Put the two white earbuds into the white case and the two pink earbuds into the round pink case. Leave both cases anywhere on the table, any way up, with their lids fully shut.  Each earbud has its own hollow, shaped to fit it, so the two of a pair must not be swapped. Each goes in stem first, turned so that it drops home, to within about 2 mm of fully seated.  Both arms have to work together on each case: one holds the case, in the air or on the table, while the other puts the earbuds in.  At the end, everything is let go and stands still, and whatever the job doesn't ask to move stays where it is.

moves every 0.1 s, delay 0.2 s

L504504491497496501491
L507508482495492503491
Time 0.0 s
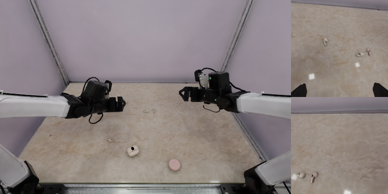C540 R555614396458548577590528532089 L464625384534558574594473477090

L516517461489483506494
L521523445484475509500
L524526435481466512500
L518529430479460514500
L508531430479456516500
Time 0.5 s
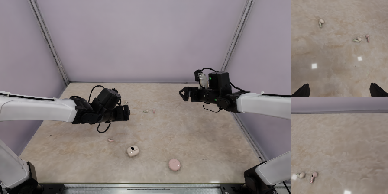C540 R555614396458548577590528532089 L474631370525569568597477489081

L498532429479455518500
L488524443484461517500
L482515456488468515500
L477504474493478511500
L478496487496486508500
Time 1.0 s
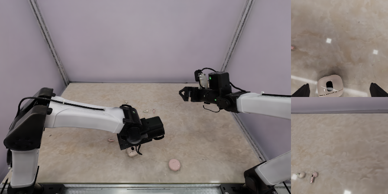C540 R555614396458548577590528532089 L488643344490586551595493530081

L483494495499492506500
L488494498500495505500
L492494499500497504500
L494494500500498504500
L495496500500499503500
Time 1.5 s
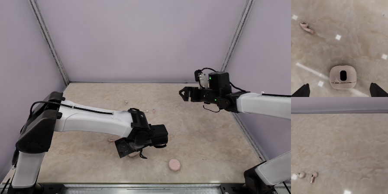C540 R555614396458548577590528532089 L484644339479587545590499544081

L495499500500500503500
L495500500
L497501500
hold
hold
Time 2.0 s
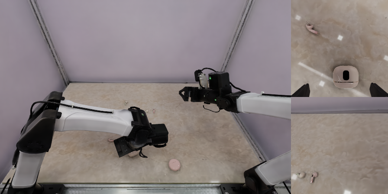C540 R555614396458548577590528532089 L483643338476587544589501546081

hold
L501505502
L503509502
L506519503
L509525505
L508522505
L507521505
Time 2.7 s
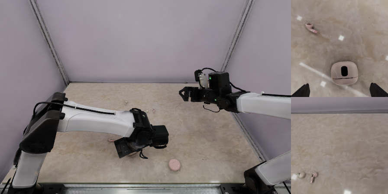C540 R555614396458548577590528532089 L483646339475586543589503546081

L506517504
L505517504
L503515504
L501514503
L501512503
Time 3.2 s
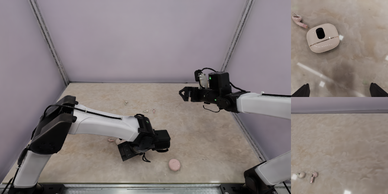C540 R555614396458548577590528532089 L486652339475587544589503546081

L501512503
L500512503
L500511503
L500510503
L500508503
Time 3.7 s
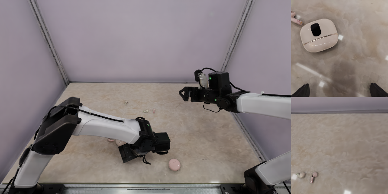C540 R555614396458548577590528532089 L486656339475587544589502546081

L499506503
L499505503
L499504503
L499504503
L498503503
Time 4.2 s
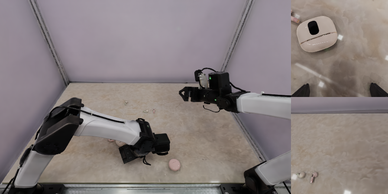C540 R555614396458548577590528532089 L486658339476587544589502546081

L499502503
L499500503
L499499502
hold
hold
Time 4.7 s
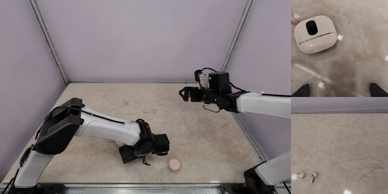C540 R555614396458548577590528532089 L486659340476586544589502545081

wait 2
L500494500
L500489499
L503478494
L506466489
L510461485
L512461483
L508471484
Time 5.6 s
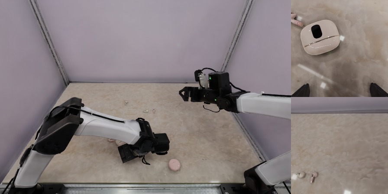C540 R555614396458548577590528532089 L486656340474586544589504545081

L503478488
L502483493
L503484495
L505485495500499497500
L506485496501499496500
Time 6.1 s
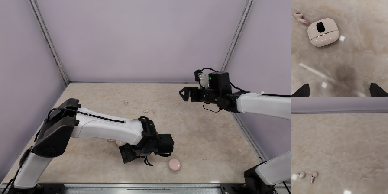C540 R555614396458548577590528532089 L487651336473586544590505544081

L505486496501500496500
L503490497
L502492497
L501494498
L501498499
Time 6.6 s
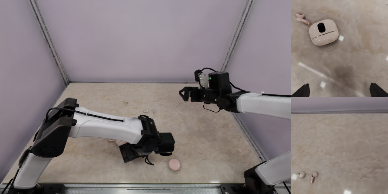C540 R555614396458548577590528532089 L488648336475586545589503545081

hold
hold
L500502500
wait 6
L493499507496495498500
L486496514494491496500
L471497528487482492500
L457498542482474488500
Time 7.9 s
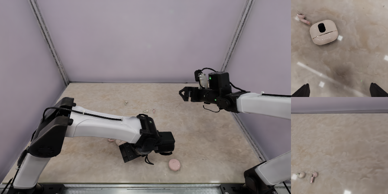C540 R555614396458548577590528532089 L488647336476586544589502545081

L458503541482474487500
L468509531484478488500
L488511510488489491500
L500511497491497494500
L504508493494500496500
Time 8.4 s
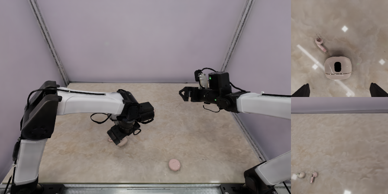C540 R555614396458548577590528532089 L473646352475594523571501571081

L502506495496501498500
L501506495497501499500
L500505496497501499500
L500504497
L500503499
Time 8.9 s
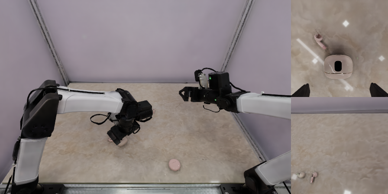C540 R555614396458548577590528532089 L474647351479596519570502572081

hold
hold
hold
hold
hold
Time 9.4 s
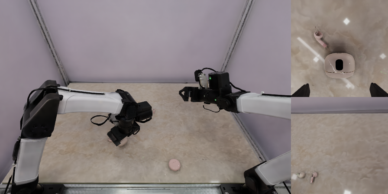C540 R555614396458548577590528532089 L474648350480596517571503571081

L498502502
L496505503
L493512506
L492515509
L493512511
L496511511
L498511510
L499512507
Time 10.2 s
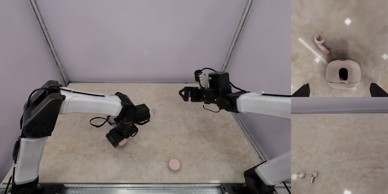C540 R555614396458548577590528532089 L472652350479596516571504570081

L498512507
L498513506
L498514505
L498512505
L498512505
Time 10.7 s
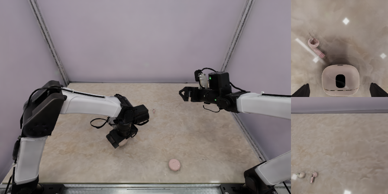C540 R555614396458548577590528532089 L472655351481597517571502570081

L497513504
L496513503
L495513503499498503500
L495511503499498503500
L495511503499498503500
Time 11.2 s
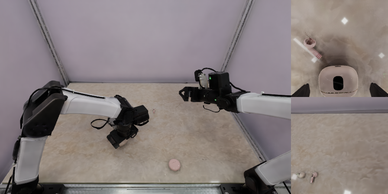C540 R555614396458548577590528532089 L472656352482597518571500570081

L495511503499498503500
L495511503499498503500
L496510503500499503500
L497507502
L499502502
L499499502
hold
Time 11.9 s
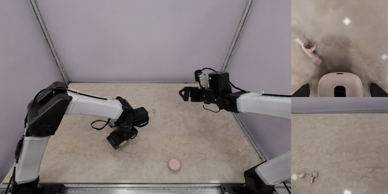C540 R555614396458548577590528532089 L471659352480597517571503571081

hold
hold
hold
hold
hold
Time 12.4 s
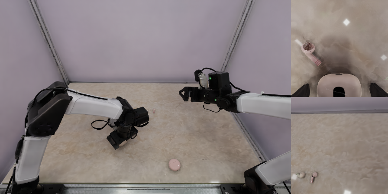C540 R555614396458548577590528532089 L471659352479596518571502571081

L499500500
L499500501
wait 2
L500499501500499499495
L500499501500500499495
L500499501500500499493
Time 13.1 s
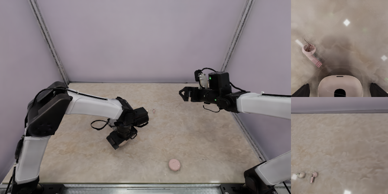C540 R555614396458548577590528532089 L471659353479596518571503571080

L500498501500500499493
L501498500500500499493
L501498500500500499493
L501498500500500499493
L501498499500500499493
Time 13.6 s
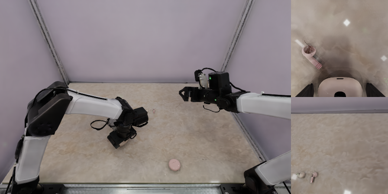C540 R555614396458548577590528532089 L470660353479596518570502571069

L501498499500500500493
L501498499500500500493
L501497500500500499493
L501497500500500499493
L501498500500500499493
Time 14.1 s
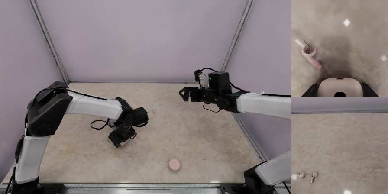C540 R555614396458548577590528532089 L470660353479596518570502571057

L501498500500500500493
L501498500500500499495
L501498500500500499495
L501498500500500499506
L501498500
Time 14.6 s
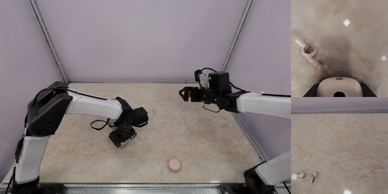C540 R555614396458548577590528532089 L470660353479596518570502571054

L501494499
L501489499499501500500
L502479498499507500500
L505469497499514501500
L511465495500527500500
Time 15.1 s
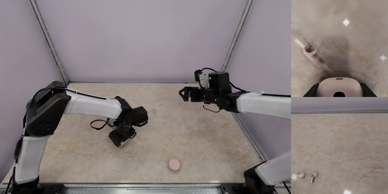C540 R555614396458548577590528532089 L470658353480596517570502571054

L515465492500537500500
L516474489500546501500
L517483487500551502500
L517493486500554503500
L518501486500555503500
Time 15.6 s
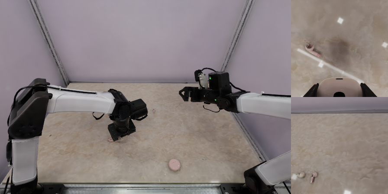C540 R555614396458548577590528532089 L473646351488597523589500545054

L521505487500556502500
L524506488500557500500
L526509488500557499500
L527511488500557498500
L527517488501555497500
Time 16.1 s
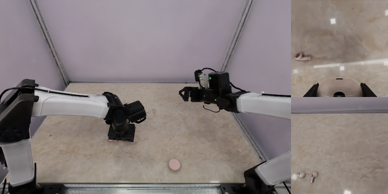C540 R555614396458548577590528532089 L476646346500597524599504485054

L527522487501553497500
L524524490501543496500
L523524492501533496500
L520524495501522496500
L516526497501514497500
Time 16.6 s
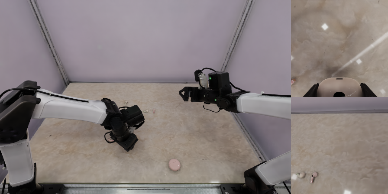C540 R555614396458548577590528532089 L480652343512598518576503435054

L513526497500509498500
L510525497500506499500
L509520497499504499500
L509517497499503499500
L508515497499503500500
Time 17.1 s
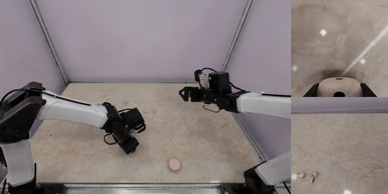C540 R555614396458548577590528532089 L482656343517597517567502426054

L507515496
L507515496
L507515496
L506513496499502500527
L505507498500502499527
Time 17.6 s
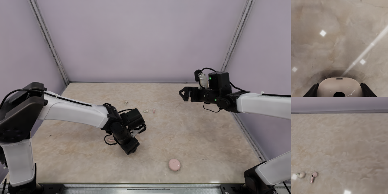C540 R555614396458548577590528532089 L483657343517597517566502425054

L504501499500501499519
hold
hold
hold
hold
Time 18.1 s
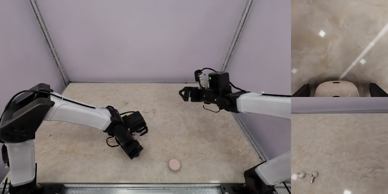C540 R555614396458548577590528532089 L485660342518597516565501424080

hold
hold
hold
hold
hold
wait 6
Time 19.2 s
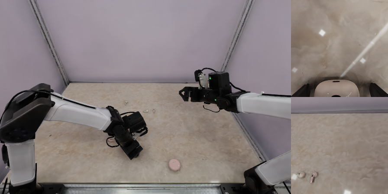C540 R555614396458548577590528532089 L484660342517597516565501424080

R494503496501495499492 L501495501
R487506491501489498492 L501490501
R472513480503476495494 L501478501
R458520470505464493500 L502465502
R446526461506454492500 L494457505502497497500
R438528456507447491500 L484453506502495496500
R435527453509444492500 L459460508502489496500
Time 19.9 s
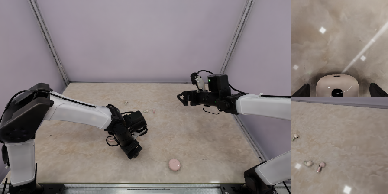C540 R549618391446550568584524549082 L483658341514598514565502424080

R434525451510442492500 L439470511502485497500
R435522450510441493500 L420486513501480499500
R436517451510441494500 L416493514500479500500
R439518450509441494500 L435495512501482499500
R442523446508442494500 L453494509501487498500
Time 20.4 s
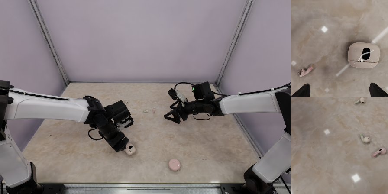C540 R526631377421556527540513591082 L466648343514597517574501432080

R446526443506442493500 L475495506502492498500
R450528441504443492500 L487497502501496499500
R457526443503447492500 L494497501
R465524445501451492500 L495497501
R479519452499461493500 L496497501
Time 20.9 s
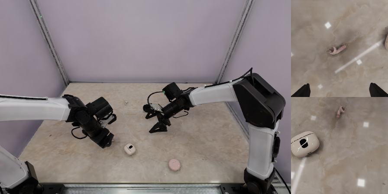C540 R501640363425564480475501597082 L452647346512597519582501443080

R490513460497470494500 L496497501
R502506470495482496500 L496497501
R506500479494489497500 L496498501
R506498484494494498500 L498499501
R504497487495496499500
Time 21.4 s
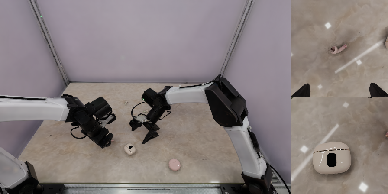C540 R491647352443570457439499580082 L451646346512597520582501443080

R502498488495497500500
R502498489495497500500
R501498489495498500500
R500498491495499500500
R499498494497499500500
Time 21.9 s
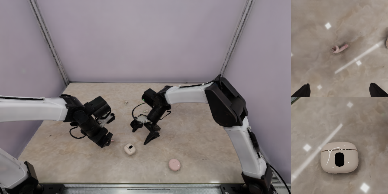C540 R493646350445570455437500578082 L450646346513597520583501444080

R499499497
hold
hold
R499500502
R499500502
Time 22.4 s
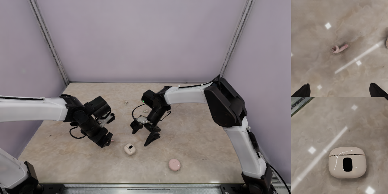C540 R493646348446568451436504577082 L450646346513597520583501444080

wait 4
R497502499
R493504497
R485508493
R478512489500499500500
R474515488
R475515491
R482510496
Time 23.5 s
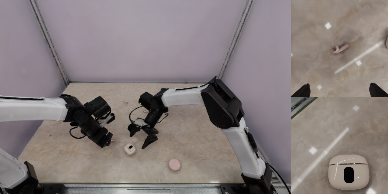C540 R489649345447568450434504575082 L451646346513597520583501444080

R487509501
R491509504502502501500
R493510505502502501500
R495511503
R496510503
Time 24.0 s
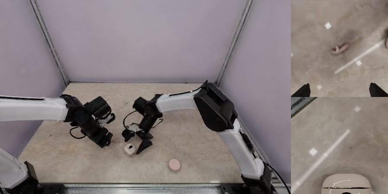C540 R484653342447568449434504575082 L451646346513597520583501444080

R497510502
R499510502
R500511501
R501512500
R501511500
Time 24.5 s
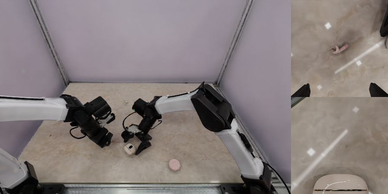C540 R483656343446568450434503575082 L451646346513597520583501444080

R502510499
R503509498
R503507498
R503507498
R504507498
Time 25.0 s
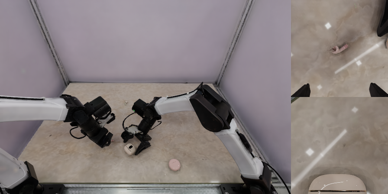C540 R482657343446567450434502575082 L451646346513597520583501444080

R503506498
R502504499
hold
hold
hold
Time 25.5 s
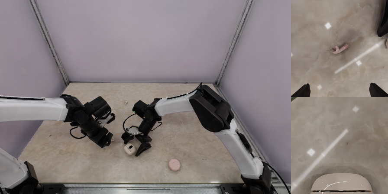C540 R483658342446567450434503575082 L451646346513597520583501444080

R502501501
R502501501
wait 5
R502501500501500499460
R501501501501500499460
R502500499500500499460
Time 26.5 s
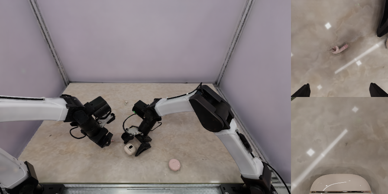C540 R482658343445568451434502575074 L451646346513597520583501444080

R502500498499500499460
R502500499499500499460
R502500498499500499460
R502500499
R502500499
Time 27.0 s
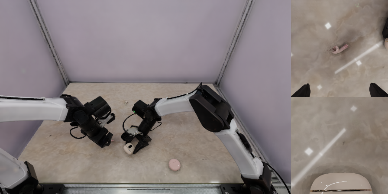C540 R482658343445568451435501576054 L451646346513597520583501444080

R502496499 L500490501502504502495
R502492498 L500480503503508504495
R502485499 L501456507507517510493
R501479499 L503433512512526515493
R499477500 L502417515515533520493
R496476501 L497415511516538525493
R489470506499501507490 L489421509515540530493
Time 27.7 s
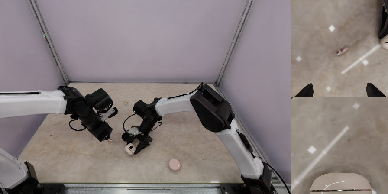C540 R484658342448570451435505576054 L453634350511596526574509434071

R484464510497502512490 L485427509515542534493
R473444518489505521490 L485435509516543535493
R463424527482507530490 L486439510516543535493
R454403534474510540490 L487447510517544535493
R452394540469512545490 L490452512518544535493
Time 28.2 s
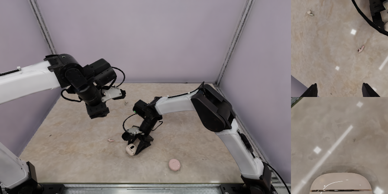C540 R484655342448567448437510577054 L456603356503590543531540414059

R453392539466511547490 L492462514518544534493
R454386536466509549490 L495466515519544533493
R457379535468507551490 L497471517520544531493
R456368537466508555490 L501471518522545528493
R463376533468506553490 L501476517522543525493
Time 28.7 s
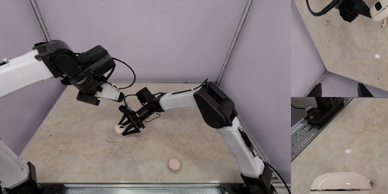C540 R470635355420531449452517586054 L454591361499582558469555422047

R470384529468505551490 L504479517521542523493
R480391520473502547490 L508487517519533518493
R490397511479501543490 L511495517516526514493
R499405502484498539490 L513499512511516508493
R506420494490497534490 L512499509508510503493
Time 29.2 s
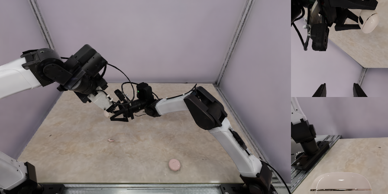C540 R458622366410503457459525588054 L456588366509571569424550458035

R510438490495496527490 L507493506506505500493
R511455489499496520490 L504493504505503499493
R509466492503498515490 L502492502504502499493
R507473495505499512490 L501493501503501499493
R505479496506500510490 L500494501503501499493
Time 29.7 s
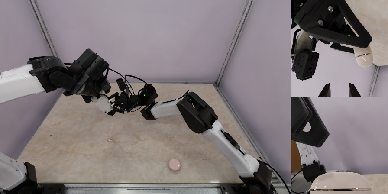C540 R457606367412477458453530583053 L459590368512568572417547470023

R504482497506501510490 L500494501503501499493
R504485498506501509490 L499494500502500499493
R503489498505501507490 L499494500502500499494
R502495498503501504490 L498494499502500499495
R501498499 L498494500502500499495
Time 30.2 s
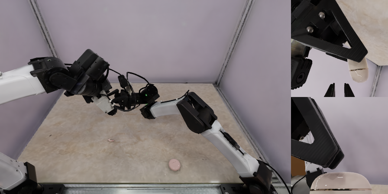C540 R458601366414471457450524583053 L460590369513567573417548471010

L498496500501500499495
hold
R499502500 L500502500
R499502500 L500503501
L500503501
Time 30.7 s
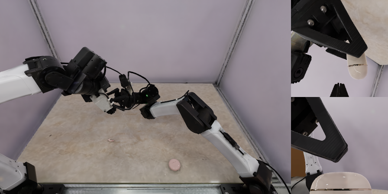C540 R458599366415469457450520584053 L459588368515566574418550473000

R500502500 L500503500
R500502500 L500502500
R500502501
hold
hold
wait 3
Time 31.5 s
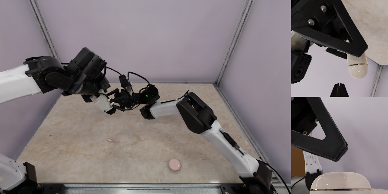C540 R458600366415470457450521584053 L459588368515566574417549473000

hold
hold
L502505502501500499500
L504509503502500497500
L506514504503501495500
L508513505504501493500
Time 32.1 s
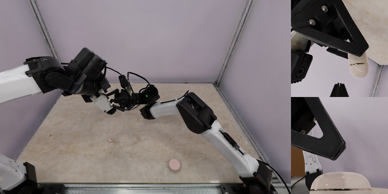C540 R458600366415470457450522584053 L459589368515566574417549472000

L506504503505501492500
R501497500 L504497501504501493500
R501495500 L501498498502502495500
R501495500 L499500496501502496500
R501495500 L497502494500502497500
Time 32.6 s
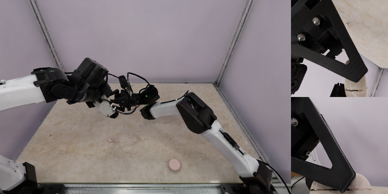C540 R458601366415471457450522584053 L460595370516563576419553473000

R501496500 L495504493
R501496500 L493505492
R501496500 L492507492
R501496500 L491508491498502501500
R501496500 L491509491497502502500
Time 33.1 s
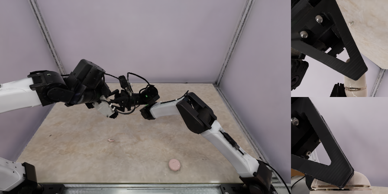C540 R458601366415471457450522584053 L459594369519560578422557475000

R501496500 L490508491497502503500
R501496500 L489508492496502503500
R501496500 L488508491496502503500
R501496500 L487507491496502504500
R501496500 L486507490496502504500
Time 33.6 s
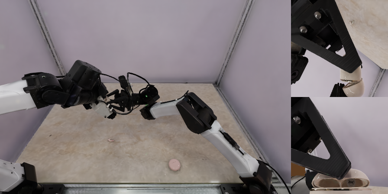C540 R458601366415471457450522584053 L458594368520558579423559476000

R500496500 L485507489496502504500
R500496500 L483505489496502503500
R500497500 L482502488496502503500
L484500490496502503500
L487496491497503502500
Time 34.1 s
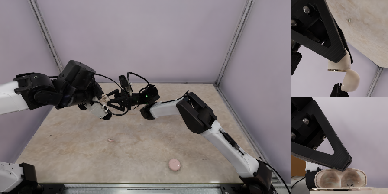C540 R458600366415470457450521584053 L453593366519559578422558475000

R500502500 L492497493498503501500
R500502500 L495497495498503501500
R500503500 L498496496
R500503500 L499497497
R500502500 L500496497
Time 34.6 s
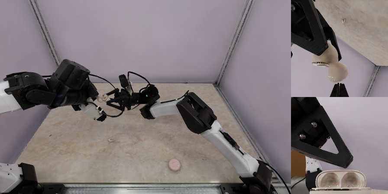C540 R458600365415469457450520584053 L450593365518561577421555474000

R500502500 L500495497
R500503500 L500494498
R500502500 L500494499
L500493500
L501494500
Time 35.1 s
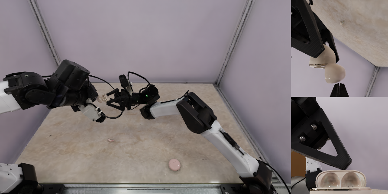C540 R458600365415470457450520584053 L449594364518563575420554475000

L501496500
hold
hold
hold
hold
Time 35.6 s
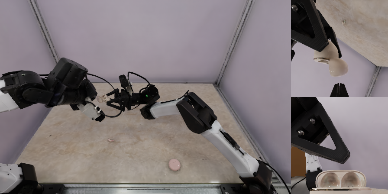C540 R458600365415470457450521584053 L450592364519562576420555475000

hold
R505501509500501500490 L498496500
R511501516500503500490 L496492499500499499500
R525501535501508500490 L497492502500495494540
R537501551501511500490 L499494505499492490540
R550499565501515501490 L509508513497484480536
R556496570502516502490 L520519520496478472508
R558496565503516502490 L531531526495473464505
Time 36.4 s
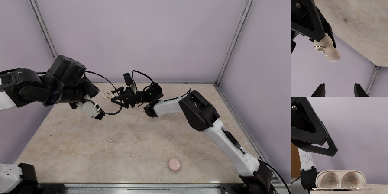C540 R464601375411471464457523587053 L449590364520561576423558473040

R556495560503515502490 L537543530494470461500
R556496556503514501490 L538548530494468459500
R557496556503514501490 L539544530495467457500
R556496552503514501490 L540541530497466455500
R556495551503513501490 L540541529497466454500
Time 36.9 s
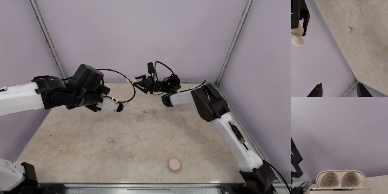C540 R487601404405471486479523595053 L459602373518560578461577449046

R544495541503510501490 L539542528497465454500
R532495531503508501490 L538543528497466455500
R515503516501503500490 L538540528497465454500
R502509507 L540534529499465453500
R496509502 L541529530500465451500
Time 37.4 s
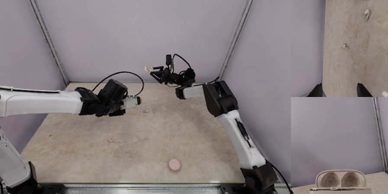C540 R508598422405470502495520598053 L472621383513559580519578440046

R496509501 L540530529500465452500
R496510501 L539533528499465453500
R496511501 L537536527498465454500
R496511501 L535537524498467456500
R496513501 L531537522498468459500
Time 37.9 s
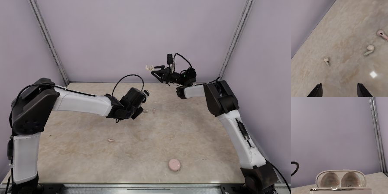C540 R509597423405469502496519598053 L487635394509556582573552456046

R496515501 L526533518498472465500
R497511500 L522529515498475469500
R498504498 L514524508498481478500
R499498497 L508521503498485484500
R500496498 L502516499499490492500
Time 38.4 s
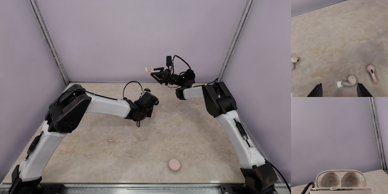C540 R508601424405470503496521598053 L499647403507555583598513484046

R500496498 L499513497500493496500
R500496499 L498511496500496499500
R500496499 L498510496500497501500
R501496499 L498511496500497502500
R501497499 L498511496500498502500
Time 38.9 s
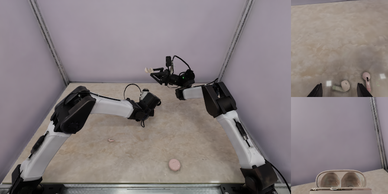C540 R508601423405470502495521598053 L501649404506556583600501493046

R500497499 L499510496
R501497499 L499508498
R501497499 L498504499
R500497499 L498502500
R500497499
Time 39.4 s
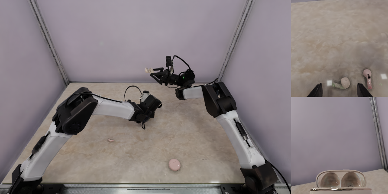C540 R508601423405470502495521598053 L501651403504556583600502494046

R501497499
R500497499
R500497499
R500497499
R500497500 L500503503500502500500
R501497500 L501505505500503500500
R500497499 L502510508500505500500
R500497500 L505514507500508500500
R501498500 L504517508499508500500
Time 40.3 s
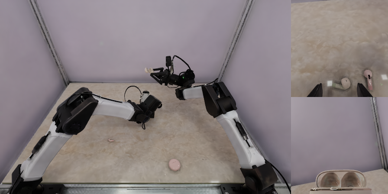C540 R508601423405470502495521598053 L501651403504555583600502494046

R501498500 L501514507499507501500
R500498499 L500512507499505500500
R500498499 L501511506499505500500
R500498500 L501513505499504500500
L500514504499504500500
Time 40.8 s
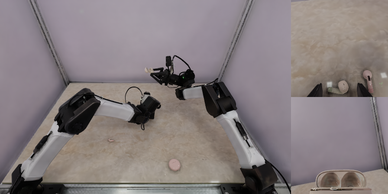C540 R508600423405470502495521598053 L502655405508555583599502489046

L499513503499503500500
L498511503499503500500
L499508503
L498508503
L498507503
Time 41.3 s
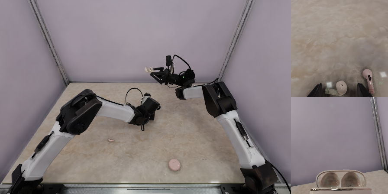C540 R508600423405470501495521598053 L503657405509555583599503487046

L498507503
L498507503
L498507503
L498507503
L498505501
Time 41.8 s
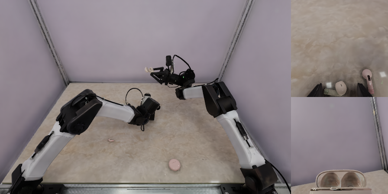C540 R508600423405470501495521598053 L503658405510555583599502487046

L500502500
hold
L502498499
L501498499
L501498500
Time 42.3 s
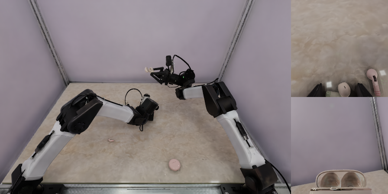C540 R508600423405470501495521598053 L502660406511556582599502485046

L501498499
L501498499
L501498500
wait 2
L499501501
L498504502
L499504502
L499504502
L499504502500500500495
L499504502500500500495
L499504502500500500493
L499504502500500500493
L498503502500500500493
L498503501499500500493
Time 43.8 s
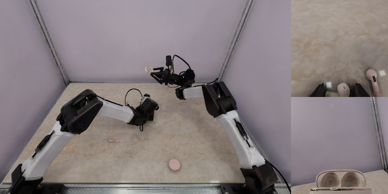C540 R508600423405470501495521598054 L502660406511555582599502485039

L497503500499500501493
L497503500499499501493
L497503500499499501493
L497503499499499501493
L498503499499499501495
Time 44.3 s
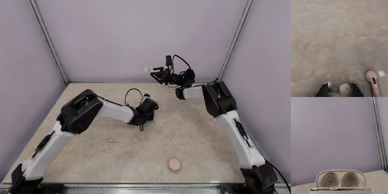C540 R508600423405470501495521598054 L502660407512555583599501485030

L498503499499499501506
L498503499
L498503499
L498500499
L498498499
L498492499
L498486499
L497480499500501501500
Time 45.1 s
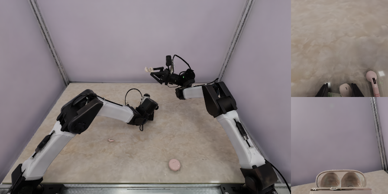C540 R508600423405470501495521598054 L502660407512555583599501485030

L496474498
L493469496500504500500
L490464494500506500500
L488459492501510499500
L489454492503513497500
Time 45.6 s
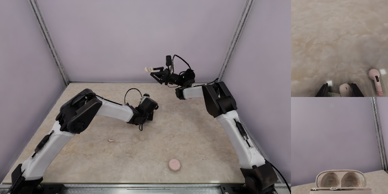C540 R508600423405470501495521598054 L500660406511558581599504485030

L489450490504518495500
L490446489506522492500
L487445488507528490500
L486446486508532488500
L483455483509537488500
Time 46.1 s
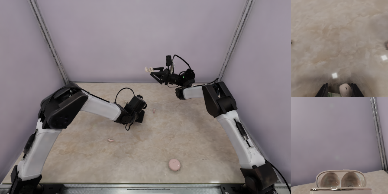C540 R508600423405470501495521598054 L488658399518565574595508470030

L482464480509541487500
L488477480510540488500
L493485481511538488500
L507486487513531488500
L513489490512524490500
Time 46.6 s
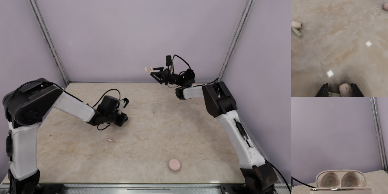C540 R508600423405470501495521598054 L470659391543568559581500441030

L515493492510517492500
L516497495508512494500
L512498495506509495500
L509500494503507496500
L507500493502506497500
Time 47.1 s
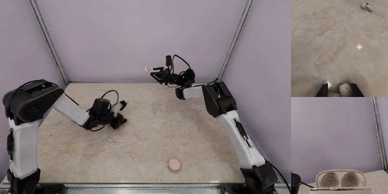C540 R508600423405470501495521598054 L471660390559559555568500426030

L506500493501505498500
L505500492501504499500
L504501492500504499500
L504501492500504499500
L504500492500504499500
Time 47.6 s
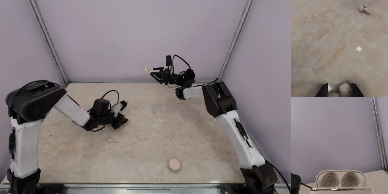C540 R508600423405470501495521598054 L472660390561557555566500425030

L504500492500504499517
L504501493500503499517
L503500495500502499513
hold
hold
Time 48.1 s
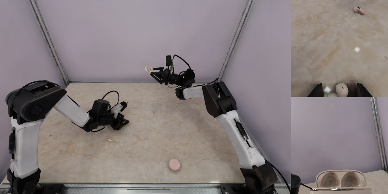C540 R508600423405470501495521598054 L473660389564556553564499423046

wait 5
L499499500
L499497501
L499492501
L499488501
L500481500
L500474500500498501500
L501465501501490500495
L503456503503483499495
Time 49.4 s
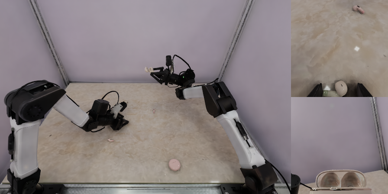C540 R508600423405470501495521598054 L472660388563557552564499423046

L507450504506470497493
L507449506507460496493
L503457508508450496493
L498462512508444496500
L496463517510440495500
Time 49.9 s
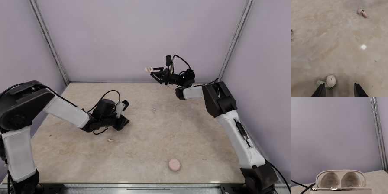C540 R508600423405470501495521598054 L474654383547563562579502439037

L494467518511439494500
L489482513509441496500
L484493507508444498500
L483496503508450499500
L483495501508456499500
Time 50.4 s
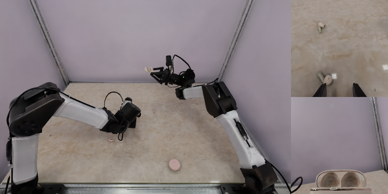C540 R508600423405470501495521598054 L478649384502560580600504495035

L484495498508464500500
L485495498508469500500
L487493498508477501500
L490491499507483501500
L493486500507490501500
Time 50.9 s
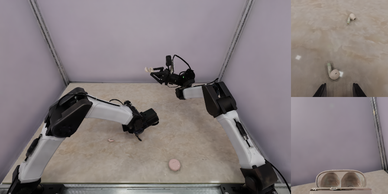C540 R508600423405470501495521598054 L476655384465558574592505540035

L497482503507494500500
L501480505508497499500
L504480506508498499500
L506480507508499499500
L506481507507499499500
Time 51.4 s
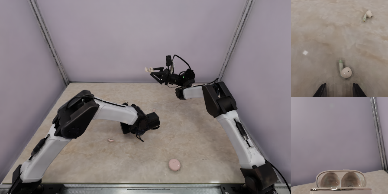C540 R508600423405470501495521598054 L473656382456557569587506550035

L506484507506500499500
L502490504504500500500
L500495502
L500497501
hold
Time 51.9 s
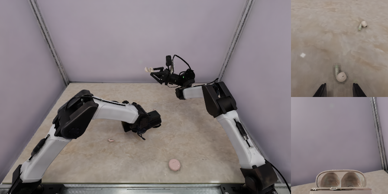C540 R508600423405470501495521598054 L474652384456553572586503551035

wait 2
L499501503500499499500
L498504506
L496508511500497499500
L495511513500496499500
L495513514500495499500
L492514512499496500500
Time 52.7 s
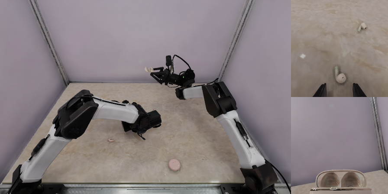C540 R508600423405470501495521598054 L475652384456552573586502551035

L491514509499496500500
L492514506499497501500
L494515506
L494515506
L494514506
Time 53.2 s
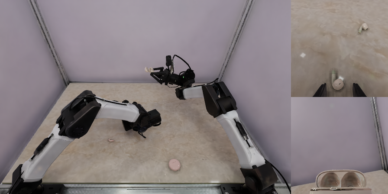C540 R508600423405470501495521598054 L474654387454552572585502553035

L495513506
L495511506
L495511505
L495509505
L494509505
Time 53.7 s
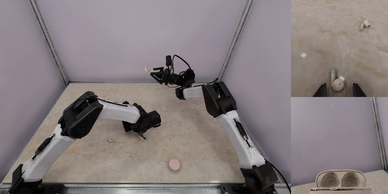C540 R508600423405470501495521598054 L474657387453552571585503553035

L494509505
L494509504
L494508504
L496506502
L498503500
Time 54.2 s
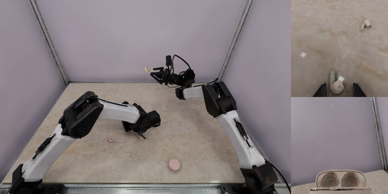C540 R508600423405470501495521598054 L473658388453552571584502554035

L500502498
L500502498
L499502498
L499502498
L499502498
L500501498
hold
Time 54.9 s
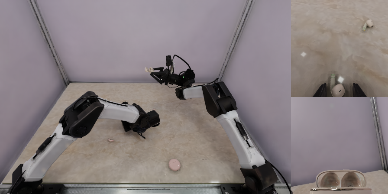C540 R508600423405470501495521598054 L472659389452552571584502555035

hold
L499502499
L498503500
L498503500
hold
L500501500499500499495
L500501500499500499495
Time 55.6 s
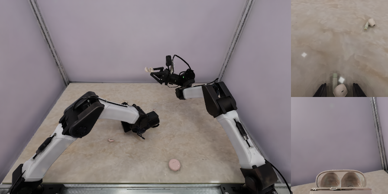C540 R508600423405470501495521598054 L472659389452552571584502555035

L500501500499500499490
L500501500499500499490
L500500500499500500490
L499500499498500500490
L499500499498500500490
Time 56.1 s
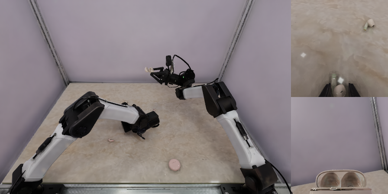C540 R508600423405470501495521598054 L472660389452552571584501555021

L499500499498500500491
L499500499498500500495
L499500499498500500495
L499500499498500500495
L499500499498500500505
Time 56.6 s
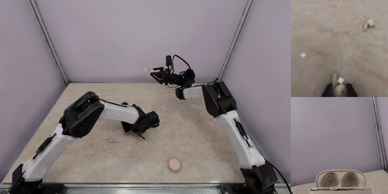C540 R508600423405470501495521598054 L472660389452552571584501555018

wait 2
L499497499
L499492499
L497484500
L496477502499501500500
R502501502502505500490 L491472505500503501500
R504502505503509499490 L486467509501505502500
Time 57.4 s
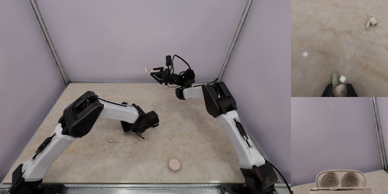C540 R508600423405470501495521598054 L471659388452554569584505555018

R506505511508520498490 L480463513502507503500
R508499516513528496490 L480461517503508502500
R500485517522537495490 L474459520503511503500
R491475517529541493490 L470459521502513504500
R470477509531541491490 L461454521499517507500
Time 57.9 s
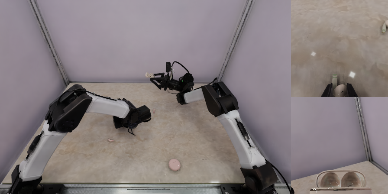C540 R509610427405475517512521597053 L460654388451558565586517549018

R454485502530539490490 L456449522498521508500
R440492491526533490490 L451443519495526510500
R435493484523528490490 L449440516493530512500
R436493479520522492490 L452438511491535514500
R438495477519519493490 L455439506489540515500
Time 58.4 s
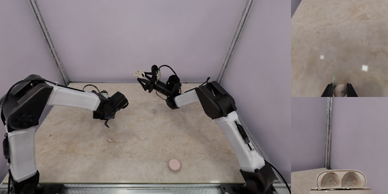C540 R491608425415475546550490586053 L437642389457564564590534526018

R440501473515515494490 L463443499487544517500
R440504469513512494490 L470446495485546518500
R440503462512509495490 L479453489484548519500
R441499458512507496490 L486457486483549519500
R443497454512506496490 L494453487485550517500
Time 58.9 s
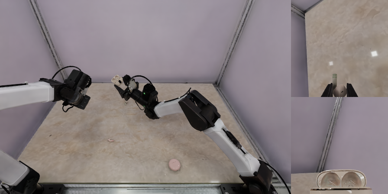C540 R462609411420472554560470574053 L415622387476573564586547479018

R444497451512505497490 L499450487487551516500
R449498451511504497490 L502451486488551516500
R452499451510503497490 L504455484488551516500
R459500456508503497490 L505458483488551516500
R465499462508503497490 L506463484487550517500
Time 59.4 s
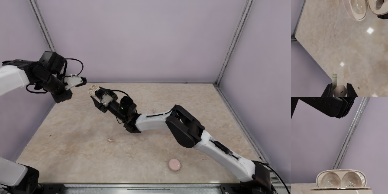C540 R438610389421468553561459568053 L410608380496585552549547427018

R476498473506503498490 L507471485487549517500
R483498482505502498490 L507475486487547517500
R493498493504502498490 L509486488490539514500
R498496500503501499490 L512495491493531511500
R501496502 L516509495497520508500
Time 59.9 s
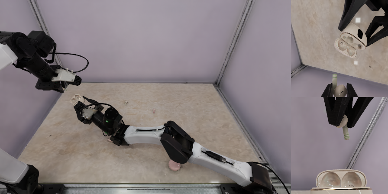C540 R425611374421467552561453564053 L411594374507593536493536407018

R502493501 L521516502500512505500
R502492500503499502490 L520516508503507503500
R502492500503499502490 L515513512505503502500
R502491500502499502490 L509502516508500501500
R502492500502498503490 L506496518510499500500
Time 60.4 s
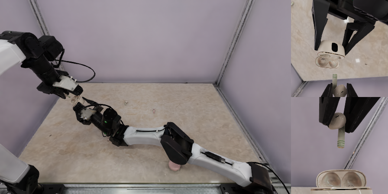C540 R424612375421469553561451562053 L416599368507597522469523408018

R502493500502499503490 L505494517509498500500
R502493500502499503490 L504494515509498501500
R501495500 L504494514508498501500
L504494514508498501500
L503494513507498500500
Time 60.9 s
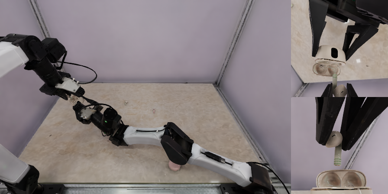C540 R424610374422466552562452562053 L417601369507597523469524408018

R500503500 L502495510506498500500
R500503500 L500496507504499500500
R500501500 L500497503
hold
R499502500
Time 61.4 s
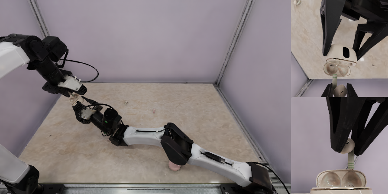C540 R424609374421465551562452562053 L418600373506595529470530409018

R500502500
R500502500
R500502500
R500500500
R500497501
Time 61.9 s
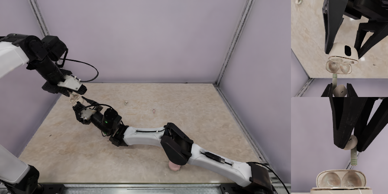C540 R424610374421466551561452562053 L418599373506595530470531410018

R500496501
R500496501
R500496500 L502503499500501499500
R500496500 L503505498500502499500
R500496500 L505508498500503498500
R500496501 L507509499500504497500
R500496500 L508508501501505496500
R500497500 L509508502501504497500
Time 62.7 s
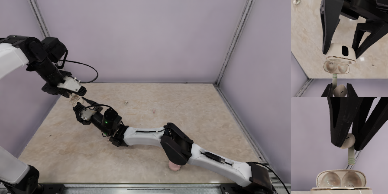C540 R424611374421466551561452562053 L418600372506595529470530409018

L510508502501504497500
L509505503501503498500
L508505503501503498500
L507504503
L505504502
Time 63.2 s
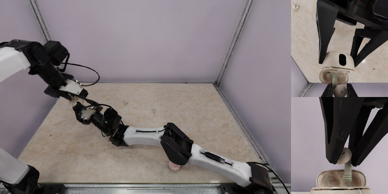C540 R424610374421466551561452562053 L419603371509595529468530410018

L505503502
L504501502
L504501502
L504501501
L503501501
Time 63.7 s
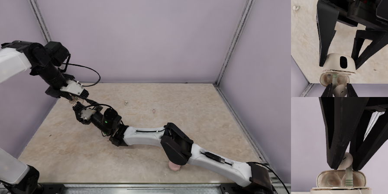C540 R424610374421466551561452562053 L420604372509595529468531411018

L503501500
hold
hold
hold
hold
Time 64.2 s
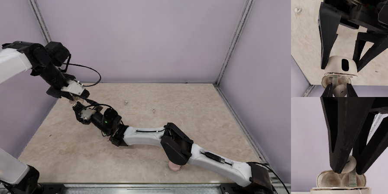C540 R424610374421466551561452562053 L421604372511595530467532411018

hold
L500500501499500499500
L500500501498501499500
L502500503498502498500
L503501504497503498500
L504501505498502499500
L505502507
L505504506
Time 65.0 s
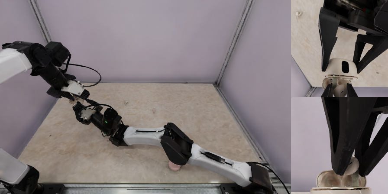C540 R424610374421466551561452562053 L422604372513595529465532412018

L506505506
L506506506
L505507505
L505506505
L505506505
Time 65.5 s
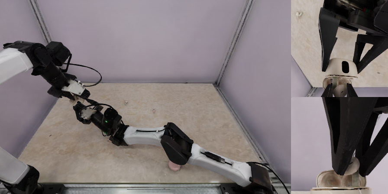C540 R424611374421466552561451562053 L422604373513595529464532412018

L504507504
L504506504
L504507504497499499500
L504506503
R500497498 L503505501
R500495495 L503503499
R499493494 L502501497
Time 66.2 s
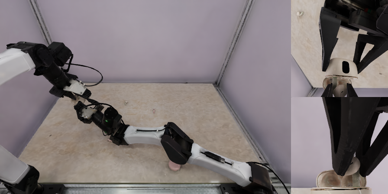C540 R425612376422468553562451562053 L423605374512595529465532412018

R499493494 L502501497
R499493494 L502500497
R499493494 L502500497
R499493494 L502500497
R499494494 L502501497
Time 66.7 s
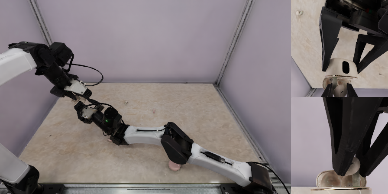C540 R425612376422468554562451561053 L423606375512595528466531411018

R499494494 L502501497
R499494494 L502501497
R499495495 L502501498
R499495495 L502501498
R499495495 L502501498
R499495495 L501501498
R499495496 L501501499
R499495496
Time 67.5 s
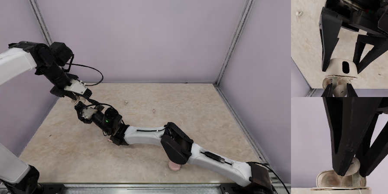C540 R425612376422467553562451561053 L423606374513595528466531411018

R499495496
R499495496
R499495496
R500495497 L501501498
R500495497 L501501498
R500495497 L501501498
R500495498
R500496498
R500496499
R500496499
R500496499
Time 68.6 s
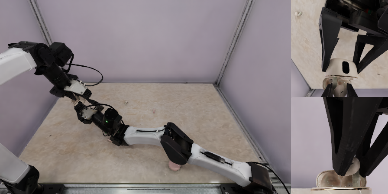C540 R425612376422467553562451562053 L423606374512595527466530411018

R500496499
R500496500
R500496500
R500496500 L502500501
R500496500
R500496500 L500499501501501498500
R500496500 L499498502
R500496500 L498498501500502497500
R500496500 L496497501500502496500
R500496500 L497497501501502497500
R501500505 L497498501
R502500507 L498497503
R502500507 L497497503
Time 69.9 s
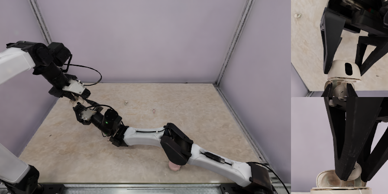C540 R424611373421465550561452563053 L422606373515596525466529411018

R502500507 L497497503
R502500507 L498498503
R502500506 L498498503
R502500506 L498498503
R502501506 L498498503
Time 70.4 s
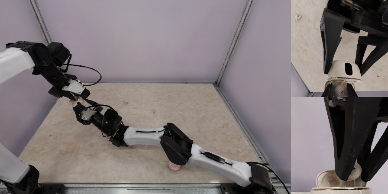C540 R424611373421465550561452563053 L422606373516595525465530411018

R502501506 L498499502
R502502506 L498500502
R502503505 L498501502
R502503505 L498501502
R501504504 L498501501
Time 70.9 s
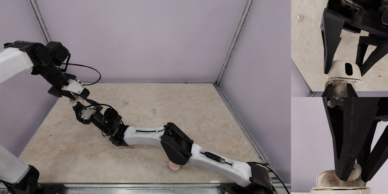C540 R424610374421466551561452562053 L422605373517595527465532412018

R501504503 L498501500
R501504502 L498501499
R501504502 L498501499
R501504502 L498501499
R501504502 L498501499
R501504502 L498501499
R501503502 L498501499
R501503502 L498501500
R501504502 L498501500
R501504502 L498501499
R501503502 L498501499
R501503502 L498500498499499501500
R500503502 L499500499
R500503502 L499500500500498502500
R500503501 L501501502
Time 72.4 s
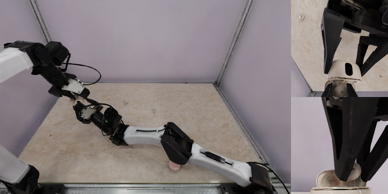C540 R424610374421466551561452562053 L423605374517595528465532412018

R500503501 L502502504
R500503500 L503503503
R500503501 L503505504
R500503500 L504505503
R499502500 L504506503
R499502499 L503506502
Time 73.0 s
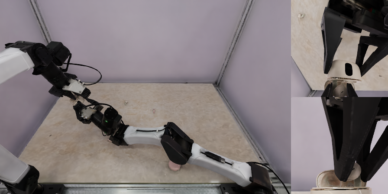C540 R425610375422466552562452562053 L423605374516595528466532412018

R499502499 L503506501
R499502499 L503505500
R499501498 L503505500
R499501498 L503505500
R499501499 L503505500
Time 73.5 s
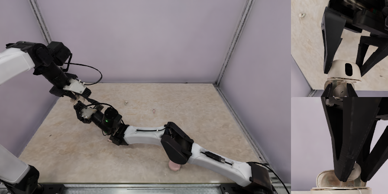C540 R425610375422466552562452562053 L423605375515594529466533412018

R499501498 L502505500
R499500498 L502503499
R500499497 L503502499
R500497497 L503502498
R500497497 L503501498
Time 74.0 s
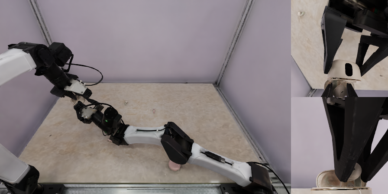C540 R425611376422468553562451562053 L423606375514595529466532411018

R500497497 L503501498
R500497497 L502501498
R500497497 L502501498
R500496497 L502500498
R500496497 L502500498
R500496497 L502499499
R500496497 L502499499
R500496497 L502499499
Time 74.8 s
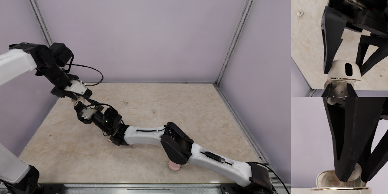C540 R425612376422467553562451562053 L423606375514595529466532411018

R500496497 L502499500
R500496497 L502499500
R500496498 L502499500500501499514
R500496497 L502499500
R499498498
R498502499 L498498502501500500491
R498502499 L498498502501500500495
R498502499 L498498501501500500494
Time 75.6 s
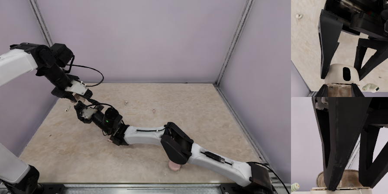C540 R425610375422465552562452562054 L424607374515595527466531411029

R498501499 L498498501
R498501499 L498498501
R498501499 L498498501
R499501499 L498498501
L498498501
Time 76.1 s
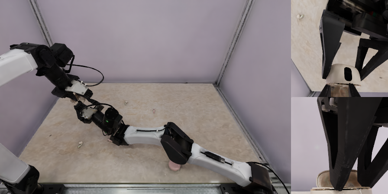C540 R425610375422465552562452562054 L424607375515595528466531411023

R499501499 L498498501
R499501500 L498498501
L498497501
L497496501
L496493501
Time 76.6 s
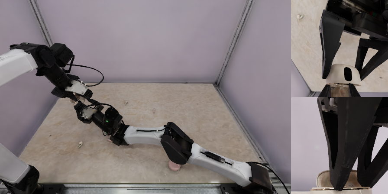C540 R425610375422465552562452562054 L424607374515595527465531411023

L494490501
R500501502 L491485502
R501502504 L488481504
R501504505 L487481505503498501500
R501507506498502497490 L486481506504498502500
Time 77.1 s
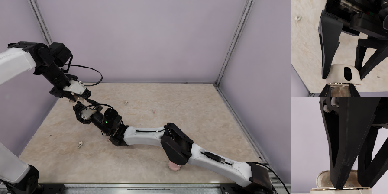C540 R424609374421464551562452562054 L423606373517596524464529411023

R501510508497502496490 L487484506505497502500
R501512508497502496490 L489487507505497503500
R500516508497502496490 L490489507505497503500
R500518508497502496490 L490490509506497503500
R499518507497502496490 L490490509506497503500
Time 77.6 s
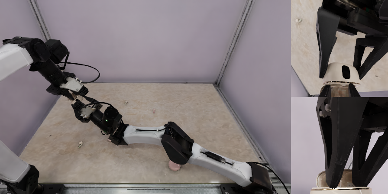C540 R425606373422462549562452562053 L422603372519596522464528411023

R499518507498502496490 L490489510506497503500
R500516507498502497490 L490490509506497503500
R500514506498501498490 L492492507505498503500
R500511504 L494497504503498503500
R500511502 L497498503503499502500
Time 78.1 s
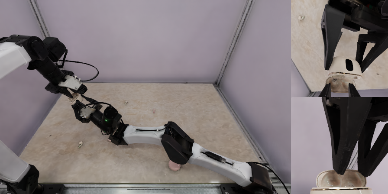C540 R424607373421465550561452562053 L421601374518595525465529411023

R500510501 L499498502
R500509500 L500498501
R499509500 L501498500
R499508500 L501499498
R500507500 L501499498
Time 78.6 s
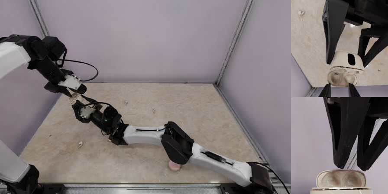C540 R424608373421466551561452563053 L419601375515595527465531411023

R500505500 L501499498
L501500498
L501501498
L501502498
R500498499 L501502498
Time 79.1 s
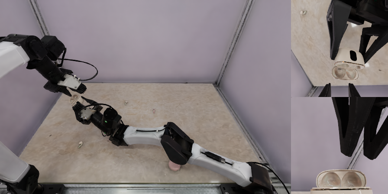C540 R424610374421467551561452563053 L419600375515595528465532412023

R501497499 L501502498
R501497500 L501502498
R501497500 L501502498
R500498500 L501502499
hold
hold
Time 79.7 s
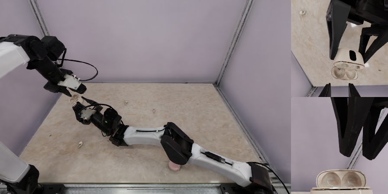C540 R424610374421466551561452563053 L419600375515595528465532412023

hold
L497496499
L493492499
R503499502501501500490 L481489489497496499524
R506499504 L469486480496493498524
R515499510501503500490 L459493461493487497516
R522497516501505500490 L456502444491484496500
R534480524502507502490 L466526435487485494500
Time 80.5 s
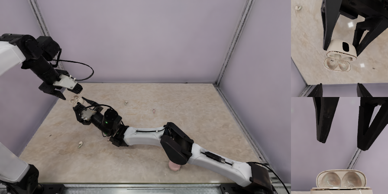C540 R424613374420467551560451563053 L414600372514596526471529409046

R544454529504509507490 L476546435483486493500
R556438535506511510490 L496565453482493492500
R564434539507512512490 L509575471483497492500
R572441544507514511490 L522579492487503492500
R576453547507515509490 L529579506491505493500
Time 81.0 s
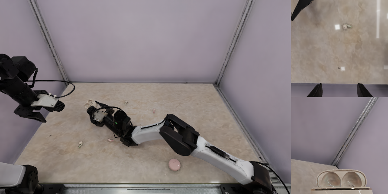C540 R437624384423476559561449560053 L402613348516598512489513401046

R579461549506516507490 L535575515494508493500
R580464549506516506490 L537574519495508494500
R580462548506515506490 L530558519497506495500
R580459547507515506490 L525544518499504496500
R577459545507514506490 L515523515502502496500
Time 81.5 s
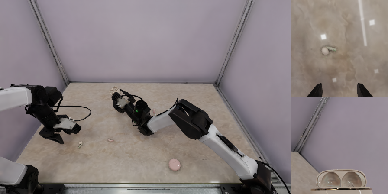C540 R465621405436474572573450546053 L412644345522597493481497402046

R573461542507514505490 L509512510501500497500
R556464530506510504490 L505506504
R541467520506507504490 L504504500
R521468507505503503490 L503504498497500499500
R506469496505500503490 L503504497496500499500
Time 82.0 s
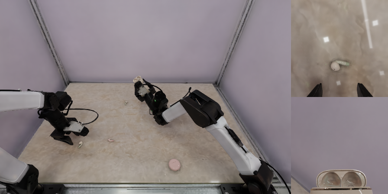C540 R494618426453471583582450529053 L416651349524597496478501402046

R500470492505499503490 L502504497497500499500
R499470492504499503490 L502502498
R499470492504499502490 L501500499
R499471492504498502490
R498472493504498502490
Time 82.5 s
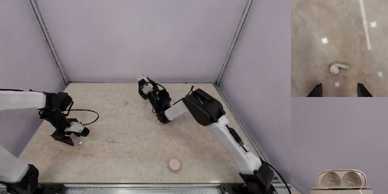C540 R498618429455470584583451527053 L417652349525597493478499402046

R498480494503499502490
R497493496
R496505497
R497510499
R499510501
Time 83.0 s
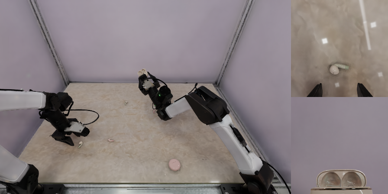C540 R498608427456465582585453525053 L417652349526596493478499402046

R500508502
R500508502
R500508502
R500507502
R500507502
R500507502
R500507502
R500507502 L502502499500502500500
R500507502 L505505498500504500500
R500506502 L508509498500505500500
R500505502 L509513498500506500500
R500502501 L508515499500506500500
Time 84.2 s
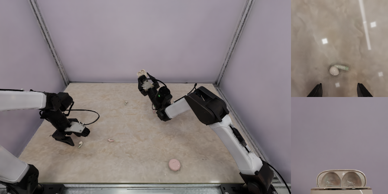C540 R498609426455465582584453526053 L418652348525596493477499403046

L505512500500504500500
L503510502501503500500
L502511502502503500500
L502512501502503500500
L502512501501503500500
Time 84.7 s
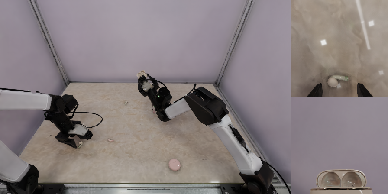C540 R498611427455466583584452526053 L420655348525596490473497404046

L501510502
L500509503
L500507502
L500506501
L500505501
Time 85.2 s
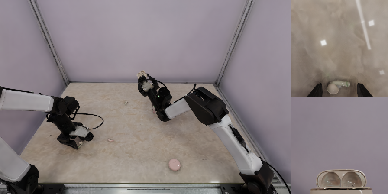C540 R498611427455467583584452526053 L421658348525596490472497404046

L500505500
L500504500
L500504500
L499503500
L499502500
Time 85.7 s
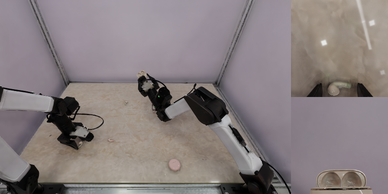C540 R498611427455467583584452526053 L421659348525596490471498404046

L499501501
hold
hold
hold
hold
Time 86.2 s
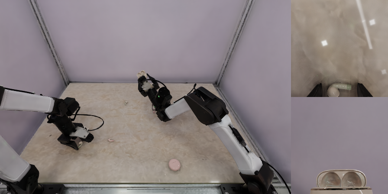C540 R498611427455467583584452526053 L421659348525596490470498405046

L500503500
L500506500
L500506500
L499504500
L499503500500499500495
L499503500500499500495
L500503499500500500493
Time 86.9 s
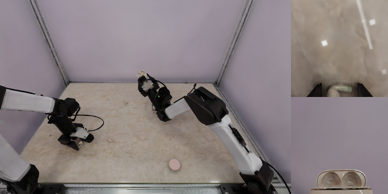C540 R498611427455467583584452526053 L421660348525596490470498405046

L500502498499500501493
L499502497499500501493
L498502496498499501493
L498502495498499501493
L498502495498499501493
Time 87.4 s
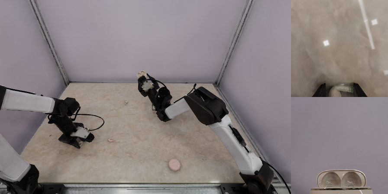C540 R498611427455467583584452526053 L422660349526596492470501405035

L498502495498499501493
L498502495498499501493
L498502495498499501495
L498502495498499501506
L498502495
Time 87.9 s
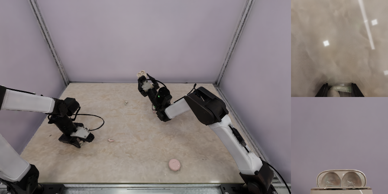C540 R498610427455466583584452526053 L422660349526596492470501405030

L498502495
L498497496
L498492496
L504478498498494501500
L511465501498488501500
L524454509499475501500
L536446524504465500500
L544451531505455500500
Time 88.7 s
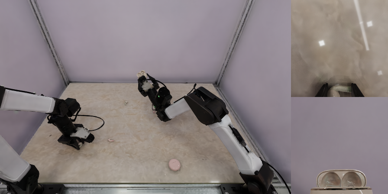C540 R498610427455466583584452526053 L423658346524596488474495403030

L545459531504449500500
L545468531503445499500
L546473534504443499500
L547480537504442498500
L549485541505441498500
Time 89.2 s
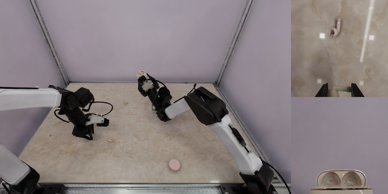C540 R498610427455466583584452526053 L438647352522597500519496402030

L550489542507441497500
L552492543509441497500
L551497543510443496500
L550500542510444496500
L543504539510451495500
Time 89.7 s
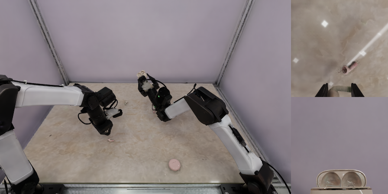C540 R498610427455466583584452526053 L455649359511599510572499431030

L538506536510457495500
L528505529510468495500
L522503526510477494500
L517499523510486494500
L515497522510491494500
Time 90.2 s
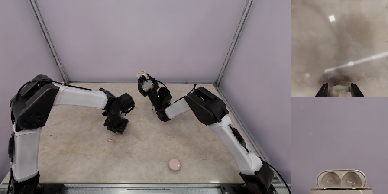C540 R498610427455466583584452526053 L466659365500599515596504472030

L514497520509495494500
L513499518508496495500
L512499516507497496500
L510499515507498496500
L510499515507498497500
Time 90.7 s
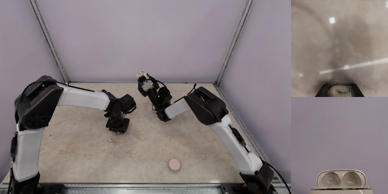C540 R498610427455466583584452526053 L468660367501598518598503480030

L510499515507498497500
L510499514507498497500
L509499514507498497500
L509499514506498497517
L509499514506498497517
L509499513506499497513
L508499510504499497500
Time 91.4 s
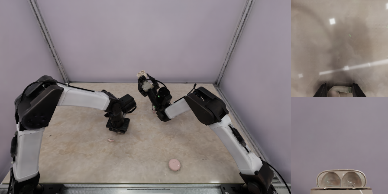C540 R498610427455466583584452526053 L468660368501598520598503481040

L508499509504499497500
L508499509504499497500
L507499509504499497500
L507499509504499498500
L507499508504499498500
L505499507503499498500
L504499505
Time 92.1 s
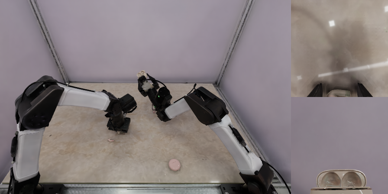C540 R498610427455466583584452526053 L469660369502598522598502481046

L502499503
hold
hold
hold
L499495500
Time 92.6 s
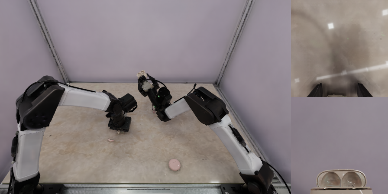C540 R498610427455466583584452526053 L470660370504597524598501482046

L499490500
L499479500500502500500
L499468501501504499500
L498458501503512495495
L499450502506521491495
L500446502509531485493
L498448503511538480493
L499457505512543477493
L503464505513547476500
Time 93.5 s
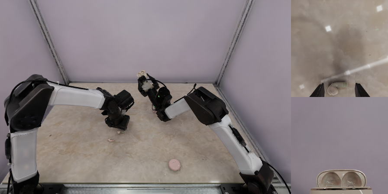C540 R498610427455466583584452526053 L469654370512596525594497466039

L507469503514550475500
L510469502515552474500
L511469500517553472500
L511469499517553471500
L511474496517553471500
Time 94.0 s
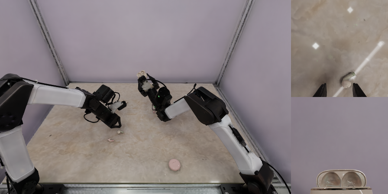C540 R498610427455466583584452526053 L465651372543588518566482427034

L509481493516554471500
L508489492515553472500
L507488493515551471500
L506487493514546472500
L504487490512541473500
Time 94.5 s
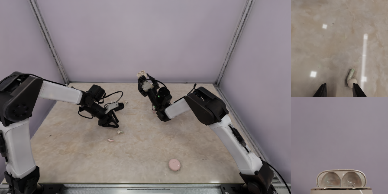C540 R498610427455466583584452526053 L464653374569572496513482403034

L503485488509532477500
L502483488506523481500
L502477489503514485500
L503473493502508487500
L503472497500504489500
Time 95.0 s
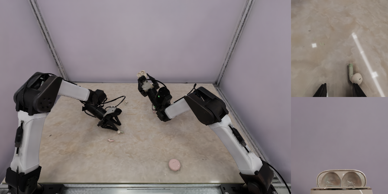C540 R498610427455466583584452526053 L465658373575561473471494404034

L503473499499502490500
L503474500499501491500
L503475500498501491500
L502477500498500492500
L502481500499500494500
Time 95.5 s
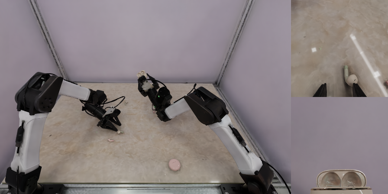C540 R498610427455466583584452526053 L465657372576558471466497406034

L502486498499500496500
L502490499
L502491500
L502493502
L501494502
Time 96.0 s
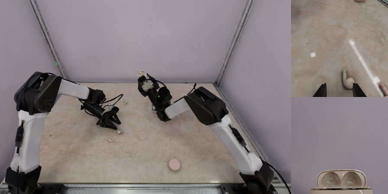C540 R498610427455466583584452526053 L465653371579553469466496406034

L501497502
hold
L500502501
L500503500
L500503500
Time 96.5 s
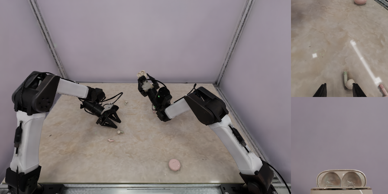C540 R498610427455466583584452526053 L466651372580552470466498406034

L500503500
L500503500
L500503500
L500503500
L500502500
L500502500
L501505497
L502507493500499501500
L502511489
L501514484499498501500
L502512484
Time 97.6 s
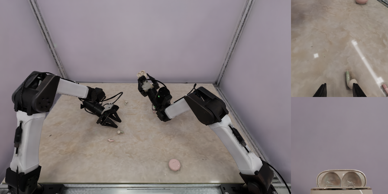C540 R498610427455466583584452526053 L466652372580552471466499406034

L502507490
L502505494
L501506496500498501500
L500509493
L500509492
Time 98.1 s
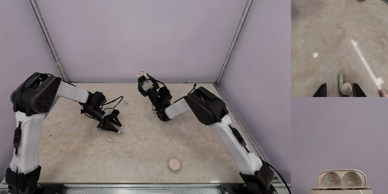C540 R498610427455466583584452526053 L467655369580552472467499405034

L500509493
L499509494
L499508494
L498508494
L498507493
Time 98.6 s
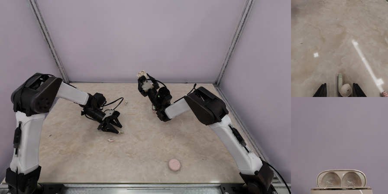C540 R498610427455466583584452526053 L467657368581552473469499405034

L497507492
L497507492
L497508492
L498506493
L499504496
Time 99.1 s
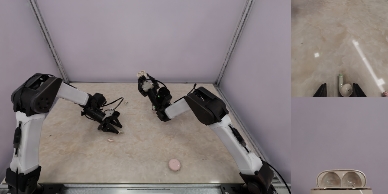C540 R498610427455466583584452526053 L467658368581552473469500405034

L500502498
L500501500
hold
hold
L500503499
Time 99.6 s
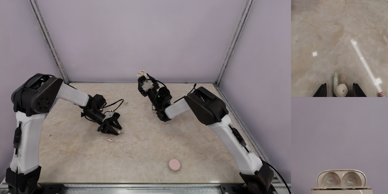C540 R498610427455466583584452526053 L467659367580553472469497405034

L501505498
L501504498
L501503499
L501502500500500499495
L501502500500500500495
L500502499500500500490
L500502499500500500490
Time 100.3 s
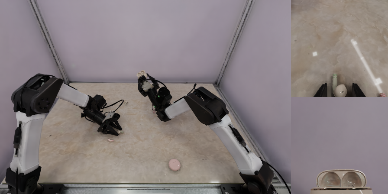C540 R498610427455466583584452526053 L467659366580553472469498405031

L500502499500500500490
L500502499499500500490
L500501498499500500490
L499501498499500500491
L499501498499500500495
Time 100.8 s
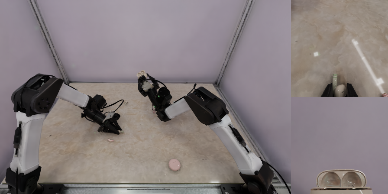C540 R498610427455466583584452526053 L467660367580553473469499405018

L500501498499500500495
L500501498499500500495
L499501499499500500505
L499501499
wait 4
R505500506500501500490 L500498499
R510501513500503500490 L500494499
R504501517500504500490 L495486501500499501500
R496503521499504500490 L491478502500498502500
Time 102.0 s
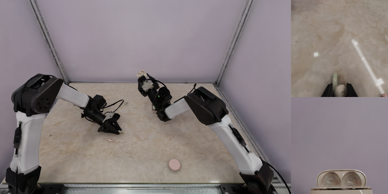C540 R498610427455466583584452526053 L467660367581553473469499405018

R471510509497499499490 L475471509503494504500
R449524496494495497490 L461464515506491505500
R432535481492491495490 L441460522510486508500
R418536466492488494490 L428460524511483510500
R415533456493486494490 L422462517511482513500
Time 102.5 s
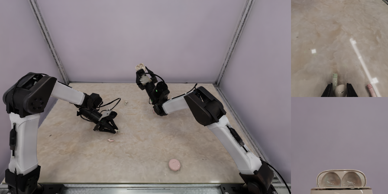C540 R493602431457460581586455523053 L460654367579556476474495404018

R421530455494487495490 L420464511510483515500
R429528455495488495490 L420463503510483517500
R433528455495488495490 L420462497509484519500
R435529452495488495490 L423458489508485522500
R434529448495487495490 L426454485507486524500
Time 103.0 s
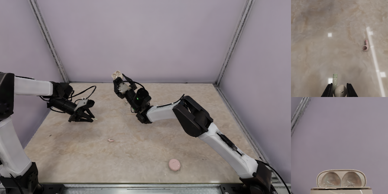C540 R463604412442461572580455540053 L431640373573569503500503400018

R435529443495487494490 L436446482508491528500
R436530440495487494490 L443435485509495532500
R440530440495487494490 L464425492512504536500
R444530442496487494490 L480420495512511539500
R455532454496490494490 L502426501513519538500
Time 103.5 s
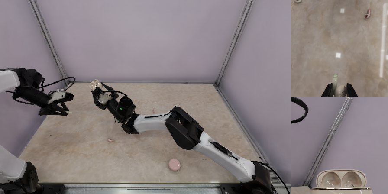C540 R440604391431462561572455553053 L407622368548585520513515402018

R465532466496492493490 L519432505513524537500
R478532482496496493490 L522455506510521530500
R487531493496498494490 L520475509508516524500
R492528498496499495490 L513500507504508516500
R493526498497499495490 L509511507504502511500
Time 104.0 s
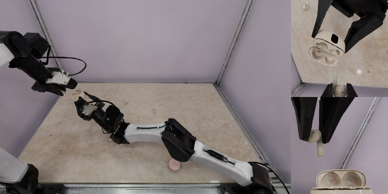C540 R427605375425463554566454560053 L415596370520594527478531408018

R494526498497499495490 L506510508505499506500
R494525498497499496490 L505509510506498504500
R495523498497499496490 L502498512508498502500
R495519497498499497490 L501492513509498500500
R497509497 L499489512509498500500
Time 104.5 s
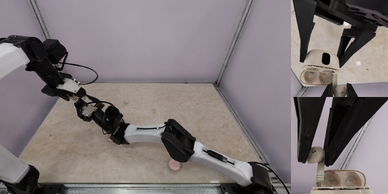C540 R427608375424465554564453561053 L419602369510597522468524408018

R498500496 L499489511508498500500
R499494497 L498490510508498500500
R500494498 L498490510508498500500
R501494499 L499490508507499500500
R501496500 L499492505505499500500
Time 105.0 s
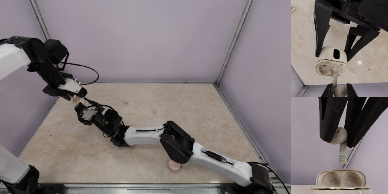C540 R426613375422469554562453562053 L419602370510597524469526409018

R501496501 L499495503503500500500
R501496501 L500497502
R501496501 L500498501
R501497500
R501498500
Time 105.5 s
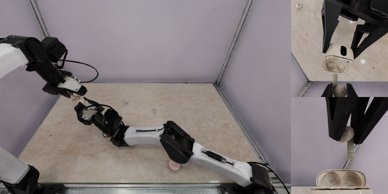C540 R425612375422468554563453562053 L419600372509595529470531410018

R501498500
R501498500
R501498500
hold
R501498500
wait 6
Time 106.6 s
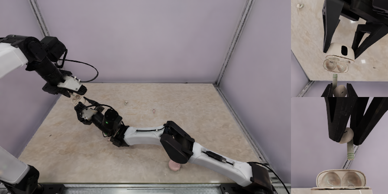C540 R426612375422467554563453562053 L419600372509595530470531410018

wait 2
R500497501
R500497500
R500497500
R500497501 L502503501
R500497501 L504504502499502499500
R500497501 L505508504499503498500
R500497501 L507510505498504497500
R500497501 L508512506498504497500
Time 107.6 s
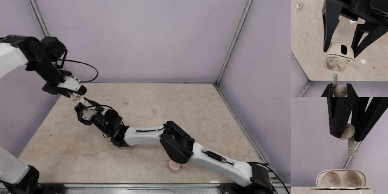C540 R426612375422468554563453562053 L419600372509595529469531410018

R500497500 L509514506498503498500
R500497501 L509517506498502498500
R500497501 L508518505497502499500
R500497500 L507519504497501499500
L507518504497501499500
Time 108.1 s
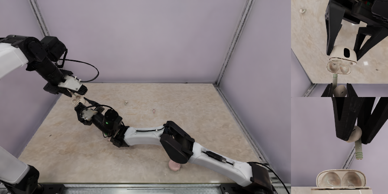C540 R426612375422468554563453562053 L420600372513595530467533411018

L506517503497501500500
L505516503497500500500
L504515502497500500500
L503515502496500500500
L502515502496500500500
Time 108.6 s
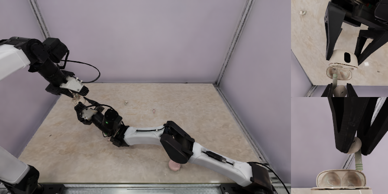C540 R426612375422467554563453562053 L422601373513594530466533412018

L502515502496500500500
L502513502497500500500
L502508501
L501502501
hold
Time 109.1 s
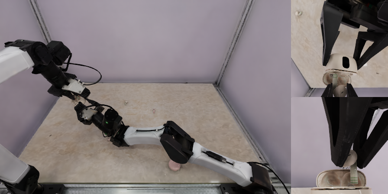C540 R426612375422468554563453562053 L422604373513595527466530411018

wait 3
L501500500
hold
L502500501499500500500
L503501503
L504501504
L504500505
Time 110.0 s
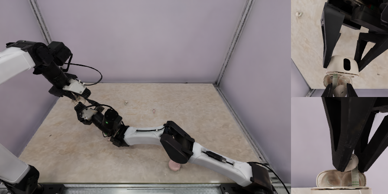C540 R426612375422468554563453562053 L422605374514595527466530411018

L504499505
L504498505
L504498505
L504499504
L504500503
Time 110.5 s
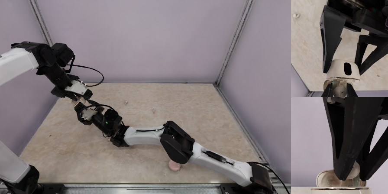C540 R426612375422468554563453562053 L423607374513596525465528411018

L504501502
L503502501
L502502501
L502502501
hold
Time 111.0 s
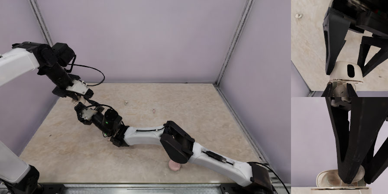C540 R426612375422468554563453562053 L424607375514595527465530411018

hold
hold
hold
hold
hold
hold
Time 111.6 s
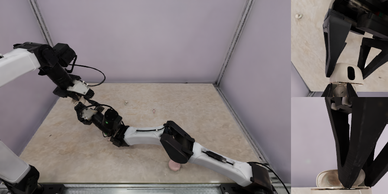C540 R426612375422468554563453562053 L425607375514596526466529411018

hold
L499500500500501500514
hold
hold
L499500499499500500491
L499500499499500500495
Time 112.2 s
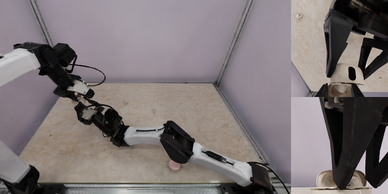C540 R426612375422468554563453562053 L425607375514595527466530411030

L499500499499501500494
hold
hold
hold
hold
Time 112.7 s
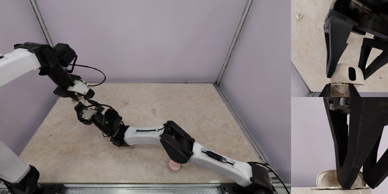C540 R426612375422468554563453562053 L425607375514595526466530411023

hold
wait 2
L499497500
L498496500
L496493500
L493490501
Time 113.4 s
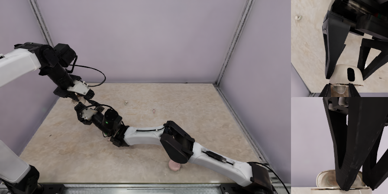C540 R426612375422468554563453562053 L425607375514596525465529411023

L490485502
L487483503
L487484502
L489487501
L492493500
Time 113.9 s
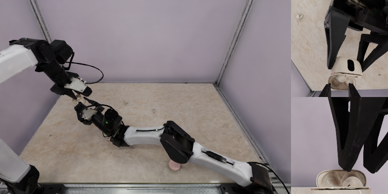C540 R426612375422468554563453562053 L423604375514596525465529411023

L495496500
L497498500
L497498501
L497497502
L497497503
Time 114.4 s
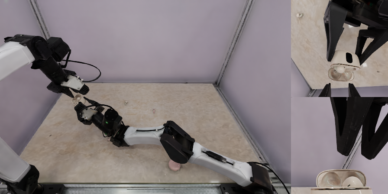C540 R426612375422468554563453562053 L422602374514596525464528411023

L498497502
L498498502
hold
hold
hold
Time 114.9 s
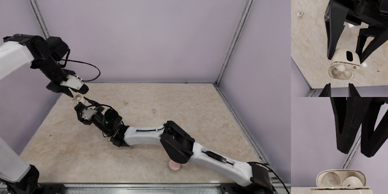C540 R426612375422468554563453562053 L421601375514596525465529411023

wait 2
L498495501
L495491502
L500485509498498497524
L505483515495497494524
R502500500 L524491528490494487516
R503499499 L539501535485492482500
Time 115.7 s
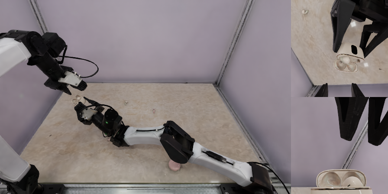C540 R426612375422468554563453562053 L420597378515595528466531411038

R508497497 L551515539482490478500
R512492495 L558525540480489476500
R518484492 L558537535480489476500
R523475489501500504490 L559542533482489476500
R529472486501500505490 L556549529484490477500
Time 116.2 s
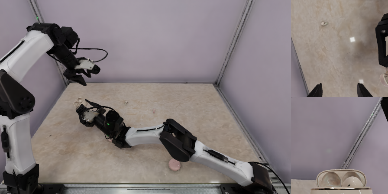C540 R428615374421472555561451563053 L433600397533593519481526405046

R533471483502500505490 L554551533488490478500
R541470479502499505490 L552555535490490479500
R547470475502499505490 L550562534490491480500
R556467470502499505490 L548569533490492481500
R561462467502499506490 L546570531491493482500
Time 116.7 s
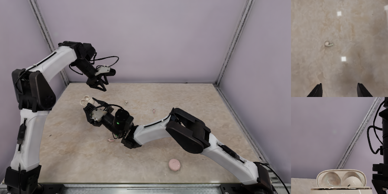C540 R440609369421472555561451563053 L449620410552585509498512401046

R566460464502499506490 L543563528492494483500
R567460463502499505490 L540556524493494485500
R566464464501500504490 L533540517495496487500
R563470466501500503490 L528522514498497489500
R548480474 L522502509501499491500
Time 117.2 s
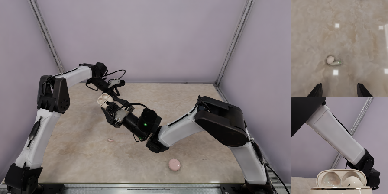C540 R465595357421470554561452563053 L460648420564577504508499400046

R534491482 L518492506502499493500
R515503492 L515491502501500495500
R504514497498501497490 L513494499500501496500
R497517499498501496490 L512495497500501497500
R496517499498501496490 L512496497500501497500
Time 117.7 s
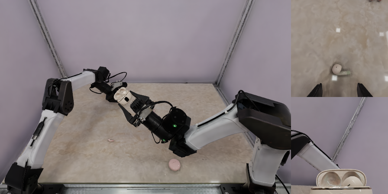C540 R483583349423464553564455562053 L464653424568573506511498401046

R496517499498501496490 L510498496
R496517500498501496490 L507499497
R496516500498501496490 L502500498
R496514501499500497490 L498501498
R496513501499500497490 L497501499
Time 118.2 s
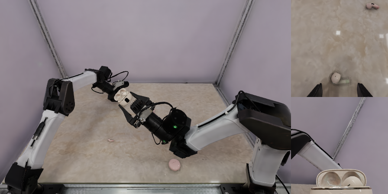C540 R483583348423465553564455562053 L467651424570571506510499400046

R497511501 L497501499
R498506501 L498498500
L499498500
L499498500
L500498499
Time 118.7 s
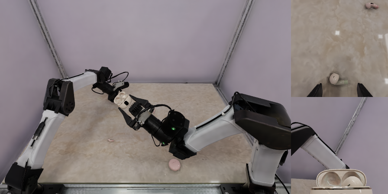C540 R482587349422467554563454562053 L467652423570571505510498400046

L499498500
L500498499
L500497500
L500497500
L499496501
L499496501
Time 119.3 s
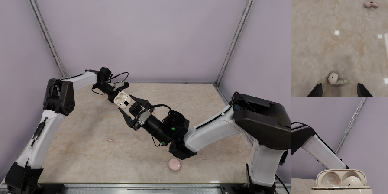C540 R482587349422468554563453562053 L467653423570571505510497401046

L500496501
L502498501501501497500
L503499502501503495500
L506502502501505489500
L509505503501507485500
L509510505502507484500
L506517505501506485500
L502522505500505489500
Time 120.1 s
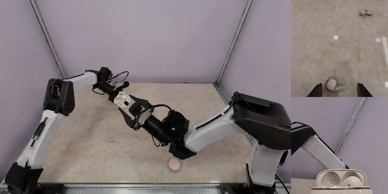C540 R482587349422468554563453562053 L470650422576565503506497400046

L500525504499503492500
L499527503499503495500
L499525504500502496500
L498524503499502497500
L497525503
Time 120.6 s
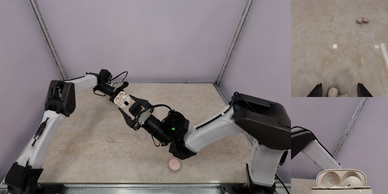C540 R482587349422468554563453562053 L472652423582557500502498400046

L496525503
L496523503
L496520504
L496518504
L496518504
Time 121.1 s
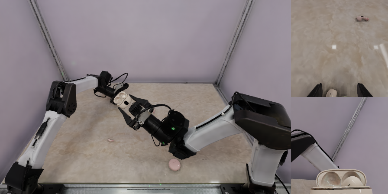C540 R482587349422467554563454562053 L472654422583556499500498400046

L496518504
L496518504
L496517503
L497511501
L499502501
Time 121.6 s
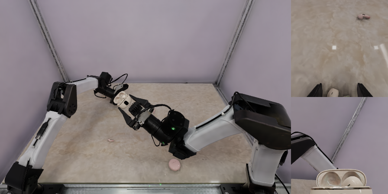C540 R482587349422467554563454562053 L472657423583556499500497400046

L501498501
L502498500
L501499500
hold
hold
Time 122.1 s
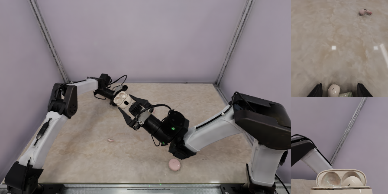C540 R482587349422467554563454562053 L471659424583555499500497400046

L501502499
L501505499
L501505499
L501505499
L501505498499500500495
L500506498499500500495
L501505497499500500493
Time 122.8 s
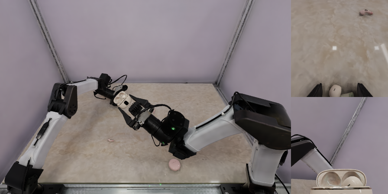C540 R482587349422467554563454562053 L471659424584555499500498400046

L500506497498500501493
L500506496498500501493
L500506496498500501493
L500506496498500501493
L500504497498500501493
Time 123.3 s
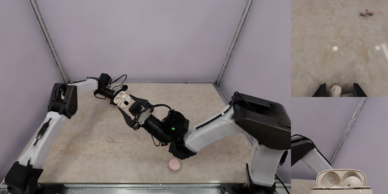C540 R482587349422467554563454562053 L471659424584555500500499400035

L500502498499500500493
L500502498499499500493
L500502498499499500495
L499502499499499501506
L497502500499498504500
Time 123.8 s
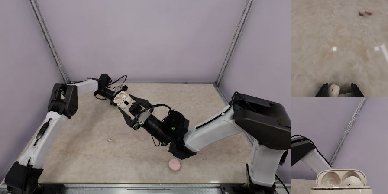C540 R482587349422467554563454562053 L471659424585553499499499400030

L496503500499498504500
L496498500499498504500
L496493501499498504500
L498485500499498503500
L499477499499498503500
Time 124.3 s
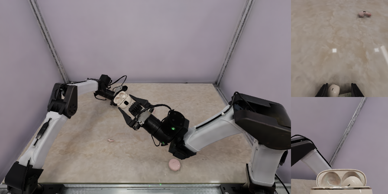C540 R482587349422467554563454562053 L472659424585552499499499400030

L500474498500497502500
L501470497501497500500
L502467497502496499500
L504464500505496497500
L507461503507495496500
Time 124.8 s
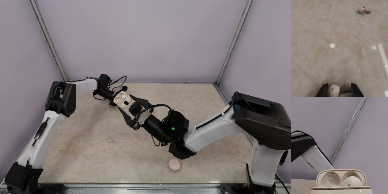C540 R482587349422467554563454562053 L469659421582558499504493400030

L510458503509494495500
L514455502510492494500
L515452501511490494500
L517449500512487493500
L518448500513484493500
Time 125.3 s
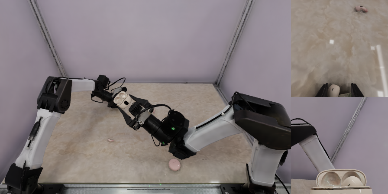C540 R482587349422467554563454562053 L468658415579561503513488402030

L519449497514479493500
L521450495515475494500
L523453489515469494500
L524455487515464493500
L525463483516458493500
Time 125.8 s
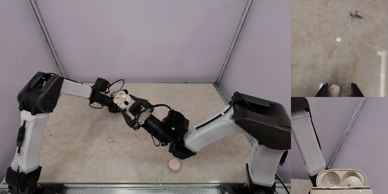C540 R482587349422467554563454562053 L471654403573565520535489407030

L525471482516452492500
L522481487516453491500
L518488493516455490500
L511488508515464488500
L506489519514472488500
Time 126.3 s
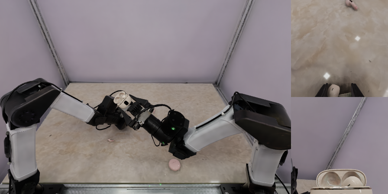C540 R482587349422467554563454562053 L479658382552569551570500428030

L503494523511482489500
L504498520509489491500
L506498514507495493500
L506500509505497494500
L506500506503499496500
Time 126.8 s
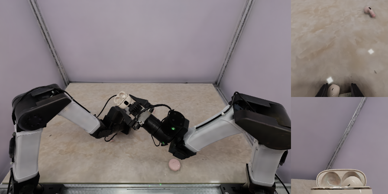C540 R482587349422467554563454562053 L480659384539560570586503449030

L505500505502500497500
L505500505502500498500
L505500504
L506500504
L505500504
L505500504501501498517
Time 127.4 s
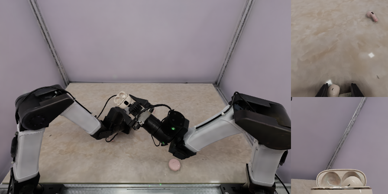C540 R482587349422467554563454562053 L480659385539558572587502451030

L504500502501501499517
L504499501500501499513
L505499500
L504500500
L503499500
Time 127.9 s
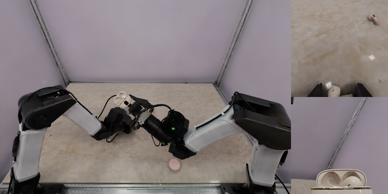C540 R482587349422467554563454562053 L480660386539556574588502452046

L502499500
L501500500
L502499499
L502499499
hold
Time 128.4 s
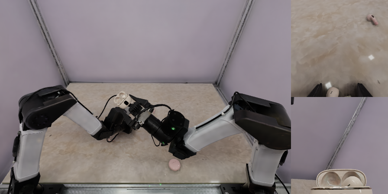C540 R482587349422467554563454562053 L481660386539556573588501452046

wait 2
L500498500
L500496500
L500491500
L499486500
L499479500500501500500
L499471500501502500500
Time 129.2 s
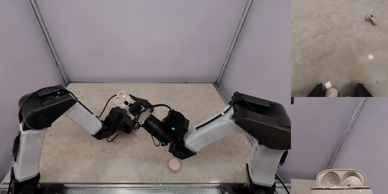C540 R482587349422467554563454562053 L481660386540556572587501451046

L499462501502511499495
L500453505504519497495
L499450509505531495493
L497452509506540494493
L499462505506549494493
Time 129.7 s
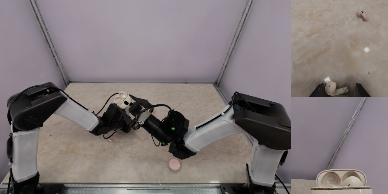C540 R482587349422467554563454562053 L481656384546562564581500441041

L504467500506555494500
L508471496507558493500
L508480492506559493500
L504497487504555495500
L499507482501552497500
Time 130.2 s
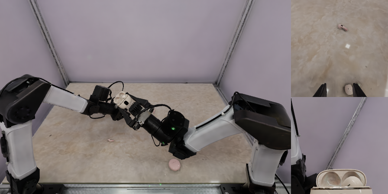C540 R482587349422467554563454562053 L477645390575558533542497409034

L496509479500545497500
L494507480500540496500
L493507480500533496500
L492508482499528496500
L492506484499521496500
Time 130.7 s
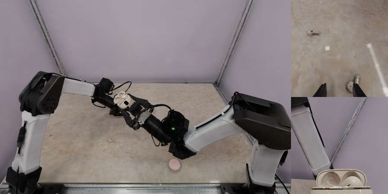C540 R482587349422467554563454562053 L478649391582557490489498401034

L492503487498515496500
L493498490499509496500
L495494494499505496500
L497492497500502495500
L499491500500501495500
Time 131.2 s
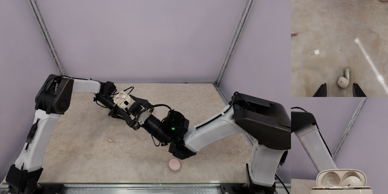C540 R482587349422467554563454562053 L477654387577556471467497406034

L499492502500500496500
L499492502500500496500
L499493503500500496500
L500494503
L501496502
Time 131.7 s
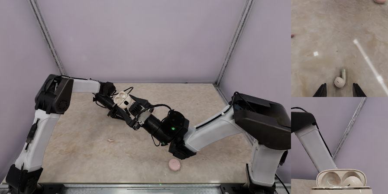C540 R482587349422467554563454562053 L476653386578555470466497406034

hold
hold
hold
hold
L502504498
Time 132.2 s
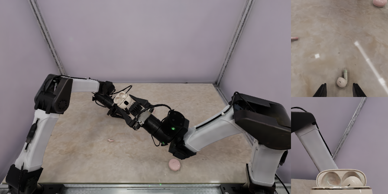C540 R482587349422467554563454562053 L476651387580552470466498406034

L505506496500501501500
L507511495
L509514493500502501500
L509517494
L508516492
L507516492
L504516493
L503517493
L503517493498501502500
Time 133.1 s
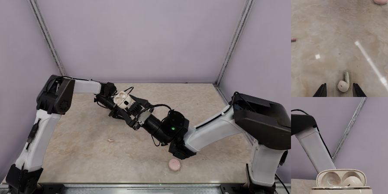C540 R482587349422467554563454562053 L478653387580552470464500407034

L502517493498501502500
L502516493498501502500
L503512494
L503509495
L503507495
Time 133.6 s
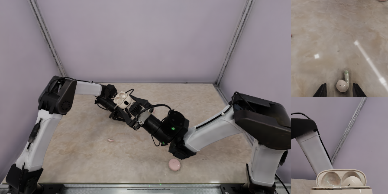C540 R482587349422467554563454562053 L478657386579552469464499407034

L503507495
L503507495
L503507495
L502507495
L501507496
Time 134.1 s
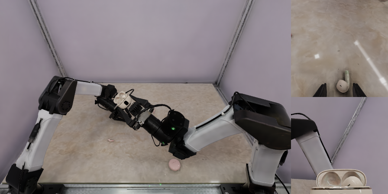C540 R482587349422467554563454562053 L478657386579552469464499407034

L499506497
L498504499
L498502500
hold
hold
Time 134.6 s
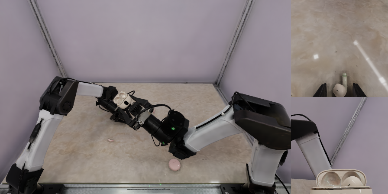C540 R482587349422467554563454562053 L479659385579552468463499407034

hold
L500502500
L501503499
L501503499
L501502499
L501500499500500500495
L501500499500500500495
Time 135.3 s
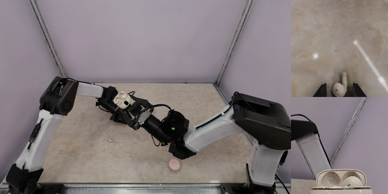C540 R482587349422467554563454562053 L479659385579553468464498407034

L501500498500500500490
L500500498500500500490
L500500498499500501490
L500500497499500501490
L499500497499500502490
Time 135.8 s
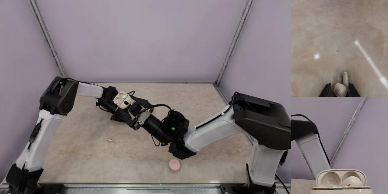C540 R482587349422467554563454562053 L480660385579552469464500407021

L499500497499500501491
L499500497499500501495
L499500497499500501495
L499500498500500502495
L499500499500500502505
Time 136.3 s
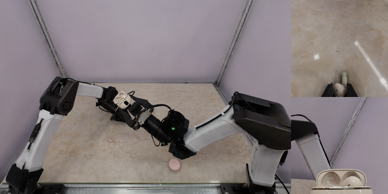C540 R482587349422467554563454562053 L480659385580552469464499407018

hold
hold
hold
R493507503497497500490 L499496500
R485514506493494501490 L499492500
R467531513485486502490 L494483502501499501500
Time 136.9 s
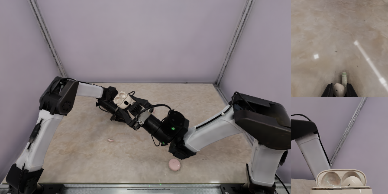C540 R482587349422467554563454562053 L480659385579552469464499407018

R451546518478478504490 L490475505502498501500
R440558523471472505490 L474466512506496504500
R435564522467467505490 L461456519510494504500
R438559516467466506490 L442447525515491507500
R442552512468467506490 L428443529518489509500
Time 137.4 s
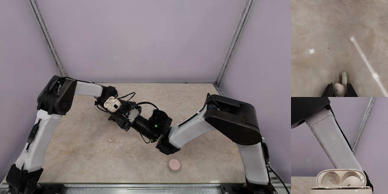C540 R467601357415475546553469579053 L476658382574559467465492407018

R456538505474473505490 L420441523520490513500
R468526500479479504490 L421442515521492517500
R483513495486486502490 L428440499521497521500
R492502495492491502490 L435438488521500525500
R497499495496494501490 L451434473523507529500
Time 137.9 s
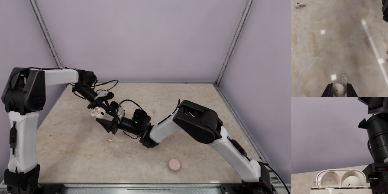C540 R449620364406482527528499596053 L449639388563577489479503402018

R498498497498496501490 L463431462523513531500
R498498497498498501490 L480433453524520532500
R499497498 L495436448523525532500
R499498499 L506452457521524526500
L509465470519520520500
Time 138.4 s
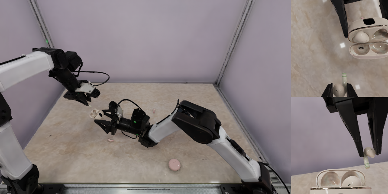C540 R448621362404482523522504597053 L434614374530595506463517409018

L511488487513512512500
L513505499509506506500
L514513506506502501500
L515511510506500497500
L515500515507499494500
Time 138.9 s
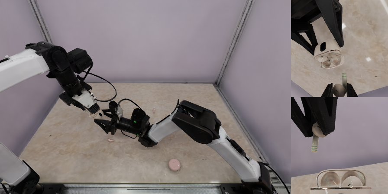C540 R448621362404482523522505597053 L437608358507599514438515423018

L515494516507499492500
L513491516507499492500
L512492514506500493500
L511492514506500493500
L511492513505500493500
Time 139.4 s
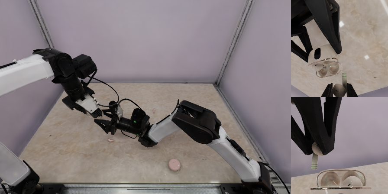C540 R448621362404482523522505597053 L438611358505599514438514423018

L510492512505500493500
L509493508504500494500
L508494505503501495500
L505494503501501497500
L502495501
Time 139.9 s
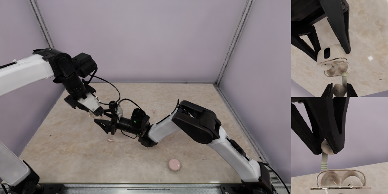C540 R448621362404482523522505597053 L440611361508598518439519423018

L500496500
hold
L498501499
L498501499
L498501499
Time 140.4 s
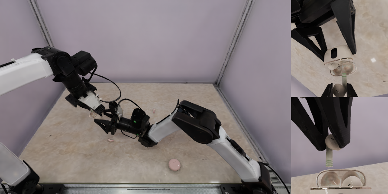C540 R448621362404482523522505597053 L442609362512597519439522424018

L498501499
L498501499
hold
hold
hold
hold
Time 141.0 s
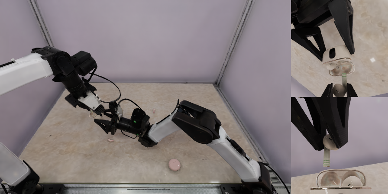C540 R448621362404482523522505597053 L442609361511598519439521424018

L500502501501499499500
L501504500502498499500
L502507499502498498500
L503510498503497497500
L503510498502497497500
L505510498502497497500
L507509499502498498500
L507510498
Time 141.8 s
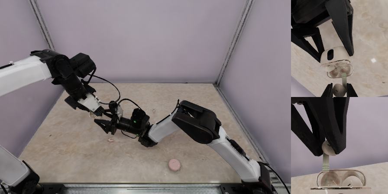C540 R448621362404482523522505597053 L441611361512597520440524424018

L506509498
L505507498
L504506497
L503505497
L503505497
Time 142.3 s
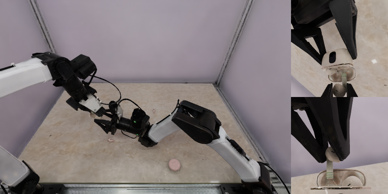C540 R448621362404482523522505597053 L442612362513597522441525423018

L502504497
L501502499
hold
hold
hold
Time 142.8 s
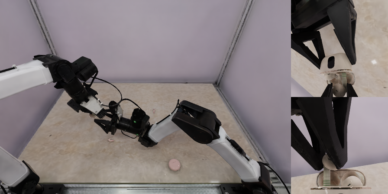C540 R448621362404482523522505597053 L443613361513597522442525423018

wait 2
L500500499
L501499499499501499500
L501500498
L502500498
L502501498
L503501498
L502501498
L503500499
L502500499
L502500499
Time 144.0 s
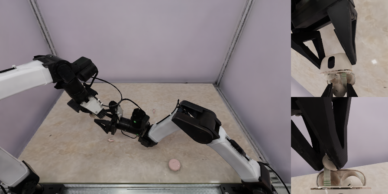C540 R448621362404482523522505597053 L443614361513597522442526423018

L502500499
L502500499
hold
hold
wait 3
L500501499
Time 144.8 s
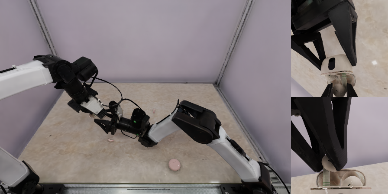C540 R448621362404482523522505597053 L444614360514597522442526423018

L500501498500500499500
L499502497
L499502496
L500502497
L500503497
L502505498
L503506499
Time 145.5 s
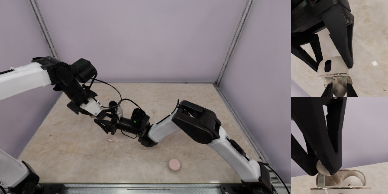C540 R448621362404482522522505597053 L443615359515596521442526423018

L503505499
L502504500
L501503500
L500503500
L500502501
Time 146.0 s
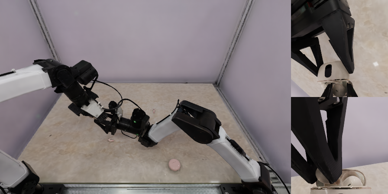C540 R448621362404482522521505598053 L444616359516596522441527424018

L499502501
L499502501
hold
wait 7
L499501500500500500514
L500501500
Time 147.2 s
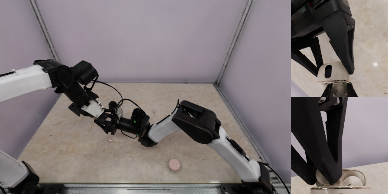C540 R448621362404482522521505598053 L444616359516596522442527423018

hold
L500500500500500500491
L500500501500500500495
L500500501500500500494
hold
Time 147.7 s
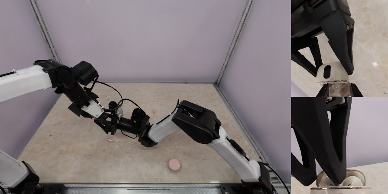C540 R448621362404482522521505598053 L444616358516596522442527423026

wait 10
L500498500
L499497500
L497494501
L494491501
L492486502
L489481503
L488480503
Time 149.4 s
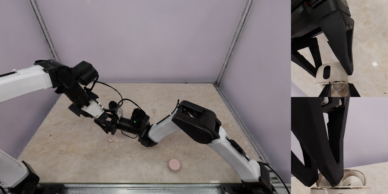C540 R448621362404482522522505598053 L444616358515596521442526423023

L489483500
L492489497
L495492496
L497493497
L498493498
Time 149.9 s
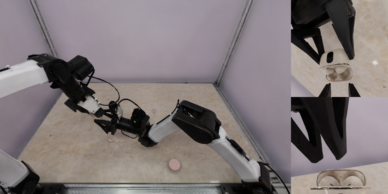C540 R448621362404482522522505598053 L441612360515596522442527423023

L498493498
L498494498
L498494499
L499496499
L500497499
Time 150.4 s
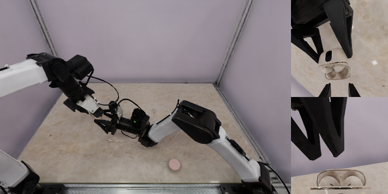C540 R448621362404482522522505598053 L441611360515597522442526423023

L500498499
hold
hold
hold
hold
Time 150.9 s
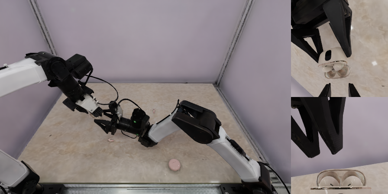C540 R448621362404482522522505598053 L440611360515597521442526423023

L497494501
L493490502
L479482504503496501495
L466477505504493502495
R502492501499495502490 L447473505507486505490
R503485502498490503490 L433470504510482508491
R506465504496477507490 L428465502514480513492
R509446506494467510490 L429461500516481516494
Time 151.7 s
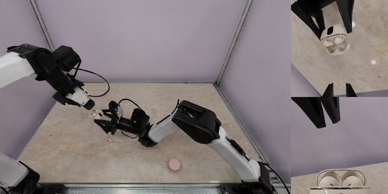C540 R448621362404482522521506598053 L430603362514595527450530419014

R511427506492457513490 L457454504519491520495
R513424502490451513490 L481451508520500523496
R512437493490450510490 L518455513520513522500
R510458489489451505490 L544462515518521521500
R505485487489461498490 L561472513515525519500
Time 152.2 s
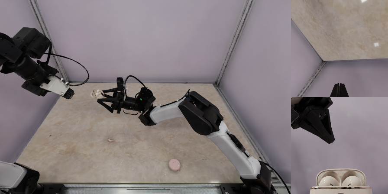C540 R452595371408463489485510598053 L413584363495586551455543422000

R501497487490469494490 L568477513514526517505
R499506490491481491490 L562486510512522513500
R498506495492488492490 L554490508512518510500
R496508499493494492490 L536497509510510506500
R496507501495496494490 L524502510508504504500
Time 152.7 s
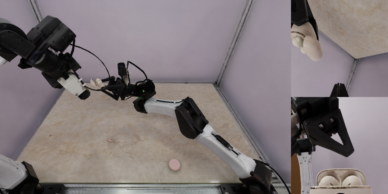C540 R455584369421455458448511585053 L438573363504576564424544452000

R496507503496498495490 L513502512507500503500
R496506503496498495490 L509505511505499503500
R495507503496499496490 L506507510503498503500
R495507503497499496490 L506508509502499503500
R496506503498500497490 L506508508502499503500
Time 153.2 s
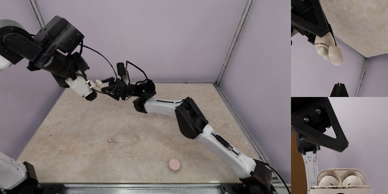C540 R455584368422456456445515582053 L444572364508572569420545461000

R497504503 L506508508502499503500
R498502502 L505508507502499503500
L504505505
L502502503
hold
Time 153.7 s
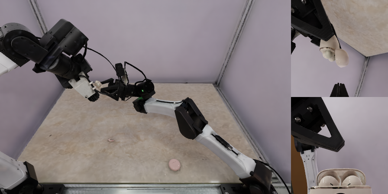C540 R454586369420458457445520581053 L446574366505572569419544461000

R501499499
R501499499
hold
hold
hold
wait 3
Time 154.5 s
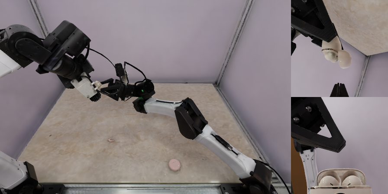C540 R454586369420458457445520581053 L446574367505571570419544461000

L496502496
L492504494
L485507490500502501500
L479504487
L483505489502502498500
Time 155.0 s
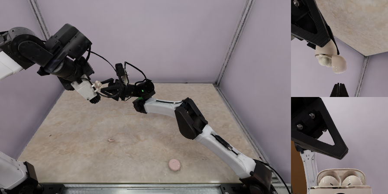C540 R454586368421458456445519582053 L445577366503572569418541461000

L490508492502502497500
L502516499501501497500
L510522504
L514518507501500497500
R500498500 L516511508502500496500
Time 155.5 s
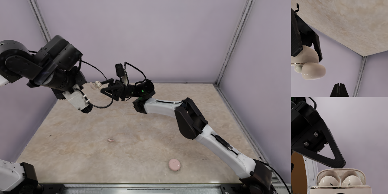C540 R454586368420458456445519582053 L440582361503572569416539463000

L516500509502500495500
R500498500 L517495510502499496500
R500498500 L515491511501499497500
R500498500 L515485511502499496500
L513479511502498495500
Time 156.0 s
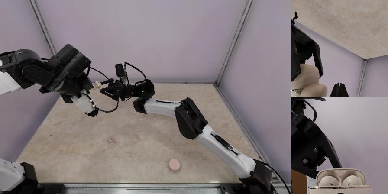C540 R454586368420458456445519582053 L444588363504573568415538464000

R500498500 L511479509502498496500
L511481509501498496500
L511483509501499497500
R499498498 L512484509501499497500
R499498498 L511484508501499497500
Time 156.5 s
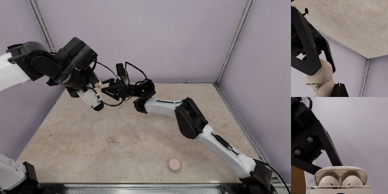C540 R454586369420458457446519582053 L448583367504572569416540464000

R499498498 L509483507
R499498498 L508479507501499496500
R499498497 L505473506502499495500
R499499497 L501468505503499494500
R499500496 L498470503503499494500
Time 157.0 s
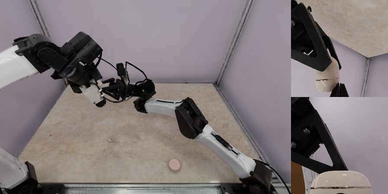C540 R455586370420457458446519582053 L450581369502574568415536463000

R499499497 L495478499501499496500
R500499498 L495490498
L496495499
L498497500
R501498501 L498497501
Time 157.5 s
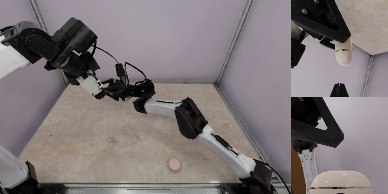C540 R454586369420458457446519582053 L450572369505571571417542464000

R501498501 L499496501
R501498500 L499496501
R501498500 L499496502
R501498500 L499498501
L499500501
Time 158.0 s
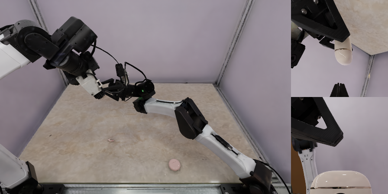C540 R454586369420458457446519582053 L450572369506571570416542464000

hold
R501498500
R501498500
R501497500
R501496500
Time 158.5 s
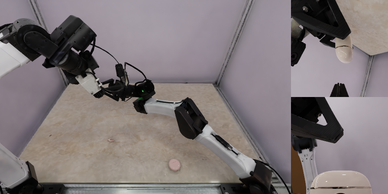C540 R454587369420458457446520582053 L450572369506571570417542464000

R501497500
R503505502502501497490 L497495500
R506512503503502494490 L495489499
R512533508508505484490 L493484499
R519549512513507478490 L491482497
R525565517518509470490 L493490497
R528575523522510467490 L495497497499501502500
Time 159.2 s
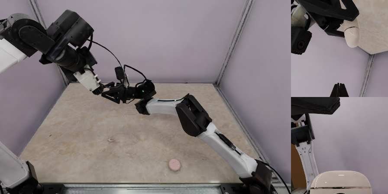C540 R455593368416467458449525582053 L449568369506571571418544463000

R528586524522510463490 L498502497498502503500
R527597521522509460490 L499503498498502502500
R529612519519509456490 L499502499
R533623517518510452490
R537622517518510451490
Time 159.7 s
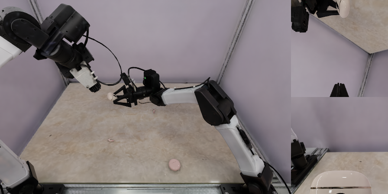C540 R464610376406507468470519593053 L447566369506571570418544463000

R538609517518508454490
R531587515515505464490
R524576513511503472490
R517565508506502482490
R511556506502500489490
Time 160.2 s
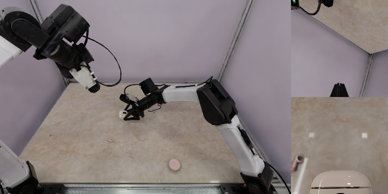C540 R474642381419557487490509599053 L447566369506572569417542464000

R506543503500499494490
R504538500498499496490
R503534499497499497490
R503531499496499498490
R502529498496498498490
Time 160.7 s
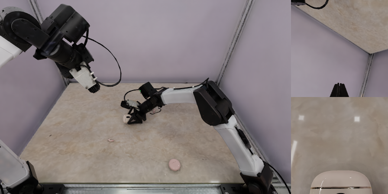C540 R477651383426567492493503600053 L447566369506572569417542464000

R502529498496498498490
R502529498496498498490
R502528498496499499490
R502524498497499499528
R500513499498499501528
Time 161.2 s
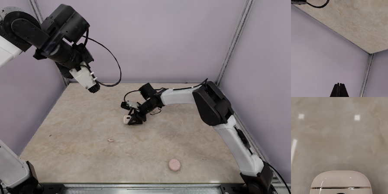C540 R478654383427568492493504600053 L447566369506572569417542464000

R498502499499499502527
R500503499
R500503498
R500502498
R501502498
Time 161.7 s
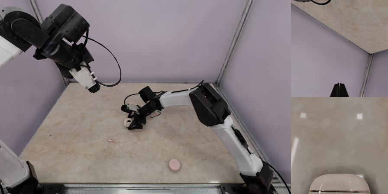C540 R477658383427567490491505599080 L447566369506572569417542464000

R501502498
R501502499
R501502498
R501502499
R501502499
R501502499
R501502499
R501502499
R501502499
R501502499
R501502499
R502502499
R501502499
R501499499
R501496499
R501486499
R501477499
R502466498
R503455499501501500500
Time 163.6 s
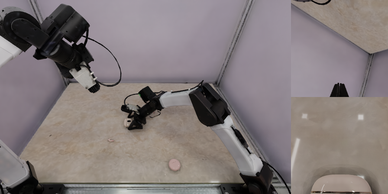C540 R477658382427567489491507599080 L447566369506572569417542464000

R507449494502505500500
R511444491503508501500
R516444486506513502500
R519448482507517502500
R522456477509521501500
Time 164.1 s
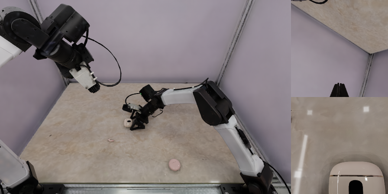C540 R482654378431571486496515599080 L447566369506572569417542464000

R521460474509523501500
R526462470510528501500
R530462469511532501500
R537464466511536501500
R540466465511539501500
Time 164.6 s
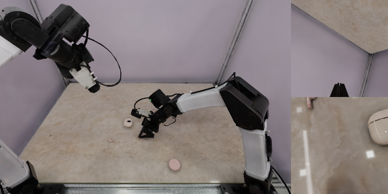C540 R497649361437578500520516597080 L447566369506572569417542464000

R543471463510542501500
R547477462509545500500
R551484461508546499500
R557492461507548498500
R561500463506548496500
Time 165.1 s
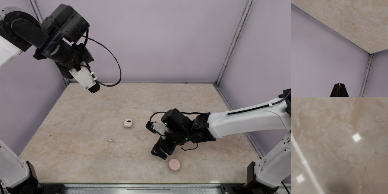C540 R515645337450583525555509583080 L447566369506572569417542464000

R563506465506547496500
R554506477506541497500
R545503488507535499500
R529497503508525502500
R517494509509517503500
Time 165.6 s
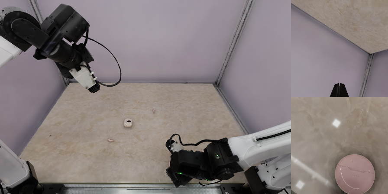C540 R534648317473587541585501553081 L447566369506572569417542464000

R509493511509510503500
R505492511509506503500
R503492509508503502500
R502492509508502502500
R501492508507501502500
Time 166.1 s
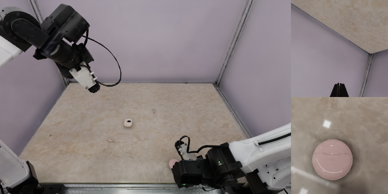C540 R539649316481587546593500538081 L447566369506572569417542464000

R501493507506500502500
R500494505504500502500
R499495503503500502500
R498498501
R498500500
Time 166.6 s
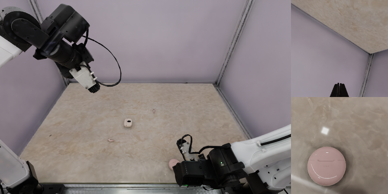C540 R540647318481583552593499537081 L447566369506572569417542464000

R498500499
R498501499
R498501499
R498501499
hold
hold
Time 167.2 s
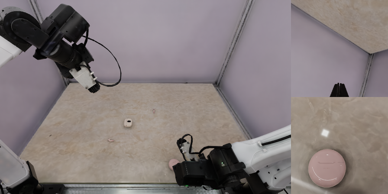C540 R540647318480582553593499537081 L447566369506572569417542464000

hold
hold
hold
R498503502
R496505504
R490509509499501499500
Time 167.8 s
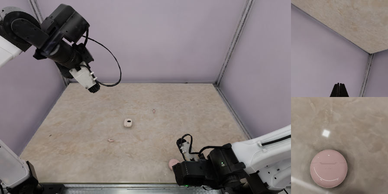C540 R539647318479582553593500537081 L447566369506572569417542464000

R485512514499502499500
R483514516
R480512514499502502500
R479504509498501505500
R481504506498500505500
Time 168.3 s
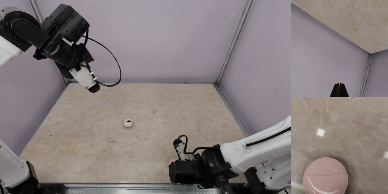C540 R538652321485583554594495535081 L447566369506572569417542464000

R484503504498500505500
R487504503498500504500
R490505502498500503500
R492506502498500503500
R494508502
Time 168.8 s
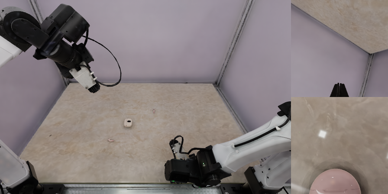C540 R535656323483582554594497534081 L447566369506572569417542464000

R497507501
R499507501
R499506501
R500505501
R500505501
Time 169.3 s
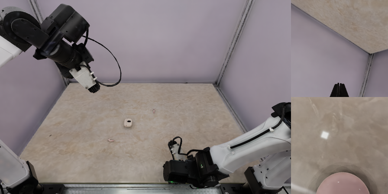C540 R533657323481582554594499534081 L447566369506572569417542464000

R501503501
R500503501
R501503501
R501503501
R501502501
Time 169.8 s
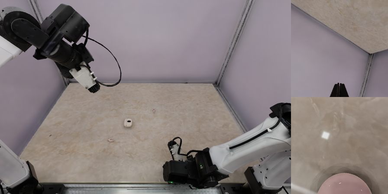C540 R533658323481582554594499534081 L447566369506572569417542464000

hold
hold
hold
hold
hold
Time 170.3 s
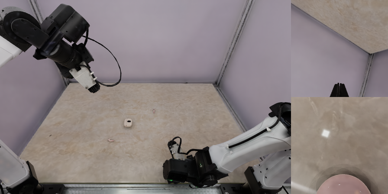C540 R533659323481583553594500534081 L447566369506572569417542464000

R500500500500500500460
R500500500500500500460
R500500500500500500460
R500500500500500500460
R500500500500500500460
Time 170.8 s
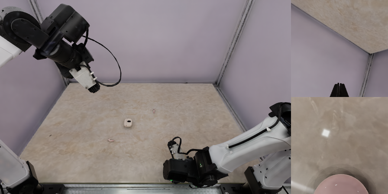C540 R533659323481583552594500534049 L447566369506572569417542464000

R500500500500500500460
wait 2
R500496500 L491500498501497500500
R500492500 L482501496501495500500
R498481503501497502490 L459503490502488498500
R495470506502495504490 L442507485502482498500
R485458515504487512490 L441518484503480496500
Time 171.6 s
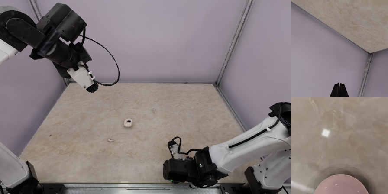C540 R533659323481583552594499535049 L444565368506571570418543463000

R477452521506479518490 L449525486504481495500
R468452528508470524490 L484540499504490495500
R460453530510462528490 L515547512505498494500
R450453531512457532490 L550548524505507494500
R443449529515452536490 L570546529505513494500
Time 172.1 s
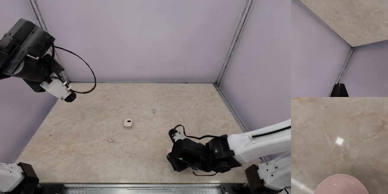C540 R530647332461577550587512548049 L424572360495568573429549450000

R438445526517449539490 L584538526505518494500
R437443523518448541490 L589537522504520494500
R438441520519447543490 L592537514503521495500
R438432520520447546490 L592537507502522496500
R440426520523448549490 L592537499502522497500
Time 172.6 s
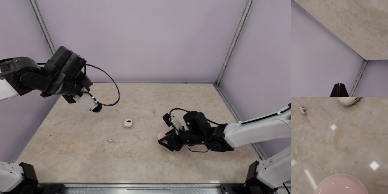C540 R518642348423557529553533578049 L446588367509565575425554463000

R448429517523450548490 L590537493502522497500
R463440506521458540490 L586538487501520497500
R475450498518465531490 L582538484501519498500
R489458489514476521490 L569537486500515498500
R495465488511484514490 L557535488500512499500
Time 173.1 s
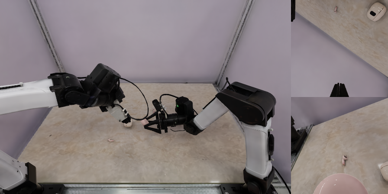C540 R499633362401513491496535594049 L477600366530562572420558484000

R499474489508490509490 L540527492500508499500
R498481492505493506490 L528521495500505499500
R498484495504495505490 L518515495500504499500
R498486497503496504490 L513512496500503500500
R498488499503497503490 L510513495500503501500
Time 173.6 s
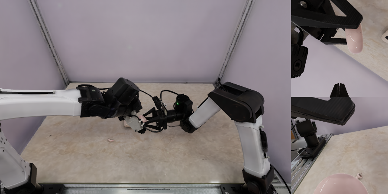C540 R497626359403502477478526594049 L493608364538562569419559492000

R498493500502498502490 L509514494499503502500
R499497500 L509515494499503502500
L508516494499503502500
L506515495499503502500
L503512496499502502500
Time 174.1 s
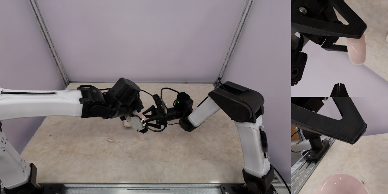C540 R497622359404499474474522594049 L494608364540560569421560493000

L501507498
L501503499
hold
hold
hold
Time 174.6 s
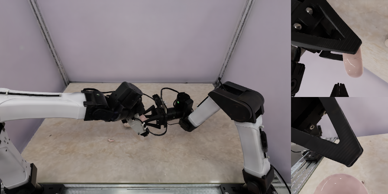C540 R497622359404499474474522594049 L496611363540561568419559494000

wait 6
L503503499
L507506498
L513512497501499499500
L517515497501498498500
L513511499502497497500
L507507502502496497500
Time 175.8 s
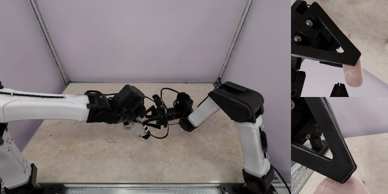C540 R497623359404499474474523594049 L498615361540562567418558495000

L499501503502495496500
L495499504502496497500
L492501502501496498500
R500498500 L489501501501496499500
R500497500 L487501500501496499500
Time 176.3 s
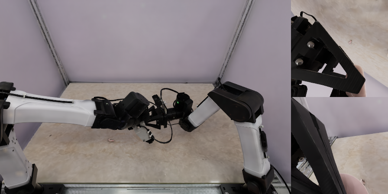C540 R497623359404500474474524594049 L501619360542561567419559496000

R500496500 L484502499500496500500
R500495500 L482501499500496501500
R500495500 L480502499499496502500
R500495500 L479501499499497503500
R500495500 L478501499499497504500
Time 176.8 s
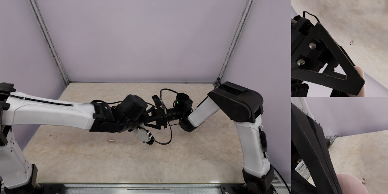C540 R497624359404500474474525593049 L501619360544558568422562497000

R500495500 L477500499499497504500
R500495500 L476501499499496505500
R500496500 L473501499499496505500
R500496500 L471503499499496506500
R500497500 L469501499499496506500
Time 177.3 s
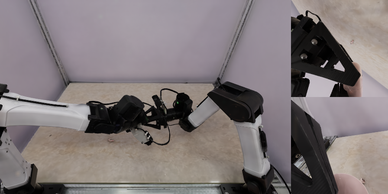C540 R497624359404500474474524594049 L500618358546557568423564498000

R500497500 L467500500498496507500
R500497500 L468499501498496507500
R500497500 L470498502498496507500
L475499503498496506500
L481499504499497504500
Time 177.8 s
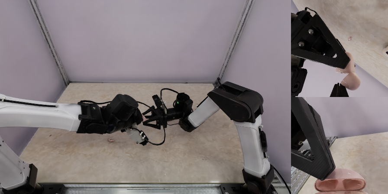C540 R497623359404499474474523594049 L495616357545557568423564497000

L486497504500497502500
L488494505
L489492505
L489492505
L491493504
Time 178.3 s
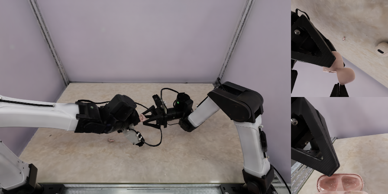C540 R497623359404499474474522594049 L491617357542560568420560496000

R500503500 L494493503
R500505500 L498496502
R500505500 L499499501
R500505500
R500504500
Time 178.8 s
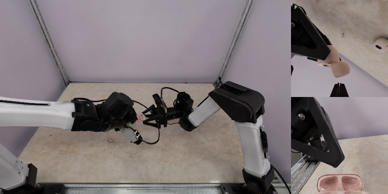C540 R497622359404499474474521594049 L489616357541560569420560494000

R500503500
R500503500
R507503504499502499490 L498496501
R515503508500504499490 L496492501
R532503517500509499490 L495489507494498497540
R547503524500513500490 L496487512489497493540
R559501529500516500490 L506493524479494486534
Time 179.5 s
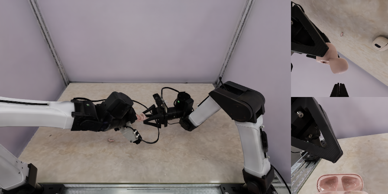C540 R499622361403499476476523594049 L488615358539561569420560493006

R562497531502517501490 L518500531470491480508
R561495528503516501490 L528515535463489476505
R558494526504515502490 L533533534457490475500
R544495517504511501490 L533542529454490474500
R533497511503507501490 L535539528453490472500
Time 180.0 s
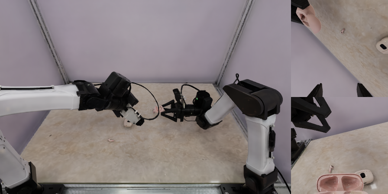C540 R522624375400501500500525597049 L488614372541569560434568468046

R517497501502503501490 L537534529454489470500
R506497495 L539532529454489469500
R501498492 L538534528454489470500
R501499493 L537535527453489470500
R501499493 L536533524455490471500
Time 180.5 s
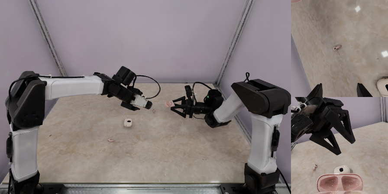C540 R533623382401500510510523597049 L496630389554577533464557426046

R500500493 L534530522457491472500
R500499494 L530525517462492475500
R500498497 L528519515467494477500
R500498498 L525514510472495480500
L523510510477497482500
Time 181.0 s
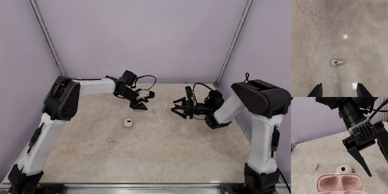C540 R533623380400499510509523597049 L504646403571570511492523403046

L519506506482498485500
L516503503486500487500
L512499499491501490500
L511496498494502492500
L510495498496503493500
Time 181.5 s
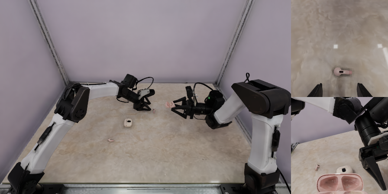C540 R533622380400499509509522597049 L508652407579561503502502400046

L509496498497503494500
L508497498497504494500
L508499497497504495500
L506500497497503495500
L504500496498502497500
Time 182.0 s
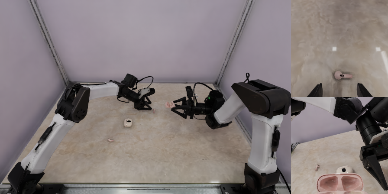C540 R533622380400499509509522597049 L509651408581558502502500400046

L502499497
hold
hold
L499502499
L499502499
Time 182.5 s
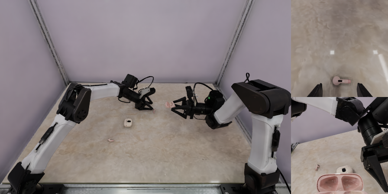C540 R533622380400499509509522597049 L511651407583555499500498400046

L499502499
L499503499
L499503499
L499502499
hold
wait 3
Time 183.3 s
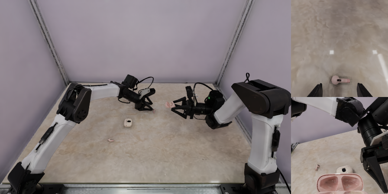C540 R533622380400499509509522597049 L511652407583555498500498400046

L502500501
L504502501
L508505500500501500500
L512507500500502500500
L515510501
L514512500500502500500
L510510497
L509508495
L508506496
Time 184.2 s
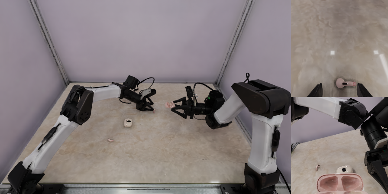C540 R533623380400499509509522597049 L512654409583555499499499400046

L508507497
L508507498
L508508498
L508508499
L508504499
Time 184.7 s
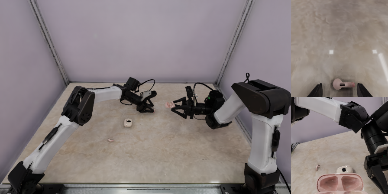C540 R533623380400499509509522597049 L513657408583556498499497400046

L508501500
L508500500
L507500499
L507500499
L507500499
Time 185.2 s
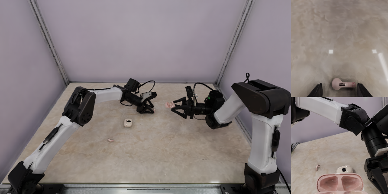C540 R533623380400499509509522597049 L513659408583556497499497400046

L507500499
L505500500
L502499501
L500498502
L499498502
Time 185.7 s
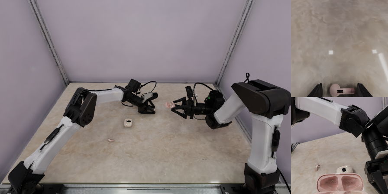C540 R533623380400499509509522597049 L515659407583555497498498400046

L499498502
L499499501
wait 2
L500502499
L500505497
L500505497
L499505498
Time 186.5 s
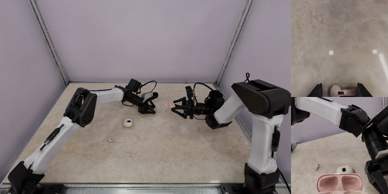C540 R533623380400499509509522597049 L515659407583555497498498400046

L498506497499501501495
L498506496499501502495
L498506496499501502493
L498506496498501502493
L498506496498501502493
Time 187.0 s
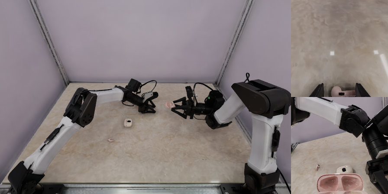C540 R533623380400499509509522597049 L515658408584554498498499400041

L498506496498501502493
L499505497499501501493
L499505498499500501493
L499505498500500501493
L499506498499500501493
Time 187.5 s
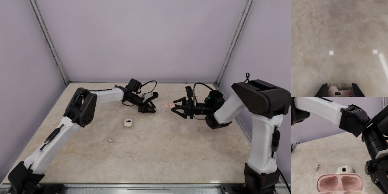C540 R533623380400499509509522597049 L515658407584555497498499400030

L498506498499500501493
L498507497498500502493
L497508497498500502493
L497508497498500502493
L497508497498500502493
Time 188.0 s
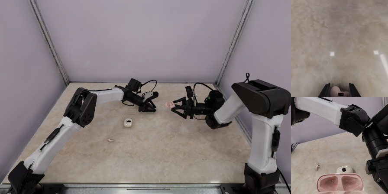C540 R533623380400499509509522597049 L516658408584554498497500400023

L497508497498499502506
L497508497498499503500
L497508497498499503500
L497508497498499503500
L497505497498499503500
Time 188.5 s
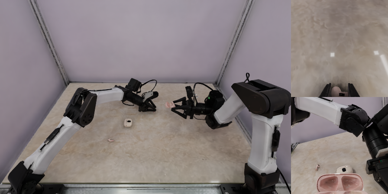C540 R533623380400499509509522597049 L516657408585553497497500400022

L497501497498499502500
L497493496498499502500
L497486496498499502500
L497481494498498502500
L497477493498497502500
L498474491499496501506
L501470492500495500500
L503466491502494498500
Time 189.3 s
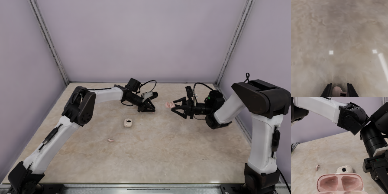C540 R533623380400499509509522597049 L514657406583556497498498400019

L505463491503493496500
L506459489505491495500
L508454489506490493500
L509450486507487492500
L510445484509485491500
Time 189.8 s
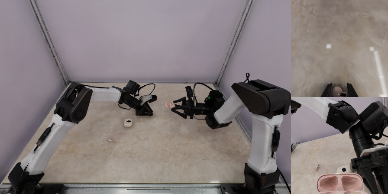C540 R533623380400499509509522597049 L511658397579562499505492400018

L510442479510481490500
L511438476511477489500
L511438469513472487500
L511438465514468486500
L511444460515463484500
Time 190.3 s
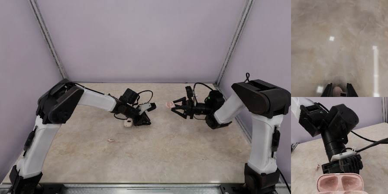C540 R533623380400499509509522597049 L506658379572569511523492403018

L511451457515459483500
L510463463514459481500
L508476468512460481500
L507485485509467481500
L505494495505474483500
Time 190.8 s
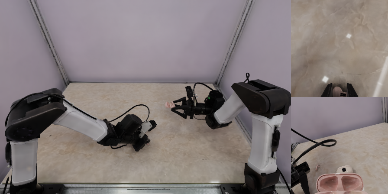C540 R533623380400499509509522597049 L504657353559568543554506416018

L506499504502483485500
L507504505500490488500
L506506505499495491500
L505508502498497494500
L504507501498499496500
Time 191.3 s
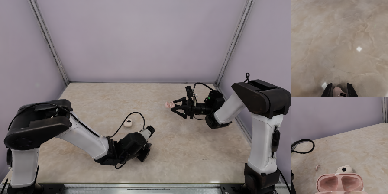C540 R533623380400499509509522597049 L505657349554556562573505432018

L503506499497500498500
L502506499497500499500
L502506498497500499500
L502506499497500499500
L502506499497500499500
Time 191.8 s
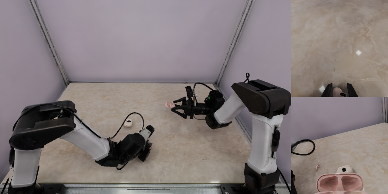C540 R533623380400499509509522597049 L506657349555554564575503433018

L502506499497501500529
L502506498497501500529
L503506497497502500520
L504505496497503500500
L504505496497503500500
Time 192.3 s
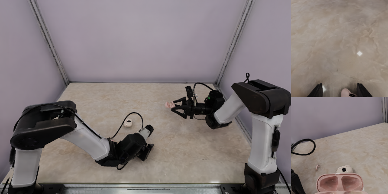C540 R533623380400499509509522597049 L505658350554553566576503435046

L503505496497503500500
L502503497
L500502499
hold
hold
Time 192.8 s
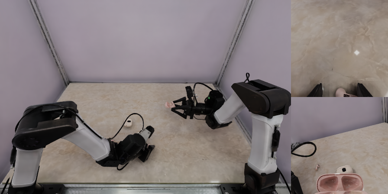C540 R533623380400499509509522597049 L506659349556554563574500433046

L498500502
L498499503
L499497504502497500500
L499497504501497500500
L499497504501497500500
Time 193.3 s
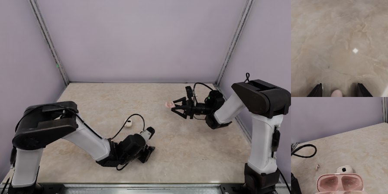C540 R533623380400499509509522597049 L507660348557556560573500431046

L499497504
L499497504
L499497504
L499497504
L499495504
L499493504
L499488504
L499482504
L498474504501500499500
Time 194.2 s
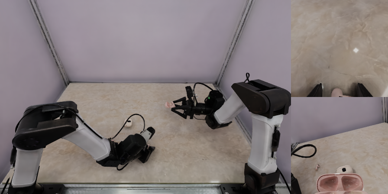C540 R533623380400499509509522597049 L507660348556556560573501431046

L498466504502502498500
L499457506502512497495
L501449508503521494495
L504445510504533491493
L510440510505543486493
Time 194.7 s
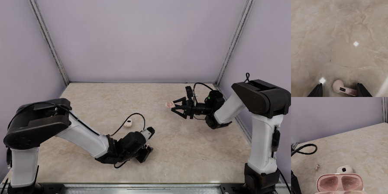C540 R533623380400499509509522597049 L503660347554564554569503427044

L518438508506551482493
L522437505507556480493
L524440502508559478494
L528440503510561476500
L524452502510559477500
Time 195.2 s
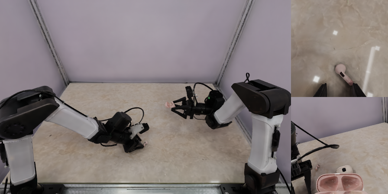C540 R533623380400499509509522597049 L496658349569571516530491405032

L516467499509557480500
L510475497508550482500
L508478497508545483500
L506480498508538483500
L505483500508532484500
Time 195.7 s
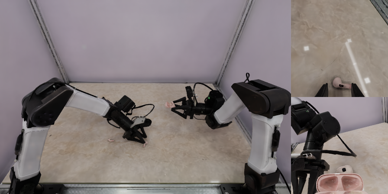C540 R533623380400499509509522597049 L500654351572561466469485406030

L504483502508524485500
L504482505508517486500
L506479507509510486500
L510476511509506486500
L513475514510503486500
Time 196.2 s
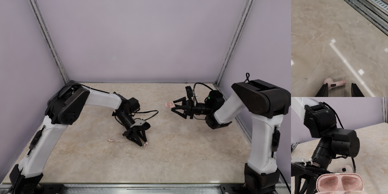C540 R533623380400499509509522597049 L498657348560556442440484422030

L515476517510501486500
L517477519511500486500
L517478519511500486500
L516479519511500487500
L515481516510500489500
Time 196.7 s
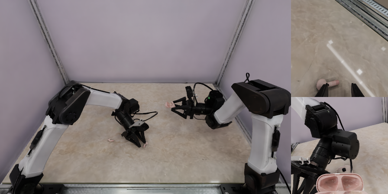C540 R533623380400499509509522597049 L497656347558554440437484424030

L511484512508500492500
L508487508506500494500
L505489504504500496500
L503492502502500498500
L501496501
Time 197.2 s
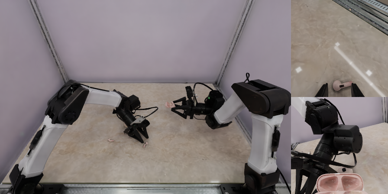C540 R533623380400499509509522597049 L501653351563553444436496423030

hold
L498503498
L498503497
L498504497
L498504498
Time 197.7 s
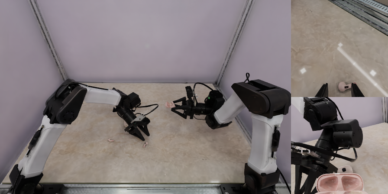C540 R533623380400499509509522597049 L502651352565553445436499423030

L498503498
L498503498
L499503498
L499503499
L499503499
L498501499500498501517
L496499499500497501517
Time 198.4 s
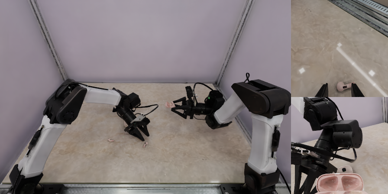C540 R533623380400499509509522597049 L502651351564553445436498423030

L494499499501494501511
L492497499501491501500
L493494502503490500500
L496496506504490499500
L497500509505491500500
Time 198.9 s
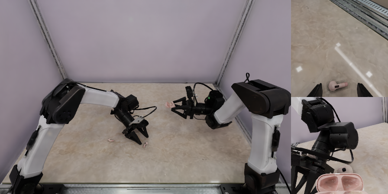C540 R533623380400499509509522597049 L499652349565553446439494421046

L498504509504493500500
L498504508504495501500
L499502508504496501500
L499501507504497501500
L498501505503497501500
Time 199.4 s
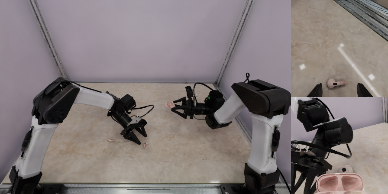C540 R533623380400499509509522597049 L498651349569553451444496417046

L498501505503498501500
L498501504503498501500
L499500504
L500501502
hold
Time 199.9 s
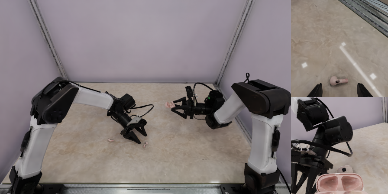C540 R533623380400499509509522597049 L498651350570554453446497416046

hold
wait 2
L502503497
L505505496
L509510494
L511513492499500501500
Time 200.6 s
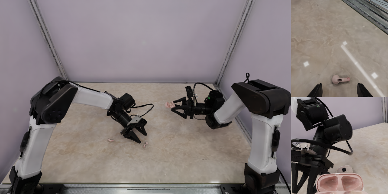C540 R533623380400499509509522597049 L498651351570555455447499415046

L511515491
L509515491
L507517491
L505520493
L504523493498500502500
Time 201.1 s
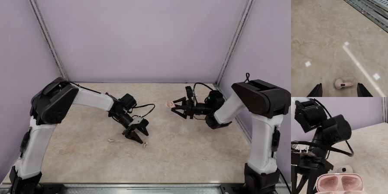C540 R533623380400499509509522597049 L500652351572555456448500415046

L504524492498500502500
L503525491497501502500
L503524492497501503500
L502522493497501503500
L502520492497501503500
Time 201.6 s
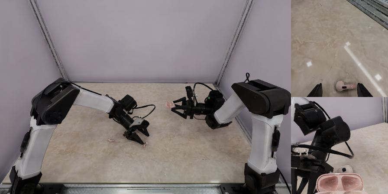C540 R533623380400499509509522597049 L501653351573554458449501414046

L501518492497502502500
L501518492497502503500
L501518491497502503500
L501518491497502503500
L501516492497502502500
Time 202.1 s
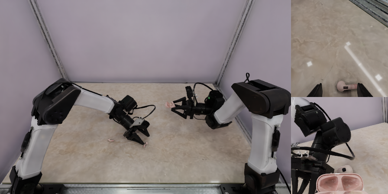C540 R533623380400499509509522597049 L502655351573554458449501414046

L501509496
hold
L501497502
L501497501
L501497501
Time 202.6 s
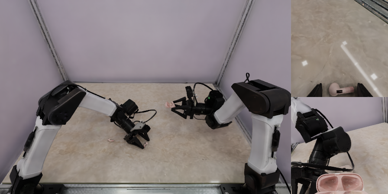C540 R533623380400499509509522597049 L502659349570555455448497415046

L501497501
L501497501
L501497501
L501498501
L501497501
L501498501
L502500499
L502503498
L502503498
L501503498
L500503497500500500495
L500504497499500501495
L500504496499500501493
L499504496499500501493
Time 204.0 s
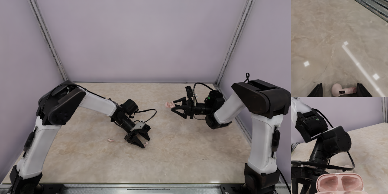C540 R533623380400499509509522597049 L502659349571555456448499415044

L499504496499499501493
L498504497499499501493
L498504498499499502493
L498502499499499501493
L498502499499499502493
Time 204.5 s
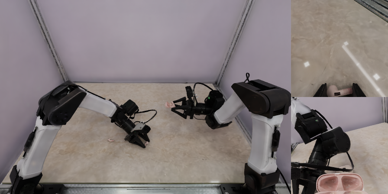C540 R533623380400499509509522597049 L502660348571554456448499415033

L498502499499500502495
L498502499499500502495
L498502499499500502506
L498502499
L498499499
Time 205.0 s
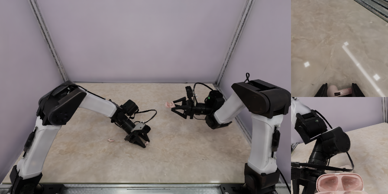C540 R533623380400499509509522597049 L503660348571554456448499415032

L498495499
L499488500500499501500
L499480500
L499474500500495501500
L500467501500491500500
L503463503502483499500
L508459507505477496500
L512460512507468495500
L516460518508461494500
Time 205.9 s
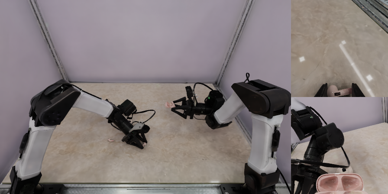C540 R533623380400499509509522597049 L499657345571557459456490411032

L518464523508453493500
L520464527509448492500
L519468530509444491500
L518469533510442491500
L515474535510441490500
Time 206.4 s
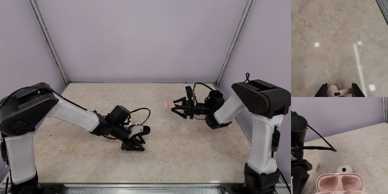C540 R533623380400499509509522597049 L500654342577564494498492400032

L511479535510440489500
L507485534510446489500
L503494532509451489500
L500502530507463491500
L503499527507473490500
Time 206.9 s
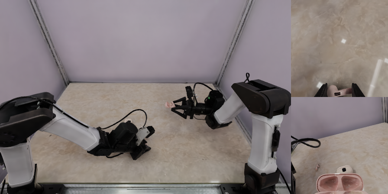C540 R533623380400499509509522597049 L503655343565564540552501415032

L507491526507482489500
L506496520506488492500
L505498516505492494500
L504499512504494496500
L503499510503495497500
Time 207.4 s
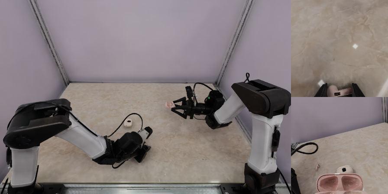C540 R533623380400499509509522597049 L503660348556560558571501430032

L502499508503496498500
L501500508503497499500
L501500508503497500500
L501499508503497500500
L501499506502498500500
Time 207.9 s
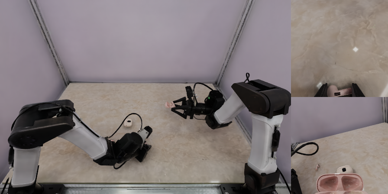C540 R533623380400499509509522597049 L504660349556557560573500431032

L500500504501498500516
L500500503501499500516
L499499502501499500512
L499499502
hold
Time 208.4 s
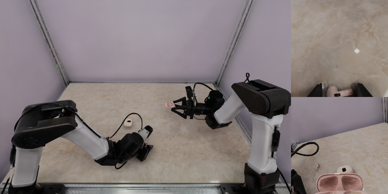C540 R533623380400499509509522597049 L504660350556556562574501433046

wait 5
L499498501
L499496501
L500491500
L500487500
L500480500500501500500
L500474500
L501465500500509499495
L503457502500516497495
L506452503501528494493
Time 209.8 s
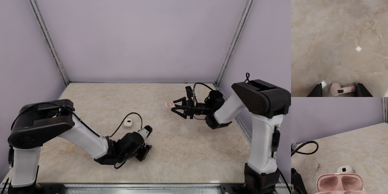C540 R533623380400499509509522597049 L502659350553559561574504433046

L507454501500538493493
L506465494500548494493
L507472488500554494493
L508477482500559494494
L511475479500561492500
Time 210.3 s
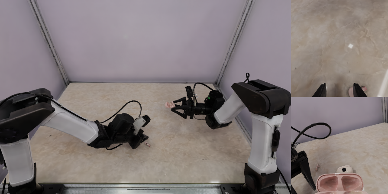C540 R533623380400499509509522597049 L500650356567561544554502416035

L514473481501562489500
L512481480500561490500
L504494476498558492500
L499499473497554493500
L496500472496548493500
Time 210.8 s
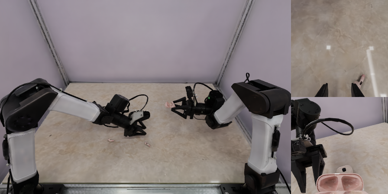C540 R533623380400499509509522597049 L501647359580560498497500400030

L494498473495543492500
L493498475495536492500
L493497478494530492500
L493495480494522493500
L496491483494517493500
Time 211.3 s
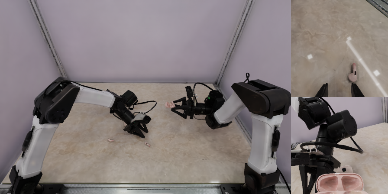C540 R533623380400499509509522597049 L501653357569560460450499413030

L498486486494511492500
L501483489494506492500
L503483492494503492500
L504483494494502492500
L505483495495501492500
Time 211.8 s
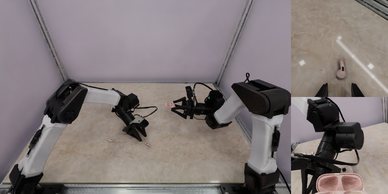C540 R533623380400499509509522597049 L498656354561560448437497423030

L506483496495501492500
L506484497495500492500
L506486497496500494500
L504489498497500495500
L503492499499500497500
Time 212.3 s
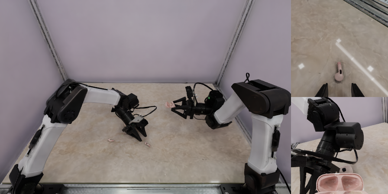C540 R533623380400499509509522597049 L498654353562556446436497423030

L502495500
L501497500
L501498501
L500498501
L500498501
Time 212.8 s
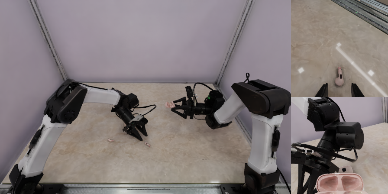C540 R533623380400499509509522597049 L499652352564553444436497423030

L500498501
L500498501
L500498501
L500498501
L500498501
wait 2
L503501499
L505503497501499500500
L507509494500498500500
L508513491500497501500
L507516489499497502500
L507513490
L506512492
L504512494
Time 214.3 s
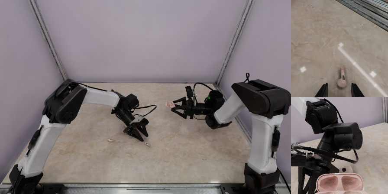C540 R533623380400499509509522597049 L501654352566553447438498421030

L501515493
L500517492
L499518491498500503500
L499518491498500503500
L499518491498500503500
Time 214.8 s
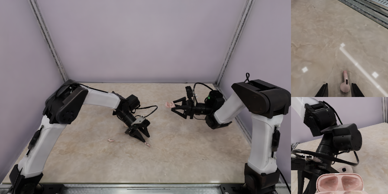C540 R533623380400499509509522597049 L503655352568552448439500421030

L499517491498500503500
L499515491498500503500
L498515491498501504500
L498514490498501504500
L498514491498501504500
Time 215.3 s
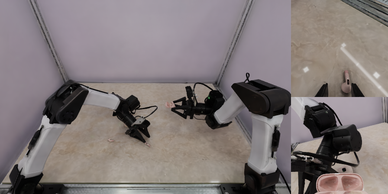C540 R533623380400499509509522597049 L503656353569552449440501420030

L498514491498501504500
L497512494498500503500
L497510497498500502500
L498508500
L499506501
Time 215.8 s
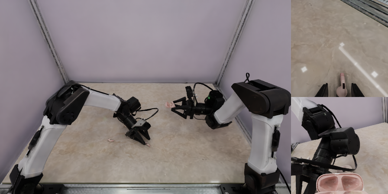C540 R533623380400499509509522597049 L503657350567553448439500421030

L499505501
L500503501
hold
L501498501
L501498501
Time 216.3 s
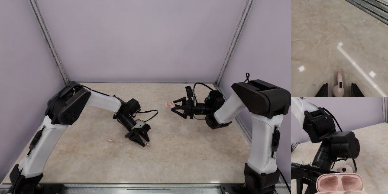C540 R533623380400499509509522597049 L502659350566553447439497421030

L501498501
L501498501
L501498501
L501498501
L502498501
L502498501
L501498501
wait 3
L501503499
L502505498
L501505498
L501503499
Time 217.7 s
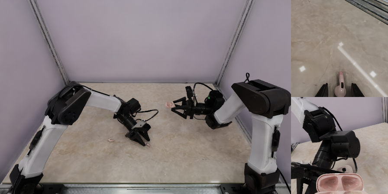C540 R533623380400499509509522597049 L503659350566553447439498421030

L500503499500499500495
L500503499500499501495
L499503499500499501490
L498503498499499501490
L498503498499499501490
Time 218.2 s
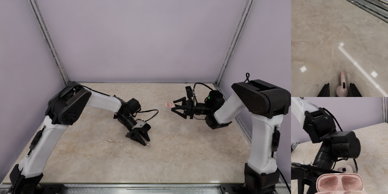C540 R533623380400499509509522597049 L503659350567553448439499421025

L498503497499500502491
L498503497499500502492
L497503497498500502493
L498502497499500502495
L498502498499500502495
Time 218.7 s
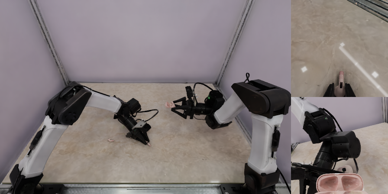C540 R533623380400499509509522597049 L503660351567553448439500421014

L498502498499500502505
L498502498
L498502498
L498502498
L498502498
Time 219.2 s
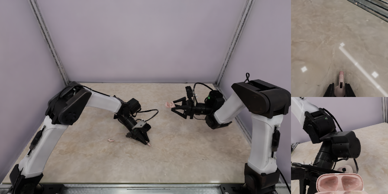C540 R533623380400499509509522597049 L503660351567553448439500421014

L498502498
L498502498
L498502498
L499502499
L499502499
L499502499
L499502499
L499502499
L499502499
L499502500
L499502499
L499502499
L499502499
L499498499
L499495500
L496486500
R500500501 L494477502501499501500
R497498512503505500490 L485467507504498501500
R494496523506510501490 L477457513508497500500
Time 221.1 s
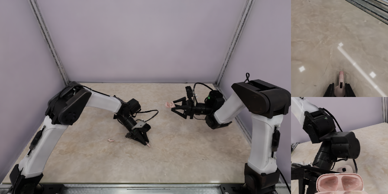C540 R533623380400499509509522597049 L502660349566553447439496421014

R481492543512518503490 L466444520512496499500
R470489560517525504490 L460432529517496496500
R450488558519526506490 L451423534521495495500
R438485550519524507490 L445421532522496496500
R427484528517518508490 L441423524522497499500
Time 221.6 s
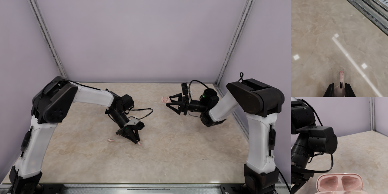C540 R526621389402496520519513597049 L489651349559564451443491418014

R423484512516513508490 L439425519522498501500
R425485495513509508490 L438426512523499504500
R426486485511506508490 L438426509524500506500
R430486474509504507490 L441423506528503509500
R431487468508502507490 L445418506532506510500
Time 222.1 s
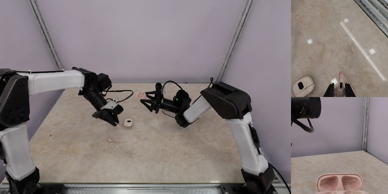C540 R494618391405485527528499596049 L465628355554578469448503415014

R434489461506500507490 L454421507536512513500
R436492457505499507490 L461425506538516516500
R441495455503499506490 L475439509539521517500
R445496454502499505490 L488451511539524517500
R459496465502500504490 L500470513533523513500
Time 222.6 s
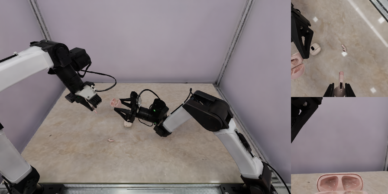C540 R465614372405475518520493598049 L446603356534594494437518424014

R470496476501502503490 L506481518529519508500
R486499494501504502490 L509493520523512501500
R495500506500505501490 L512503519518507496500
R499500510500505501490 L514502519514504492500
R499500509500504501490 L518496520513503490500
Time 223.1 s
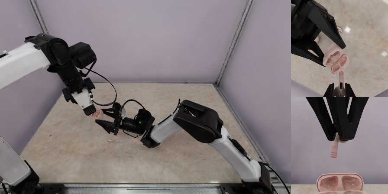C540 R451613356405471512515492599049 L444601355512599511416516447014

R499499509501504501490 L519487520513503488500
R500496508501504502490 L519483518512503488500
R500494506501503503490 L517481516511503487500
R501492505501502503490 L516480514510503488500
R501492503501501503490 L515480513510503488500
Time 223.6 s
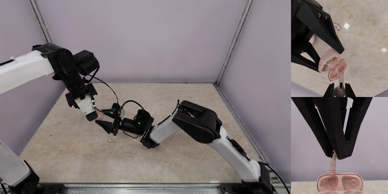C540 R450615358405473514517492598049 L444607357510599514416516449014

R502494502 L515481512509503488500
R502498501 L513482510508502489500
R502500500 L511486508506502491500
R501502500 L509491506504501494500
R501502500 L506495505502500497500
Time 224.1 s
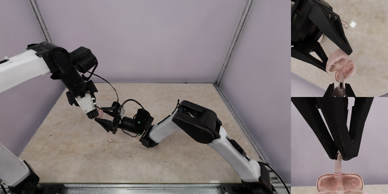C540 R450613358406470515519492598049 L447603358517597520416524452014

R501503500 L503498504
R500503499 L501498502
R500503499 L500499502
R500503499
R500503500
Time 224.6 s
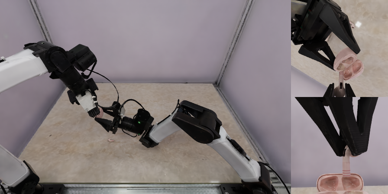C540 R450613358406469515519491598049 L448602359521595522416529454014

R500503499
R500503499 L499502500
R500503499 L499502500
R500503499 L499502500
R500503499 L499502500
R500503499 L498503500
R500503500 L498502499
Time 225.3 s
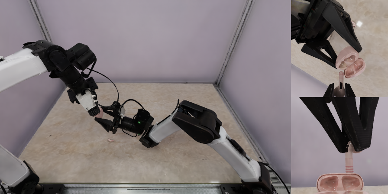C540 R450613358406469515519491598049 L449601360522595523417530454014

L498502499
L498501499
L498501499
hold
hold
hold
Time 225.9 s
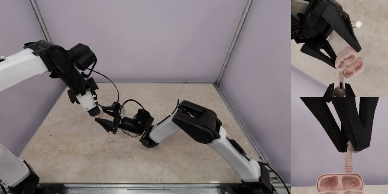C540 R450613358406469515519492598049 L449601360521595522417529453014

L499503501503499500500
L499505501505498500500
L499509501508497499500
L500508501511496498500
L502503502513496497500
L505500504512497496500
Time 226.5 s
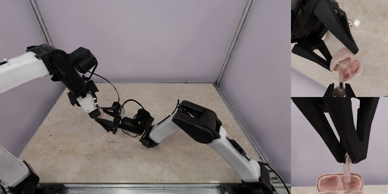C540 R450613358406469515519492598049 L447605360518595524417528451014

L507501505509498497500
L506501505507499497500
L506501503505500498500
L505501502504500498500
L504500501503501498500
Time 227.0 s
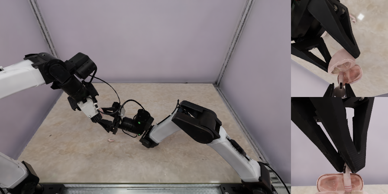C540 R450614358406470515518492598049 L447607360518593532419532451014

L504500500503501498500
R500498500 L504500499503501498500
R501498500 L503500499503501498500
R501497500 L503499499502501498500
R501497500 L504498499502501498500
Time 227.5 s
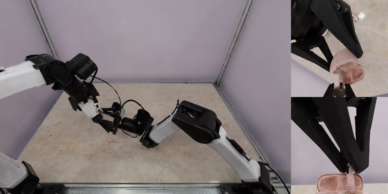C540 R450614358406471515518492598049 L447608361518593533419533451014

R501497499 L504498499502501498500
R501497499 L503498499
R501497499
R501497500
R501497500
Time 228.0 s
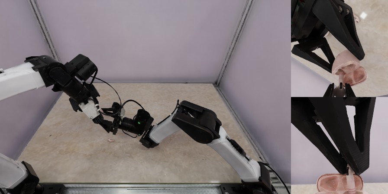C540 R450614358406471515518492598049 L448608360519592535419535452014

R501497500
R500498500
R500498500
R500498500 L499499499
R500498500 L499498499
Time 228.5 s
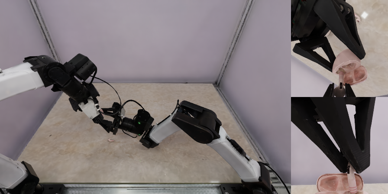C540 R450614358406470515518492598049 L448607361520591535420536452014

R500498500 L499498499498500499500
R500498500 L499497499495500499500
R500498500 L500497498492500498500
R500498500 L501496498490500498500
R500498500 L501498500489500498500
L501502499488500499500
L501505498490501499500
R500498500 L502506498493501499500
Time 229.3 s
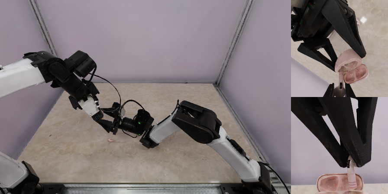C540 R450614358406470515518492598049 L449606360522593530421535450014

R500498501 L501505498495501500500
L501505499496501500500
L500505500496501500500
L500505500496501501500
L500505500496500501500
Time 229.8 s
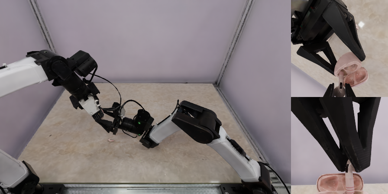C540 R450614358406470515518492598049 L450607360523594526421534449014

L499505500497500501500
L499504500
R500497499
R500497500
R501496500
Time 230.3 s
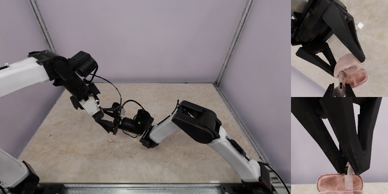C540 R450615358406471515518492598049 L450608360523594524421533448014

R501496500
R501496499
R501496499
R501496500
R501496500
R501496499 L500500499
R501496499 L500498500
L499496502
L497493503
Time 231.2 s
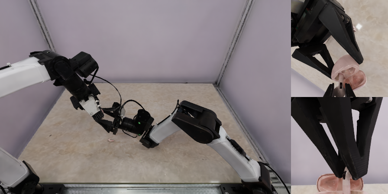C540 R451614358406470515518492598049 L449608359523595522421531447014

L497494503
L497496504
R499501501 L498498503
R499501501 L498499503
R499501501 L499499503
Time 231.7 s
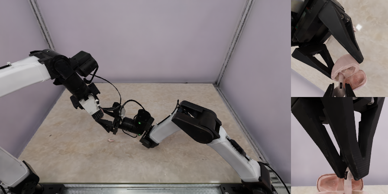C540 R451613358406469515518491598049 L449608360523595521421531448014

R499501502 L498499503
R499501502 L498499503
R499501502 L498499503
R499501501 L499499503
L499499503
L499499502
L499499502
L500499502
L500499502
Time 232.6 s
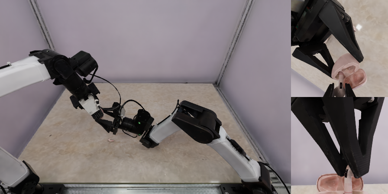C540 R450614358406470515518492598049 L449608360523595521421531448014

L500499502
hold
hold
hold
hold
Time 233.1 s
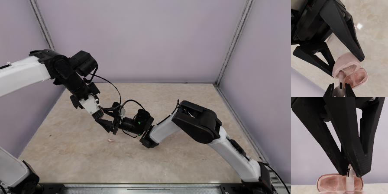C540 R450614358406470515518492598049 L449608360523595523421532448014

hold
L500501499
L500502499
L501502497
L502502496
L503501496
L503501494
L503500494
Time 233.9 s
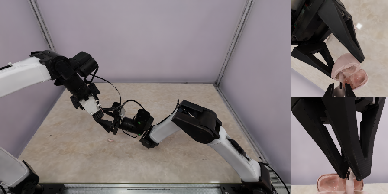C540 R450614358406471515518492598049 L449609361522595523421531448014

L503500494
R501498499 L503500494
R501498500 L502499495
R501498500 L502499496
R501498500 L502499496
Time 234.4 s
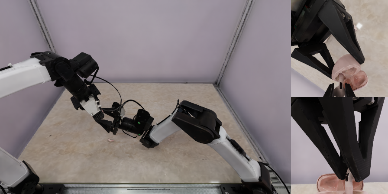C540 R450614358406471515518492598049 L449609360522595523421531447014

R500498499 L502499496
R500498499 L501499496
L501499497
hold
hold
hold
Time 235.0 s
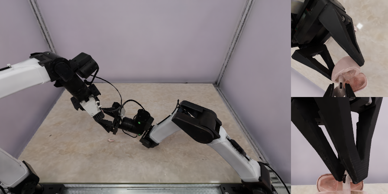C540 R450614358406470515518492598049 L450609360523595523421532447014

hold
L500501499
L500502499
L501504499
L501505499
L501507499
R500502500 L501506499
R501503500 L500506499
R501503500 L500504500
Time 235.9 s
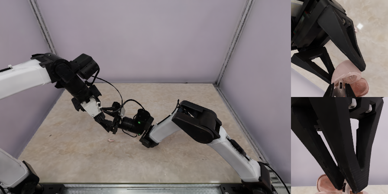C540 R450613358406470515518491598049 L450610359523594523421532448014

R501503501 L499503500
R501502501 L499502500
R501502500 L499502500
R500502500 L499502500
R500502500 L499502500
R501502501 L499502500
R501502501 L499502500
R500502500 L499502500
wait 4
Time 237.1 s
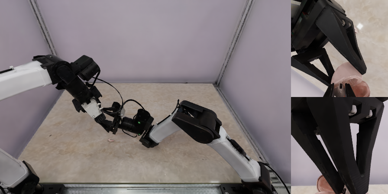C540 R450613358406470515518491598049 L451611359523594523421532448014

L500501499499500500514
L500501499499500500505
hold
L500500499499500500494
hold
hold
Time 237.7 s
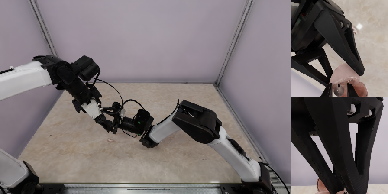C540 R450614359406470516519492598049 L450611359523595523421532447019

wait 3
L501498500
L500496500
L499492500
L499488501
L498483501
L497479502
R500503500 L497480503
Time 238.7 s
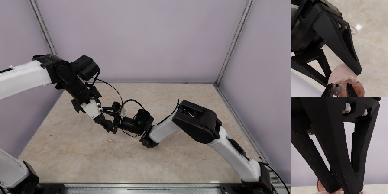C540 R451613358406469516519492598049 L450610358523595522421531447018

R499503500 L497483504
R499503499 L497489504
R499503499 L498493504
R499503500 L500495505
R500503500 L501495505
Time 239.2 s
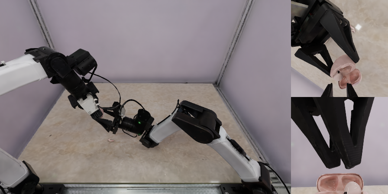C540 R451613358406469515519491598049 L449605357522595522421531447018

R499503500 L501495506
R499502500 L501495506
L501495506
L502496505
L502498503
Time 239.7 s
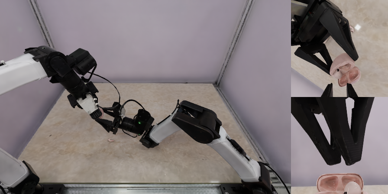C540 R451613358406469515518491598049 L448605358522595521421531447018

L502499502
hold
hold
hold
hold
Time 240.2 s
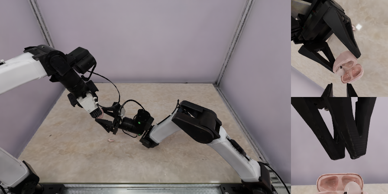C540 R450614358406470515518492598049 L449604358523595522421531447018

R506499509501502500490 L499495501
R513499518501504500490 L498491500
R527499537501509500490 L496490500499494501529
R540498555501513500490 L494492497497488502529
R551493569501516502490 L494506495493476504519
R556486574503517503490 L494519494490465506500
R557484573504517504490 L496530494488456507500
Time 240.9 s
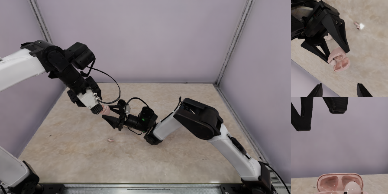C540 R458618369406474523526493596049 L449600360524594524424534444046

R555484569504516504490 L498535494488451507500
R552486565504515504490 L496536494488448507500
R549486562504515503490 L494537494489446507500
R537486548504511503490 L493538493489446508500
R526488537504508503490 L494538491489446508500
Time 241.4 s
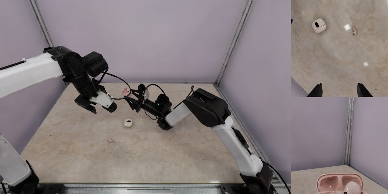C540 R480617400415474545548493587049 L451610360509598520458521412046

R511494520502504502490 L494538490488446508500
R501499508 L495537490489446508500
R495504501 L495535490489447508500
R495505500 L497533490489447508500
R495505500 L499531490489447507500
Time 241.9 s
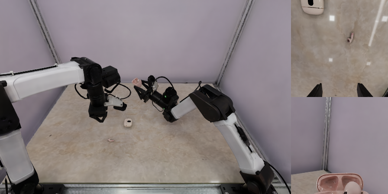C540 R491612413420470552557491582049 L452624360494600506516507402047

R495505500 L501529489489447507500
R495505500 L500528490489447507500
R496507500 L498528491489446507500
R496509499 L498528491488446507500
R497509499 L500529491488447507500
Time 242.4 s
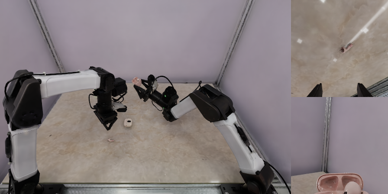C540 R490611413421469552557491582049 L454637358489599488568499427047

R498504499 L502529491489448507500
L503529491489450507500
R501498501 L502523490490459506500
R501498501 L499520489491467506500
R501498501 L496513489493478505500
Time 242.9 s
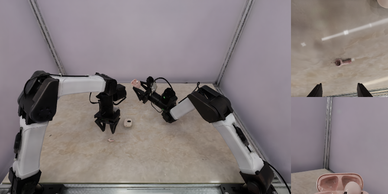C540 R489614413420470552556491582049 L456648358496596472597497477047

R501498501 L495508488494487505500
R501498501 L493505488495493505500
R501498501 L492504488495495505500
R501498501 L491505489495497505500
R501498501 L491505488495497505500
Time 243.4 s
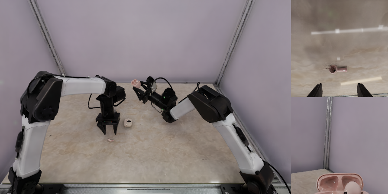C540 R489614413420470552556491582049 L457651358502595469600497498047

R501498501 L492504489496498504500
L493502491496499504500
L495500495498500502500
L497499497
L498499499
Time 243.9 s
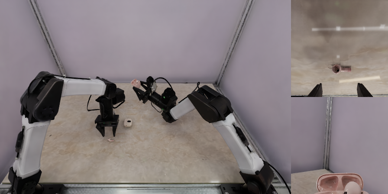C540 R489614413420470552557491582049 L456652355500594466600500501047

hold
hold
hold
hold
hold
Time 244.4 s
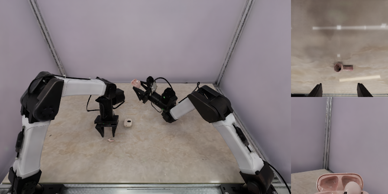C540 R489614413420470552557491582049 L455652355499594465600501501047

L502502499500499500500
L503505498
L505509497500497500500
L507512496501497500500
L509514498501497499500
L510511500502497498500
L510511501502498498500
L510512501
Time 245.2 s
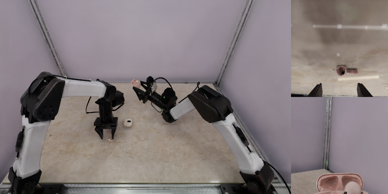C540 R489614413420470552557491582049 L454654353499593464600503504047

L509513500
L509511500
L509511499
L509510500
L509508500
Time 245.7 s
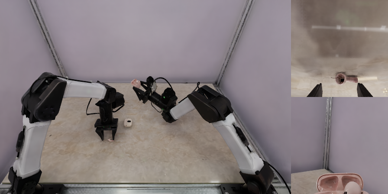C540 R489614413420470552557492582049 L454657353499594465600503506047

L508507500
L508506499
L508505499
L508505499
L508505499
L507504499
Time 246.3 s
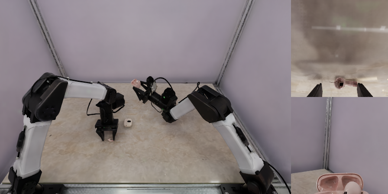C540 R489614413420470552557492582049 L455658354500594465600503506047

L505503500
L502501500
hold
hold
hold
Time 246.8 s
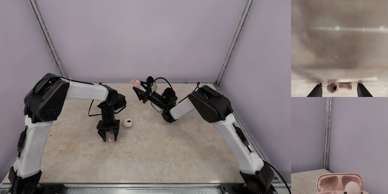C540 R489614413420470552557492582049 L457659353501594466600501506047

L499502500
L499504500
L499504500
L500503501
L500503501500500500495
L500503501500500500495
L499503501500500500493
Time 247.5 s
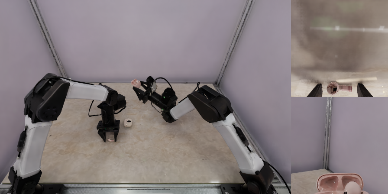C540 R489614413420470552557492582049 L457660353501594465600501506046

L498503501500500501493
L498503500500500501493
L497503500500500502493
L497502500500500502493
L497502500500500502493
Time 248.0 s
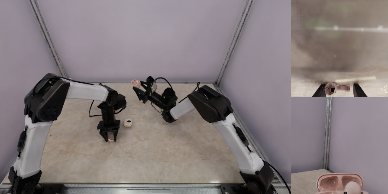C540 R489614413420470552557492582049 L458660353502594465600500506035

L497502500500500501493
L497502500500500502493
L497502500500500501495
L498502500500500501495
L497502500500500501506
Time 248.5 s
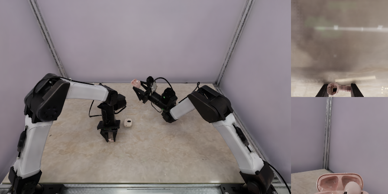C540 R489614413420470552557492582049 L458660353502594465600500506029

L498502500
L498497500
L498492500
L498483501503500502500
L498473502506500502500
L497467505515499503500
L497461509523499503500
L500457513534499501500
L505458520543498499500
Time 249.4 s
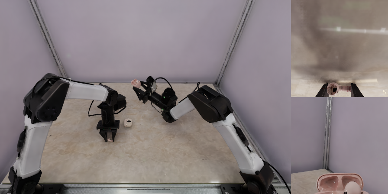C540 R489614413420470552557492582049 L455659353497595469600505506029

L506465526550497499500
L506472532553496499500
L507478537556495499500
L508479540557495498500
L510481542559495496500
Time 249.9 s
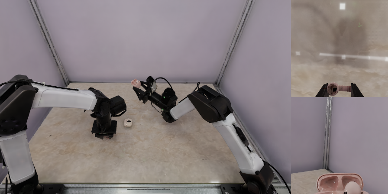C540 R489614413420470552557492582049 L453653353489599512599510506029

L512480543560495494500
L514482541556495493500
L516482540552495491500
L518484535541495490500
L516489528531496490500
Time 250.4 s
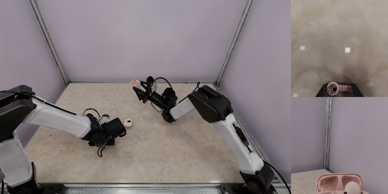C540 R489614413420470552557492582049 L450659359483576563598514510029

L515492521520497491500
L513497514512499493500
L511499509507500495500
L509500506503501496500
L507500503501502497500
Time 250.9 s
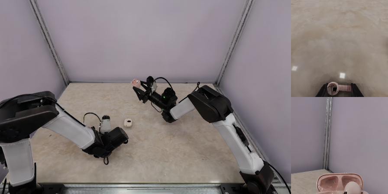C540 R489614413420470552557492582049 L452659366483554582598505517029

L506500502499503498500
L506500501499503499500
L506500501498503499500
L506500501498503499500
L506500501498503499500
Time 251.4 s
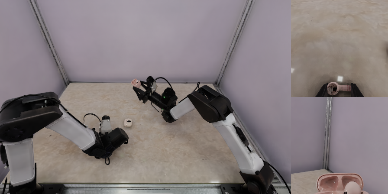C540 R489614413420470552557492582049 L453660366484552584598502518029

L506500501498502499518
L505500500498502499518
L505500501499501498514
L504500500
L504500500
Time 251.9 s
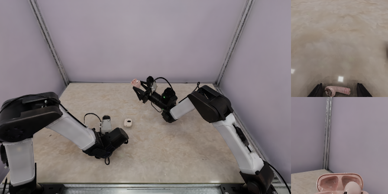C540 R489614413420470552557492582049 L453659367484552584599503517046

L503500500
L503500500
L503500500
L503500500
L503500500
hold
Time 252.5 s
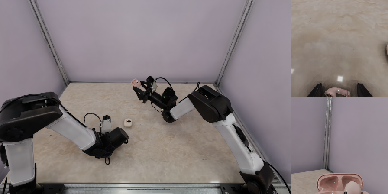C540 R489614413420470552557492582049 L454659367485552584599503516046

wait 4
L499497500
L499495500
L499488500
L499481500
L498470501501501501500
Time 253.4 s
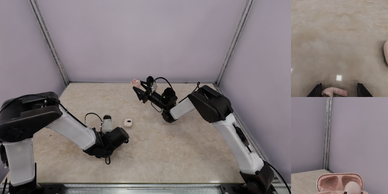C540 R489614413420470552557492582049 L455660367486553584599502515046

L497460503503502501500
L497451506506510500495
L496448509508518499495
L492457510508529499493
L493466510508538500493
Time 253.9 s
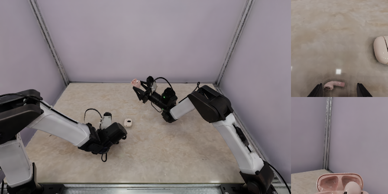C540 R489614413420470552557492582049 L456653364494560580600502506044

L499473510509545499493
L507474510510550498493
L511475508511553496493
L513477506512555495493
L513481503512556495500
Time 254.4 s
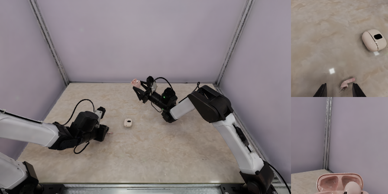C540 R489614413420470552557492582049 L449648366530563571593498462032

L513484499512558495500
L513490497511558495500
L511492499511558495500
L508496497511556495500
L504503492509554496500
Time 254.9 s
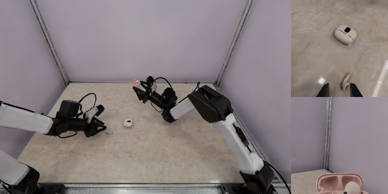C540 R489614413420470552557492582049 L449647368570559539554492416027

L502509488508548497500
L499514485506542497500
L497514483504531498500
L495511484503523499500
L495505487503514500500
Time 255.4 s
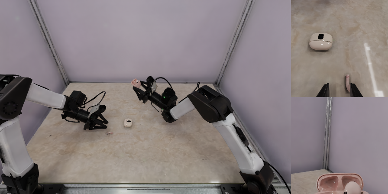C540 R489614413420470552557492582049 L451650369584554496499495400027

L496501493504508500500
L497500498503504500500
L497501501503502501500
L497501503
L497501504
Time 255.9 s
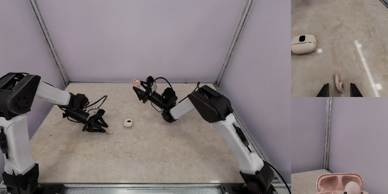C540 R489614413420470552557492582049 L451652365584552484483496402027

L497501505
L498502504
L499503502
L499503500
L499503500
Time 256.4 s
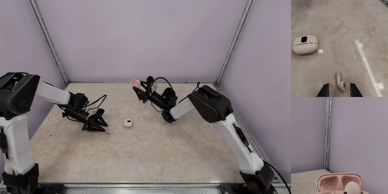C540 R489614413420470552557492582049 L450651366584552484482498402027

L499503500
L499503500
L499502500
hold
hold
hold
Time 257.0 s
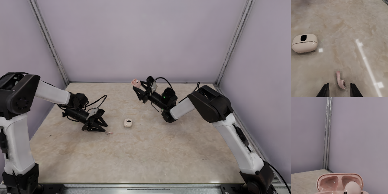C540 R489614413420470552557492582049 L450652366583553484482498402027

hold
L502503499500498499500
L504505498500497499500
L507509496500495499500
L509511494499495500500
L509509495500495500500
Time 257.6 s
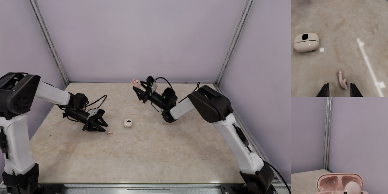C540 R489614413420470552557492582049 L450653367583553486484499401027

L509506499501496499500
L507505500502497499500
L505505500
L505504498
L504505496
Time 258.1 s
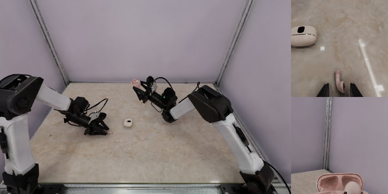C540 R489614413420470552557492582049 L451657366584553490490497401027

L504507495
L503506494
L503506493
L503504493
L503503493
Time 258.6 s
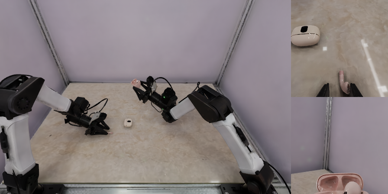C540 R489614413420470552557492582049 L452658367584553492491500400027

L503503493
L503504492
L502503493
L501502496
hold
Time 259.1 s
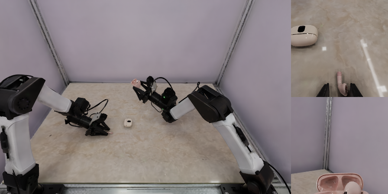C540 R489614413420470552557492582049 L452659365584553491490499400027

hold
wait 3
L501502499
L503504499
L503504499
L502503499
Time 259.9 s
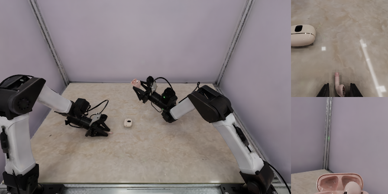C540 R489614413420470552557492582049 L452659365584553491490498400027

L500503499499499500495
L500503499499499501495
L500502499499500501490
L499503498498500501490
L499503498498500501490
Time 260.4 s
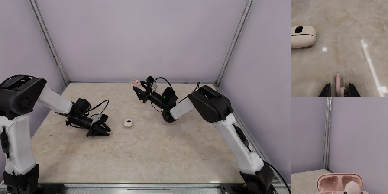C540 R489614413420470552557492582049 L453660365585553492490500400022

L499502498499500501492
L499502498499500501493
L499502498499500501494
L499502498499500501495
L499502498499500501495
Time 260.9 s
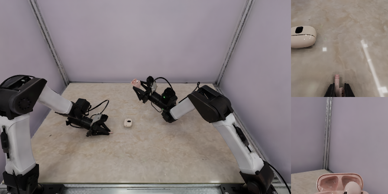C540 R489614413420470552557492582049 L453660365585552492491500400012

L499502498499500501505
L499502498
L499502498
L499502498
L499502498
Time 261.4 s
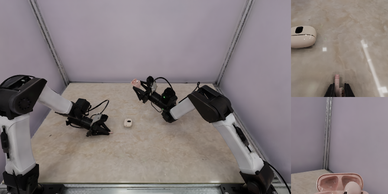C540 R489614413420470552557492582049 L453660365585552492491500400012

L499502498
L499502498
L499502498
L499502499
L499502499
L499502499
L499502499
L499502499
L499499499
L499495499
L498487500
L496478503502499502500
R509499507500503500490 L486465512508498507500
R517497514500505501490 L477453522514498511500
R523492523500507504490 L466435534523498515500
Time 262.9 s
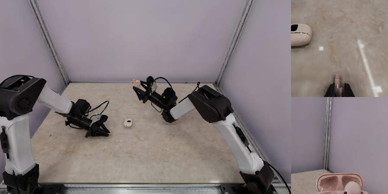C540 R489614413420470552557492582049 L452659363583555489491493401012

R528487530501509506490 L457420546531498518500
R506481516501505508490 L452412544535501523500
R481480499501500510490 L452410537535504528500
R453488473500493508490 L460410526533509532500
R431498452499487506490 L467410518532513535500
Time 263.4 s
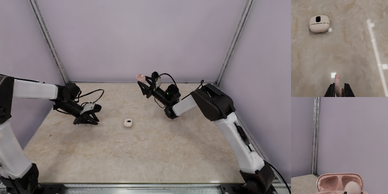C540 R496608421426465557563493577049 L438641371565576502492510401012

R423510439497484503490 L482410509532518535500
R425517438496484502490 L496410502532523535500
R432520440496485501490 L511412495532527533500
R437520441496486500490 L517413493532529532500
R441520441496486499490 L523416490532529528500
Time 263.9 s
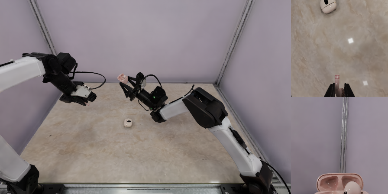C540 R472599400421456542549495587049 L431614375529594519463529412012

R444521440495486499490 L526419489532529525500
R454522451495489498490 L522440491528524519500
R464525464495492497490 L518459495523519514500
R478527483495496496490 L510485502517511507500
R488527497495499496490 L506496507514505500500
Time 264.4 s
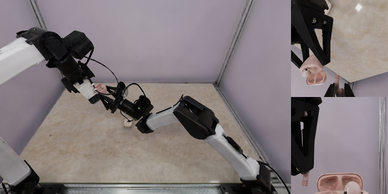C540 R452597376416452526532496595049 L442592368506592538421528445012

R491528500496499496490 L508499511512503494500
R491527499496500496490 L511491512513502490500
R491527499496500496490 L514478514515502487500
R492526499496500496490 L513473513514501487500
R492524499497499496490 L513471513513501487500
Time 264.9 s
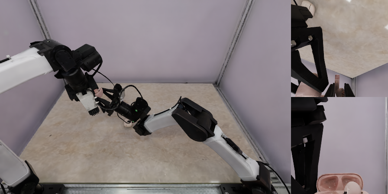C540 R450597374416453525531496595049 L441600366496592539415517451012

R494516498498499497490 L512472512512502487500
R497506498 L513472511512502487500
R499497498 L512472511512502488500
R501493499 L512475509511502489500
R501494499 L510481508508501491500
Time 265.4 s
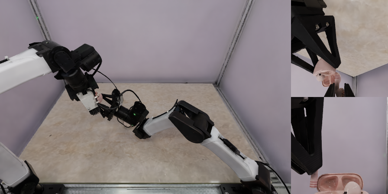C540 R447605374413458527530498595049 L442598367498590543415521452012

R502496500 L510489508505501493500
R501496499 L508495506503500496500
R502496500 L506497504
R501496499 L503499502
R501496500
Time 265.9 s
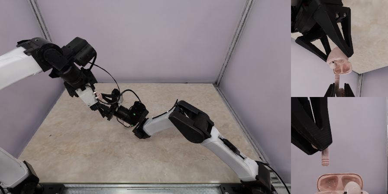C540 R447605374414457527530498595049 L444593369506586550417532455012

R501496499
R501496499
R501496499
R501497500
R501497500
R501497500
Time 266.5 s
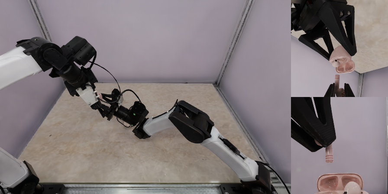C540 R447605374414457527530498595049 L445592369506586551417533455012

R501497499 L500504500497500502500
R501497499 L501506501496500504500
R501497499 L501509501494500506500
R501497500 L500513499493499507500
R501498500 L498513497493499508500
R501498500 L497512495494499506500
L497510495496499505500
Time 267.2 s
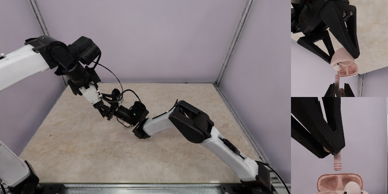C540 R447604374414457527530498595049 L446594371504588548416528454012

L495507496498499504500
L495506496498500503500
L495505497499500503500
L495506497499500504500
L495506497499500503500
L495506497499500503500
L495506497498500503500
L496504497499500503500
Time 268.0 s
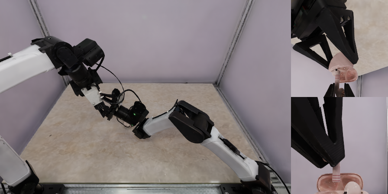C540 R447604374414457526530498595049 L446596371501589545415525453012

L497502497
L498502498
L498501498
hold
R500502501
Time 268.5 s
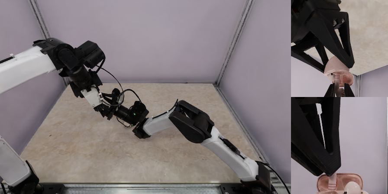C540 R448604373414456526530498595049 L445597370499590544415522453012

R500503500
R500502501
R500502501
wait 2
L501500500
L501501500
L501502500
L502504501
L502502501
L503500502
L503498502
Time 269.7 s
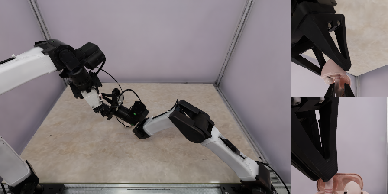C540 R448604373414457526530498595049 L445599369498590543415520452012

L503497503
L503497503
L503497502
L503497502
L502498501
L501499501
hold
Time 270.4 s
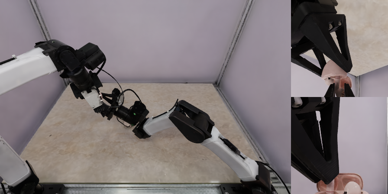C540 R448604373414457526530498595049 L445599370498590543415521453012

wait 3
L500501500
L501502500
L502503501
L503503502
L504503503
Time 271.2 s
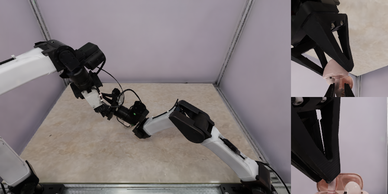C540 R448604373414457526530498595049 L446598370499590544415522453012

L504503503
L503504503
L503504503
L502504502
L502504502
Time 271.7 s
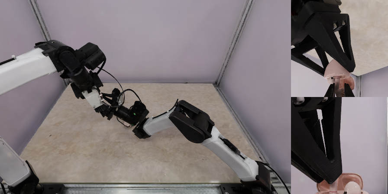C540 R448604373414457526530498595049 L446598370499589545415523453012

L502504502
L502504502
L502504502
L502504502
L501502501
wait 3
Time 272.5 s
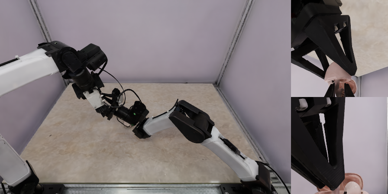C540 R448604373414457526530498595049 L447600371499590544415522453012

L501499501
L501500501
L502501501
L502501501
L502503501
L502503501
L501504501
L501504501
L501504500
L501504500
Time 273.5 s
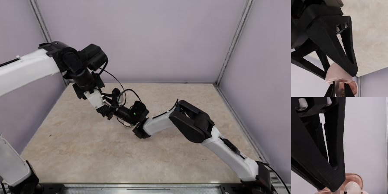C540 R448604374414457527530498595049 L447600371499590544415522453012

L500504500
L500503500
L500502500
hold
hold
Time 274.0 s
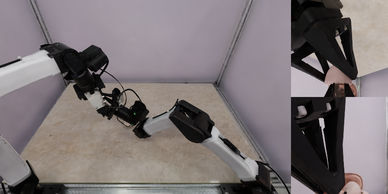C540 R448604374414457527530498595049 L447601371499590544415522453012

L500500500500500500514
hold
hold
L499501498499500500491
L499501498499500500495
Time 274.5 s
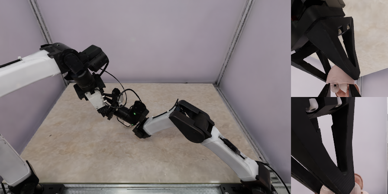C540 R448604374414457526530498595049 L448601371499589545415523453024

L499501498499500500494
hold
L499500498
hold
hold
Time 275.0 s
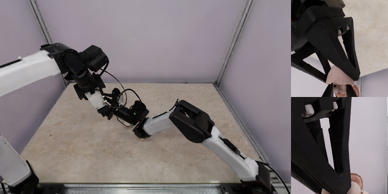C540 R448604374414457526530498595049 L448601371499590545415523453017

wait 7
L499498499
L498496500
L498492500
L498488500
L498483501
L500479504
R500502501 L501480506
R500502501 L500484506
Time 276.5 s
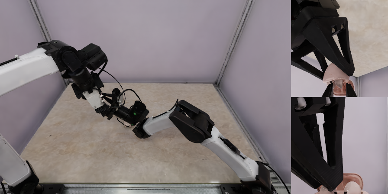C540 R448603373414456526530498595049 L446598370498590543415521452016

R499502501 L500492506
R500502501 L500495506
R499502501 L501497507
R499502501 L502497508
R500502501 L503496509
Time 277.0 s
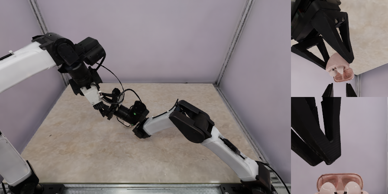C540 R448603373414456526530498595049 L446594369498590543415521452016

R500502501 L503496509
R500502501 L503497508
R500502501 L502498506
R500502501 L502498505
L502498504
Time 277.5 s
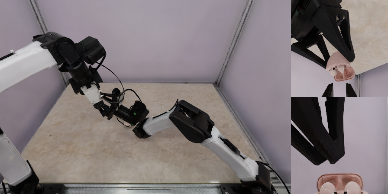C540 R448603373414456526530498595049 L446594370498590543415521452016

R499502500 L502498503
L501499501
hold
R499502500
hold
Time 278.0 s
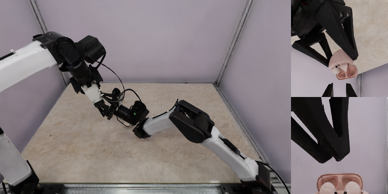C540 R448603373414456526530498595049 L446593371499590544415522453016

L499496500
L498491500
R502499498499497499490 L486484501501496501495
R503498496499493498490 L472482500501493502495
R508494490498483496490 L448486498501486503493
R514489484498473494490 L431489496503481504494
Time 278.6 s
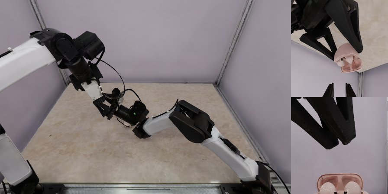C540 R448604374414457526530498595049 L446590373501589546416525453014

R519480478497463493490 L420487488507478505495
R526464476498458494490 L417487480511477506495
R527456471498455495490 L446485476515486507500
R526459465498454494490 L474485479518493508500
R520468466499460494490 L519487484517507508500
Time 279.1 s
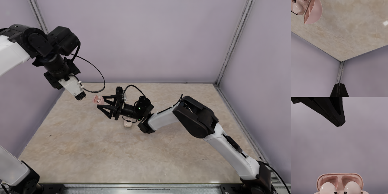C540 R451606370406465501499503600049 L422586371487586550427525436000

R517472470500467495490 L549490489516516507500
R512478476501477497490 L567493489514522505505
R510485484501486499490 L570495487513522504500
R508490491501492500490 L560501488510518503500
R506492495501496500490 L551506490508515503500
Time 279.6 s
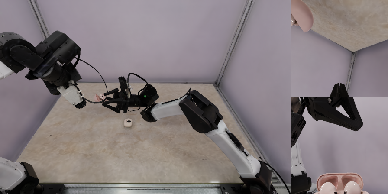C540 R456598363411469466462508592049 L434580364493574567416531456000

R505492498501497501490 L531511495506509503500
R505492499 L517512499505504503500
R504492499 L506509501504501502500
R503493499 L502505502503499502500
R502495500 L500503501503499502500
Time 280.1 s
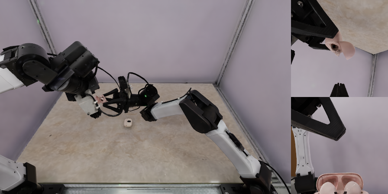C540 R457597361413470462457509590049 L451582360505570571409533475000

R501495501 L499502501502499502500
R501496501 L499503500502499502500
R501496501 L499503500
R501497501 L499503500
R500497500 L499503499
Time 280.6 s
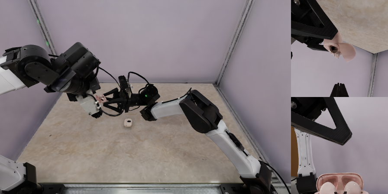C540 R457596361413469461457508590049 L451582360505569572409533475000

R500497500
R500498500
R500498500
R500498500
R500498500
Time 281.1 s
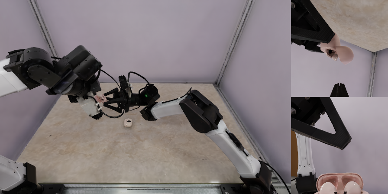C540 R457596361413469461457508590049 L451583360503568573408531475000

R500498500
R500498500
R500498500
R500498500 L496501497
R500498500 L492503495
R500498500 L484506489500499500500
L479505486501498499500
L482509487
L486512490501498499500
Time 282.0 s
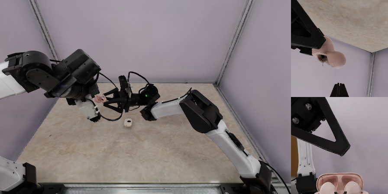C540 R457596361413469461457508590049 L448586358502569573408530475000

L496519496
L504524501
L510521504
L512516506502499497500
L514504508502499497500
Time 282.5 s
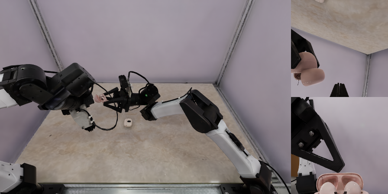C540 R458595361413469461457507590049 L444593355500569572408528473000

L515499509502499498500
L516495509
L516490509
L516483510502499497500
L514481510502499497500
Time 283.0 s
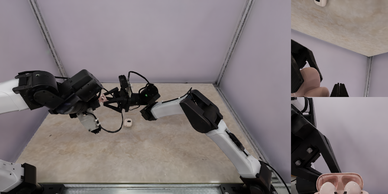C540 R458595361413469461457507590049 L448597356500569572408529473000

L515482509
L516483509
R498502498 L517485509
R497502496 L518487509
R497502496 L516486507
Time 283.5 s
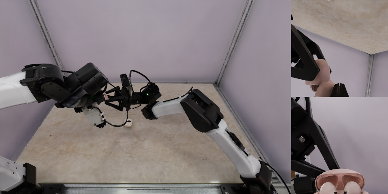C540 R459595363413469462458507591049 L452593359500567574409530473000

R498502496 L512485505
R498502496 L507479502
R498502496 L504474502500501497500
R498502496 L502474501500501496500
R499502496 L500479500
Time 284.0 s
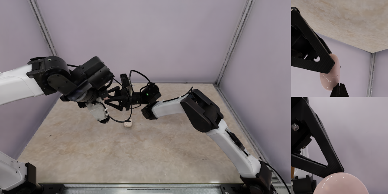C540 R458595363413468463459508591049 L455589361499568574408529472000

R501502499 L498491498
R503502503 L499496498497501502500
R503502504 L501499498497501502500
R503502504 L502499499
R503502504 L502499499
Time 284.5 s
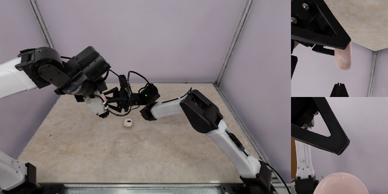C540 R457595361413469461457508590049 L455583361501566575409532473000

R502501503
R501501502 L501499499
hold
hold
hold
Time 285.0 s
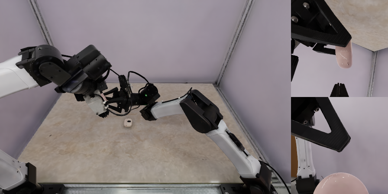C540 R457595360413469461457508590049 L456582361501567574409531473000

hold
hold
hold
hold
hold
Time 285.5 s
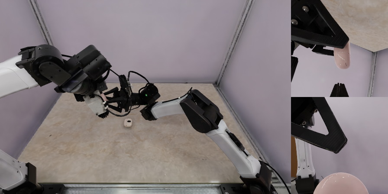C540 R457595361413469461457508590049 L456583361501568573409531473000

R502509498502501495490 L499493500
R504516495504501491490 L497487500
R509535490509502480490 L495482499
R514545486514502472490 L493482498
R518555482518502465490 L493490498
R519563481521501461490 L495498499
R521578479521501456490 L496503500499500503500
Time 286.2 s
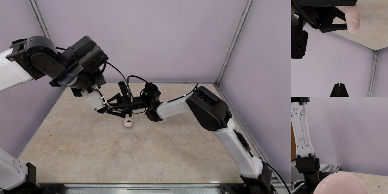C540 R460605359408489462461510592049 L455576361503567574410534474000

R524596477519502451490 L497504500
R529607475519503446490 L497502500
R531605469520501445490 L497502500
R530590467520499449490 L497502501
R529575472520498454490 L498502501
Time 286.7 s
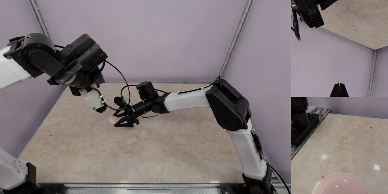C540 R467628355413540471470505595049 L455576360502567574409532473000

R524561482517499464490 L498502501
R521554488513499472490 L498502501
R515547493507499481490 L498502501
R510543495503499487490 L498502500
R506534494500499492490
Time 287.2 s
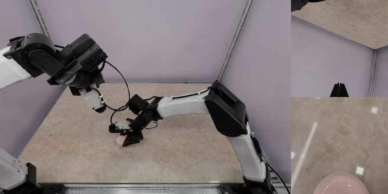C540 R474649347440579484471497596049 L455576361502567574409532474000

R503526493499498495490
R501519491499498497490
R501517491498497498490
R500517490498497498490
R500517490498497498490
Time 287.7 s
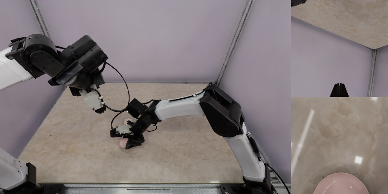C540 R476655348446583487472496596049 L454577361501568573409530473000

R500517490498497498490
R501516490498498498490
R501511491498498498528
R500505494499499499528
R500502496499499499527
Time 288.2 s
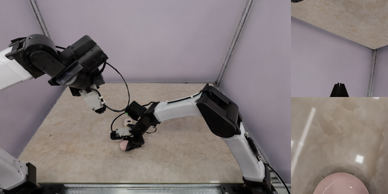C540 R476658347447584486470497595049 L454577361501568573409530473000

R501502498
R502501499
R502502499
R502501499
R502501499
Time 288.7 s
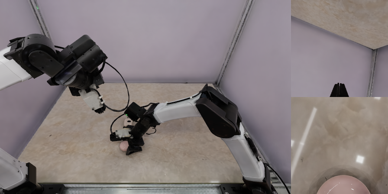C540 R476658346447584485469498595076 L454576360501568574409531473000

R502502499
R502501499
R501501499
R502501500
R501501500
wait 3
R501497501
R501493501
R501482501
R499470502
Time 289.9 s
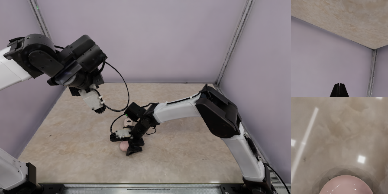C540 R476659345448584484469499595076 L454576360501568574409531473000

R505456505
R509444509503501504500
R526437514504501506500
R538429519505501507500
R536440519504501507500
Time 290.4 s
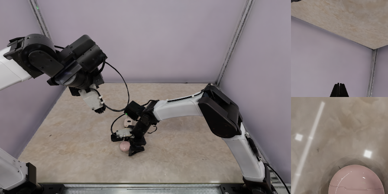C540 R480655344454586481468504595076 L454576360501568574409531473000

R527457514503500506500
R515476505502499505500
R511486498500498503500
R509483499501498504500
R508477503502499505500
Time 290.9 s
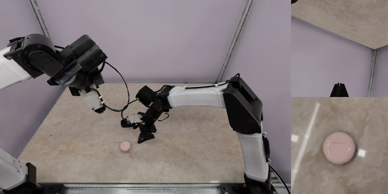C540 R490642350451586484470501595076 L454576360501568574409531473000

R505476503503500506500
R504475503503500506500
R502476504503500507500
R501478504503500507500
R500479505503501507500
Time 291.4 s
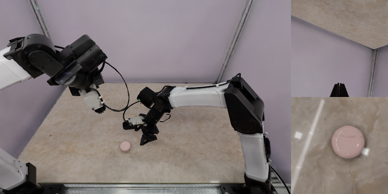C540 R493642348453586482468503595076 L454576360501568574409531473000

R500478504503501506500
R498478505503501507500
R496483505503500506500
R496493503501500503500
R498502501
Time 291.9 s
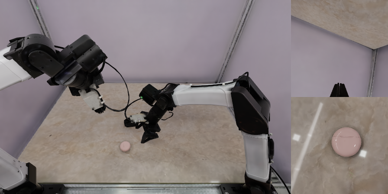C540 R493637349449585483469500595076 L454576360501568574409531473000

R499505500
R499505501
R499505500
R499505500
R499505501
R499505501
R499504501
hold
R499498501
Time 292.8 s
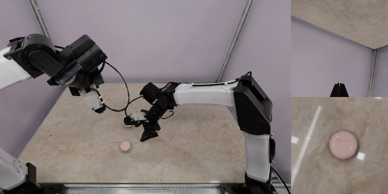C540 R493636349448584483469499595076 L454576360501568574409531473000

R499497501
R499497501
R499497501
R500498501
hold
hold
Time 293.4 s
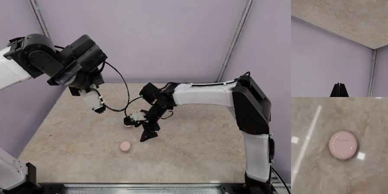C540 R493637350448584483469499595076 L454576360501568574409531473000

hold
hold
hold
hold
hold
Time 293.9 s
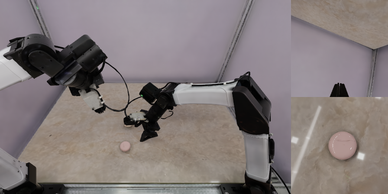C540 R493636350448584484469499595076 L454576360501568574409531473000

hold
hold
hold
hold
hold
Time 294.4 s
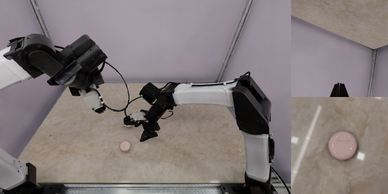C540 R493636350448584484469499595076 L454576360501568574409531473000

hold
hold
hold
hold
hold
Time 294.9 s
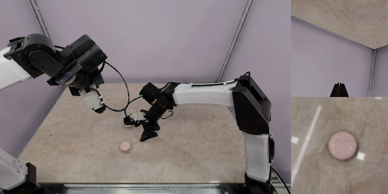C540 R493636350448584484468499595076 L454576360501568574409531473000

done
